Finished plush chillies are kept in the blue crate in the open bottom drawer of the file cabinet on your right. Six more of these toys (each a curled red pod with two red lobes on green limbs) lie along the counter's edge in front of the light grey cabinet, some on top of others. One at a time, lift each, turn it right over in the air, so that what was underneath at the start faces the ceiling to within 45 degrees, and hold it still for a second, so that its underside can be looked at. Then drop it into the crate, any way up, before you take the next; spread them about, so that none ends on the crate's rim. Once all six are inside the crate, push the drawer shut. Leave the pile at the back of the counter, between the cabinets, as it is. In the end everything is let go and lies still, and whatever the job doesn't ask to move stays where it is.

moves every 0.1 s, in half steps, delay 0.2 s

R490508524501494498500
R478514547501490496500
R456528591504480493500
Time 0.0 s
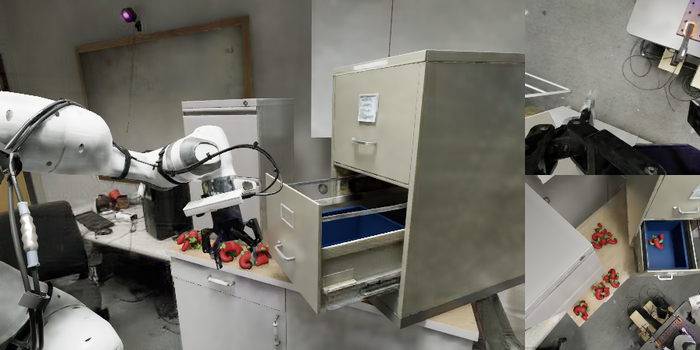C515 R486599403519593468404524513088e401521329

R440540627507474492500
R426548648510470491500
R420552654510468491500
R420552654512468489500
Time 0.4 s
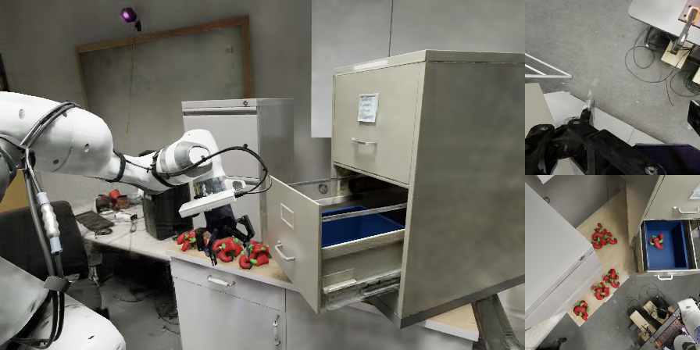C515 R479603418527593473404528501088e403520332

R419552652514468490500
R419550652516468491500
R419550650516466491500
R419546650517466489500
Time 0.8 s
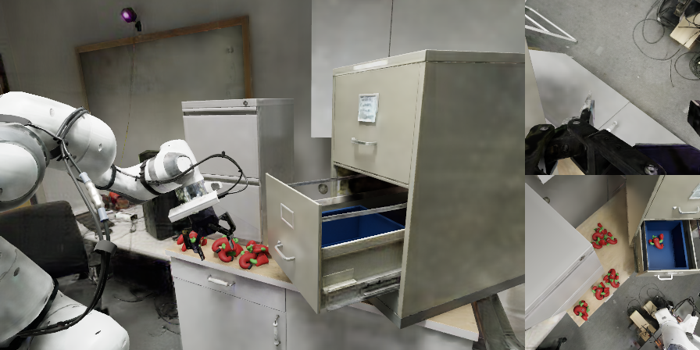C515 R466611441536592485407534485088e406518340

R419544650517464489500
R418542654518464489500
R415540657518464489500
R414540659520462492500
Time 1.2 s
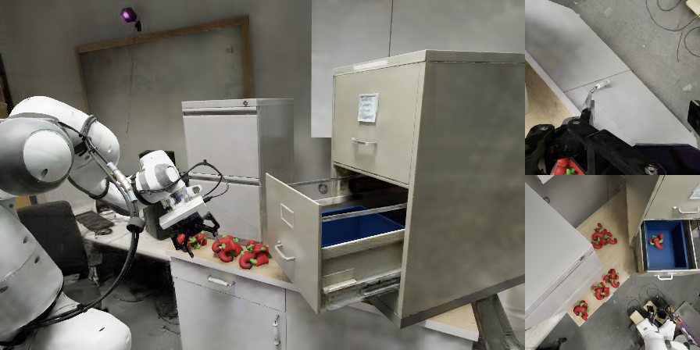C515 R454618459541591499412539472088e408517348

R410540659522462493500
R407540661523460495500
R403540659524460498500
R400540658525458500500
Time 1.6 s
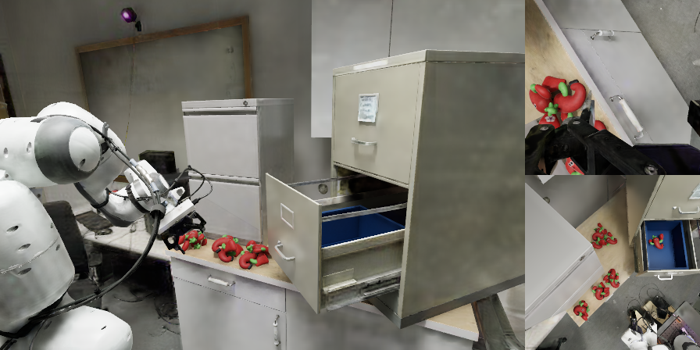C515 R438625483544588520423548458088e411518362

R398540657525458500500
R396540657527456503500
R391540657526456505500
R393538654525454507500
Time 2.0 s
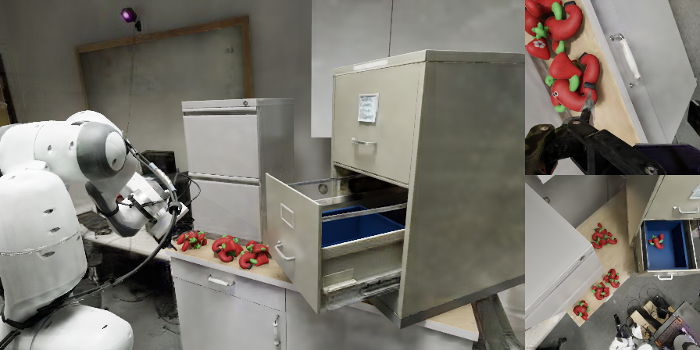C515 R423630504537583541435555448088e415521377

R394536650525456508500
R412530628523462508500
R429524609519468506500
R457516576513480505500
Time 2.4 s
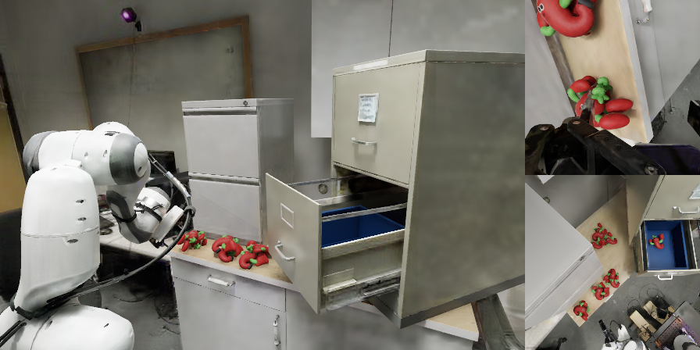C515 R407635522523578558446560441088e418526390

R476506551508490503500
R488498534506496502500
R492492523506498502500
R494490517
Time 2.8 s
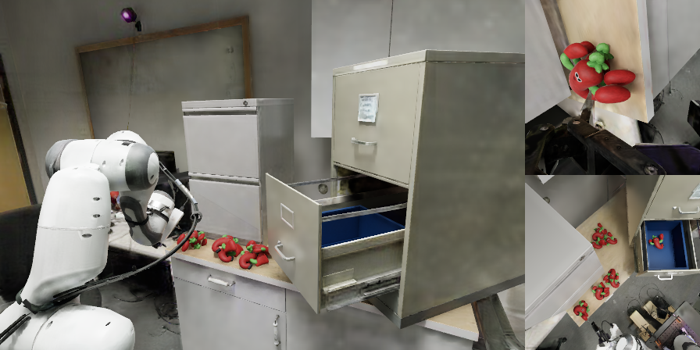C515 R402638530518576562450561439088e419531398

R495492515
R496496511
R497498508
R499502504
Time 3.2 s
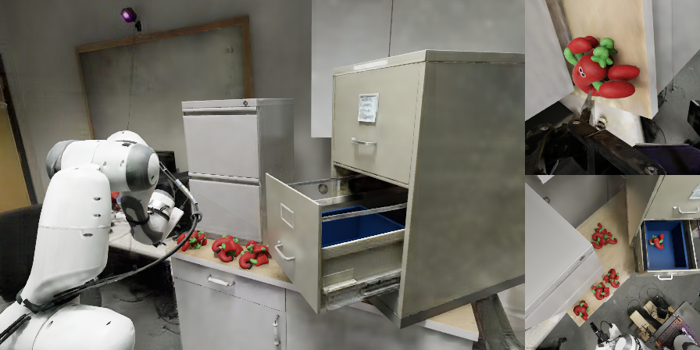C515 R402637531517575564450562440088e419531399

R499502502
hold
hold
hold
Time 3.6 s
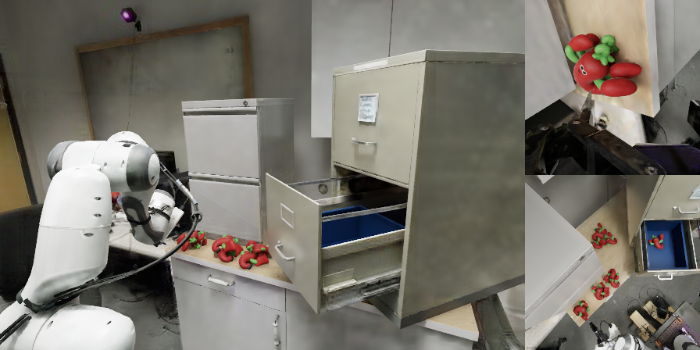C515 R402637532517575564450562440088e419532399

hold
R497500520497496501500
R497502541497492503500
R498530573496490505500
R502560598496490505500
R506582599494492504500
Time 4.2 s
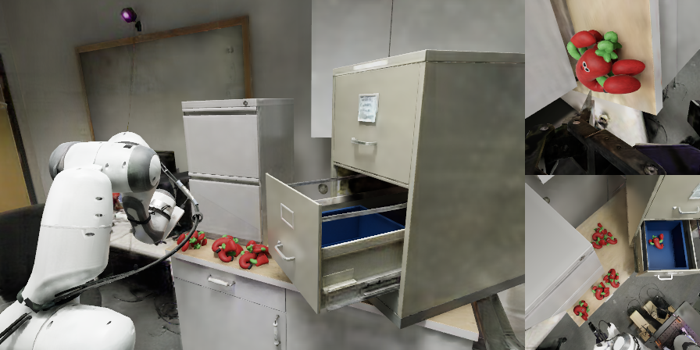C515 R401637535516575564450562439088e419533401

R508592596496494505500
R506582580497496503500
R506566570
R505542554
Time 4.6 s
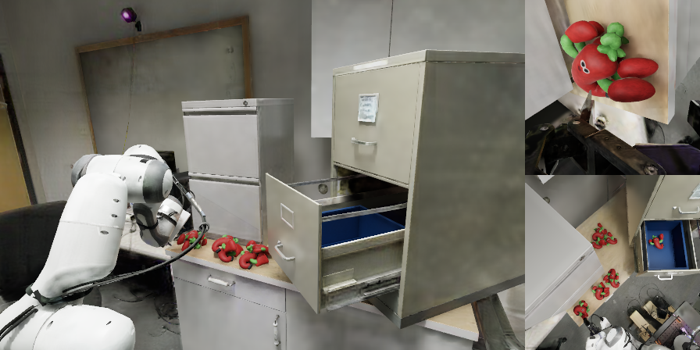C515 R402649547513577563450560437088e421544413

R502526543
R500512530
R500502519
R501498511
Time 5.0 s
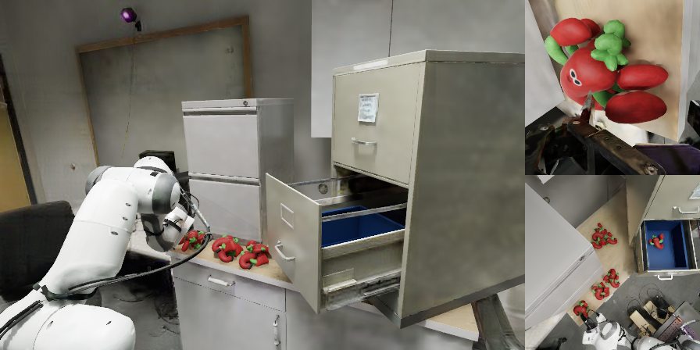C515 R403655553512577563450560437088e423552419

R500496506
R501498504
R501498503
R501500503498498499460
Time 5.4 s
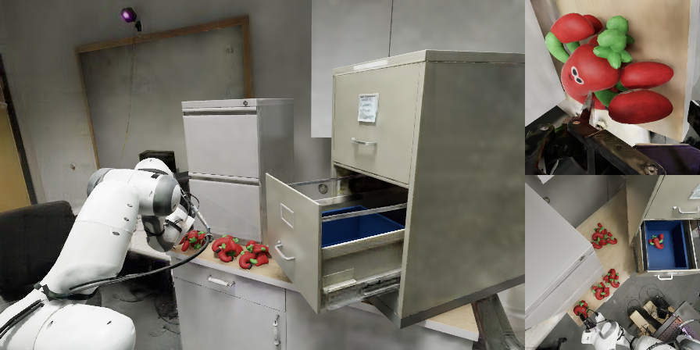C515 R403655554512576563451560437088e423553420

R501500503498498499460
R500500500499498502460
R500502500499500502460
R500502500499500502460
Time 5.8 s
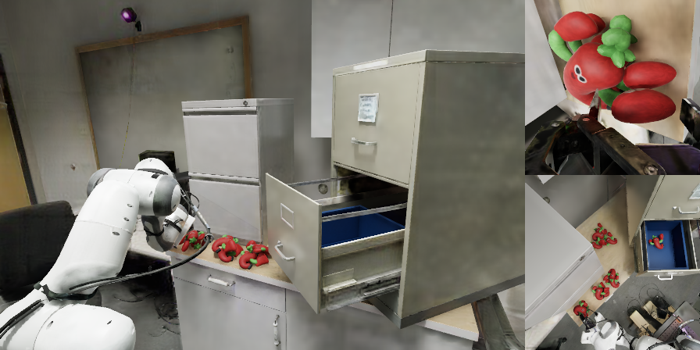C515 R403655555512577563452560436067e423553420

R500500500500500500460
R500500500500500500460
R500500500500500500460
R500500500500500500460
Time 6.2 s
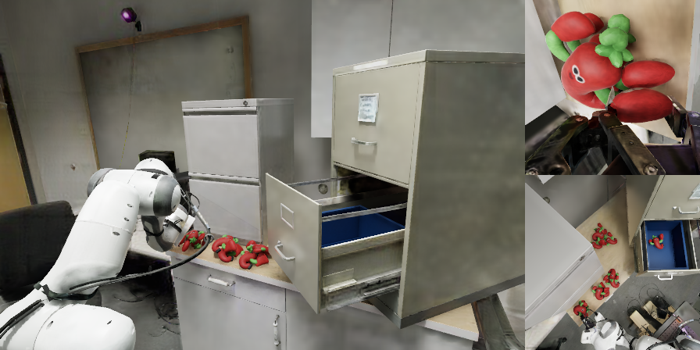C515 R403655555511577563451560436049e423553420

R500500500500500500460
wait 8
R501486498
R499474496
R502444488499500497490
R503416478498500495490
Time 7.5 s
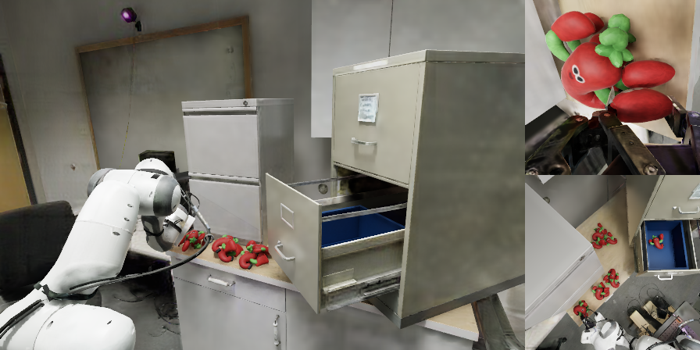C515 R403655555511577563452560436049e423552419

R536388455489498471490
R570374431480498449490
R599372407469496430490
R615376393461494421490
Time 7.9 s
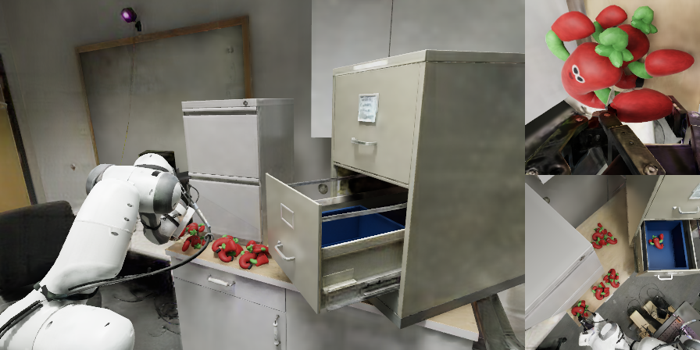C515 R406642556516576562459563434049e423547415

R624382386454494419490
R628390385450494417490
R627392387447494419490
R625394393445496420490
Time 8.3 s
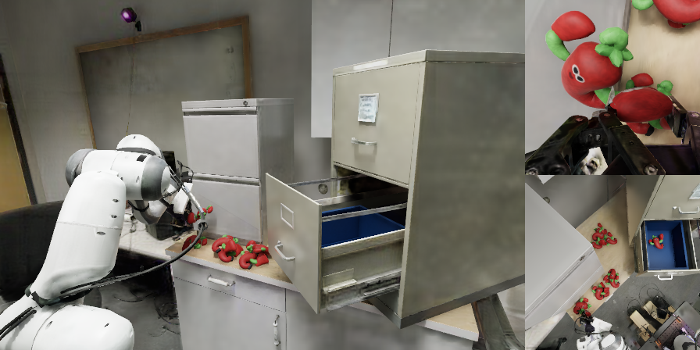C515 R424624546546574549487560421049e420537406

R626390397443496419490
R628384404443496419490
R630380411440498421490
R628374417440500422490
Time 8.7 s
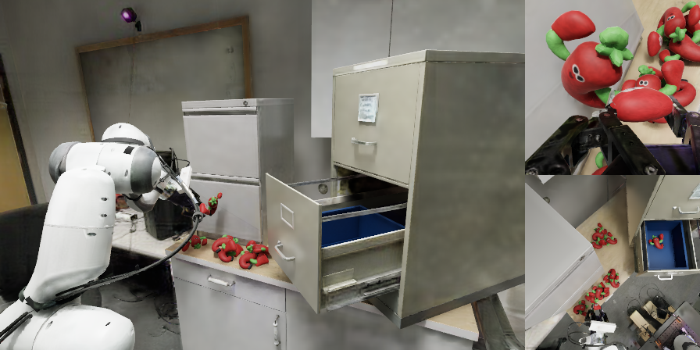C515 R443609533572562531510535407049e418533401

R626370421439504424490
R623366424439506426490
R621364425437510430490
R618362426437512432490
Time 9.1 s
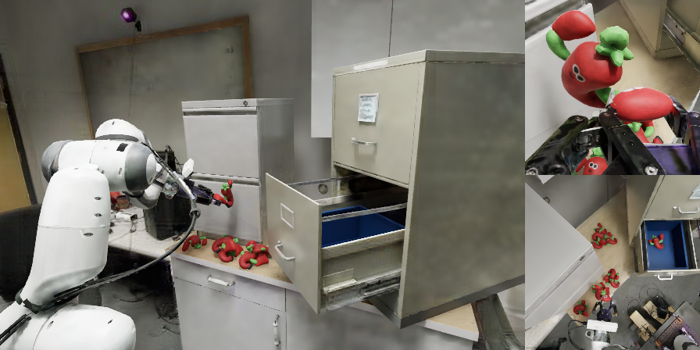C515 R463593523591538515517498402049e417531399

R616360427437514432490
R613358429436516434490
R609358427436520434490
R606360426435522436490
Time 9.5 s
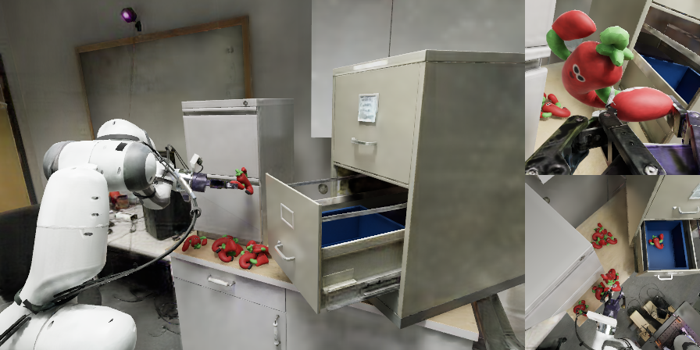C515 R482575514600508502505461408049e417531399

R599366428437526438490
R593372430438528441490
R574392439449526451490
R558412448459522460490
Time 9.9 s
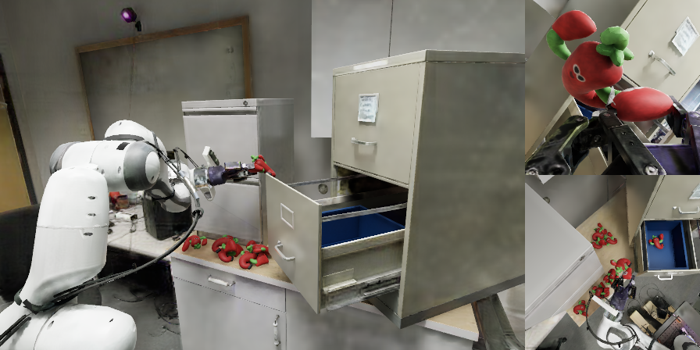C515 R500556506597476493478435427049e420532399

R529440464475514475490
R507462475486508485490
R491476482495504490490
R487480483498502493490
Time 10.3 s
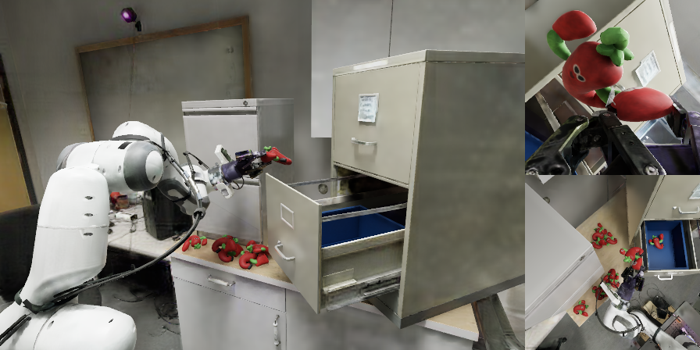C515 R508547501592461490463427442049e422532399

R488480485500500494490
R488482485500500494490
R490484486
R494488487
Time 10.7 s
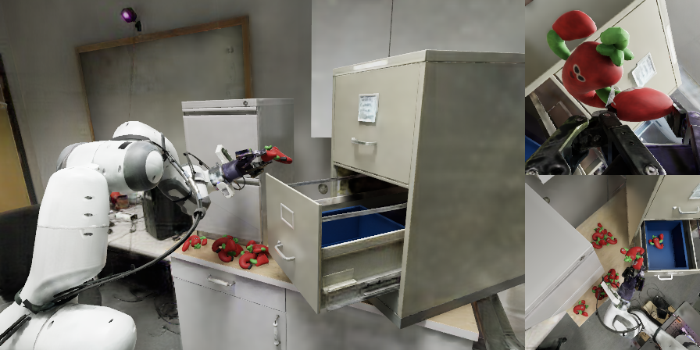C515 R508546501591460490461427443049e422531398

R497490490
R500494494
R501498496
hold
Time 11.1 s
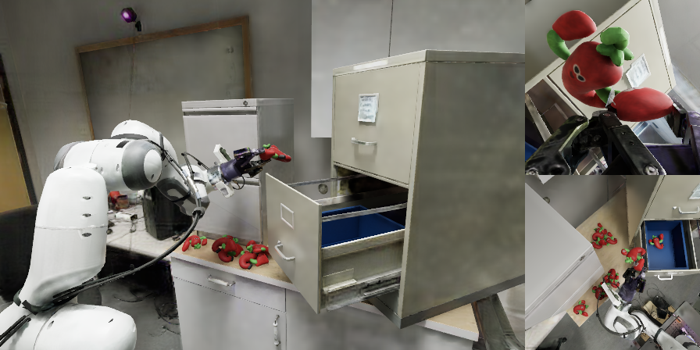C515 R507545499590458490460428443049e421531397

hold
R501502503
R501502504
R501502504
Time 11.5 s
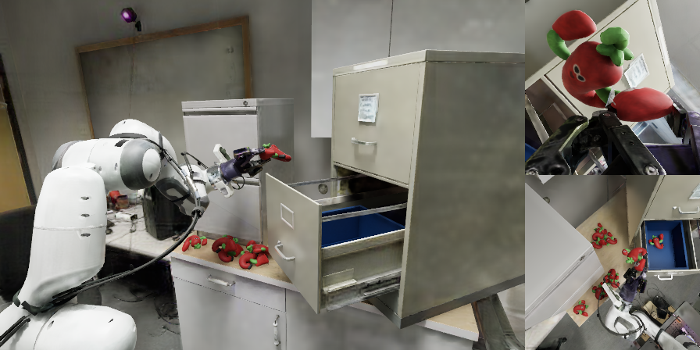C515 R507545499590458490460428443049e421530397

R501502503
R503502503
R503502503
R503502503
R503502503
R501502504
R501502504
R501502503
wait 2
R514498490510504514490
R526494479518508527490
R552488452536516555490
R571478429549520574490
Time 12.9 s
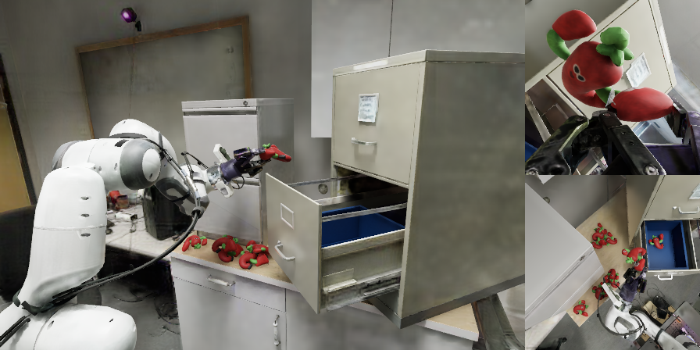C515 R508545498592462488463428441049e421530396

R584474415557522587490
R587474407559520592490
R583488406559518592490
R578502408558516591490
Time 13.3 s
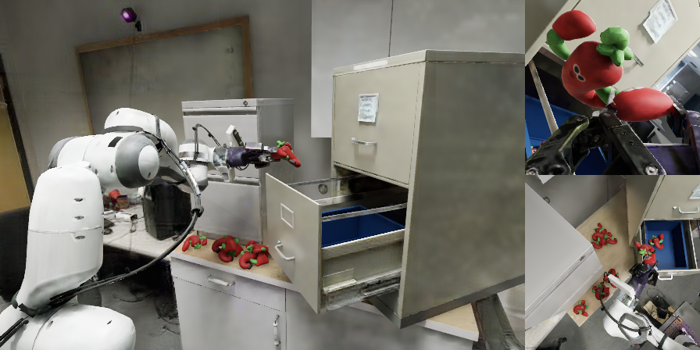C515 R520543486596505472482436425049e423527390

R570522412559516588490
R566534417559518586490
R563550422563522581490
R559562427565524577490
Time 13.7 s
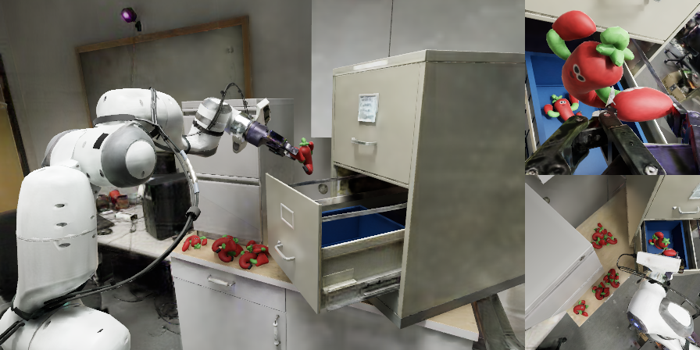C515 R533544469579555473496460409049e428523381

R555578437569530570490
R555588443571534564490
R558600454574542555490
R563610464576548549490
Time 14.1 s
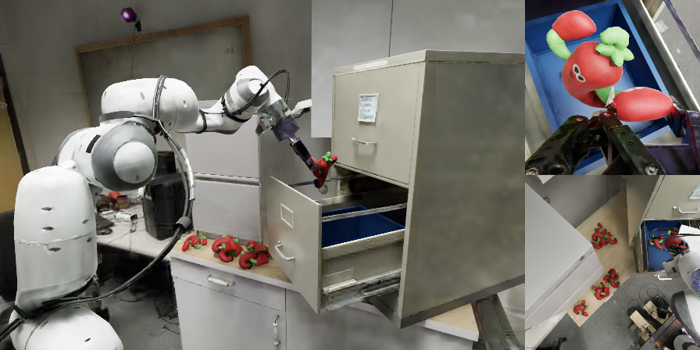C515 R544554456549587488488493401049e433523376

R573620483576554537490
R584626497576558526490
R592616516569556513490
R596604529564552503490
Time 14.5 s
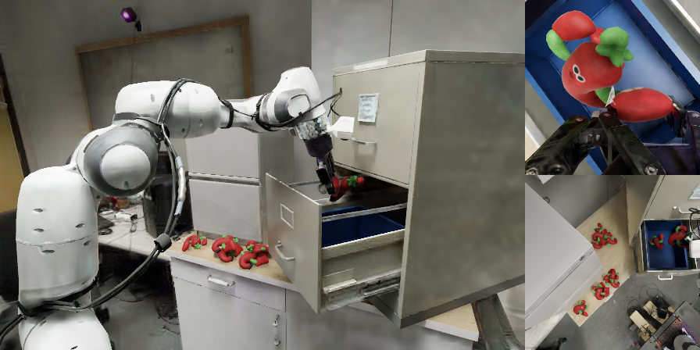C515 R558569449532594515462527412049e439523372

R581576534549542498490
R567556533537532496490
R535532527522518497490
R512516521515508501490
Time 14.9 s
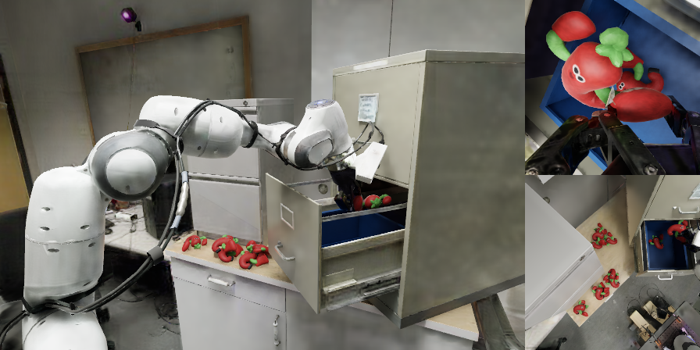C515 R574582452540586532444550434049e443525373

R497508514508504503532
R490504511507502504532
R488506511504500506532
R488508511504500506525
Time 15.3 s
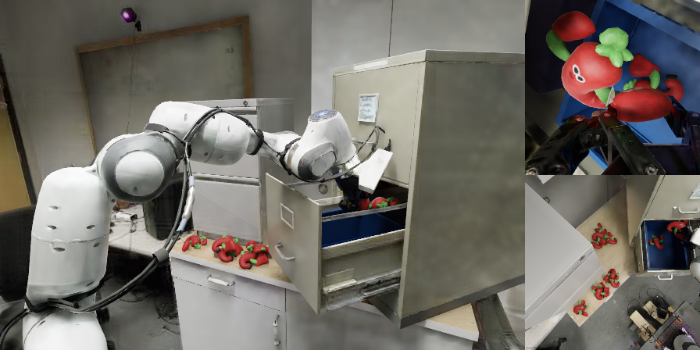C515 R577583453543584534443554439056e445526374

R489508509502498505516
R489508507501498504507
R492508504
R494506500
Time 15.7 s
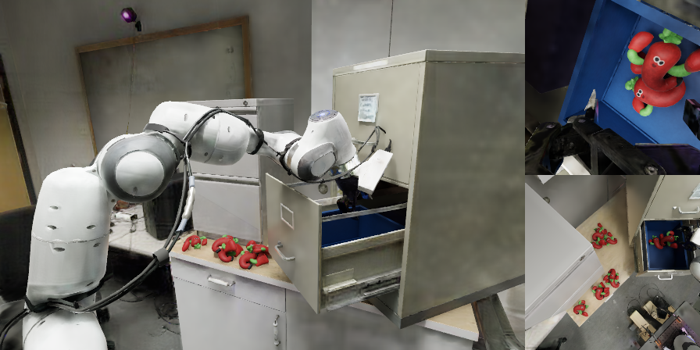C515 R576583454542584535441555440081e445526374

R496502499
hold
hold
hold
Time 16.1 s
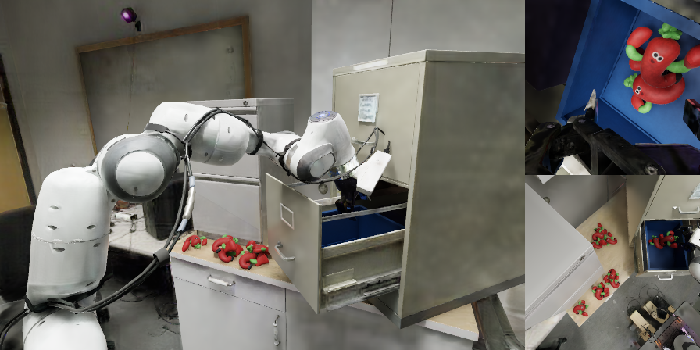C515 R576584454541584535441554440081e445526374

hold
hold
R500496500
R502496501
R502496501
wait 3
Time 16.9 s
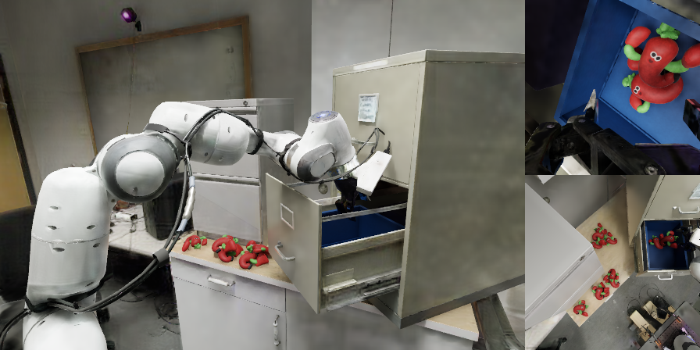C515 R575584454541584535441554439081e445526374

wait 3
R481488513505508504500
R459474526511516510500
R426444555521532518500
R398418577528544524500
R385400594532552524500
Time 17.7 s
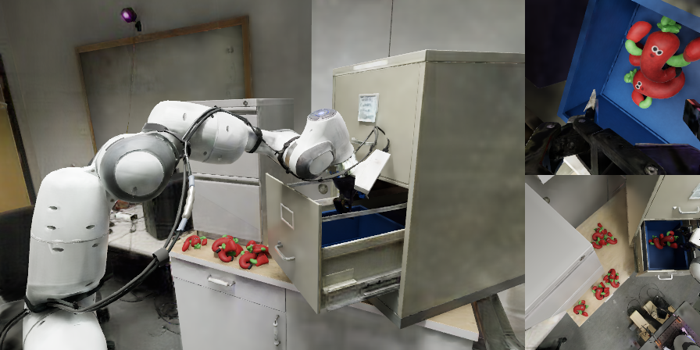C515 R572581458539584537436554445081e443525374

R386394598533556522500
R393400603533558520500
R402408606534560518500
R406422614535560516500
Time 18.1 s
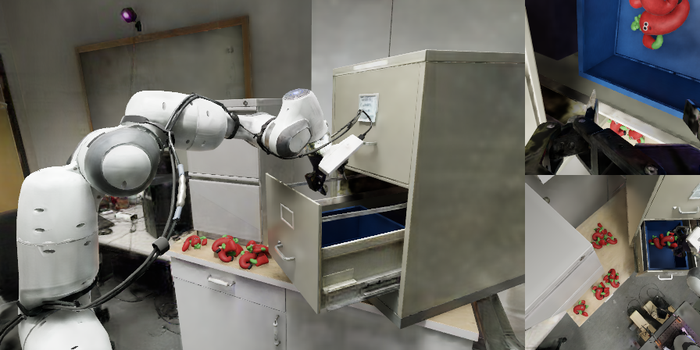C515 R555565474539582542420553472081e436523373

R410434621535560516500
R406456626537558517500
R404474632538556517500
R402508631538554519500
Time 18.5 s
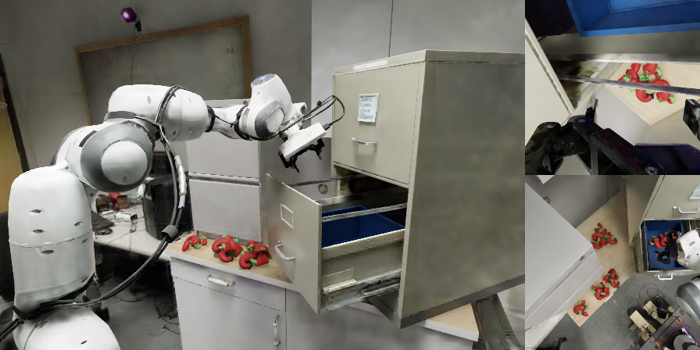C515 R540554490543578544412548501081e432522374

R402534633538550519500
R401570623535544520500
R399594611535538522500
R396620589531532526505
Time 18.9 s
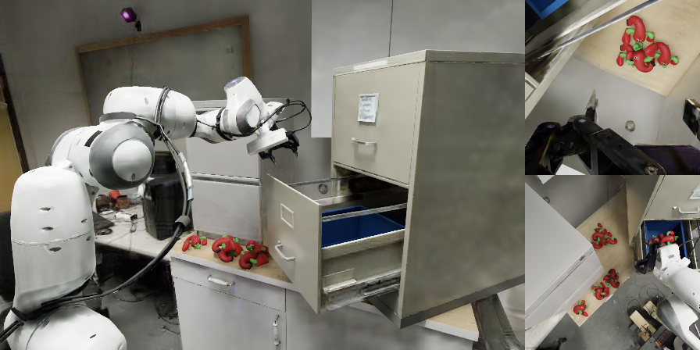C515 R520555510546576546412533534081e429523379

R393634571529526527505
R393644552527522526505
R392650537524518527500
R391654522524516527500
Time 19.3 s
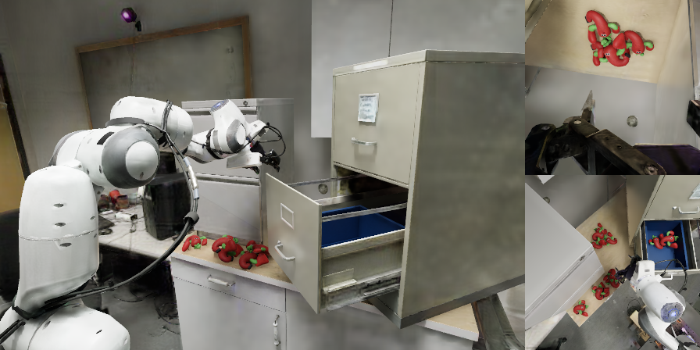C515 R504574523541576550414514549086e428524383

R391656511524514529500
R391658499524512529500
R389660490523510531500
R389660479525510532500
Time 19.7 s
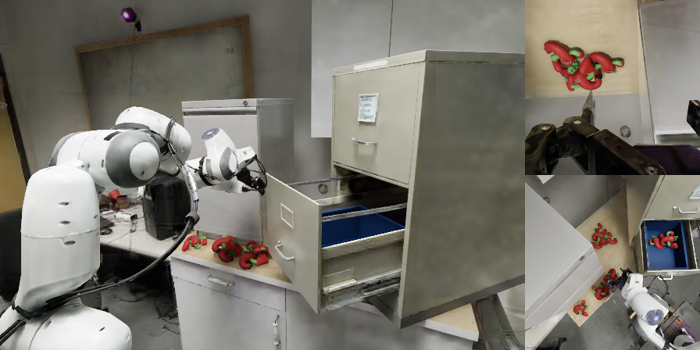C515 R489597527534576555417496556086e427525386

R388660470527510532500
R392652459529508533500
R397644450529508533500
R416616448526508528500
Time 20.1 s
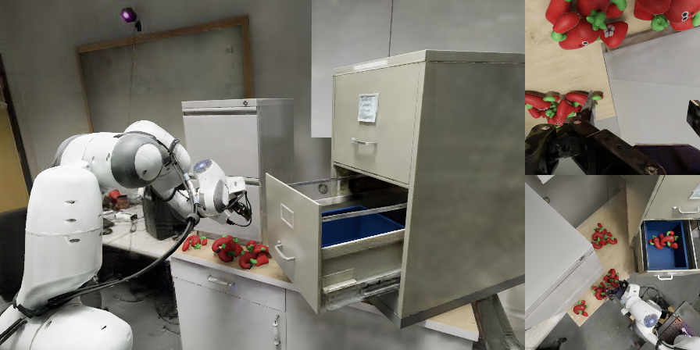C515 R474620525524574563422477558086e427527389

R430590451524508523500
R453550465518506517500
R467522478513504511500
R478502490508502507500
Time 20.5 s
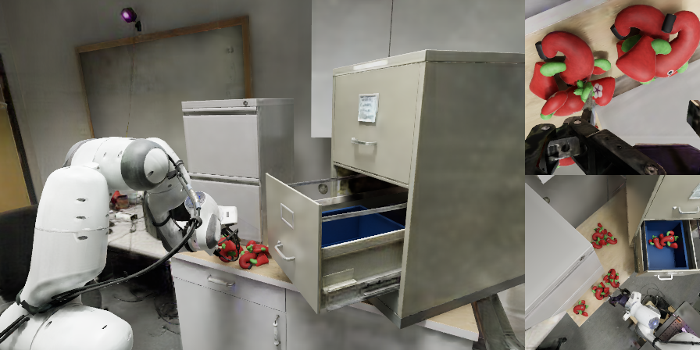C515 R465637518518570569427463557086e428529394

R483494494507502504500
R483494494507502504500
R483496494505502504500
R484498492
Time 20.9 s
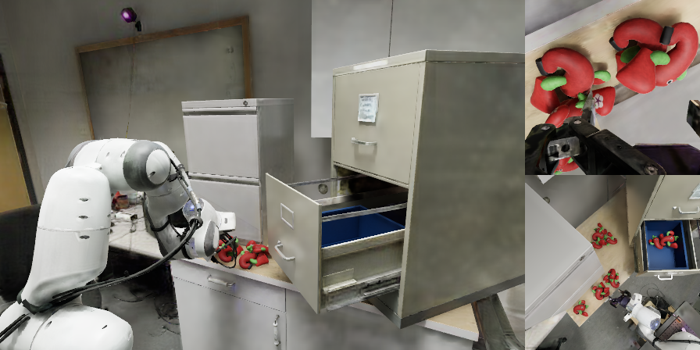C515 R464637518518568571428460557086e428530395

R488500492
R492498493
R498496495
R501496496
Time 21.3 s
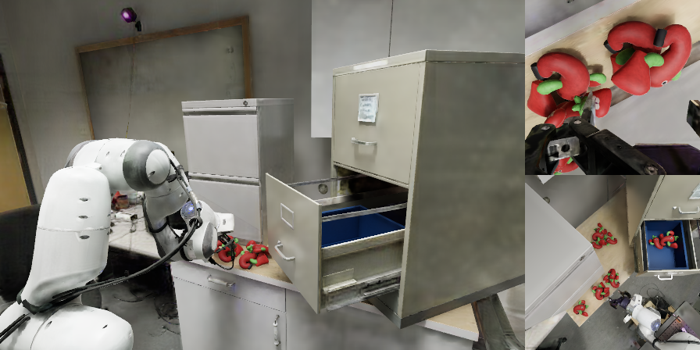C515 R462638517517568572429458556086e428530395

R503496497
R505498498
hold
hold
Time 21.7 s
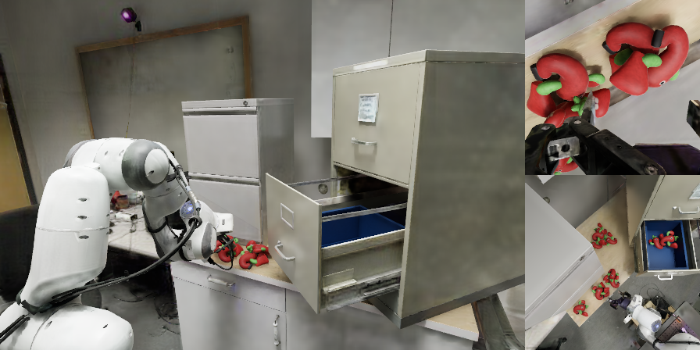C515 R462637517517567572429458556086e427530394

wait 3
R502514513
R505528527498502499500
R512550551
R518570576
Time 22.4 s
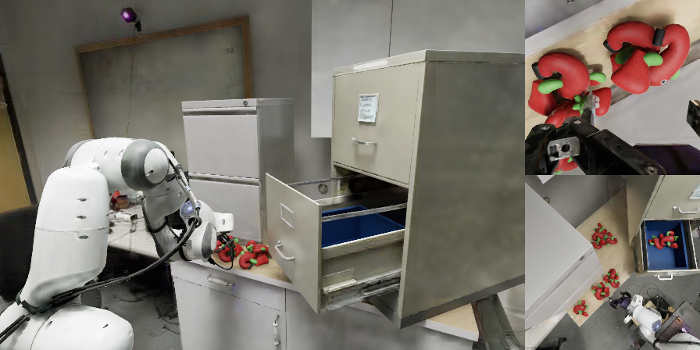C515 R462637517517568572429458557086e427531396

R523576586
R527576589
R527566581
R524556574
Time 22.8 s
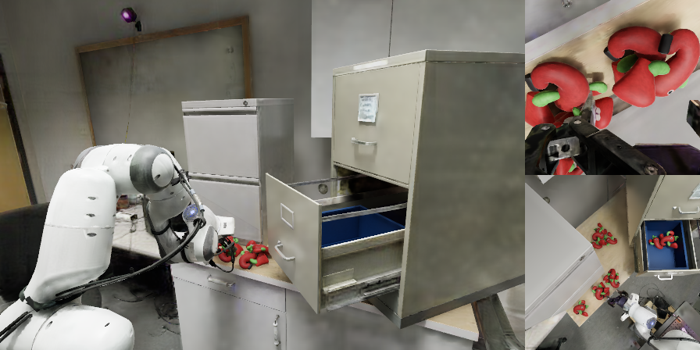C515 R463645523518569570430459558086e428535402

R519542563
R516534552
R512524540
R509518530
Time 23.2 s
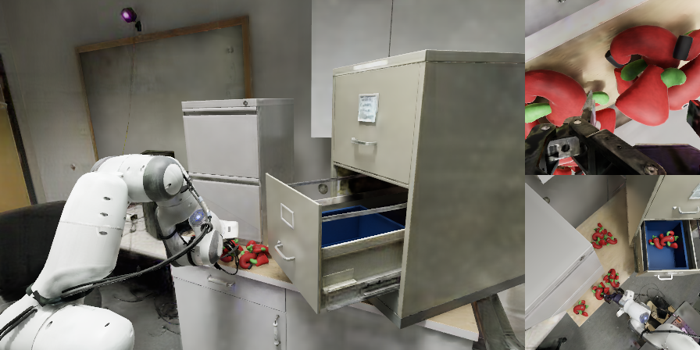C515 R465651530518569571430459558086e430542409

R506514525
R506512521
R504510518
R502508513
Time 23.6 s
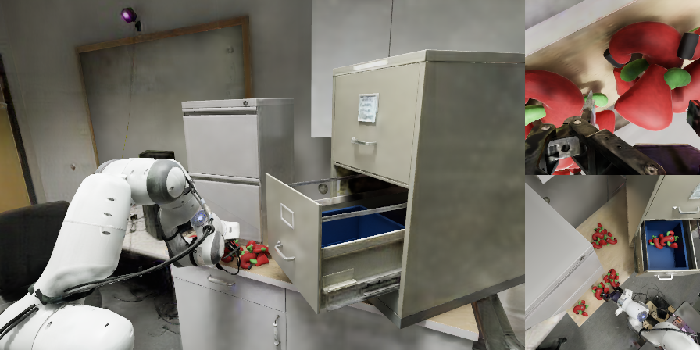C515 R466652532518568571430459558086e430544411

R502506507499500497460
R502502501499500497460
R501500498498500499460
R499498497498500499460
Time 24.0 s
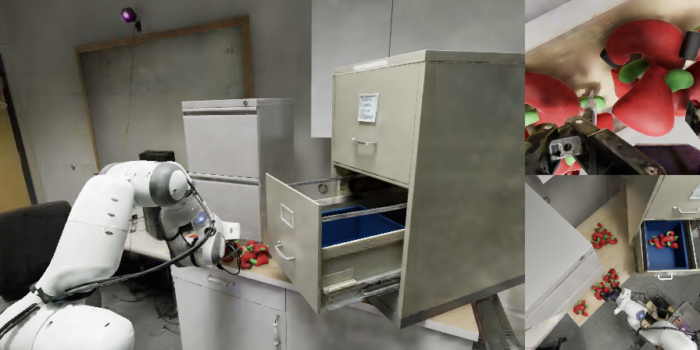C515 R467654534519568571429459558075e431546412

R499498497500500500460
R498498495500500500460
R498498495500500500460
R498498495500500500460
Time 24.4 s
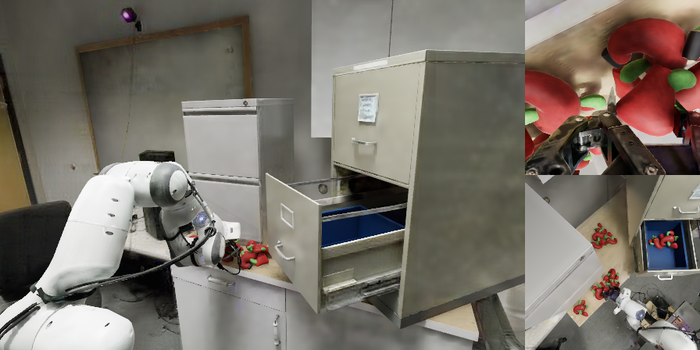C515 R467654534519568571429459558049e431546412

R498498495500500500460
R498498495
R499498496
R500498494
R500498494
R500498494
R499498496
R499498496
R501498496
R501498496
hold
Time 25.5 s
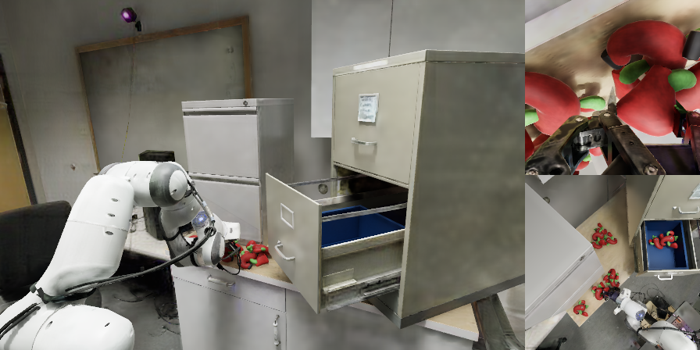C515 R466654534519568571429459558049e431546412

hold
hold
hold
hold
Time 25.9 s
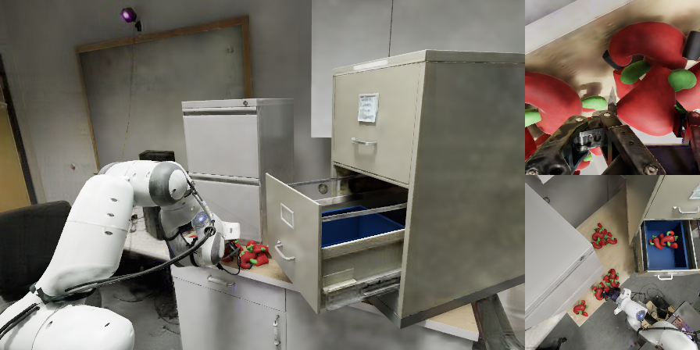C515 R467654534519568571429459558049e430545411

hold
R498486499
R499474497
R494444492501500503490
R491422484501502504490
R482412479507504517490
R474412472511508531490
R472424469515512543490
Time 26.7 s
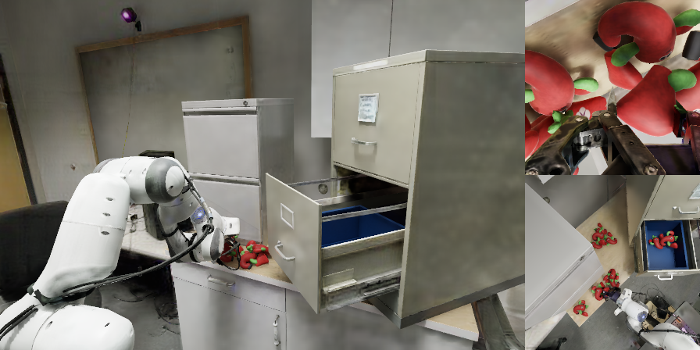C515 R466644534519566573430457557049e432541407

R479434469515512548490
R481438475517514550490
R482438479520516553490
R484432486523518556490
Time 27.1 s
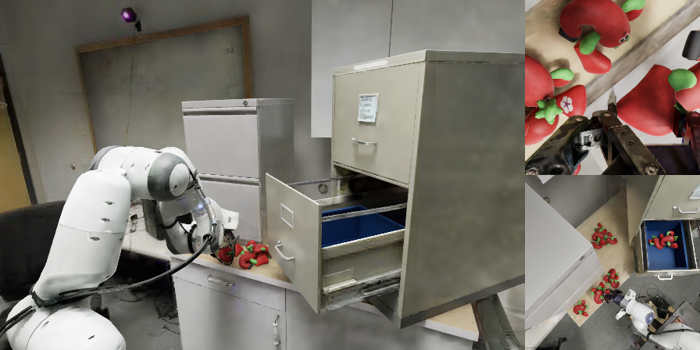C515 R462633530509562578445438556049e439535397

R483426488525518562490
R487416489527520569490
R492408493528520573490
R499396496532522581490
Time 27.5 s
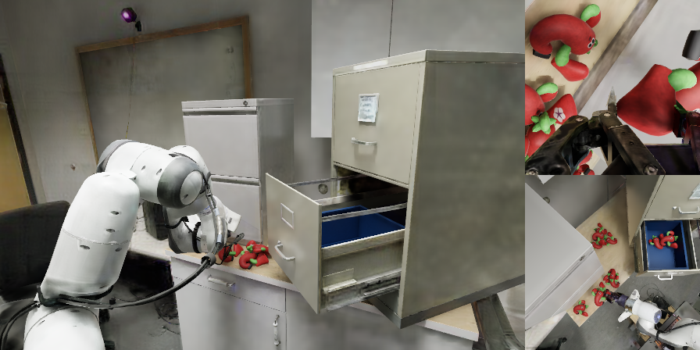C515 R460623527500555583469421552049e449534388

R505384498534524588490
R513368498535524594490
R520354498537524601490
R531338496540522607490e625588405
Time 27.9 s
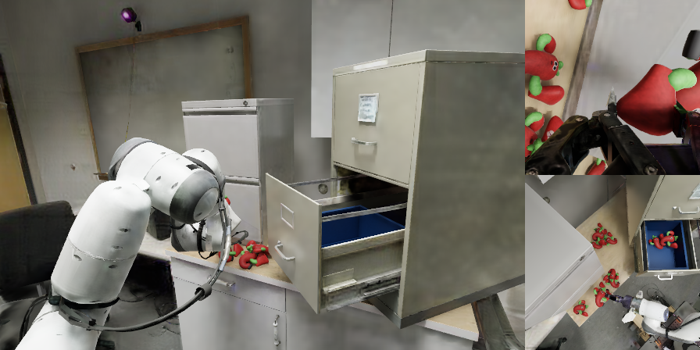C515 R459610525492543590508410544049e460537378

R542326493540522611490e623600407
R554316489540520613490
R564312486541518615490
R572310480538514617490
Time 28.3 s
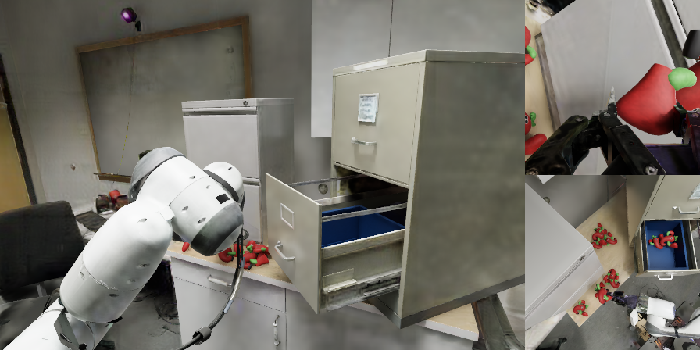C515 R460594524486527595549418530049e471543368

R580310477538512617490
R590310472538508617490
R598310466539506615490
R606316462538502612490
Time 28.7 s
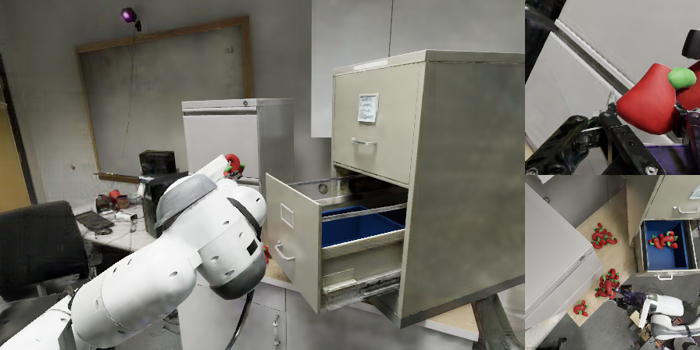C515 R465568521485502599590458514049e484558358

R614324458539500608490
R608350461533498594490e541614493
R601376463530498580490
R586412472522500554490
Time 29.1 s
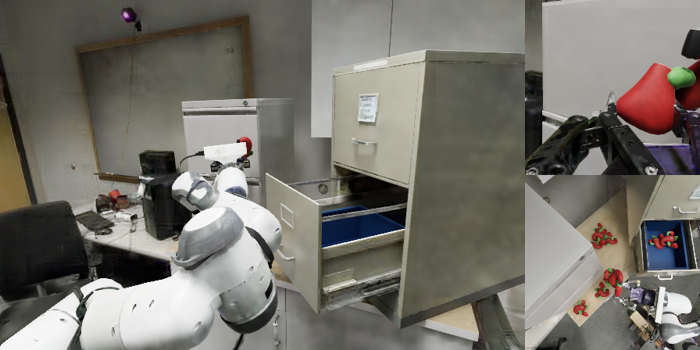C515 R472547517488481597599504513049e490571355

R572440482516502535490
R565456490511506523490
R560462493509506518490
R560462493507508515490
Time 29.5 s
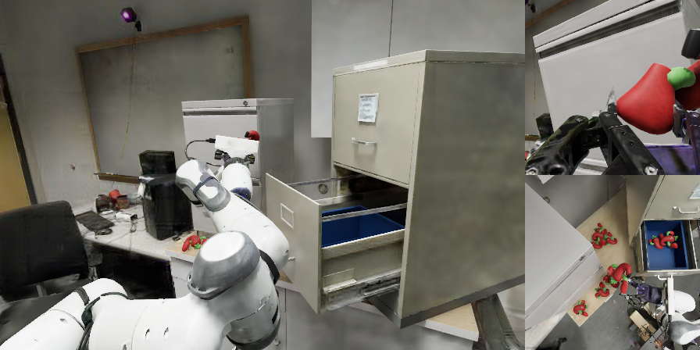C515 R476541514489473596597520517049e493579354

R553466495507506511490
R537478496504506506490
R519490500
R504498501
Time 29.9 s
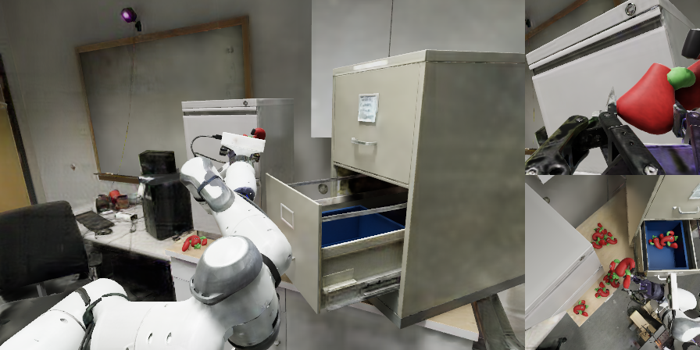C515 R483536513493470595595526515049e493581355

hold
R496502501
hold
hold
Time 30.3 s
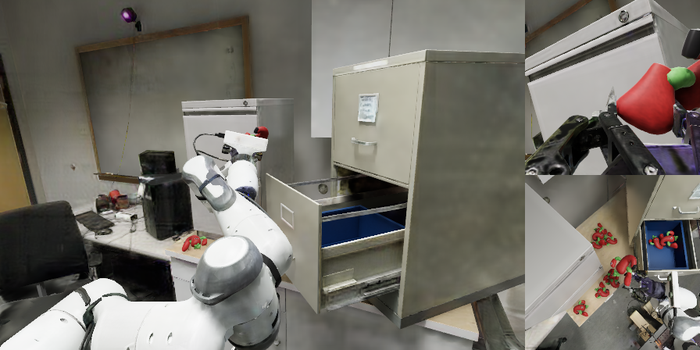C515 R483535514494469595595526515049e493581355

hold
hold
hold
hold
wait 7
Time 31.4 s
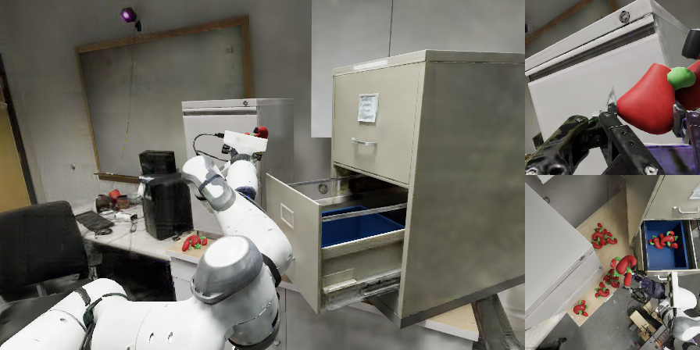C515 R483535514494469595595526514049e493581355

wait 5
R516498491492496493490
R536496483484494486490
R572496461469490473490
R605490445458488462490
R625488431448488459490
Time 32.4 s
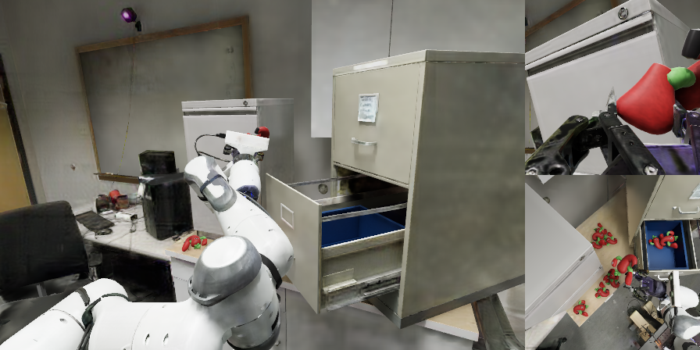C515 R487537512491475596597521515049e491578348

R631490424443488457490
R626498422438490458490
R618504426436490457490e431382468
R614516427433492456490e432382500
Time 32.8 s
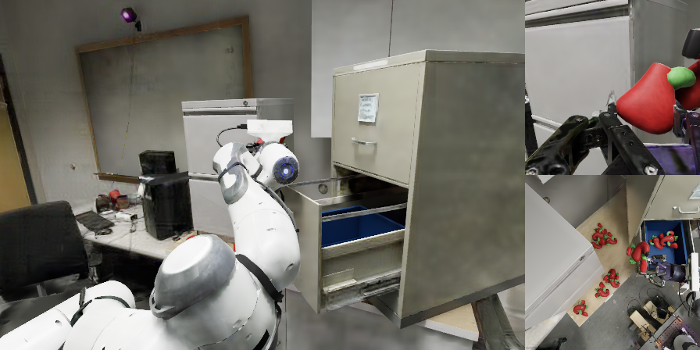C515 R507538498482504598598503518049e486567333

R612524424431490453490
R612540424426490450490
R617556424425490447490
R616572427422488444490
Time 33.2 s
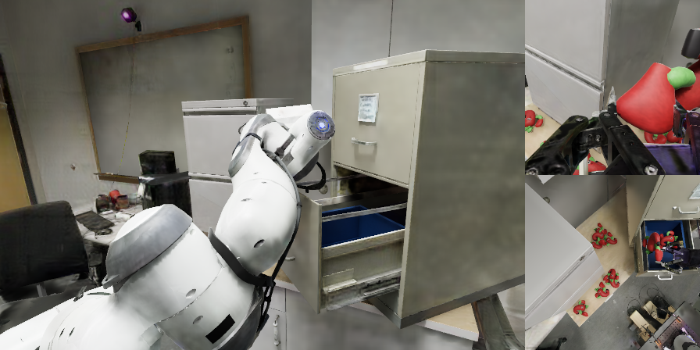C515 R524544485483541590597489523049e477554330

R612580433422486444490e459424607
R605590445420484443490e464436619
R601596452421480441490
R599600464421478439490
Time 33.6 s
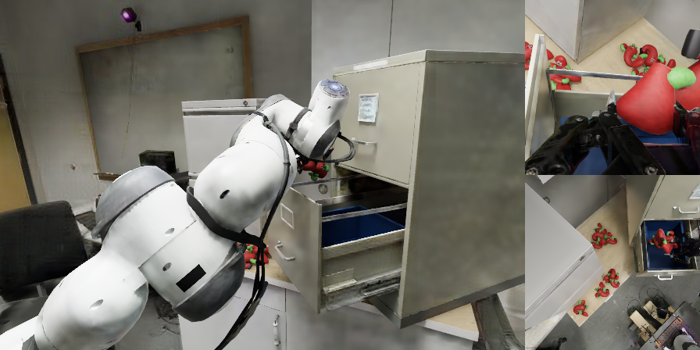C515 R539557475495572570592476531049e472544338

R596604472423476440490
R596604486429474442490
R596604499432472445490
R580590508445474458490
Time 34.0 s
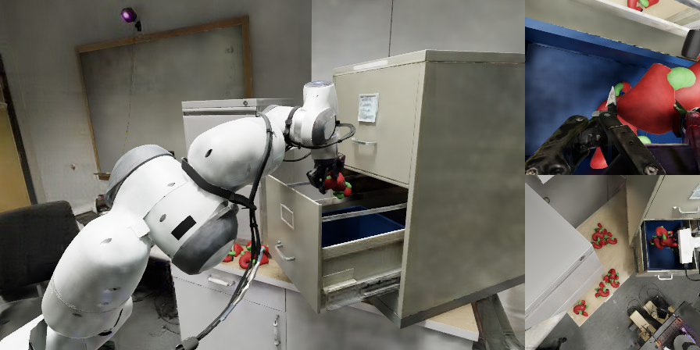C515 R559574469525591533577461550049e469539355

R564576518456474468490
R536556519474478485490e511520548
R514544520484482497490e510516533
R501538517490486505532
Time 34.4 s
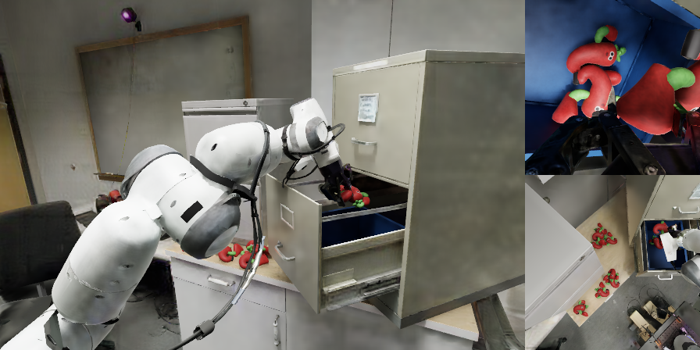C515 R571581468546588513563458565049e469540364

R490536516493488508532
R487540519495488509532
R485544520494486511525
R485544518494488511516
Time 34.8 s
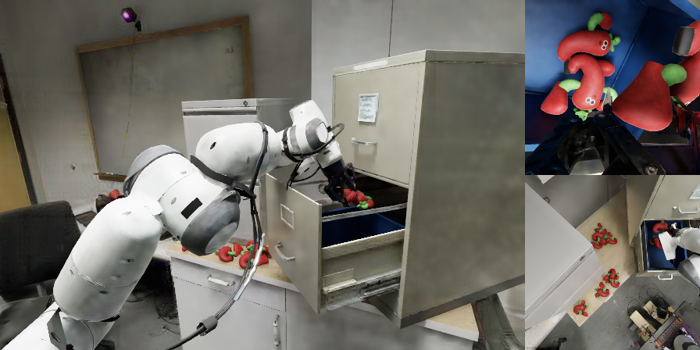C515 R573581468548587512562457566065e469540366

R486536516499492510507
R490524509499496508500
R495512502500498506500
hold
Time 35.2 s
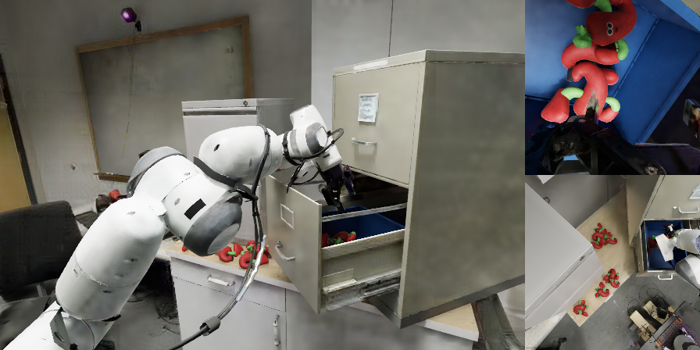C515 R571586470544589512560461570081e469541368

R498496499
R498494499
R497496501
hold
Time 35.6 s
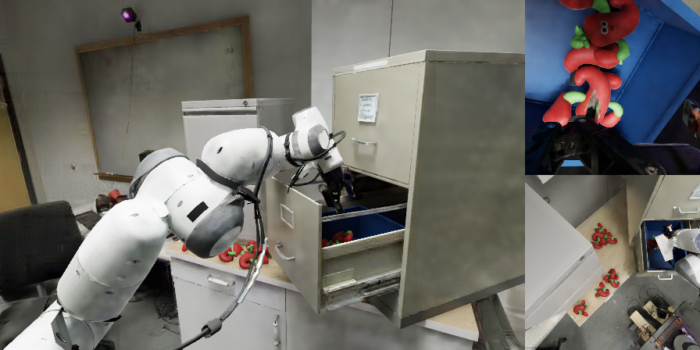C515 R571586470543589512560462570081e470542368

hold
hold
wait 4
R483480507501496503500
R465460516500490506500
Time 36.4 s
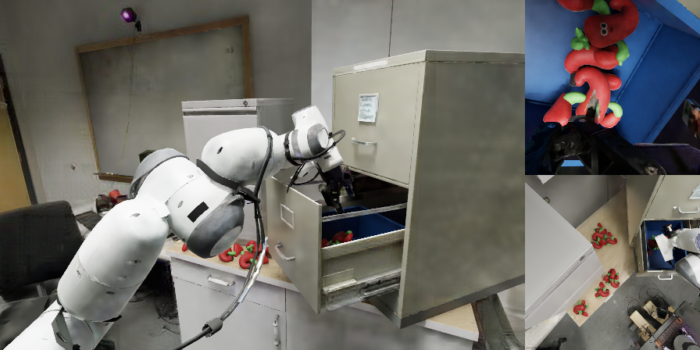C515 R571586470543590512560462570081e470542368

R430424533499476510500
R406396546496466511500
R388382561494458506500
R381380569493454502500
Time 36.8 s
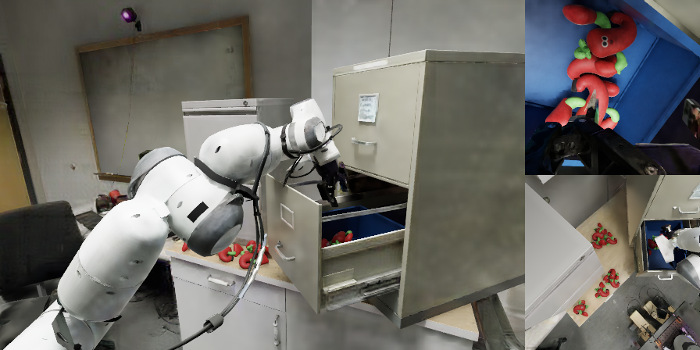C515 R563578475537592516555465576081e469541370

R375390580489448494500
R375400586487444487500e446476553
R375420595484438478495e443474550
R377434600481436468495
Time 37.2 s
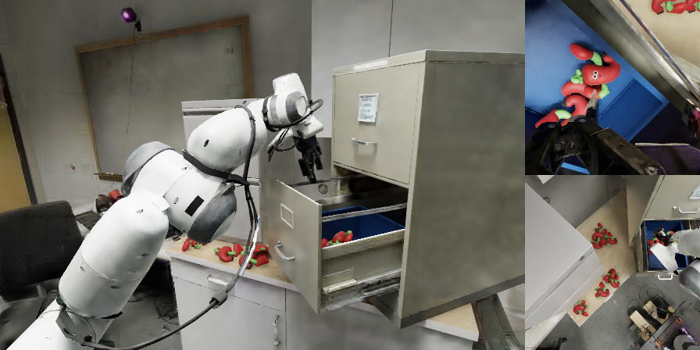C515 R543562488531592523533467589081e464539375

R381464601476434458495
R389486604473432449500
R400526601469430441500
R406556601468430438500
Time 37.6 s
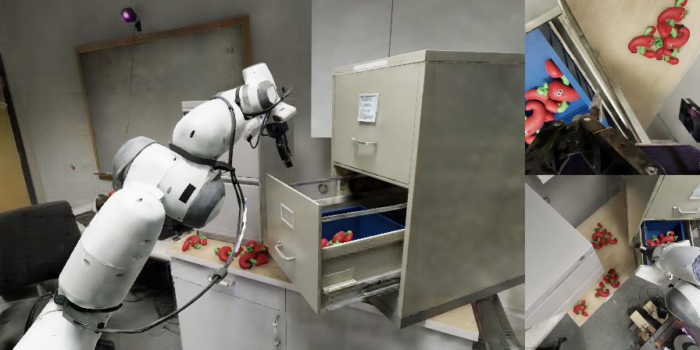C515 R522554505535590527495473596075e457537382

R416592590468434440500
R424612582467436442500e465484511
R431634567471440448500e470486507
R437644555472444452500
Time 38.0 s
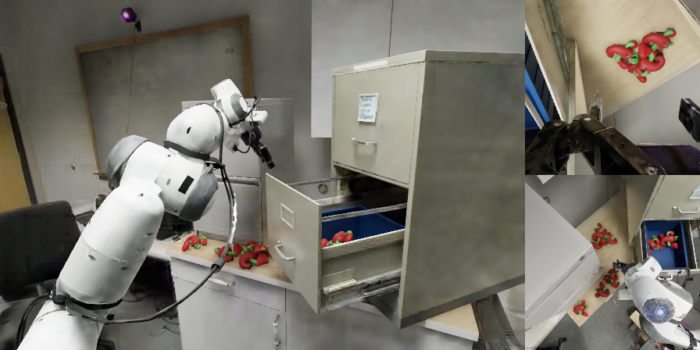C515 R505565521546584529456493590075e454536387

R443650536476448458495
R447654526479448463495
R447662520481448468495
R445670517484448473500
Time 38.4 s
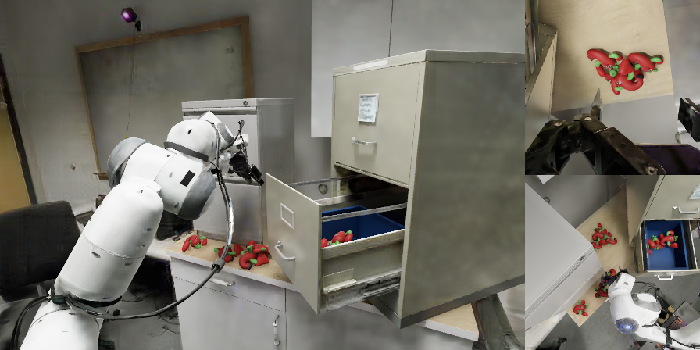C515 R494588530553579531434514574069e453538390

R443676512484450478500e502508513
R440678507487448481500e502514518
R441672501489450483500
R440664496489450483500
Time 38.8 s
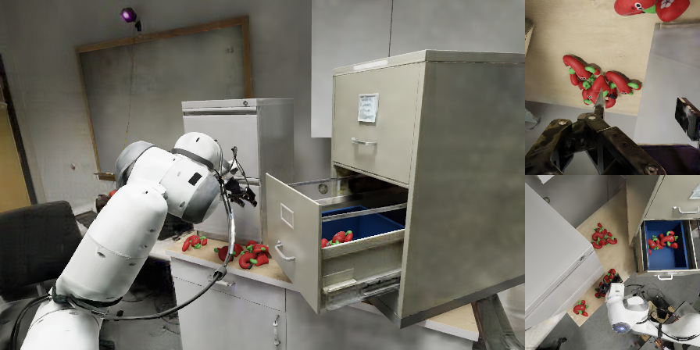C515 R485613533553577537421527555069e455541392

R449636493492458487500
R456612493496464488500
R470568494498476493500
R481536494501486496500
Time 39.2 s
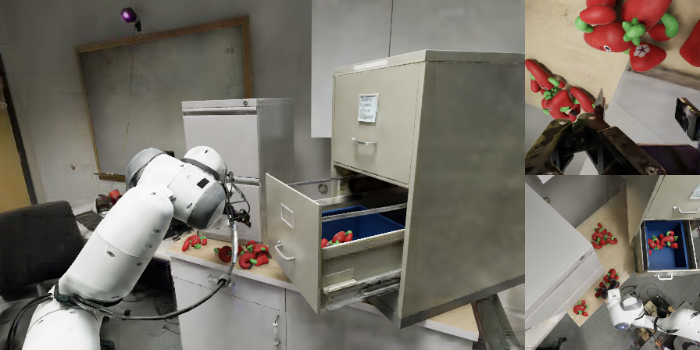C515 R479633533550576542414536537069e457544395

R487512494503492499500
R489504494505492498500
R489502494505494498500
R490504492503494499500
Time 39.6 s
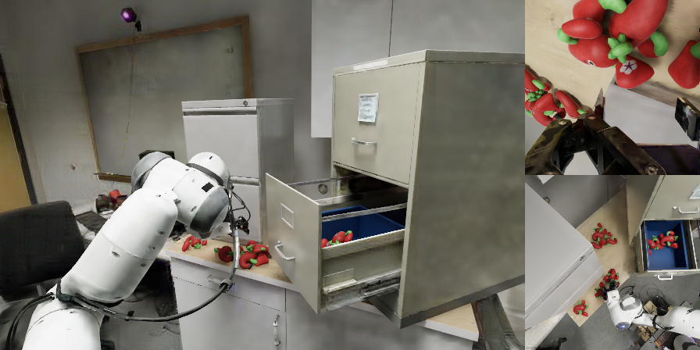C515 R477640534549575544413538532069e458547397

R493504489
R495500490
R499494491
R500494494
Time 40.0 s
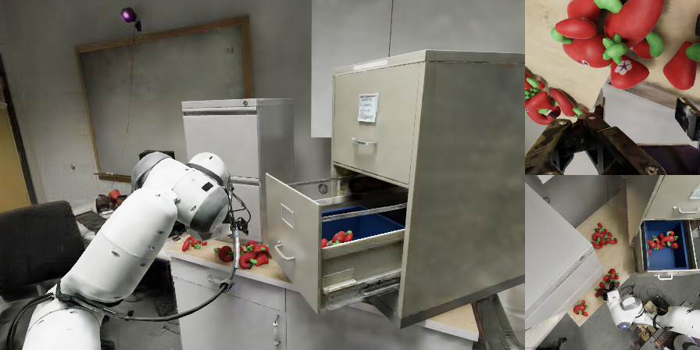C515 R476641533547575546412537530069e458546397

R499494496
hold
hold
hold
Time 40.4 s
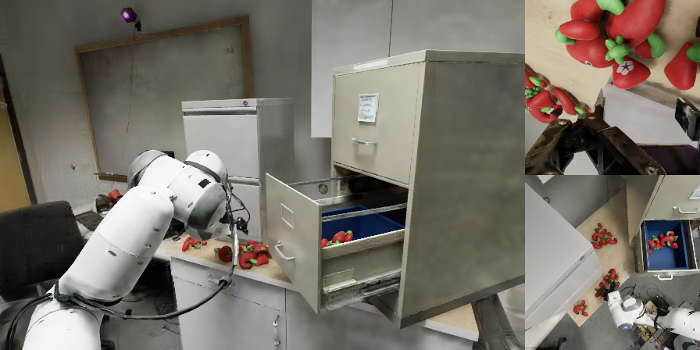C515 R476639532548574546413538530069e457545396

R499504502
R499504502
R499504502
R499504502
R499504502
R499504502
R499504502
R499504502
R499504502
R499504504
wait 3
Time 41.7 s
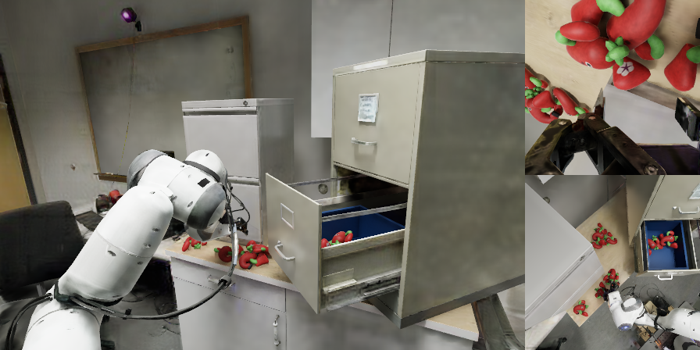C515 R476640532548575546412538530069e457545396

R501496504
R501496504
R501496504
R511510512496498499500
R518524521490498499500
R533552534486498497500
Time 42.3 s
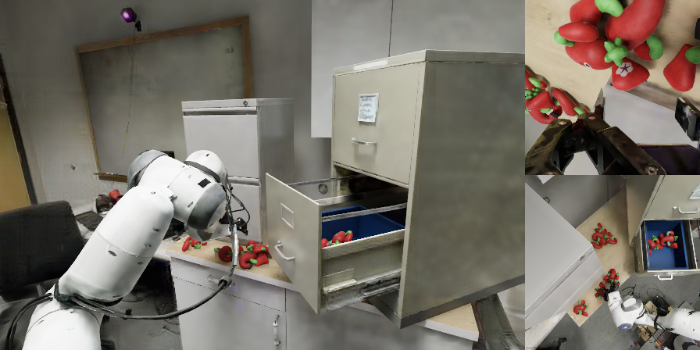C515 R476640532548575546412538530069e457546397

R546576543485498499500
R548582546487498500500
R546580545490498499500
R541566540494498498500
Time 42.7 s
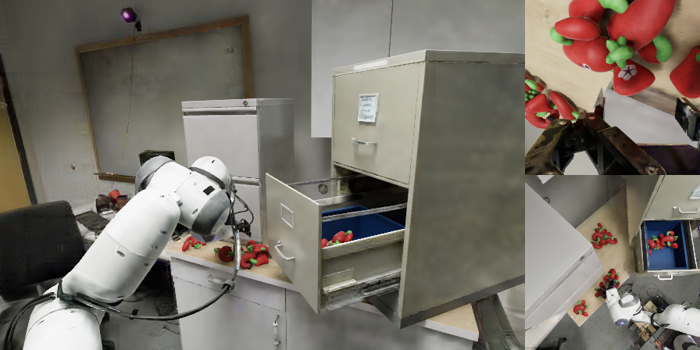C515 R480647537548576544412539528069e459552401

R538552536
R530534529
R526524524
R518512517
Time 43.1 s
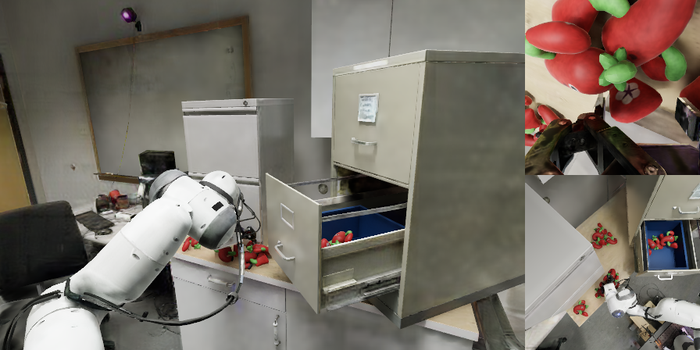C515 R485657541547578542412538527069e462560406

R513504513
R510500508
R509498505
R509498503498498495500
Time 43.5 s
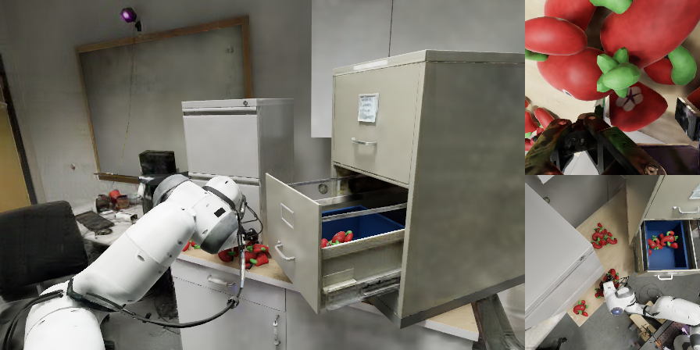C515 R486658543547578542412538527069e462563407

R509500503498498495500
R508500503497498497460
R506502502497500497460
R504502499499500497460
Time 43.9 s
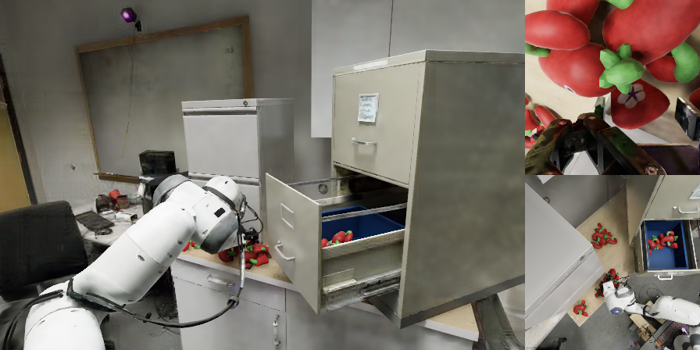C515 R487658543547577542412540526067e462564408

R503500499498500499460
R501500498500500500460
R501500498500502500460
R501500498500502500460
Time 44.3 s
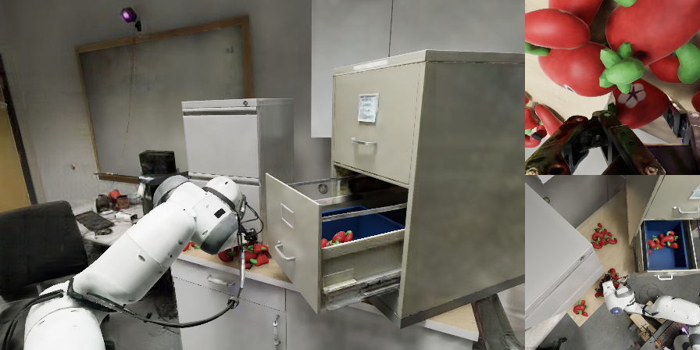C515 R487658544548577542412541526049e462564408

R500500500500502500460
hold
hold
hold
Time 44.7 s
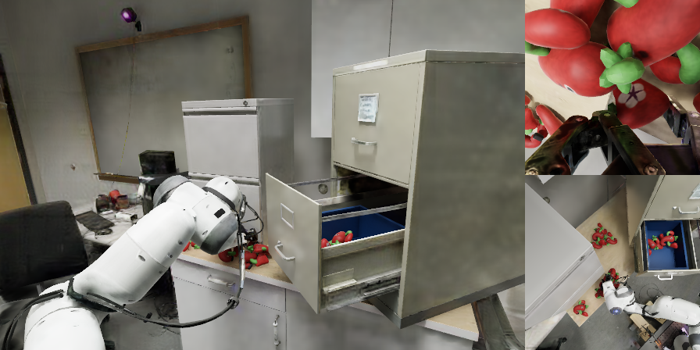C515 R487658543548577542413541526049e462564408

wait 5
R498486499
R498474499
R499444496498500499490
R499416491497498497490
R502380469478488478490
R506354445462478457490
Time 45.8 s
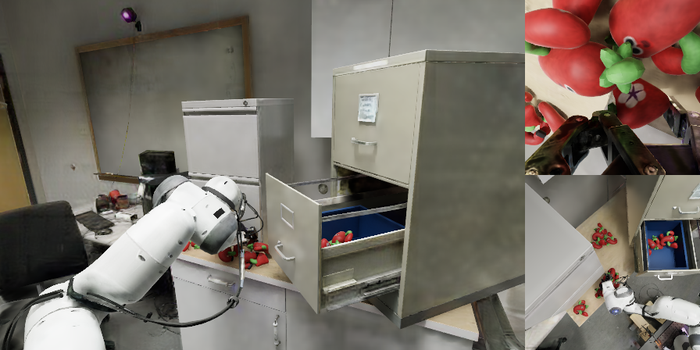C515 R487654545549577542413541527049e461562408

R508346422444470441490
R504346406433466429490
R506354401423464423490e411392463
R510360398417466421490e409402463
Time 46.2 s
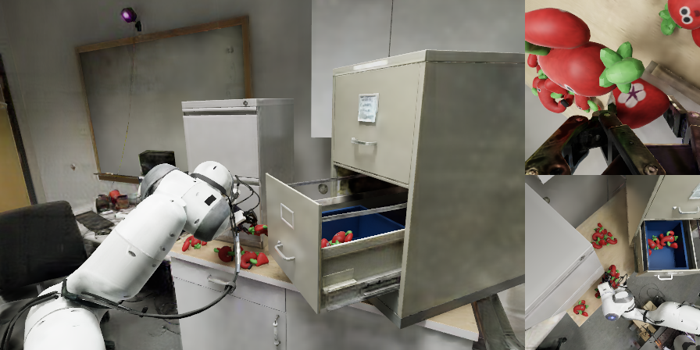C515 R490633541563570533424565507049e455553405

R517362400413468422490
R523362402410470423490
R531362409408472424490
R535362417406474423490
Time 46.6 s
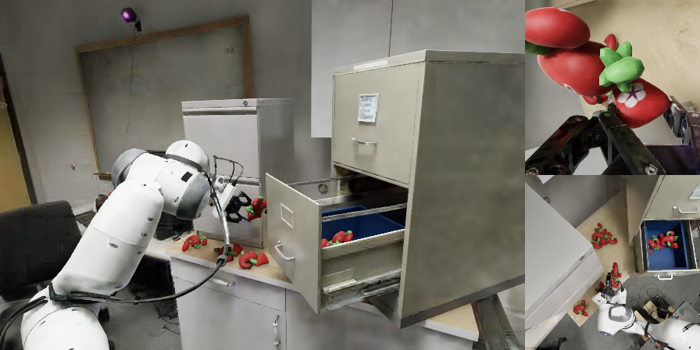C515 R491612530583552519456583466049e444542403

R535362423404478423490
R533364429404482423490
R531362434403488425490
R532362437401494424490
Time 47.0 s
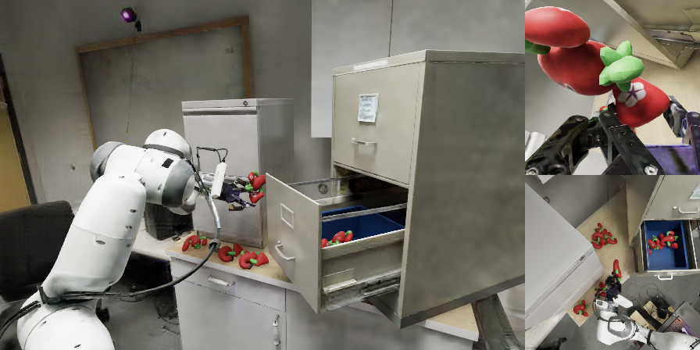C515 R496591521596524511492568427049e437536400

R531362441401500424490
R530364443401504424490
R528372444404510427490
R525378445408514428490
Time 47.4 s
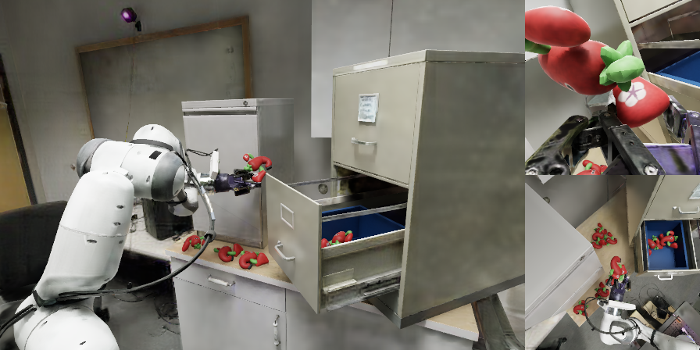C515 R501569515599490509511527404049e433533397

R517402451423516442490
R511424455436516453490
R503458465455510470490
R496482475470506483490
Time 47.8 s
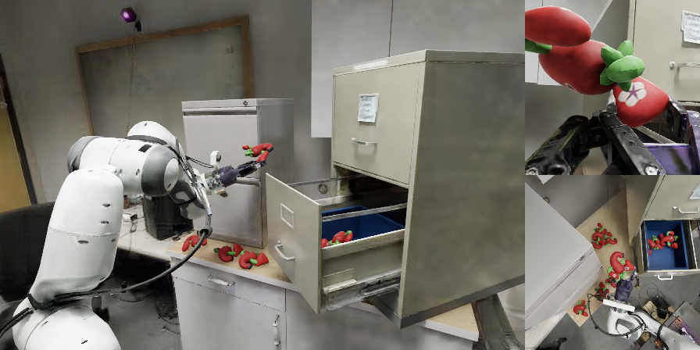C515 R505551510592462510505487401049e431530394

R494498481482502492490
R493504485487500495490
R496506486489500496490
R498508487489500496490
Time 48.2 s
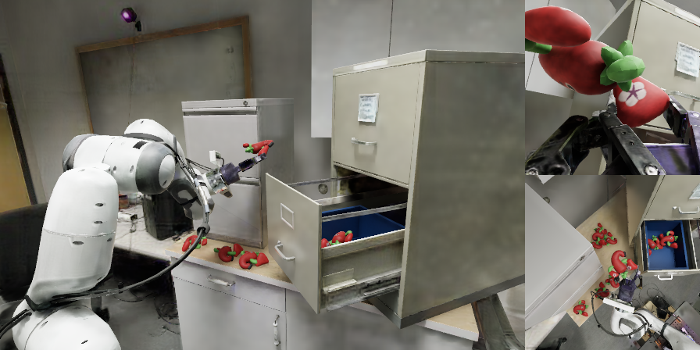C515 R505548509590458511502479402049e430529392

R500506487492500497490
R501504492
R501502496
hold
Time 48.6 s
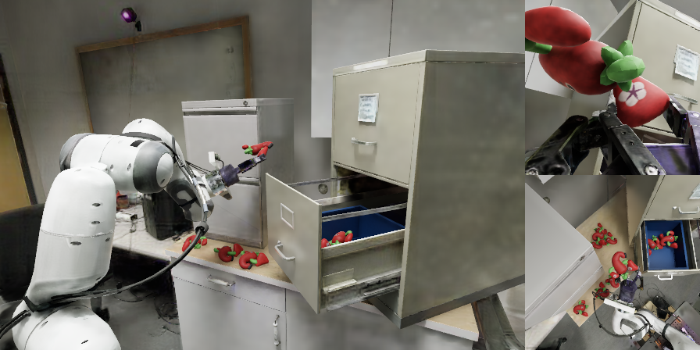C515 R505549507589457512501475403049e430528391

hold
R503500503
R502502505
R502502505
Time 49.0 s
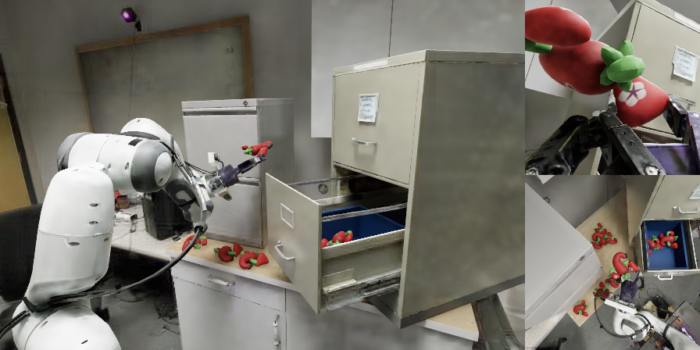C515 R505549506589457512501474403049e429528390

R501502504
R501502504
R501502504
R501500504
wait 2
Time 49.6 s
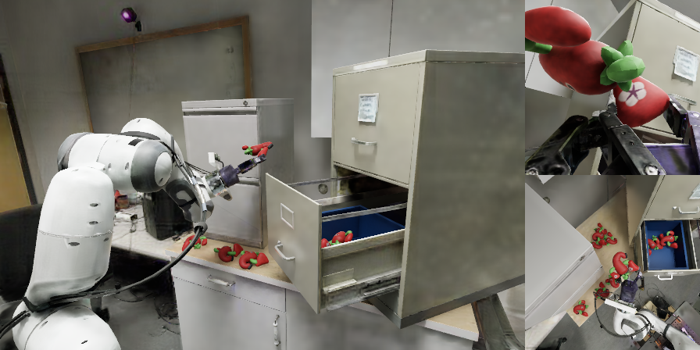C515 R505549507589457513501474403049e429528390

hold
hold
R512496489501508515490
R523492476503516528490
R547492444508528558490
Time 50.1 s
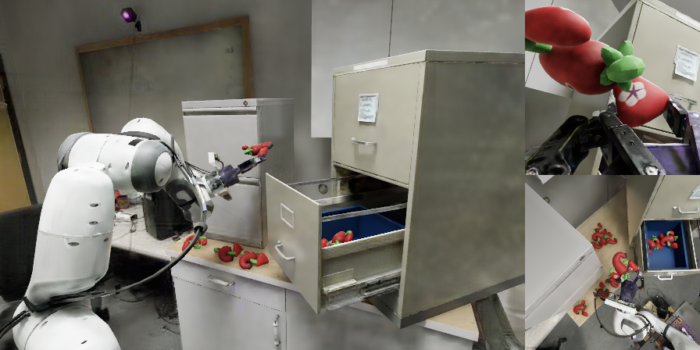C515 R505549507590458513501474403049e429527389

R563490422511538580490
R573494404514540594490
R579500398517538599490
R584516396520534602490
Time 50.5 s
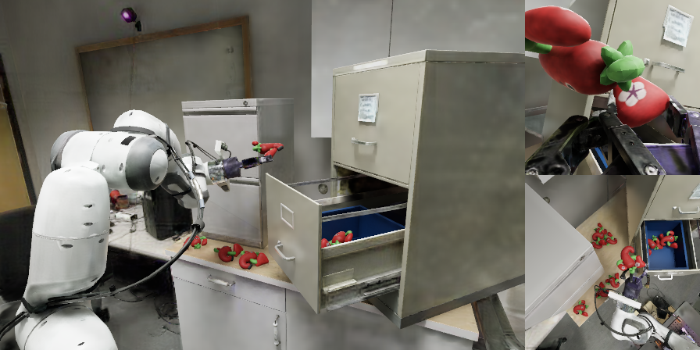C515 R514548496599490495493478403049e428525385

R589532395525530601490
R590546398532528600490
R589552401536526599490
R585558406545526598490
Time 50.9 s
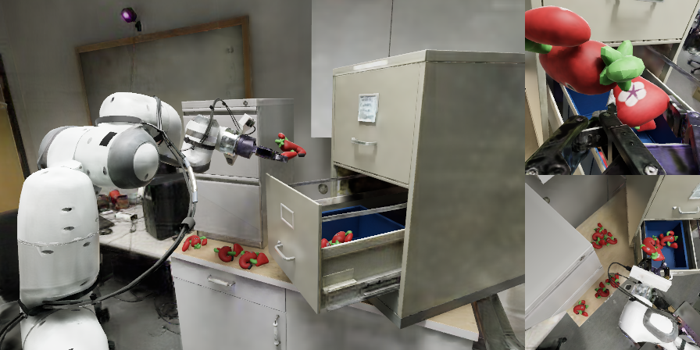C515 R527549479589542480485486402049e429523379

R580560413550526595490
R572564425559526592490
R566568438566528590490
R553570455571530590490
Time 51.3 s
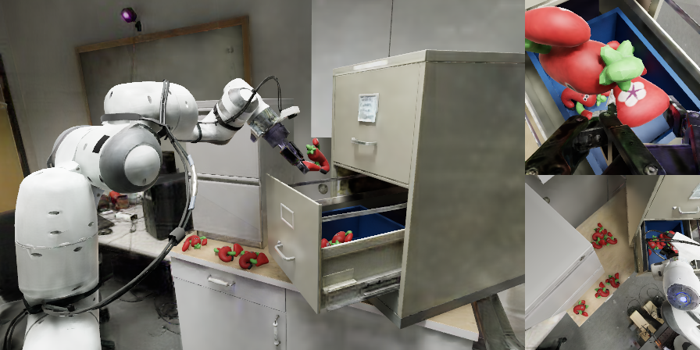C515 R540555461555582486473501404049e436523374

R544568464573532588490
R527568477575534591490
R512564483574536593490
R496560494570536593490
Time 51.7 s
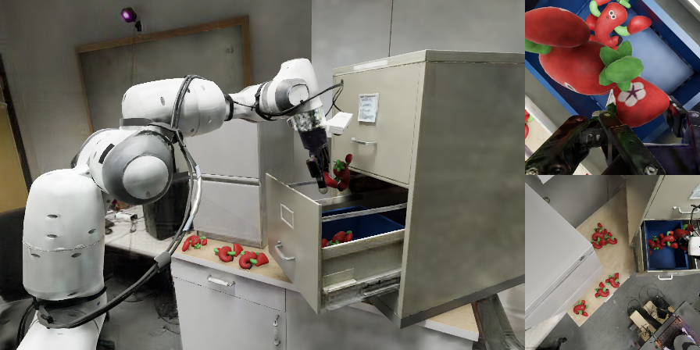C515 R550563451517597516451523416049e446525369

R485556501567534595490e569534473
R475548511554528582490e555530481
R468542514541522571490
R464530517521512549490
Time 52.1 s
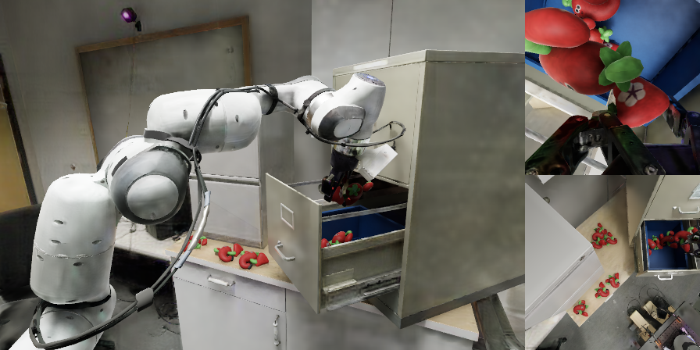C515 R553571447484584552427525437049e455529364

R460518518510504533490
R463508517503500522532
R464504513501498517532
R465506511499498515532
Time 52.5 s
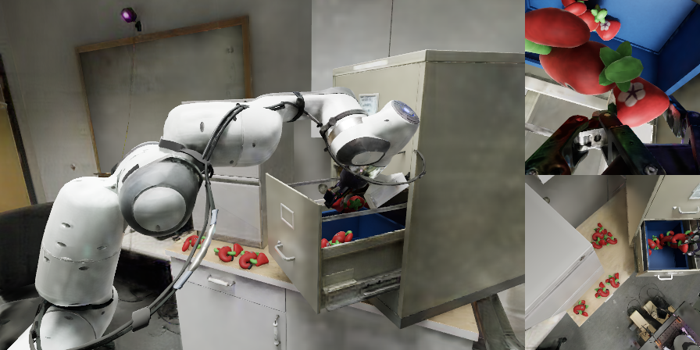C515 R553574448475575561420519443049e459531362

R465506509499496515525
R472508507499498510516
R484508505500498506507
R494508500
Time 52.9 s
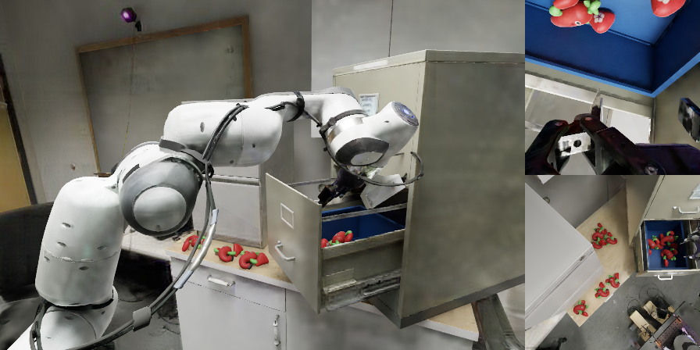C515 R549574450471574561420515443081e459531362

R497504497
hold
hold
hold
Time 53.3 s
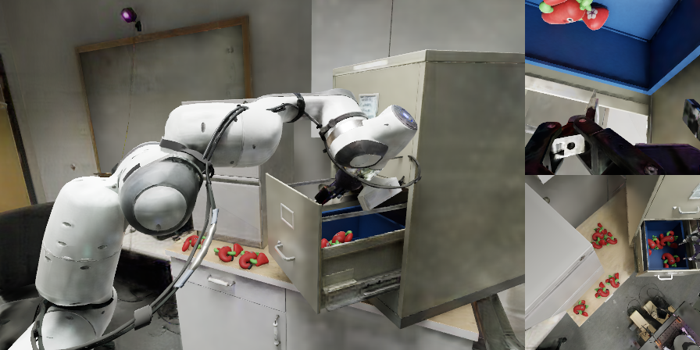C515 R548575450469573561419514443081e459531362

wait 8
R503490522494508498500
R503476546488518498500
R499456590480536497500
R496438623472550495500
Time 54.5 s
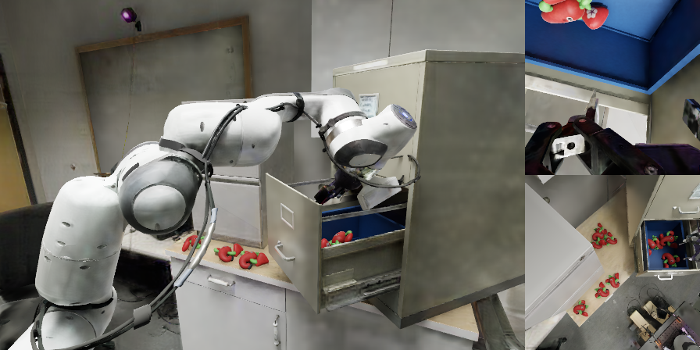C515 R548574451470574561418513444081e458531364

R484430645468558493500
R475428652471562492500
R468440650474566491500
R464452644477568492500
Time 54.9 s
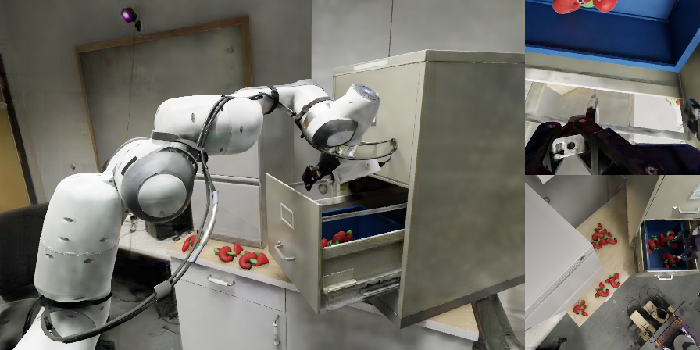C515 R543565471485582555407508463081e453529370

R453474638480568491500
R445488636482568492500
R433510629482566490500
R424526624484564490500
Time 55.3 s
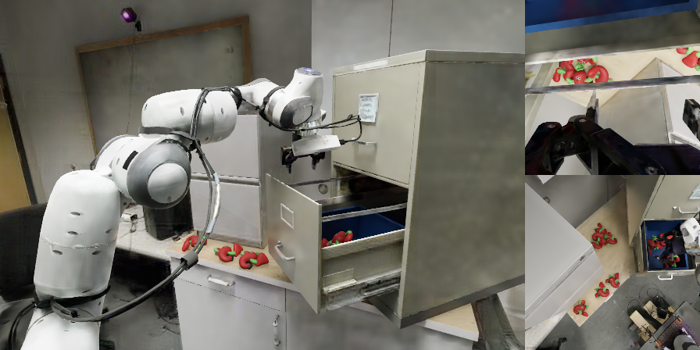C515 R532560493505589545401509492081e446529378

R419552612485560489500
R418574603485556489500
R419600589485552489500
R419616576487548489500
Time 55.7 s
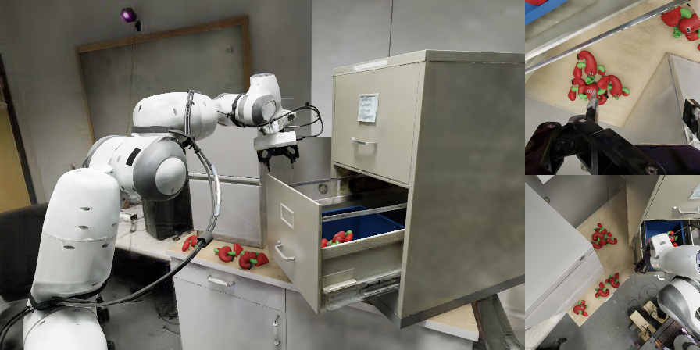C515 R515565508520593531403515519081e441530386

R421630560486544491500
R422636549486540491500
R426640538487536489500
R426644532487532489500
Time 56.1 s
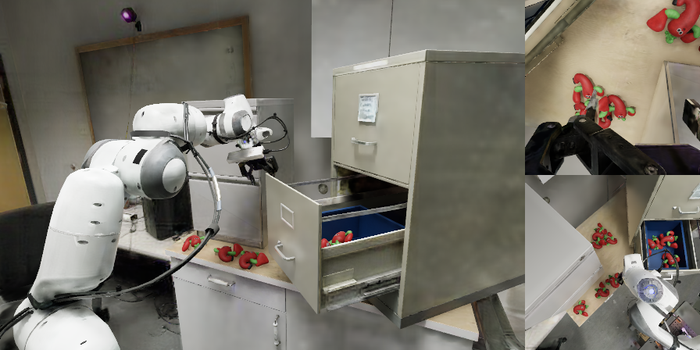C515 R500584517528595516410520537081e437532394

R426648525488528492500
R427650522490526492500
R430652518492526493500
R432654519494524492500
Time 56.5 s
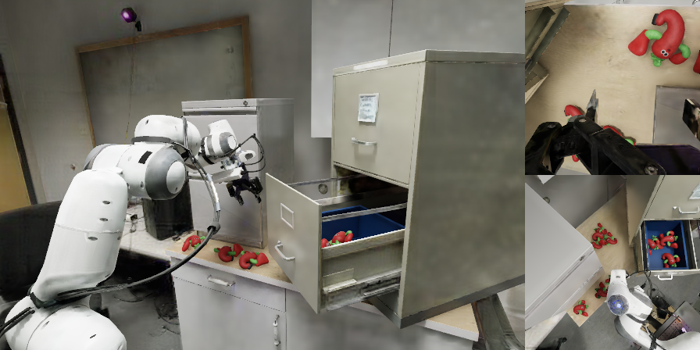C515 R486606519532595504416526547081e434536400

R436652520497522490500
R437648523499520491500
R450624523501516492500
R460602524504514493500
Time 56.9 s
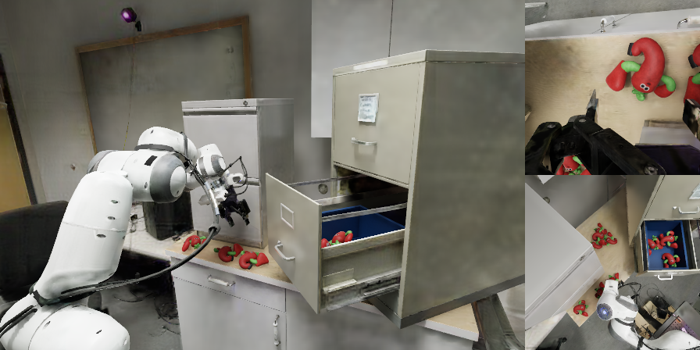C515 R475629519533594494422531554081e432540406

R480560523506510494500
R492530523506506494500
R501510522506504496500
R501504522506502496500
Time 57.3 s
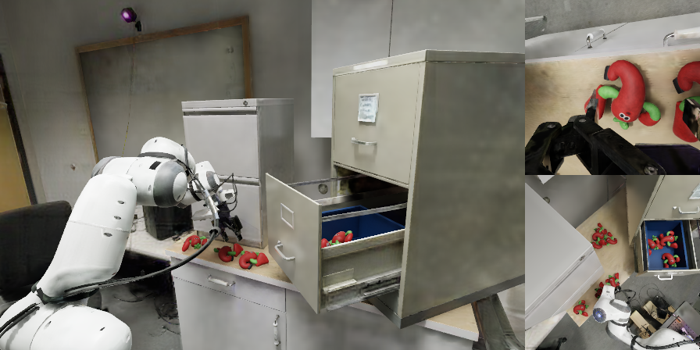C515 R470642519534594492425532558081e431543410

R501504522506502496500
R499504523506502496500
R499504521505502498500
R499506516
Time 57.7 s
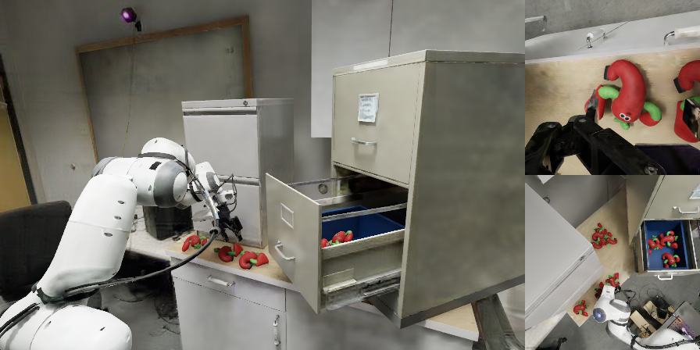C515 R470641519535593493426533559081e431544411

R500506513
R501504509
R500502506
R499500504
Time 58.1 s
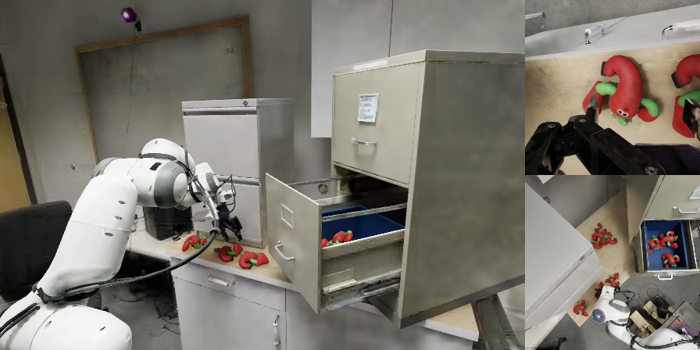C515 R470642521536593494427532560081e431544411

hold
hold
hold
hold
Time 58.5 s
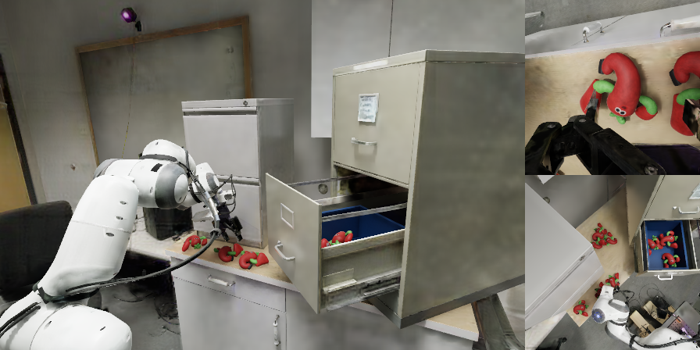C515 R470642522536593494427532560081e431545412

R501498496
R501498496
hold
hold
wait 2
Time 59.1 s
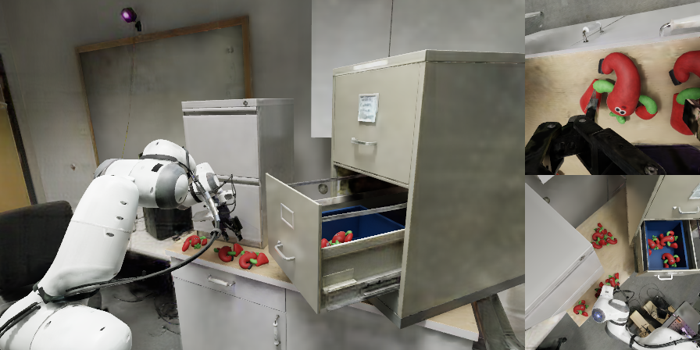C515 R470642522535593494427532560081e431545412

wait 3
R506516494501500496500
R514532490504500495500
R525564489506500496500
R533592490508500496500
R537598491507500498500
R535592495
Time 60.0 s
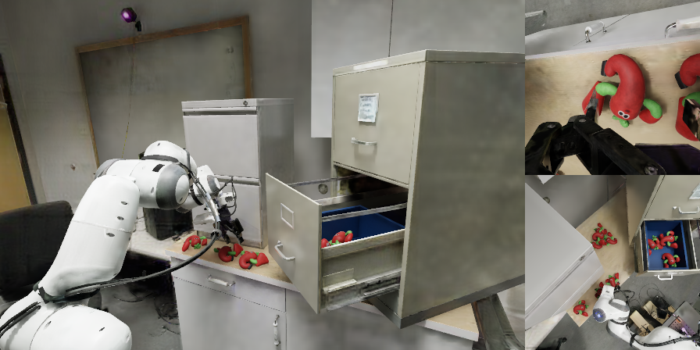C515 R472646521537593494427533560081e432546412

R528574499
R523560501
R516544503
R513532505
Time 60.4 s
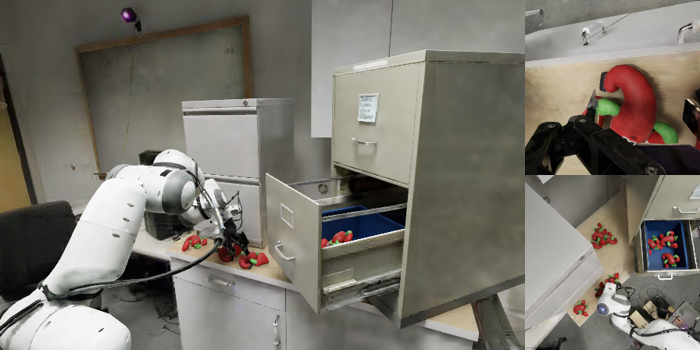C515 R477660519537593494427533560081e435550415

R509520505
R507512504
R506508506
R506506506
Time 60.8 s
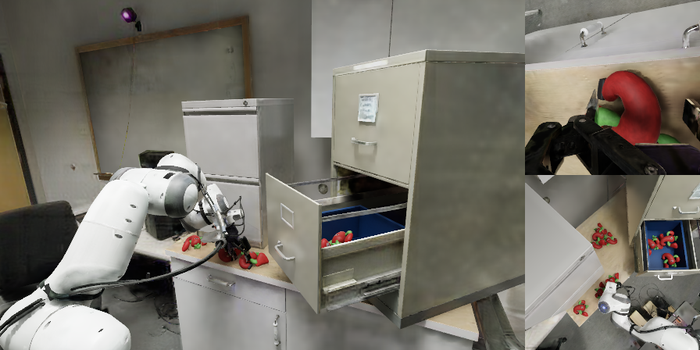C515 R478663519537593494427533560081e435552416

R506506506
R506506506
R504508501504498499460
R501506498503498499460
R497504497501500498460
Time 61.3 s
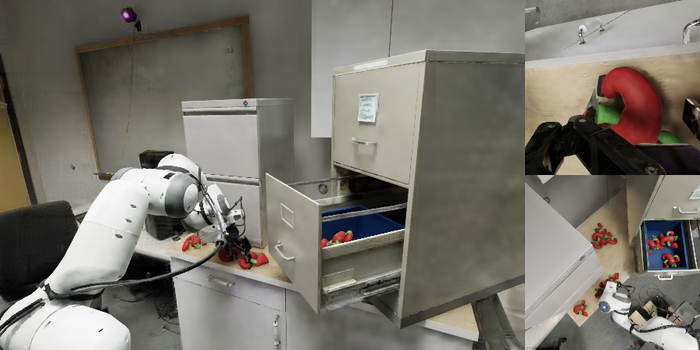C515 R479663520537593496427532561079e436552416

R495500496501500498460
R496498499500500500460
R496498499500500500460
R493500496499500502460
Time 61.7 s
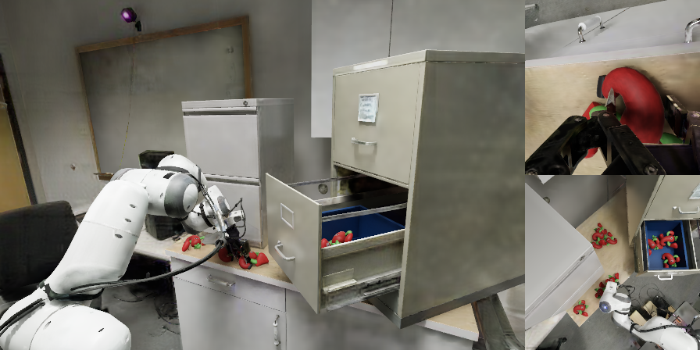C515 R480664520538592497427532561041e435552416

R495500496499500502467
R495502496499500502470
R495502496499500502470
R495502496499500502470
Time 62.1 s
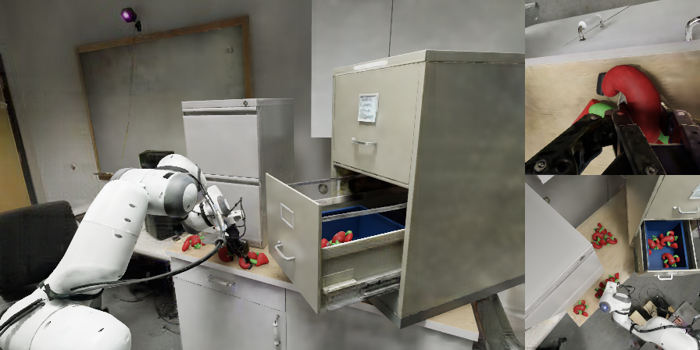C515 R479664520538592497427532561030e435552416

R495502496
R495502496
R495502496
R497502497
R497502497
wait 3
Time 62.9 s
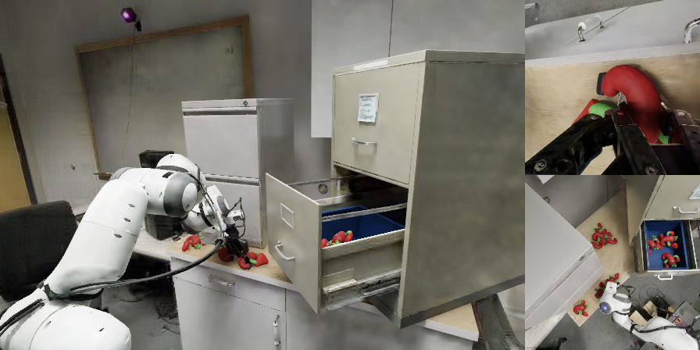C515 R479664520538592497427532561030e435551415

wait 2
R499488497
R499476496
R497440490501500498490
R500406487502500494490
R508356488510504476490
R515318486516508459490
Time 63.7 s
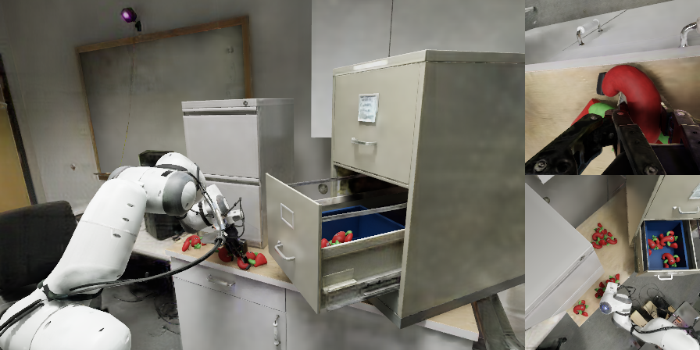C515 R478661519537593498427530562030e434548413

R525294488524512441490
R532286488531514428490
R539288492537514422490
R542292495542512419490
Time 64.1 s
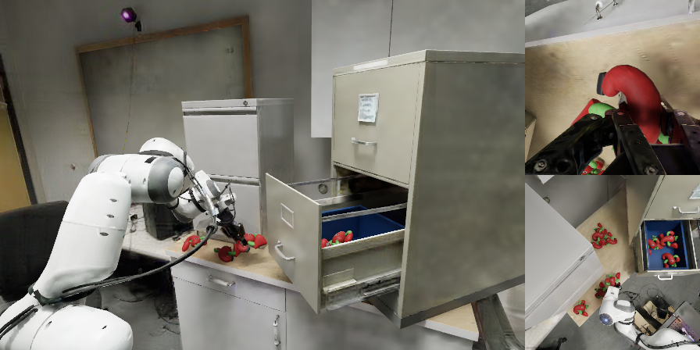C515 R479636520556583506437538568030e427539406

R546294501547512417490
R548294508552510416490
R547292512554506415490
R545290516557504414490
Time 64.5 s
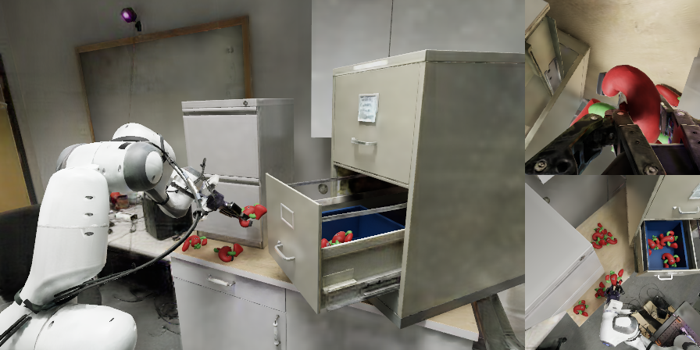C515 R484609520584552517458543580030e420531399

R543288517562500411490
R538288517565496410490
R533288515567492409490
R525290513570488408490
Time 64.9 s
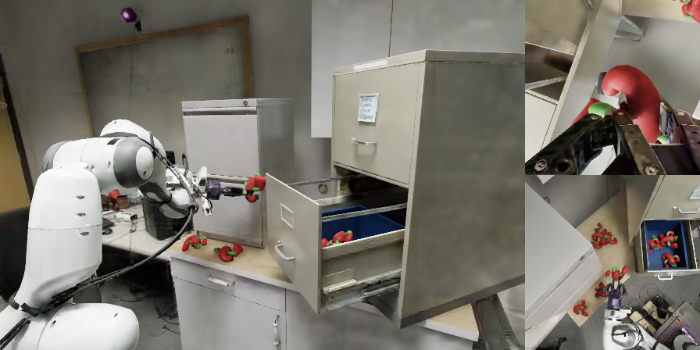C515 R491582521597506523476533591030e417530397

R516292508570482406490
R509298503571478404490
R499304491573474402490
R487308481573472402490e508552564
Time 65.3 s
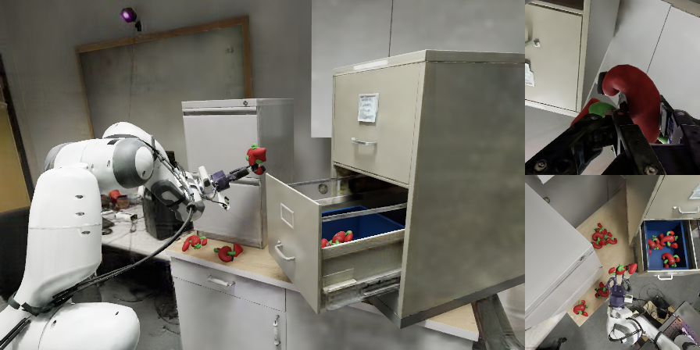C515 R497554519587456522481511598030e417531399

R477316469570470406490e513554566
R466322463568470407490
R457350471557472420490
R453376478546476433490
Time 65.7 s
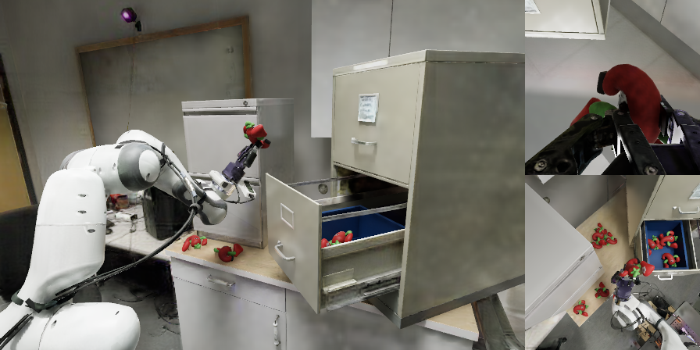C515 R499529510557418508470488595030e419535404

R456418498531482453490
R461446510519486469490
R464464519512490479490
R468470521508492482490
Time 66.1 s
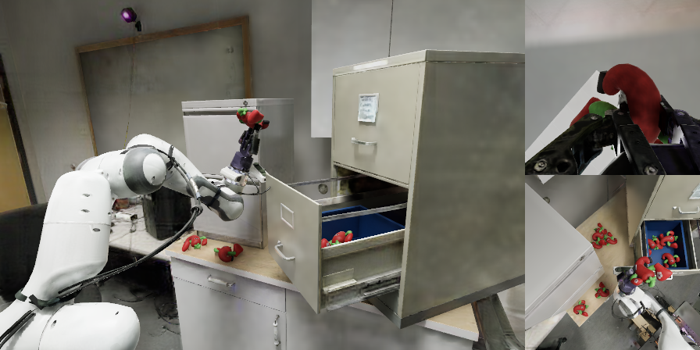C515 R497518504538408496461480590030e421539407

R469472521508492484490
R470470519508492484490
R476474515507494486490
R486478510506496489490
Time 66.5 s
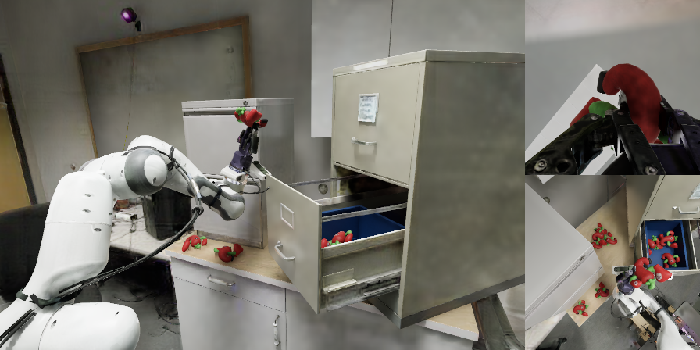C515 R495517506535406496458481589030e421540409

R494484504504498495490
R499490502
R501494498
hold
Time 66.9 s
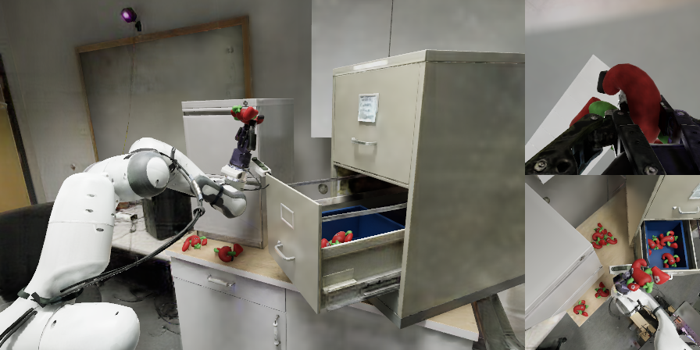C515 R493514507530405494456480588030e422542411

hold
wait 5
R515510494498508518490
R529520491497516535490
R556536479494530568490
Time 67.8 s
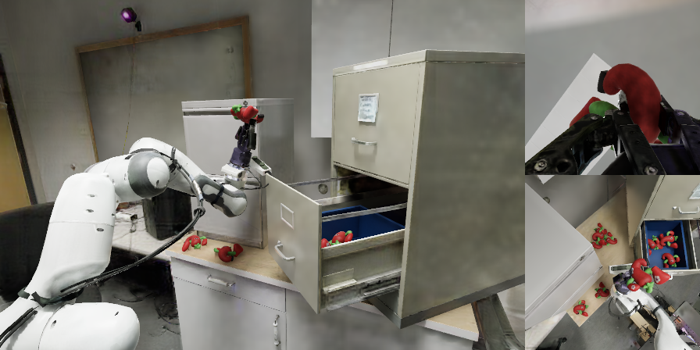C515 R493514507531405494456480588030e421541410

R574548470490540596490
R580554458487542614490
R579556449485540619490
R578558440480534622490
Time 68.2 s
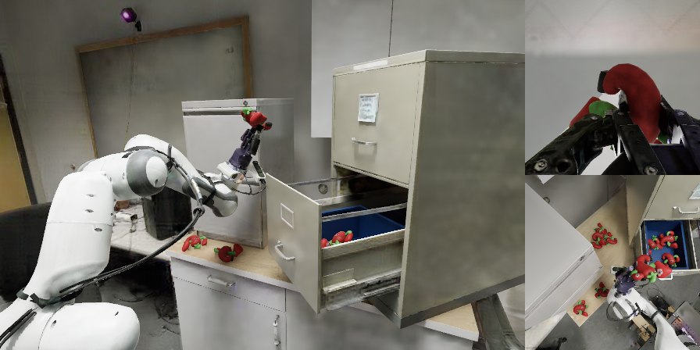C515 R504521503561422486482469593030e420538407

R579562436479530624490
R577568435477522623490
R573574436477516623490
R569580441478508621490
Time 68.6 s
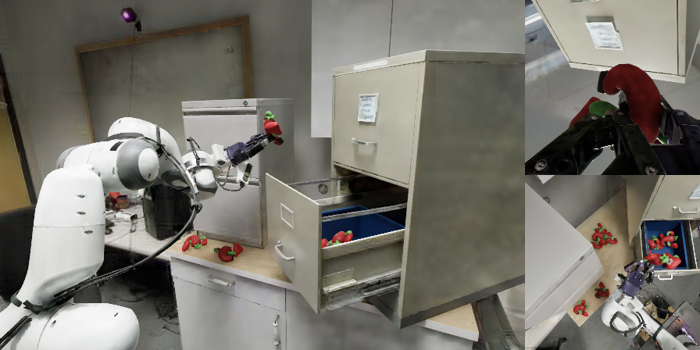C515 R516530492592470474519476595030e420531398

R564586442480504622490
R562592447483496619490
R563594452485490618490
R568600462492484611490
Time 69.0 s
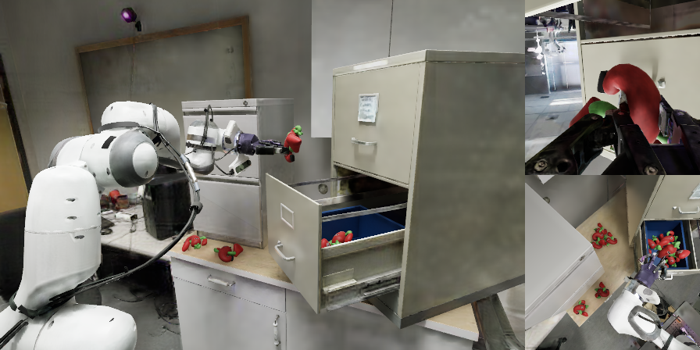C515 R528543480591526467534501594029e425527390

R572604468497478609490
R584610484506472599490
R595614501515466592490
R613612528527462570490
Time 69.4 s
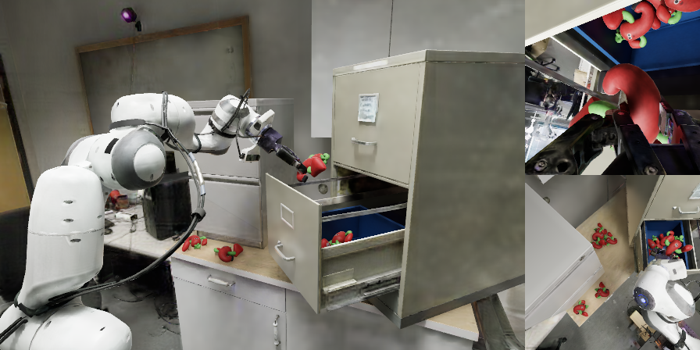C515 R539558468564571470522520595029e433528388

R624608551537460553490
R627588579543466523490
R625568600546470501490
R598540603539480486490
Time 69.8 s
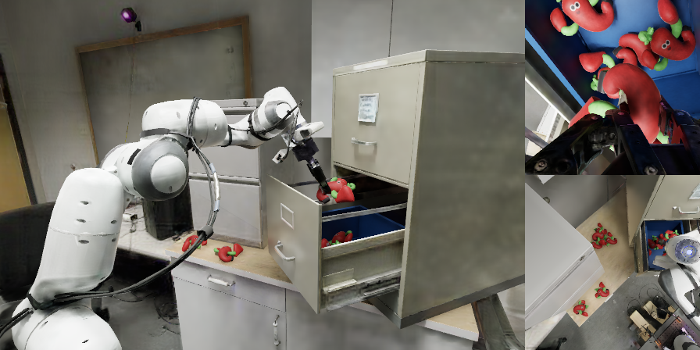C515 R559575468543590492503508600029e445533389

R570522598532486481490
R534506573521490488490
R510498550513494494490
R499494534509496499533
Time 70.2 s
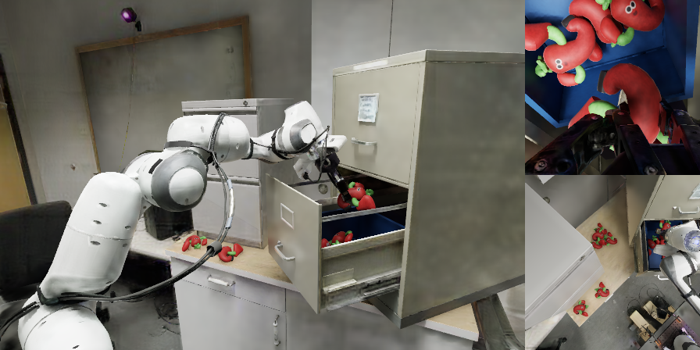C515 R573581479551586509495492600029e452538391

R495492526508498501533
R495494521506498502533
R495498521506498502525
R496500518505498504516
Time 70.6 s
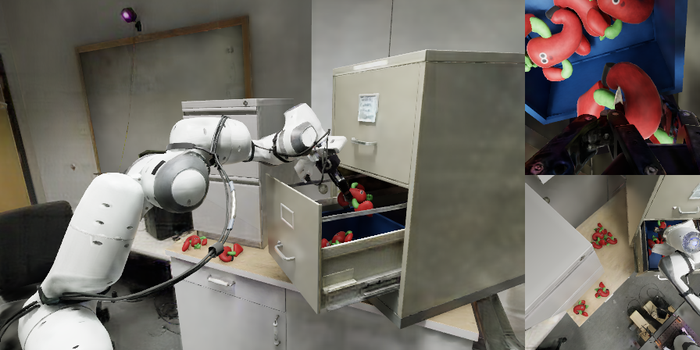C515 R574580481552585511494491599046e453539392

R498504512503498503508
R502504507
R503504503
hold
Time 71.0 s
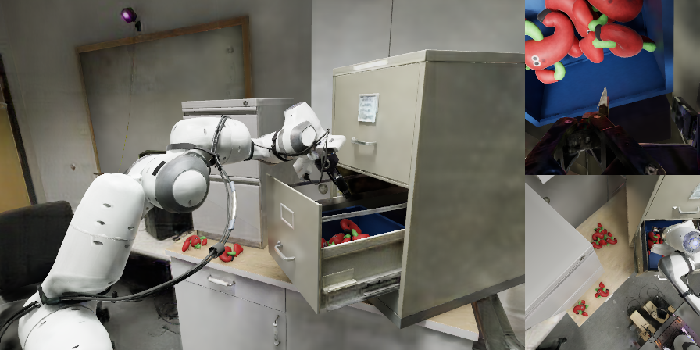C515 R573580483551585514493488599063e453539392

hold
hold
hold
R497498497
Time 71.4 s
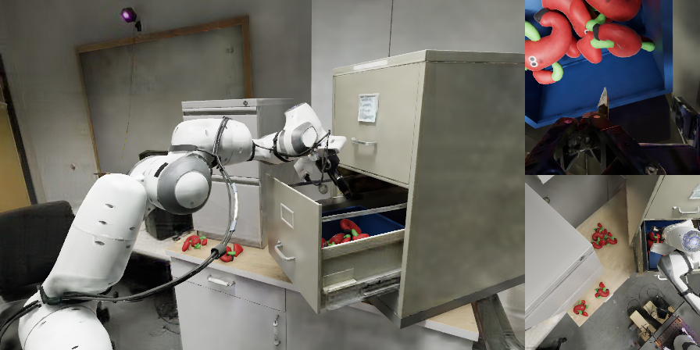C515 R574580484551585514493488599063e454540392

R497500497
R497500497
R497500497
R497500497
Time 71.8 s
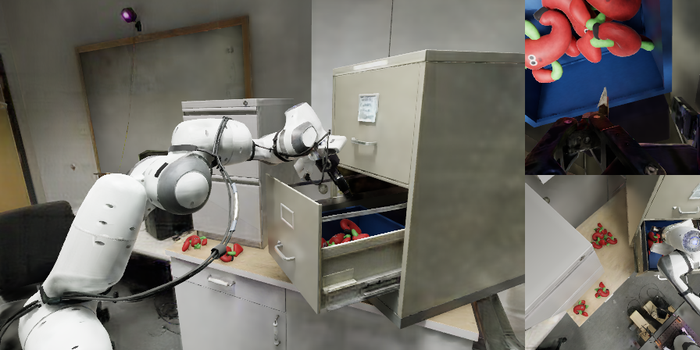C515 R574580484551585514493488599063e454540392

R497500497
R497500497
R497500497
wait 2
R486478487496500499500
R475458475492498497500
R443418468483492494500
R415388465474486489500
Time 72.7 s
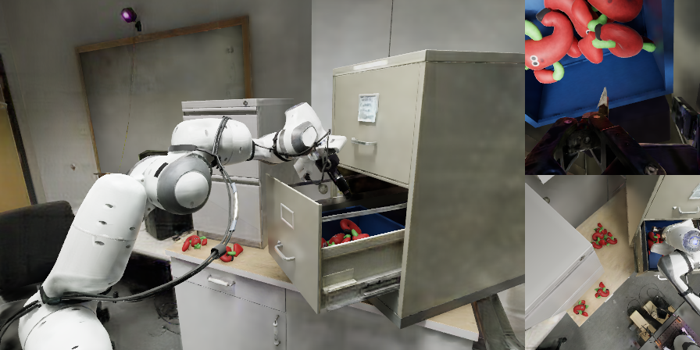C515 R573580483550585513493489599063e453539392

R385384490467478485500
R366392515464472481500
R359428547464468481500
R360460569464468481500
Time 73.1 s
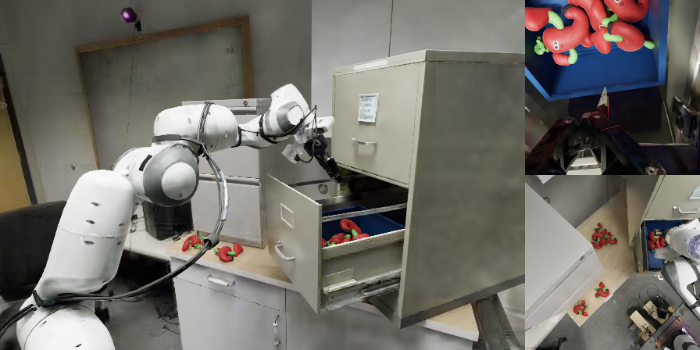C515 R559561482554584508482503598063e446534390

R368496582468468483500
R376516591470470481500
R384538592472472482500
R388552593474474483500
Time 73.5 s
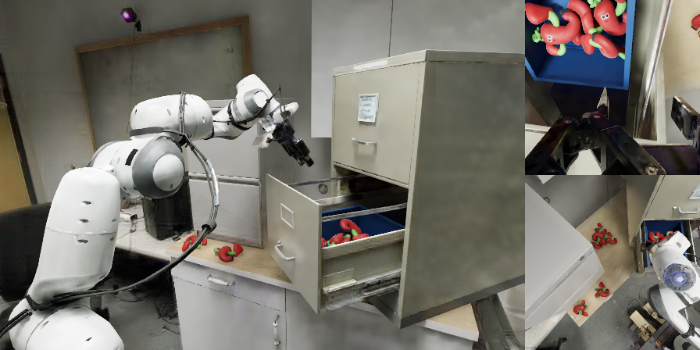C515 R536556496558581505466519592063e438531392

R393570590477476486500
R398580590481480487500
R401592585483484488500
R402600583487486489500
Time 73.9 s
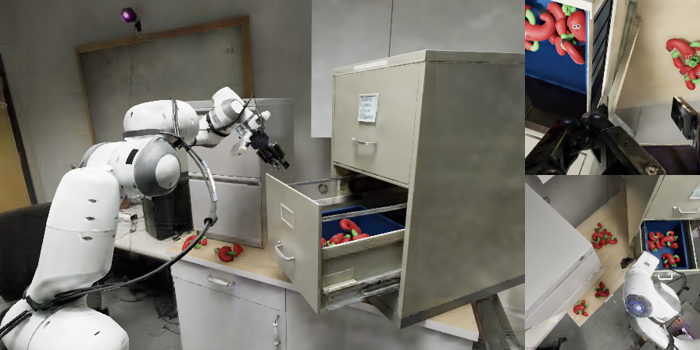C515 R517565510561579504454531583063e433533397

R402610576491488490500
R403614573493490489500
R407620568497490490500
R408624566499490491500
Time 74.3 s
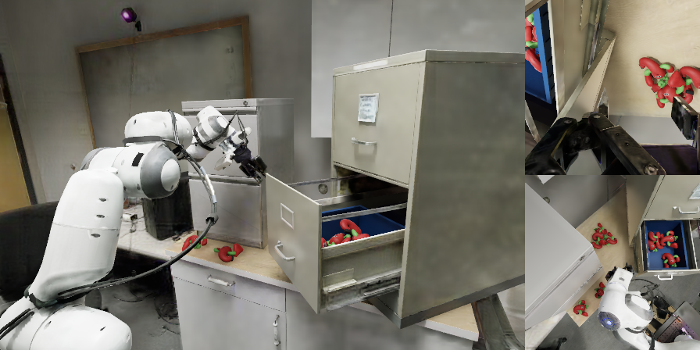C515 R500581522562578503448538576063e429537404

R409628562502490494500
R412632561504490495500
R413636557506492496500e471530536
R412638554506492494500e468534538
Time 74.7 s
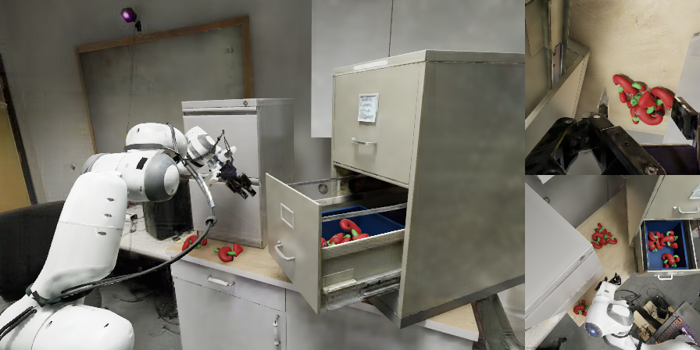C515 R485600530562578503445541573063e426541409

R412640552508490494500
R413640551510490495500
R419636546512490496500
R424632544512490496500
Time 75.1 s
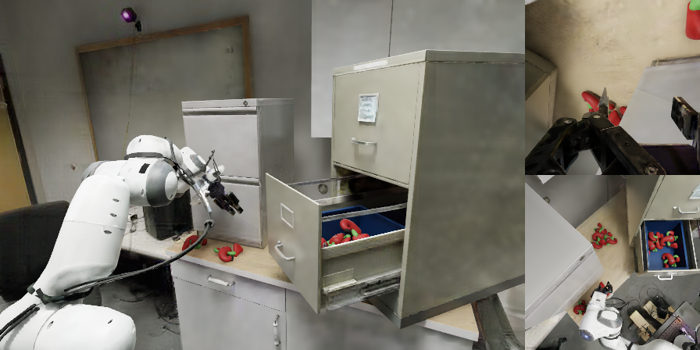C515 R472619536561579505442540570063e423546414

R439610536512492496500
R449590531512492496500
R471554524510494495500
R486526516510496495500
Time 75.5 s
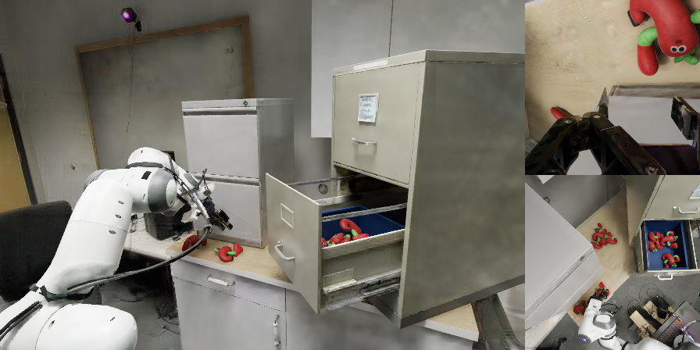C515 R459640542560580510438538569063e420552420

R498508512510498497500
R501500511508498494500
R501500511508498496500
R499500510508496496500
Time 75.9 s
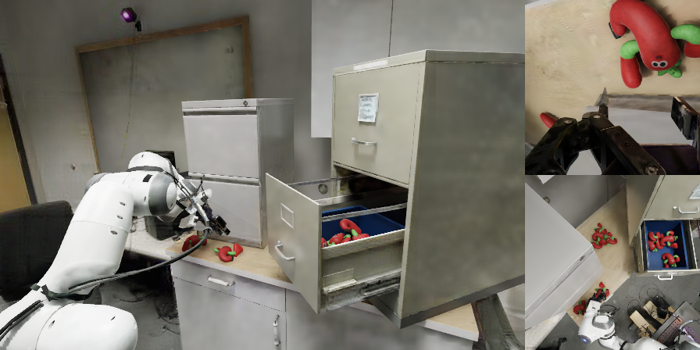C515 R458643542560580510438537569063e420554421

R497502508506498496500
R497504501
R497504497
hold
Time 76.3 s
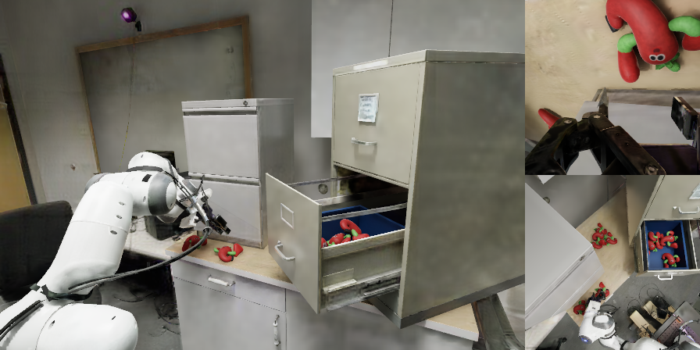C515 R458643544561578513438536570063e419554421

hold
R503498499
R503496499
R501496498
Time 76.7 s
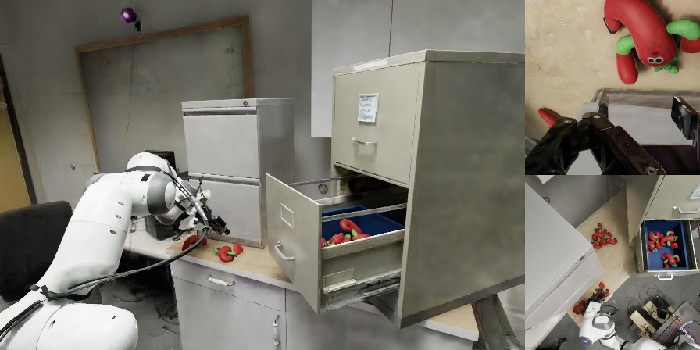C515 R457643544561578514438537570063e419554421

hold
hold
hold
hold
hold
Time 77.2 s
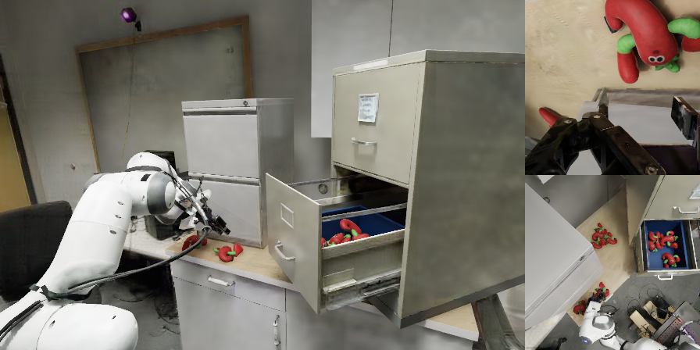C515 R458643544561578514438536570063e419554421

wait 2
R513516500
R524528504
R544554509501500503500
R560576516
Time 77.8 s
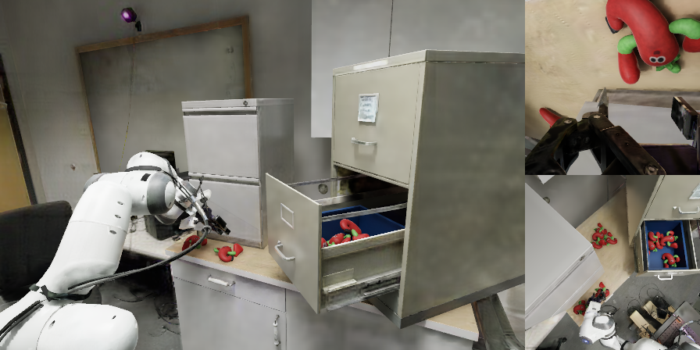C515 R458644543561578513438537570063e419555421

R562582521
R557580526
R545566530
R537552534
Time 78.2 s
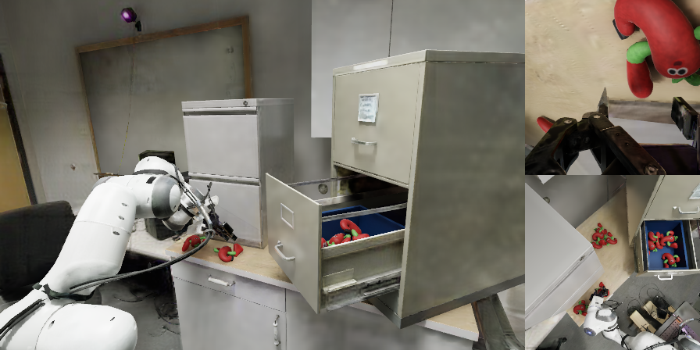C515 R467653542560579513438536570063e422558423

R528538535
R523530533
R517522531
R511516529
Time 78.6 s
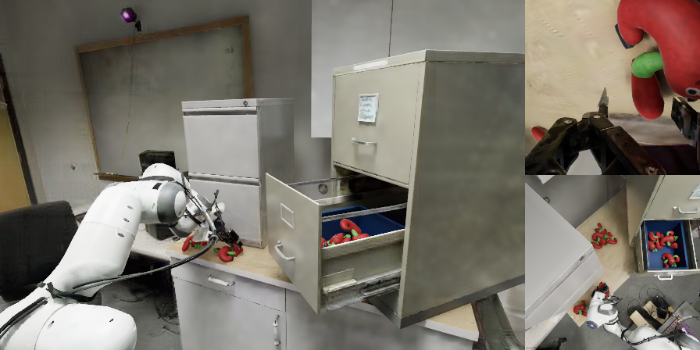C515 R471659543560579513438536570063e424562425

R508514526
R506512525
R507510523
R507510523
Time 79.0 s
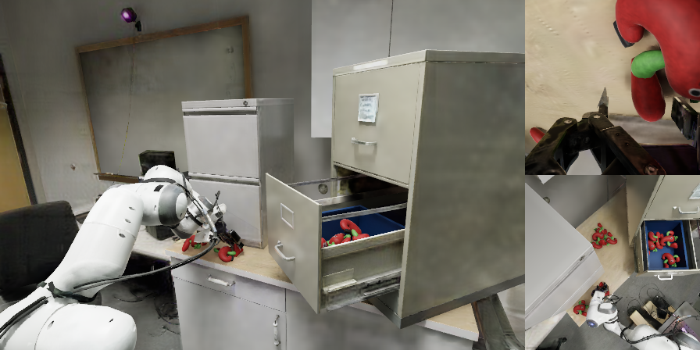C515 R472660544560579513438536570063e425563425

R505508523501498498460
R504504518501498498460
R502500513500498500460
R501494509500500500460
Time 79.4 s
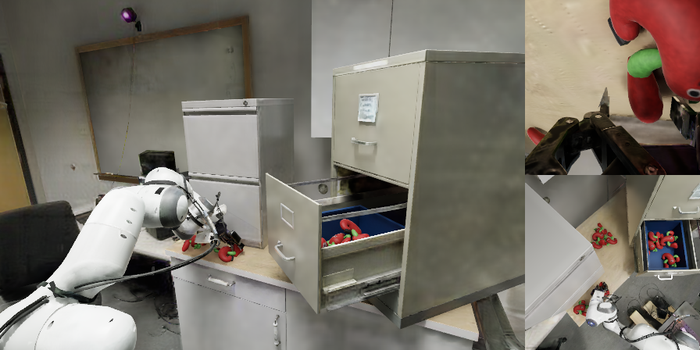C515 R472662546560579514438536570051e425566426

R501490503500500500460
R501492498500500500468
R498496493500502500477
R498498493498502499481
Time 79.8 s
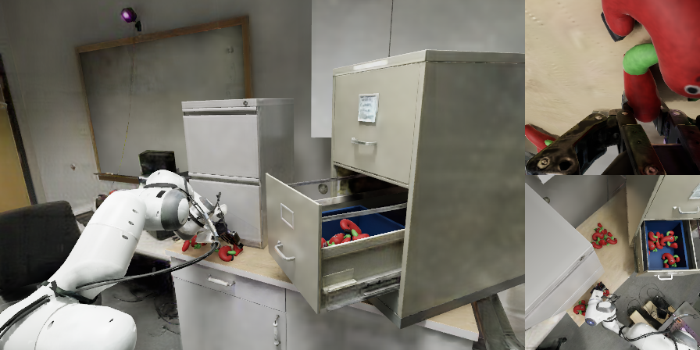C515 R473661548561578515438535570019e425567427

R498498493498502499481
R498498493498502499481
R498498493
R498498493
R498498493
R498498495
R499498497
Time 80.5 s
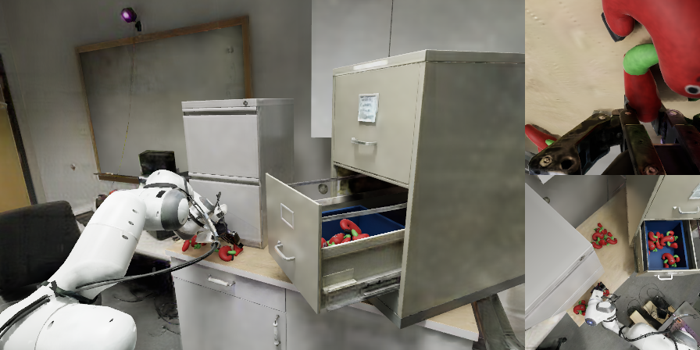C515 R473662547561578514438536570019e425567427

hold
hold
hold
hold
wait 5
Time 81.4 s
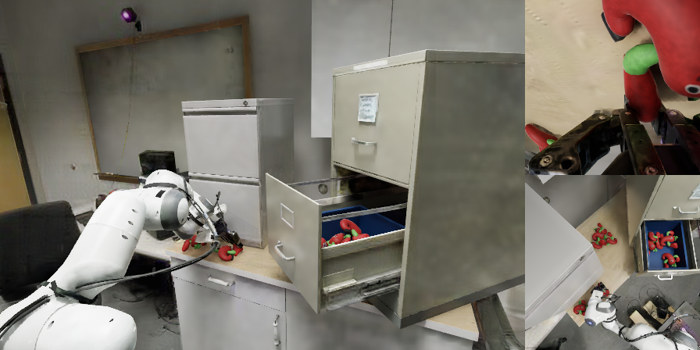C515 R472661547561578514438536570019e425566427

R498488495
R498474493
R499442485498498499490
R498416476495494496490
R514384460475478481490
R531360447455464466490
R547350442437452449490
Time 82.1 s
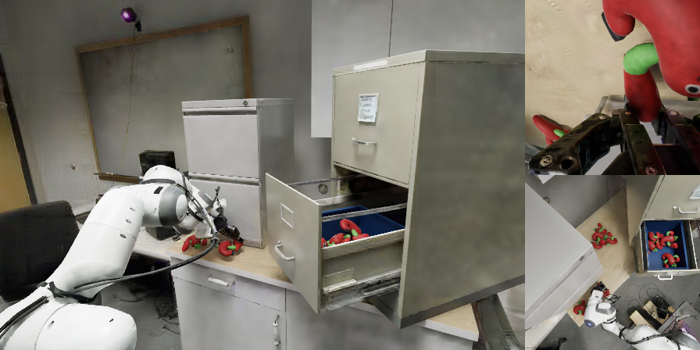C515 R473653547562577513438538569019e424563425

R560350442427446441490
R567358447420446437490
R571362452414446435490
R572364457409450433490
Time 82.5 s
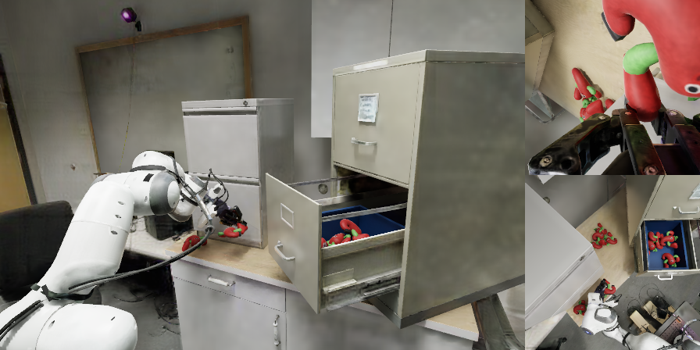C515 R482627539579561507441573534019e421553420

R570364461404454434490
R567362466402460433490
R563360471402464433490
R560358474401472430490
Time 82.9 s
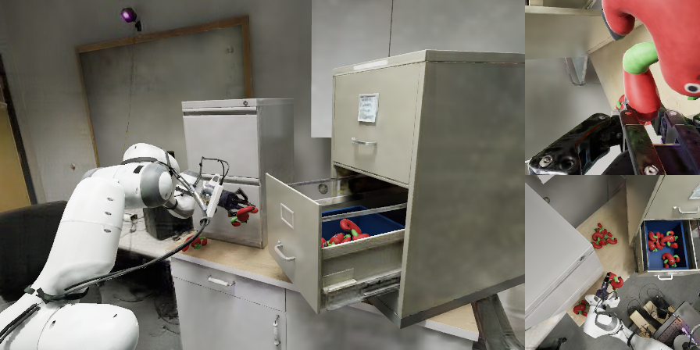C515 R494605533594533504468593483019e419548416

R556360477401476430490
R552360478400484428490
R549360479401490426490
R544360477401498426490
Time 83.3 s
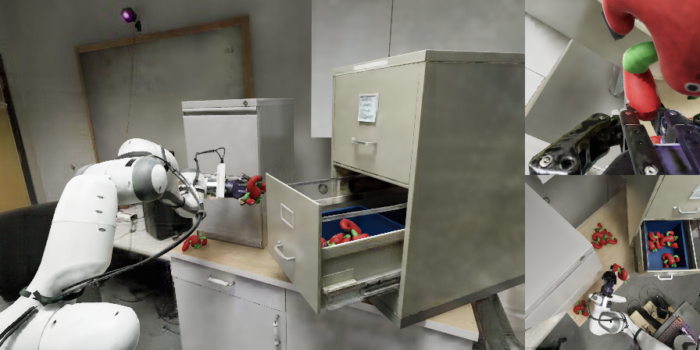C515 R504582529600499507505578437019e417544413

R540362476403504425490
R534370474406510428490
R529378472409516431490
R519404475425518443490
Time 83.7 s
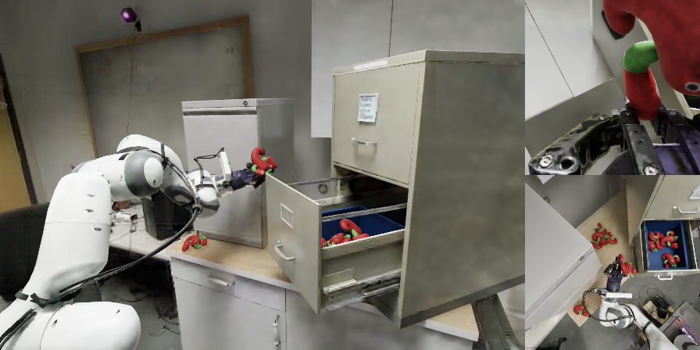C515 R513559525593464512525533409019e418540409

R510426478438518453490
R497462490458510473490
R487488502475502485490
R482504511485498495490
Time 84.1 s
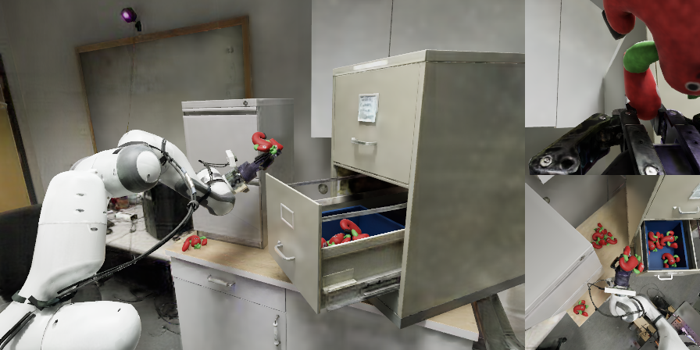C515 R519544519583446516517497402019e418537406

R480510514489496496490
R485510514491494497490
R487508513492494497490
R492508510494496500490
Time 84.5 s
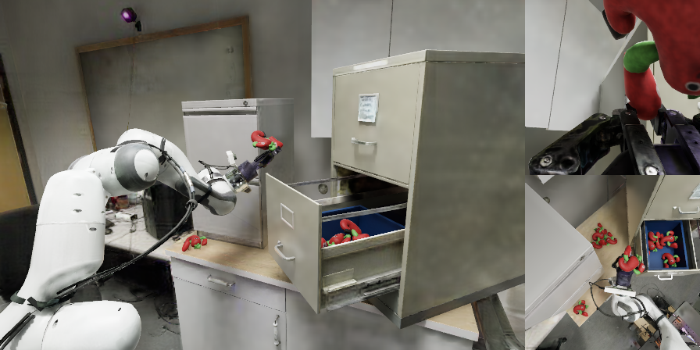C515 R518544519581445517516493402019e418536405

R496504507
R498502506
R501502504
R501502504
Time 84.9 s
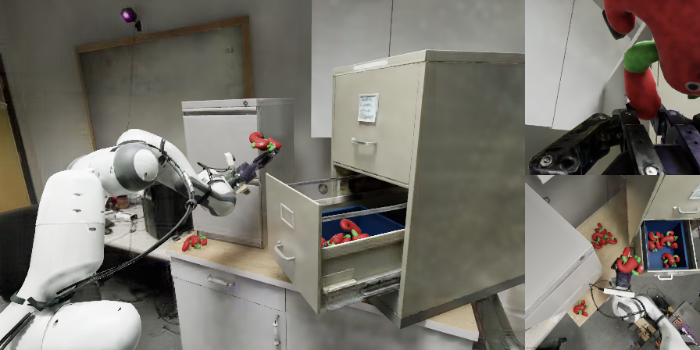C515 R516544520581444519517490402019e418536405

R503502503
hold
hold
hold
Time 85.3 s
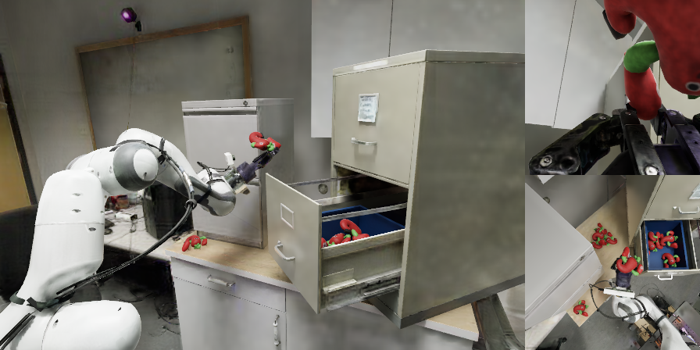C515 R516544520581445520518490402019e418536405

hold
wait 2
R513494492507504515490
R523488482517508531490
R545480462532514562490
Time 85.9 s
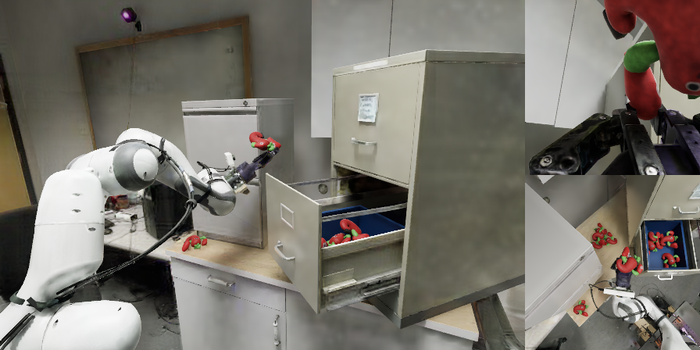C515 R517544520581446520518490402019e418535404

R559472450544518583490
R570476437554518597490
R576484431559518600490
R582508427562518597490
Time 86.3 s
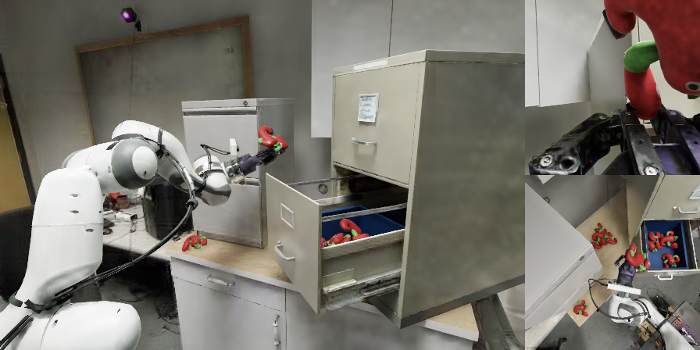C515 R525542512597476505508513401019e420532399

R584530427565518594490
R582556433566520590490
R581576437567522588490
R578594446568524585490
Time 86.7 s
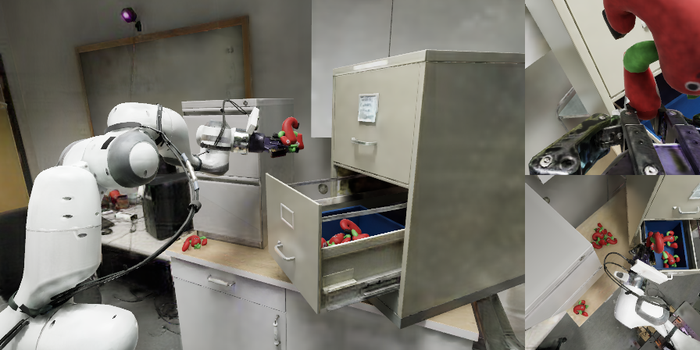C515 R537543498596527496484544411019e426528391

R574606456569524583490
R570622469572526580490
R566634480573530578490
R556644498570532575490
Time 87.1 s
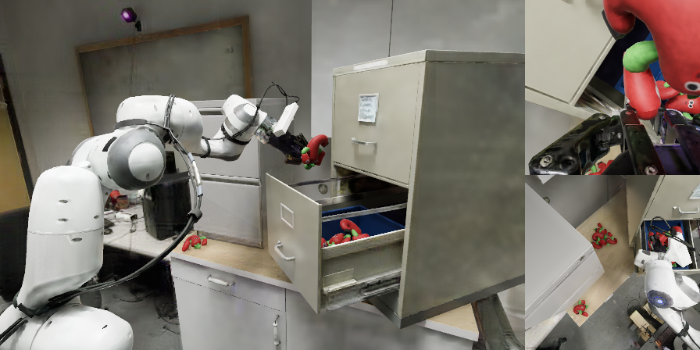C515 R550556487575566504452558435019e433527387

R548656514567532571490
R535644529554528559490
R524626536545524547490
R509588535528514531490
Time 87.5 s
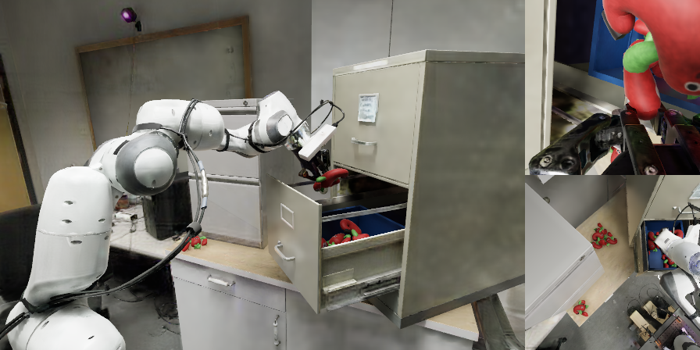C515 R558573485550584522424554465019e441529386

R499558529514508520490
R493536521506504513540
R492528518505504510540
R495526515503504510540
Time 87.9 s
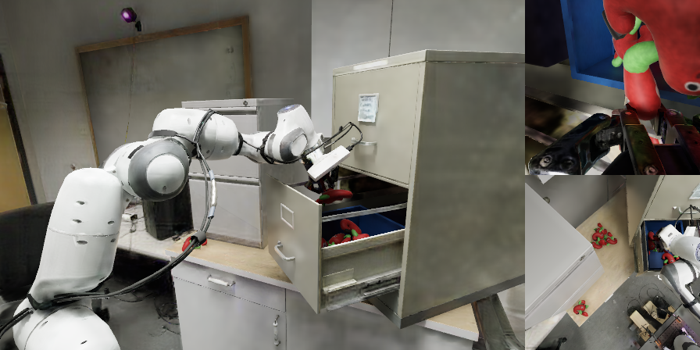C515 R560581487543586529417550474019e445531387

R496526511501504509535
R499526508502504507526
R500522506500504506517
R501514504499502504508
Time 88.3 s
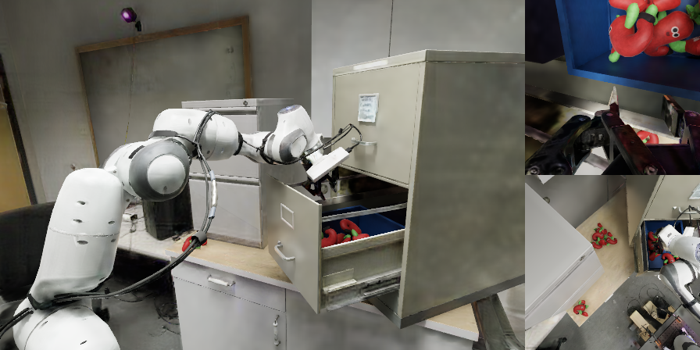C515 R559583488541586530416548476054e445532387

R501504503
R501496503
R500494500
R501496498
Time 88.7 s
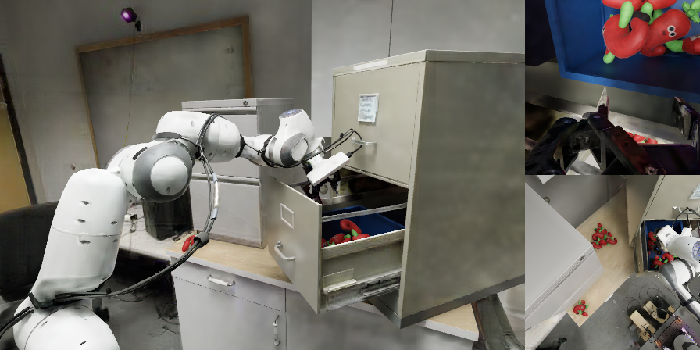C515 R559585489540587530415547476063e446532388

hold
hold
hold
hold
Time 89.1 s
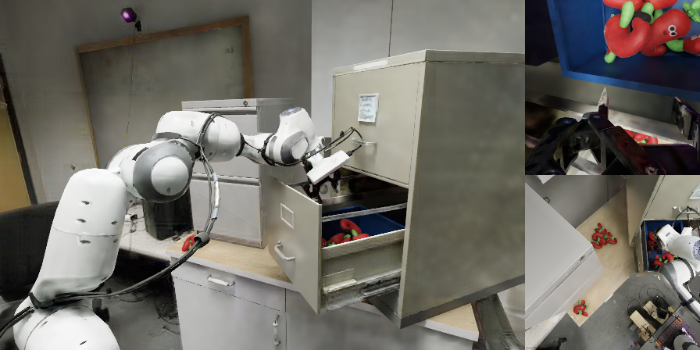C515 R559584489540587530415547476063e446533388

hold
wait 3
R489476488502504505500
R479454476503508510500
R453408465507520522500
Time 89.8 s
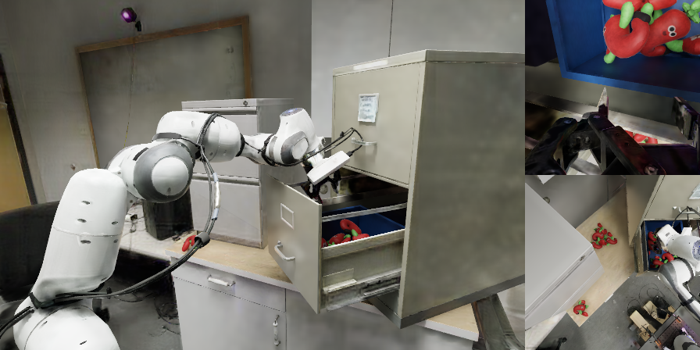C515 R559585489539587529415547476063e446532388

R426372456511528531500
R398354471517540536505
R379354490521548537505
R364384526524554536506
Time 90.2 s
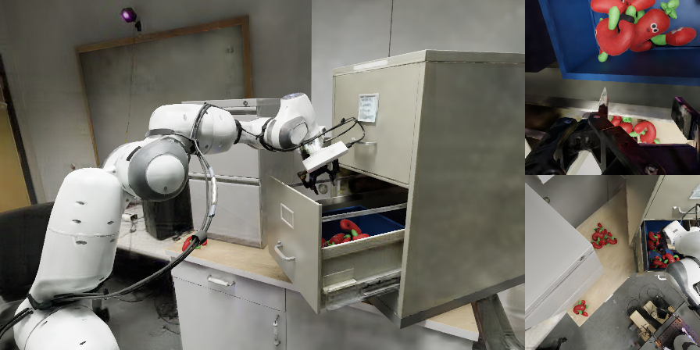C515 R552570484532590529407536489063e443530385

R357416555524560536500
R352456581524562534500
R354482592523564531500
R358510595519562530500
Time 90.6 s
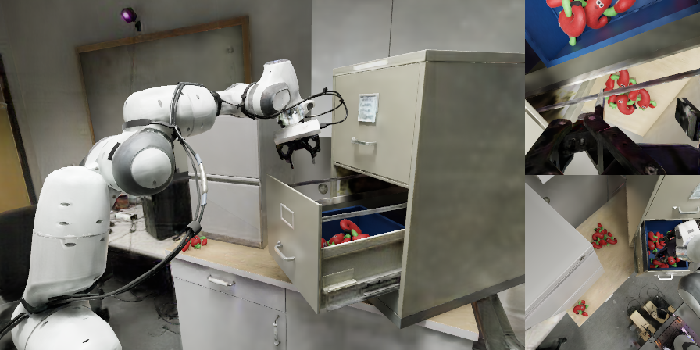C515 R531553491524591533404518520070e438527383

R361526590518562527500
R366546583515562524505
R371562581514560522505
R374576578513558519506
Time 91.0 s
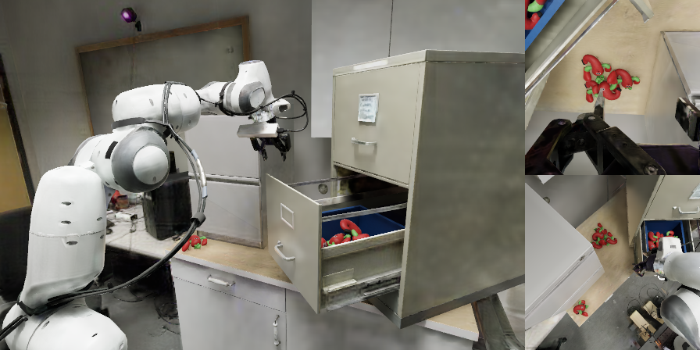C515 R508554507518592536413498549070e433527386

R376584574513556517500
R377592568511556517500
R377600564511554517500
R379606558509552516500
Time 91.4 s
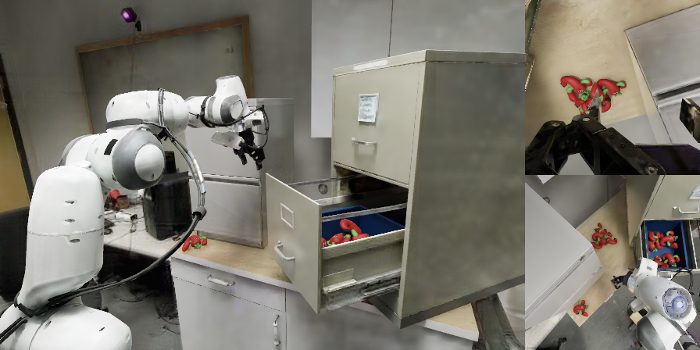C515 R487565521517592535432485571076e428527389

R380612554510550514500
R380616548510550514505
R379618545510550514505
R379622539509548516506
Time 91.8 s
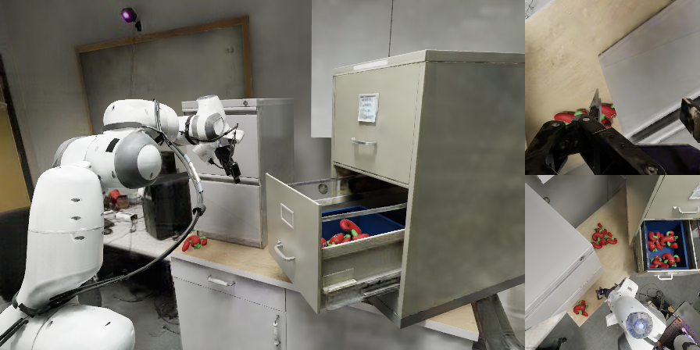C515 R467581531517592534454476586077e424528393

R380622535509546516500
R382624530509546516500
R383626528511546517500
R382626523511544517500
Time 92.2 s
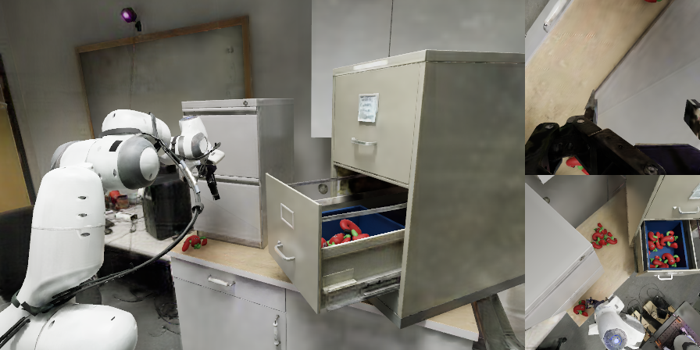C515 R447599538515593533479470593083e419531398

R381628521512544515500
R380626518514544515505
R378626516513544517505
R384622513515542518505
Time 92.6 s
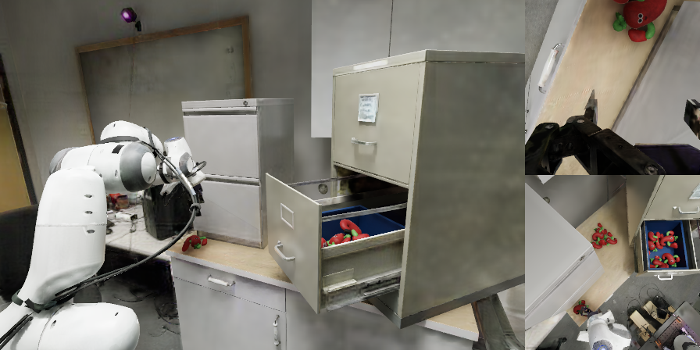C515 R428618543513593534504465594084e414535404

R390616513518540517500
R412596510517534512500
R430576506516528510500
R464542500511518504500
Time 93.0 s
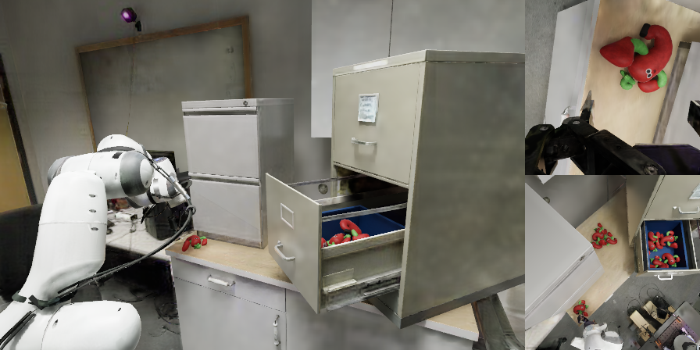C515 R409637546510592537527462588088e409540410

R489518496508510501500
R504500493507504498500
R509494492505502498500
R505496491
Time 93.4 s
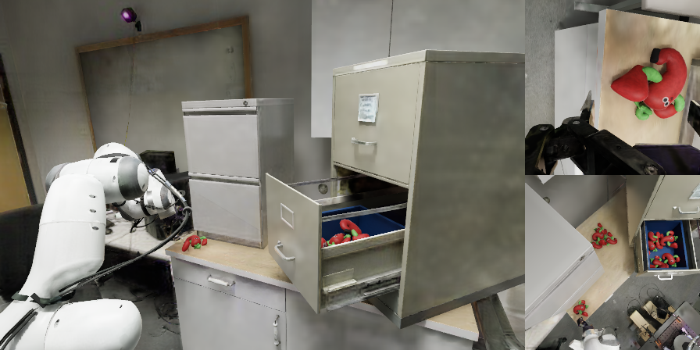C515 R403643547510592539535460585088e406543412

R503496491
R502498488
R500498487
R500496487
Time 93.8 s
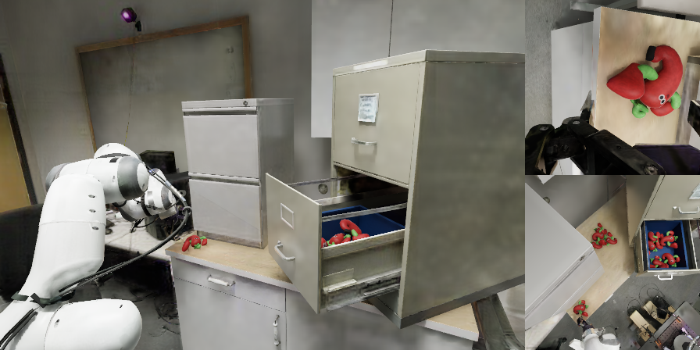C515 R404643548511591540535459584088e405543412

R499494489
R500494494
R501498498
hold
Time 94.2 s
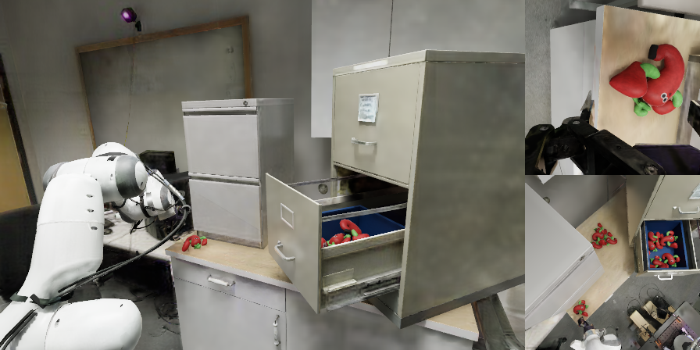C515 R404642546511591541535458584088e405542411

hold
hold
hold
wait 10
R499498504
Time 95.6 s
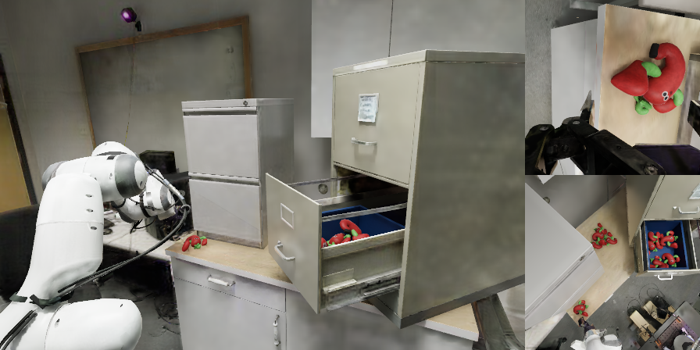C515 R404642545511591540535458584088e405542411

R499498504
R499498504
R499498504
hold
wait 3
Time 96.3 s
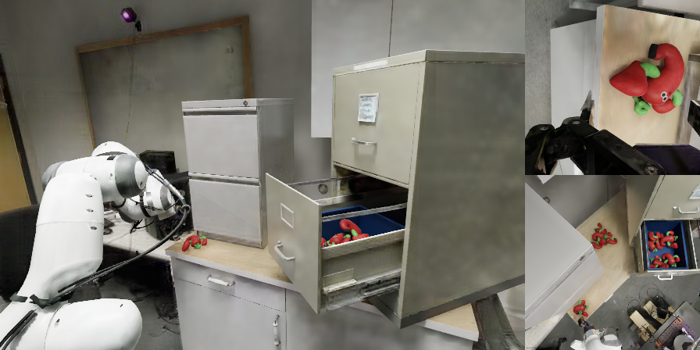C515 R404642546511591541535458584088e405542411

hold
R502518507500502500500
R502534513500504500500
R505564527
R510584539
R512588544
R514582545
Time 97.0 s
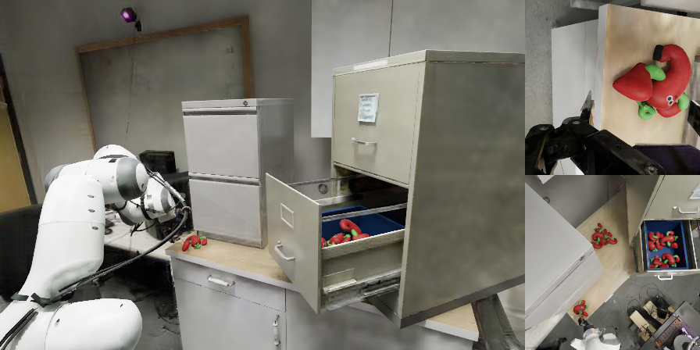C515 R404649548512591540535459584088e405546414

R512566540
R509550537
R504534531
R502522524
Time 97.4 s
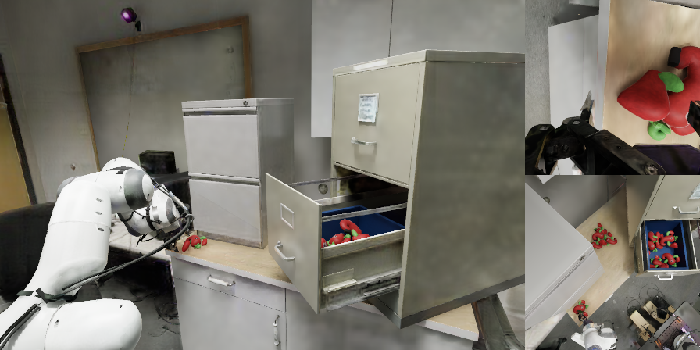C515 R406661552513591539535459584088e404554420

R501512517
R498504512
R497500508
R498498506
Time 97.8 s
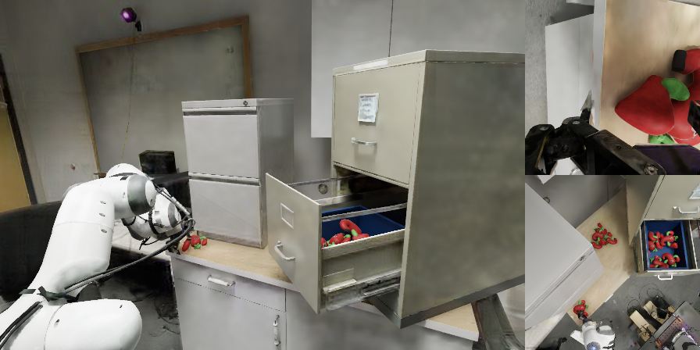C515 R407664554513591540535458584088e404558423

R499498504
R497498503
R497500503501502503460
R497500501499502502460
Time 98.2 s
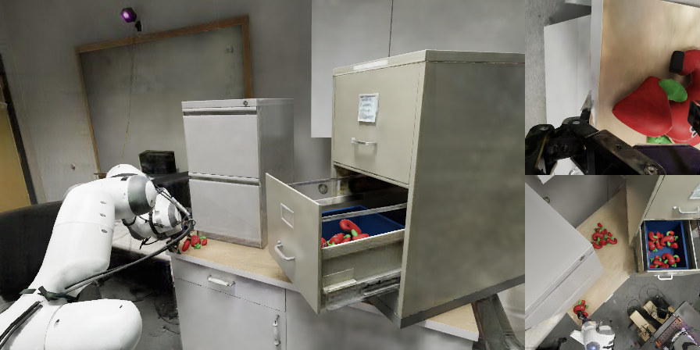C515 R407664555513591540535458584088e405558423

R497500501499502502460
R497500501499502502460
R498500499499500502460
R499500497500500500460
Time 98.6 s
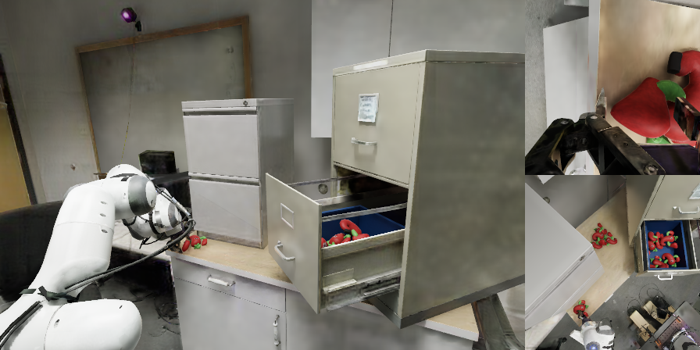C515 R406664555513591540536458583057e405558423

R501502498498500499460
R501502498498500499460
R501502498498500499460
R501502498498500499460
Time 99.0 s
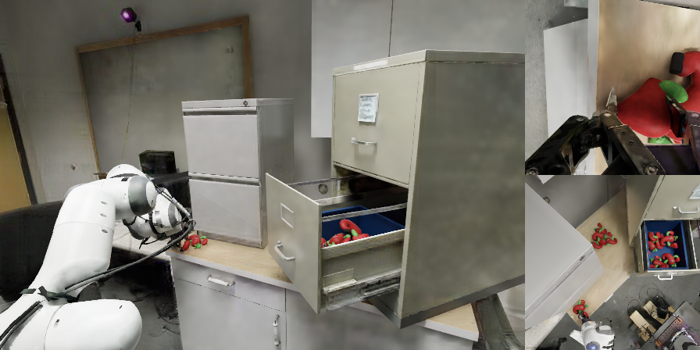C515 R406664556512591540537458583048e405558423

hold
hold
hold
hold
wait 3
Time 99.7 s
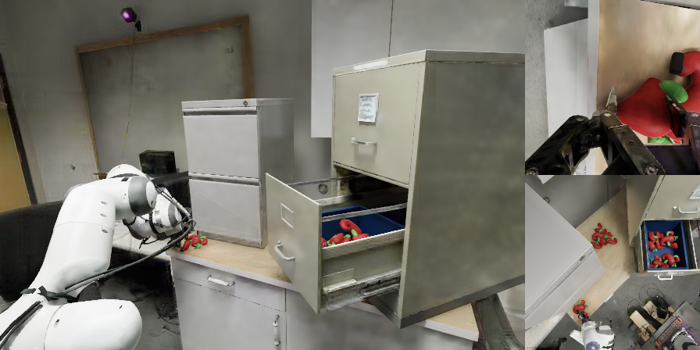C515 R406664556512591540537458583048e405559423

hold
R499488496
R498476493
R501446485499498497490
R501416477497498497490
R525382451486494480490
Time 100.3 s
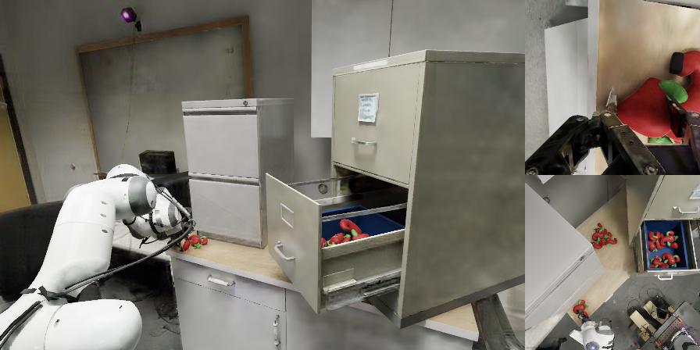C515 R406663555513591539537459583048e405557422

R550360426476488466490
R578352406464484450490
R596354398459482442490
R609364398456480436490
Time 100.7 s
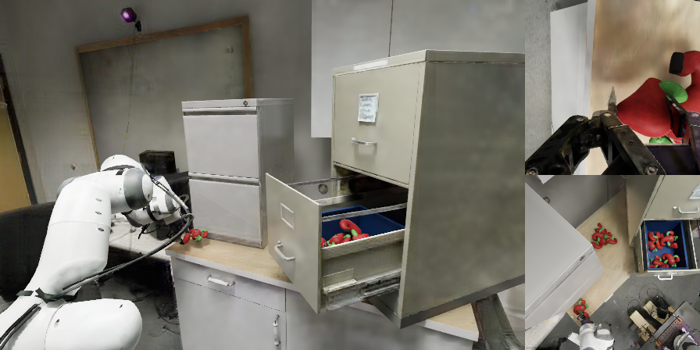C515 R411648549523593530529464589048e404551418

R615370404453480433490
R620374414452480431490
R622374421450480430490
R623372430447480427490
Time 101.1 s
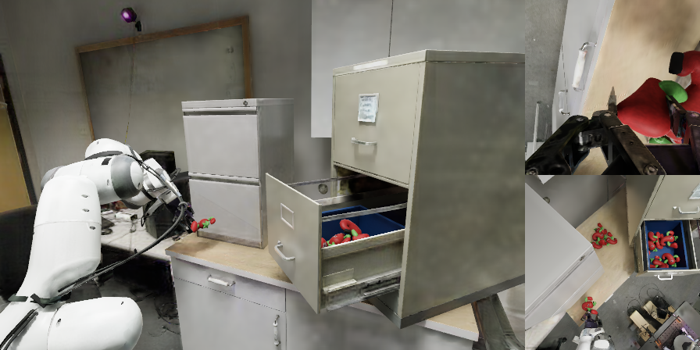C515 R425631536547588512514479597048e402544412

R623370436445480426490
R622366445442482427490
R622366451440486427490
R622366457439490426490
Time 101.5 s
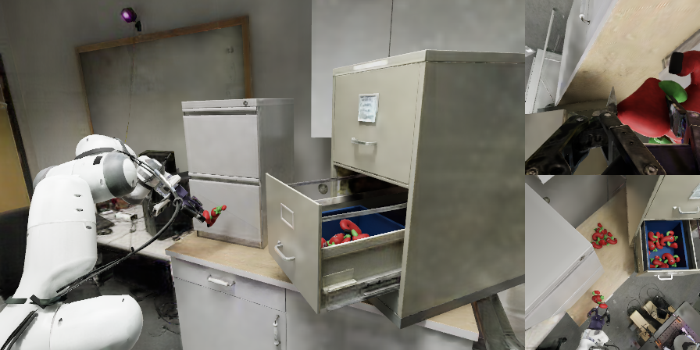C515 R446611523577563493502508600048e399543411

R620366463435492423490
R616364470433496424490
R613364473431498424490
R612362475430504425490
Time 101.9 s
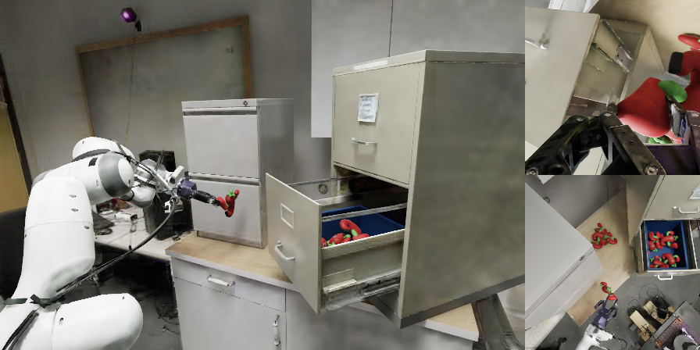C515 R464592515595526481508538592048e397545412

R610362474430508427490
R608362474427512429490
R605360472427516429490
R598366472430520434490
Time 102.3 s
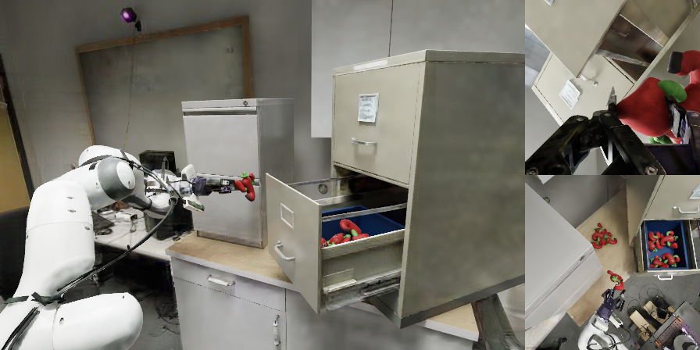C515 R481572510595482474532559574048e397549416

R594372473430524438490
R575396477441522450490
R561416481450520460490
R537450490466512476490
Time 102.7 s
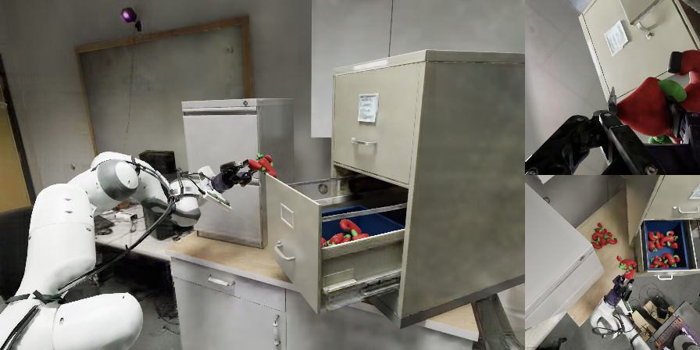C515 R494554506581448474557564551048e399551418

R518476498479506488490
R505492504487500495490
R502496507490498499490
R504496506489498501490
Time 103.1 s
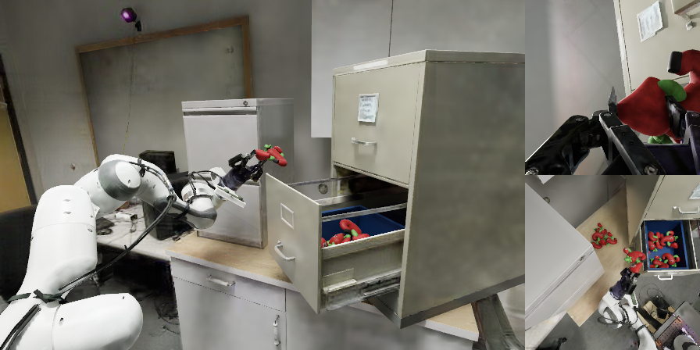C515 R500547503571434476569561538048e401553419

R507496504489498501490
R508496503491498501490
R508498501495498502490
R508500501
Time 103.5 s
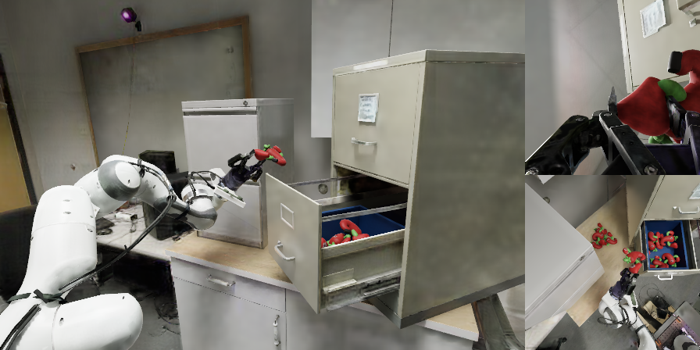C515 R500546504570432478571561535048e400553419

R508500503498498506490
R506498502
R504498499
hold
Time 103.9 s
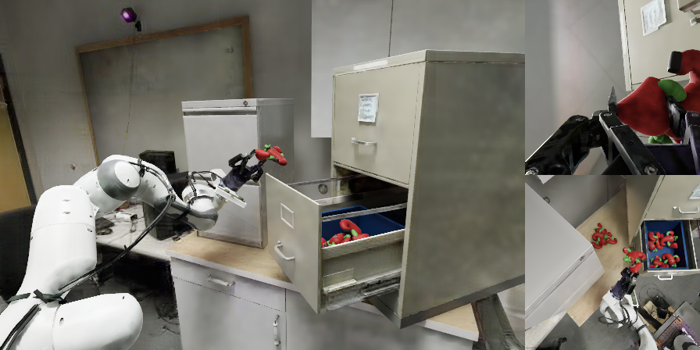C515 R500546504571432479570562535048e400552418

hold
hold
hold
hold
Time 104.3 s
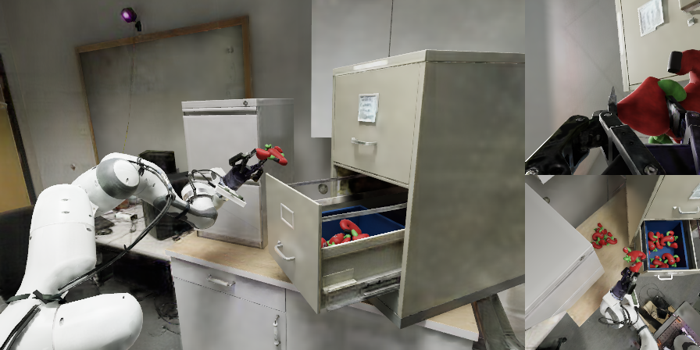C515 R501546504572433479569563535048e401550417

hold
R515490488511502510490
R532480473521504524490
R566466442543510548490
R595452418559514569490
R612456401569518583490
R617464394573516590490
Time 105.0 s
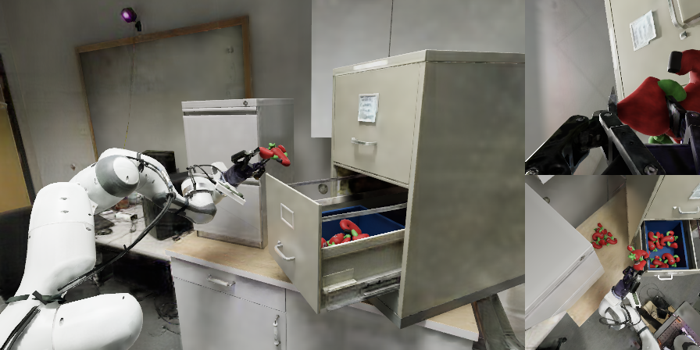C515 R507543497580449468560568542048e404546414

R608492395571514596490
R596516399570512598490
R580546409567508601490
R566568419565506600490
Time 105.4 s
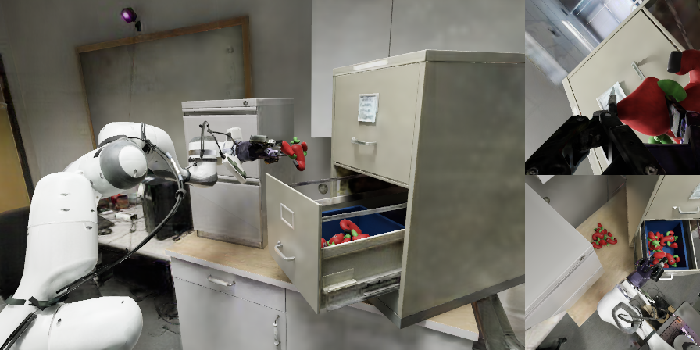C515 R525538479587504451532571563047e415535404

R550590433561504599460
R541604442560502597460
R529616453559498594460
R522622459559496592490
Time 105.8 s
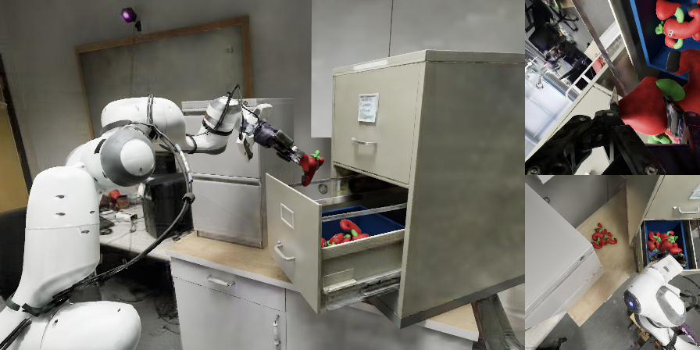C515 R536549464568562460500555584045e425528392

R512622464559496588490
R503624467558496585490
R496608475548498569490
R490592486540500556490
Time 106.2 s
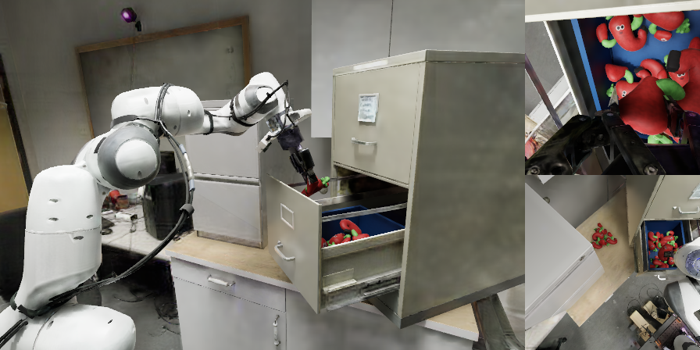C515 R540563457536591482481526595045e433526385

R487562502526500534490
R483540511516500520490
R483524518509500511536
R483516518506502508536
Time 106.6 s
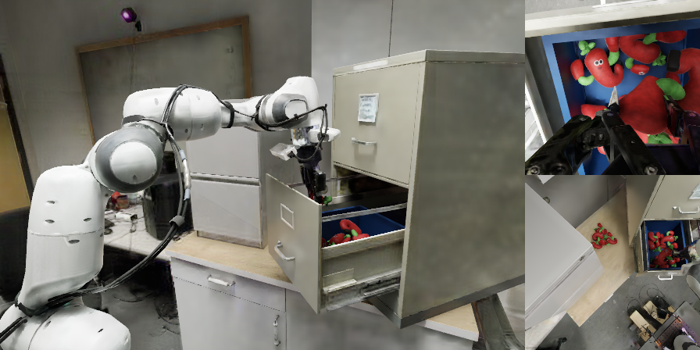C515 R541575452511599501476501597045e437526381

R487514513504502508536
R490516509502502507528
R494514504502502507519
R497512501501504504510
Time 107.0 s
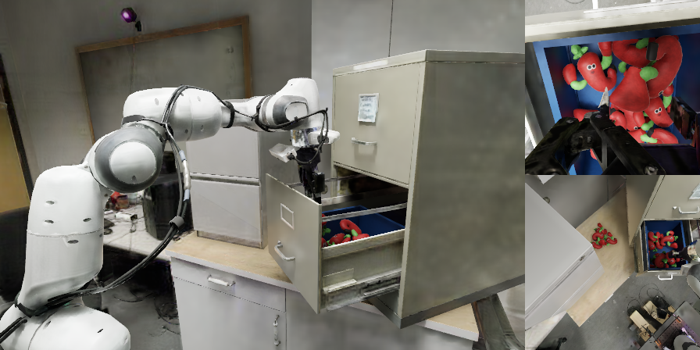C515 R539576454509600503475499597069e437526380

R500506500
R502504501
hold
hold
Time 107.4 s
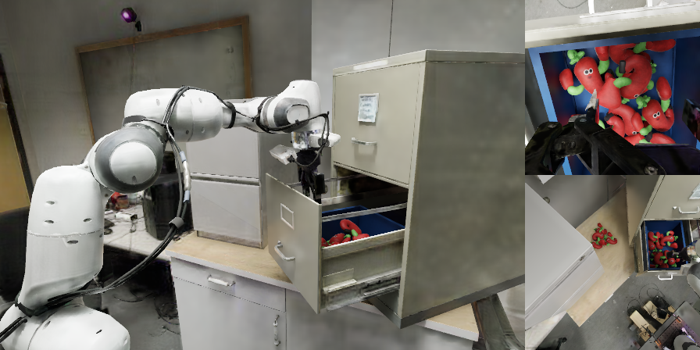C515 R539577454507600504476498597080e438526380

hold
hold
hold
R502496501
R502496501
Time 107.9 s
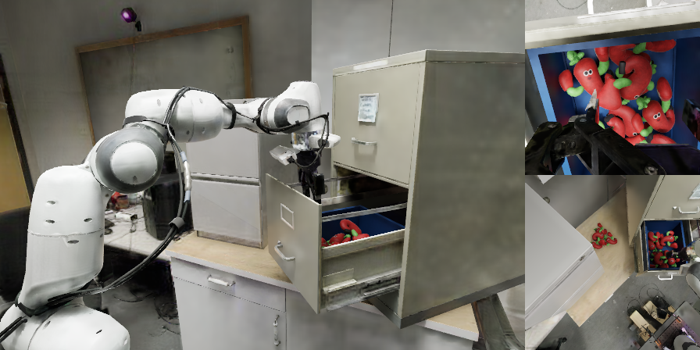C515 R539578454507600504477498597080e438526381

R502496501
hold
hold
hold
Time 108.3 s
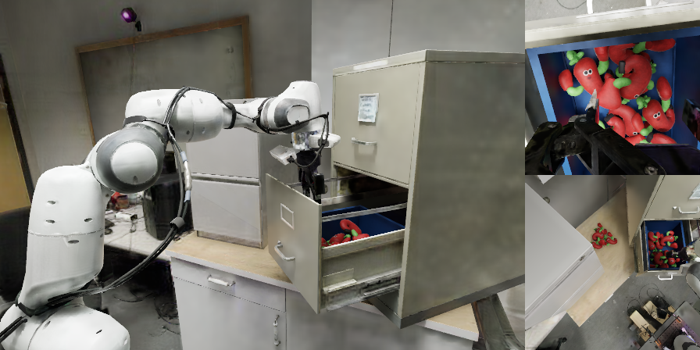C515 R539577454507600504477498597080e438526381

hold
hold
hold
hold
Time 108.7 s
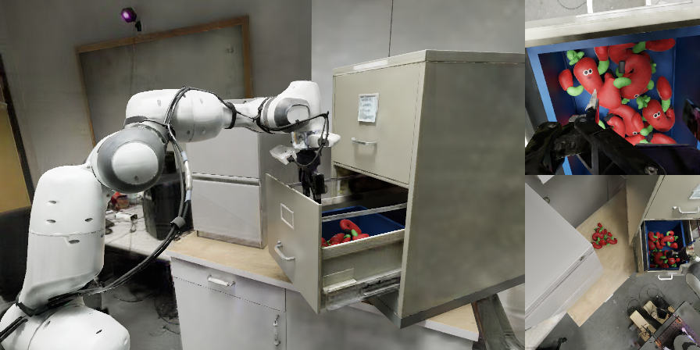C515 R539577454507600503477498597080e438526381

R504476499506498494487
R511454499515496488487
R506412496528496480475
R497378490539496473485
R466368476543500472474
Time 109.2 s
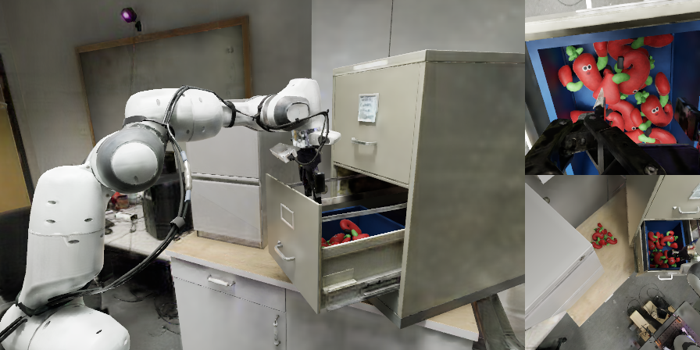C515 R541572455511599508477495597067e436525378

R434372465543502474482
R395402460540506476474
R372428460537510477479
R353476460531516477475
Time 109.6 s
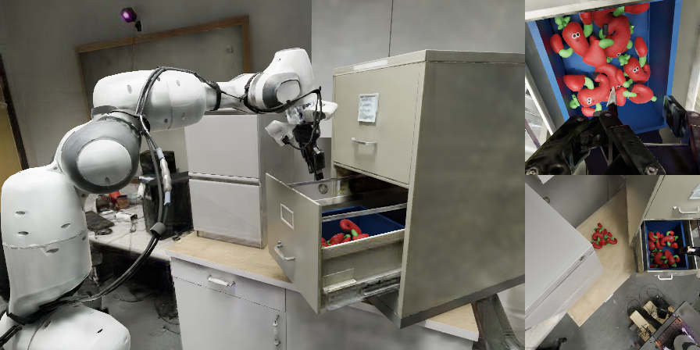C515 R539550452526593526479480596039e429520363

R345512460525522477485
R355566465517526474474
R371602469512530470481
R406634478510530470487
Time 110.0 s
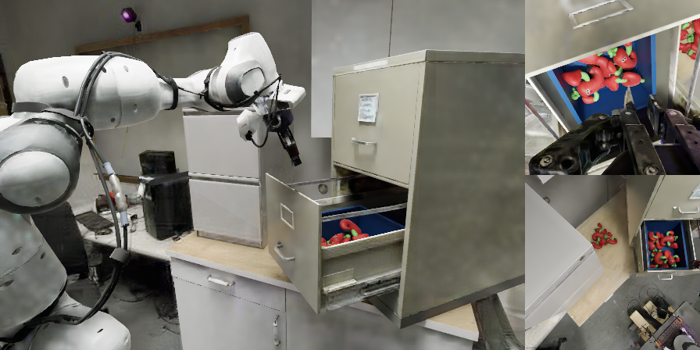C515 R522544447540586531489471595014e417518342

R435650486508530469492
R465636492507522475500
R482614496505514479500
R494572498505504485500
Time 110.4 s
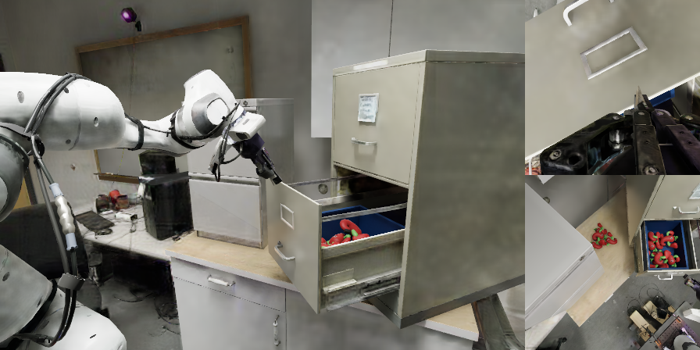C515 R513562445557579524503469595000e406519333

R499538502503498491500
R508518509504496493500
R515510518502494494500
R522510522502494494500
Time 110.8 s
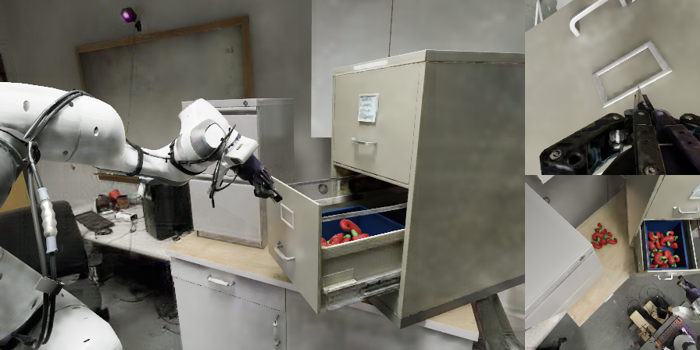C515 R514569444561576522507468594000e404519335

R529508527502492494500
R536506529501492496500
R542506531499492496500
R559506537499492496500
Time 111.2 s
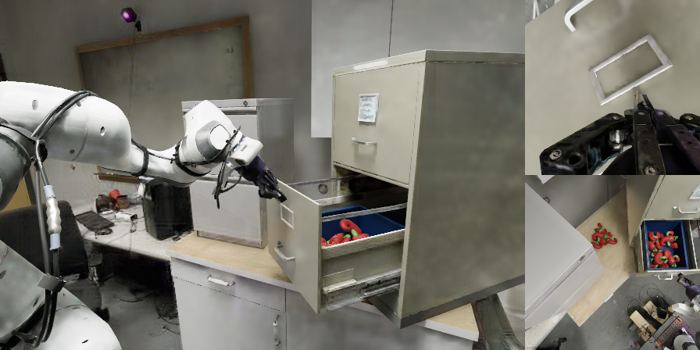C515 R518570445561576522508467594000e406519337

R580504544499490496500
R610504556499490496500
R632506564500490494500
R649506572500490494500
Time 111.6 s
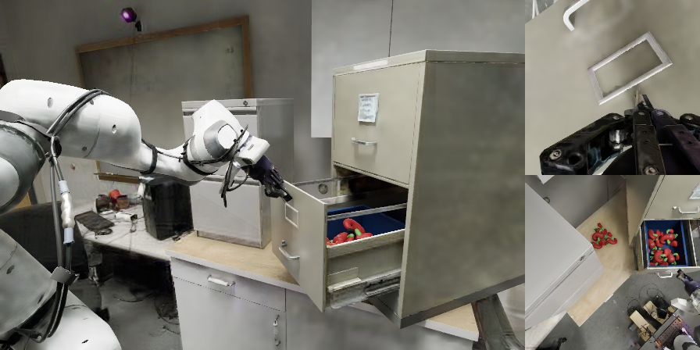C515 R522570447561576521508467594000e409518341

R656506575500490494500
R660506576500490494500
R658506575498490493500
R658506575498490493500
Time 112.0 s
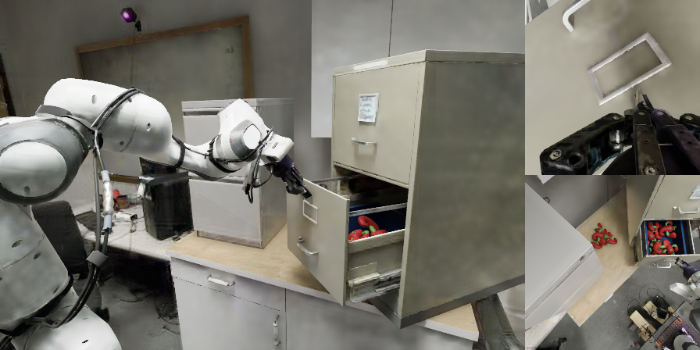C515 R540570454560577522508466594000e420517353

R656506575499490491500
R651506573497492490500
R645506571497492490500
R628506565497492490500
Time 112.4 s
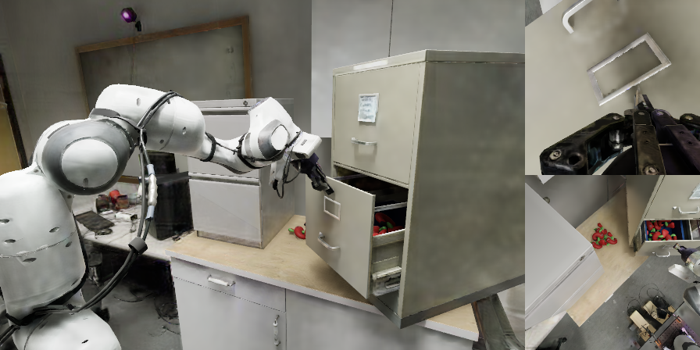C515 R556570459559577523508466594000e430520365

R611506559497492490500
R586506551496492492500
R570506543496492492500
R555506538498492495500
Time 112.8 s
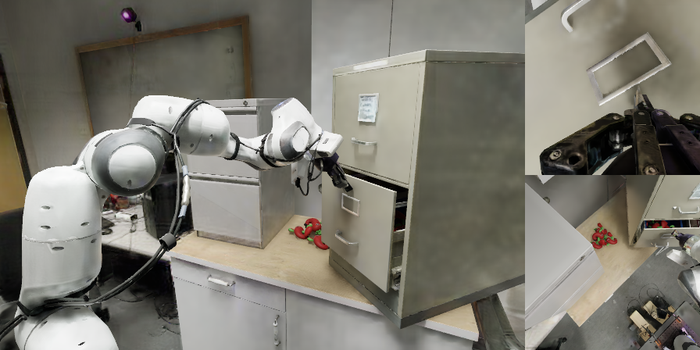C515 R573570466561576523507466594000e440525377

R546504533498492495500
R542504531498492495500
R540504531498492495500
R540504531498492493500
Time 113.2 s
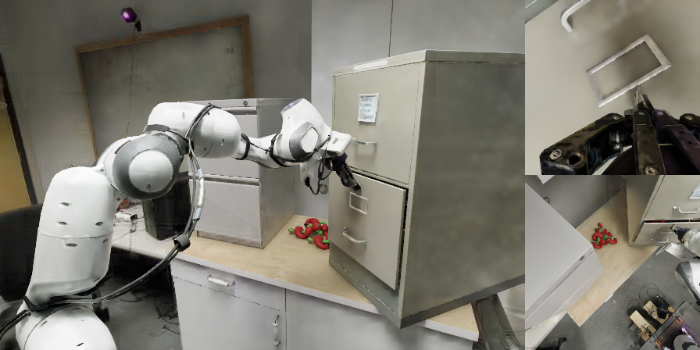C515 R578570468561576523507466594000e444529381

R542504531498492493500
R542504531498492493500
R542504531498492495500
R542504531498492495500
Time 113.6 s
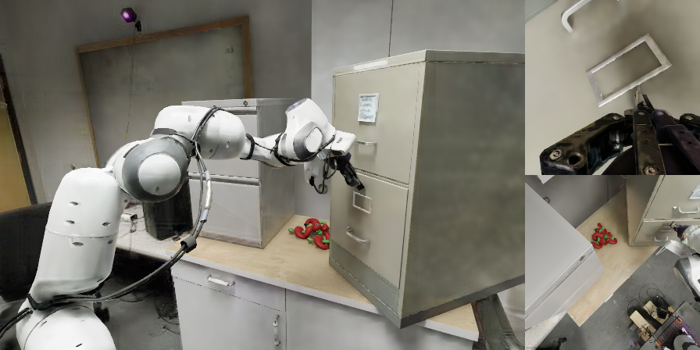C515 R581570469561576523507466594000e447531383

R544504532498492493500
R550504534501492492500
R555504536501492490500
R559504537502492488500
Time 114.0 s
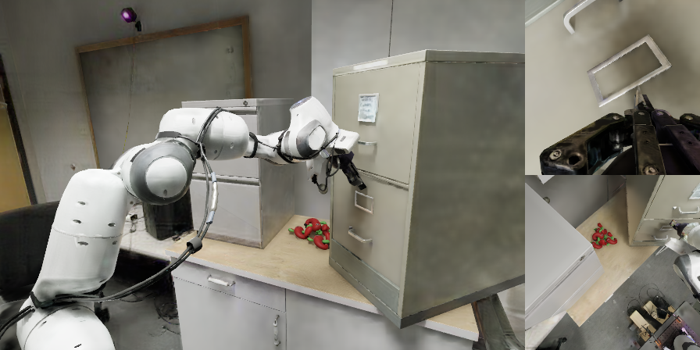C515 R582570469559578522508468594000e449532385

R563504538503492486500
R563504538503492484500
R563504538504492482500
R563504538504490482500
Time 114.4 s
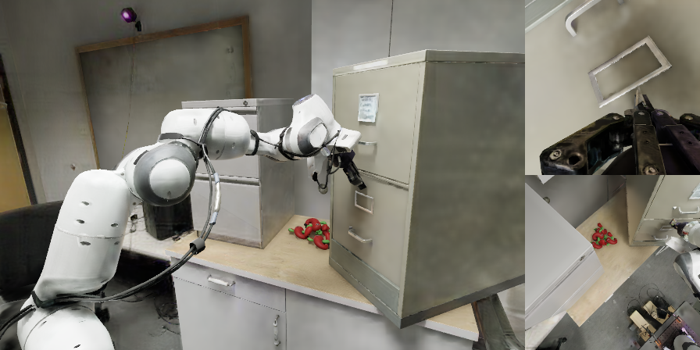C515 R582570469557580521510469594000e450533385

R563504538504490482500
R563504538505490480500
R563504538505492480500
R563504538505492480500
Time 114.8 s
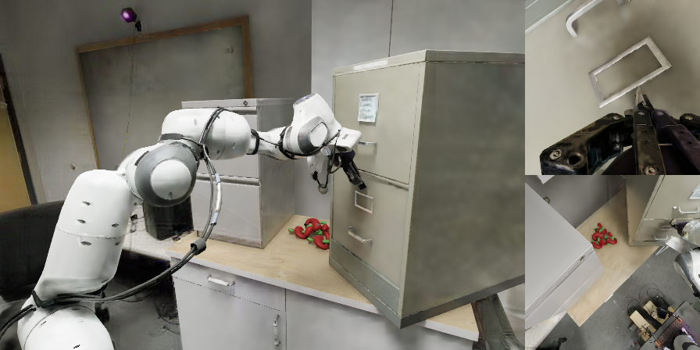C515 R582570469556580521510469595000e450533385

R563504538505492480500
R548502533505492480500
R531500526505492480500
R499494510505492480500
R466490495505492480500
R433486479504492482540
R400480466503494486540
R388482457500494494540
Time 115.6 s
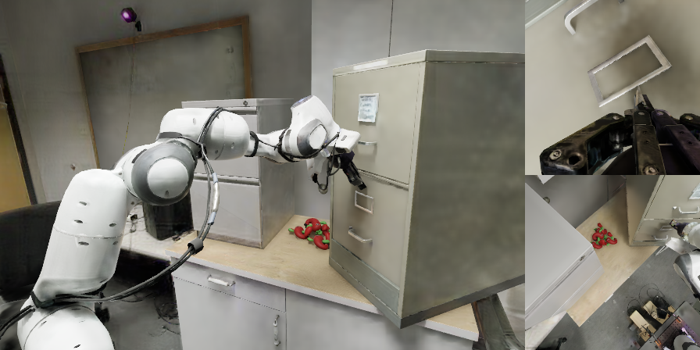C515 R582570469560577522507467594002e447531383

R390486458501494496540
R416496467501494498540
R441504476501494496540
R460510486501494496540
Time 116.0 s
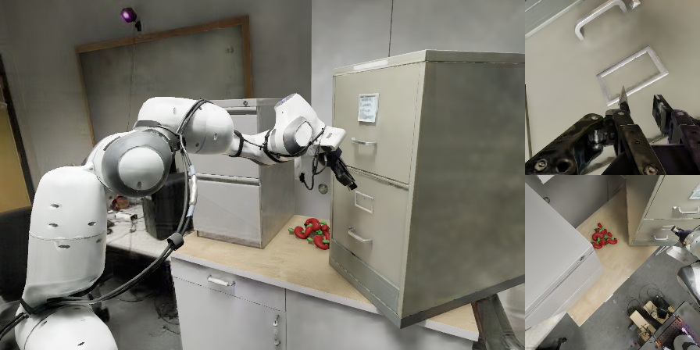C515 R571566465561576522506467594038e440525377

R472510495501494496540
R475508498501494496532
R477504500501494496524
R478506497501496498515
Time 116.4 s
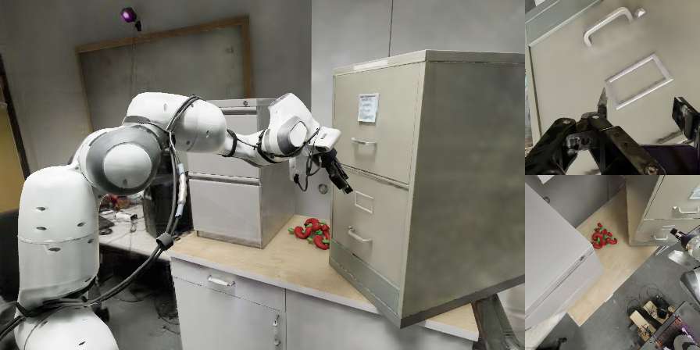C515 R569567464561576523506467594069e437523374

R481508494498498499506
R489510494
R497510497
R502506501
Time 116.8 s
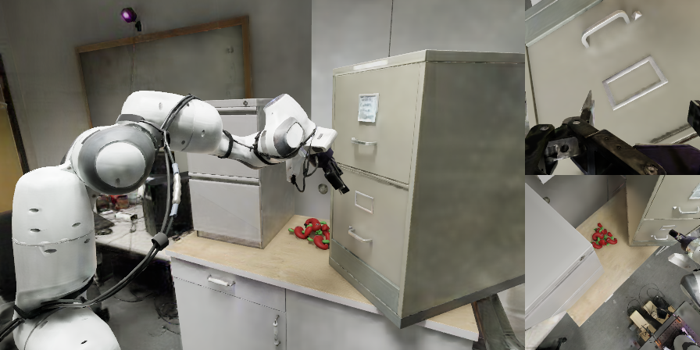C515 R566566463562575524503467594088e435522372

R504504501
R505500504
R505498504
R505498504
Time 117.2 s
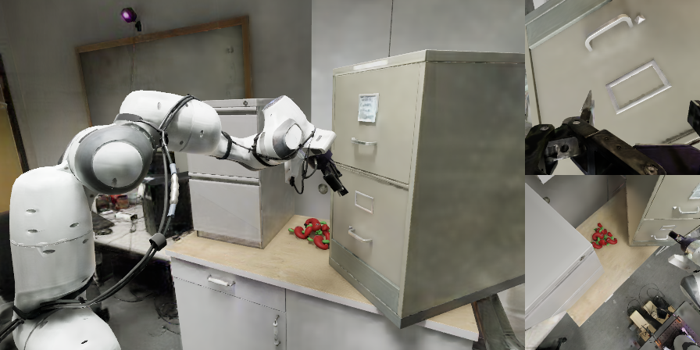C515 R565567463562575524503467594088e435522372

R505498504
R505498504
R505498504
R505498504
R505498504
R505498504
R505498504
R504500501
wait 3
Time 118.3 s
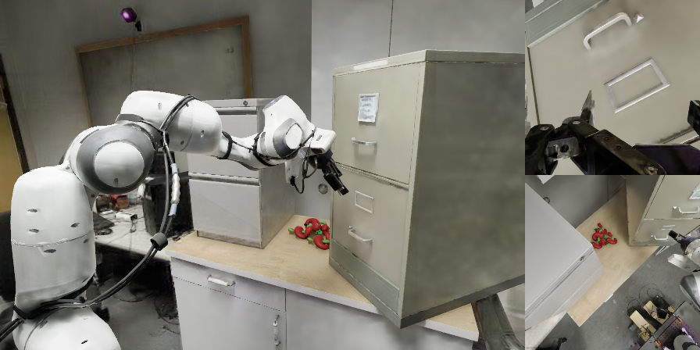C515 R566567464562575524503467594088e435522372

hold
hold
hold
hold
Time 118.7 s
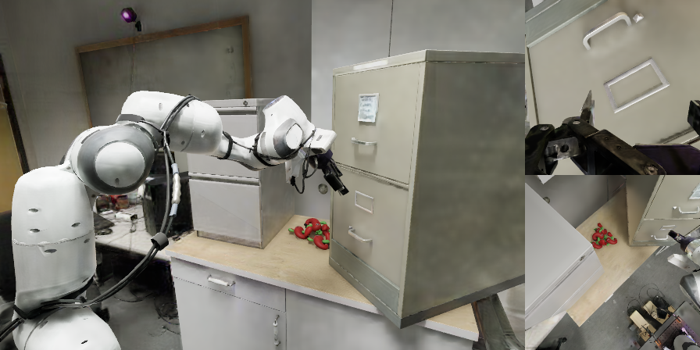C515 R566567464562575524503467594088e435522372

hold
hold
hold
hold
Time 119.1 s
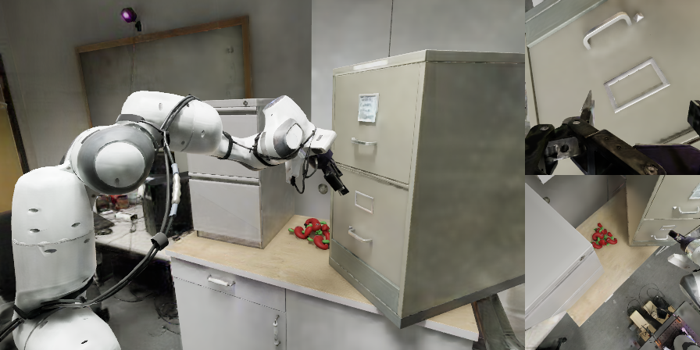C515 R566567463562575524503467594088e435522372

hold
hold
hold
hold
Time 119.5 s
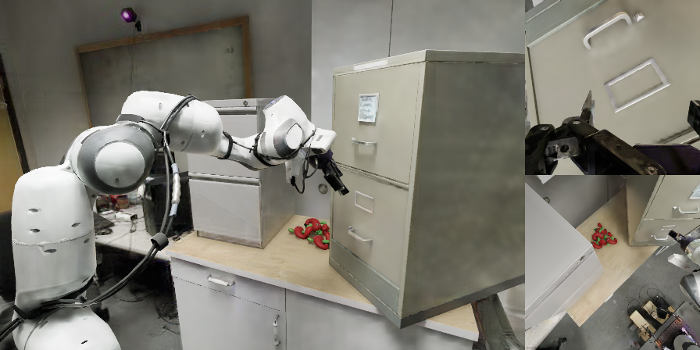C515 R566567463562575524503467594088e435522372

done
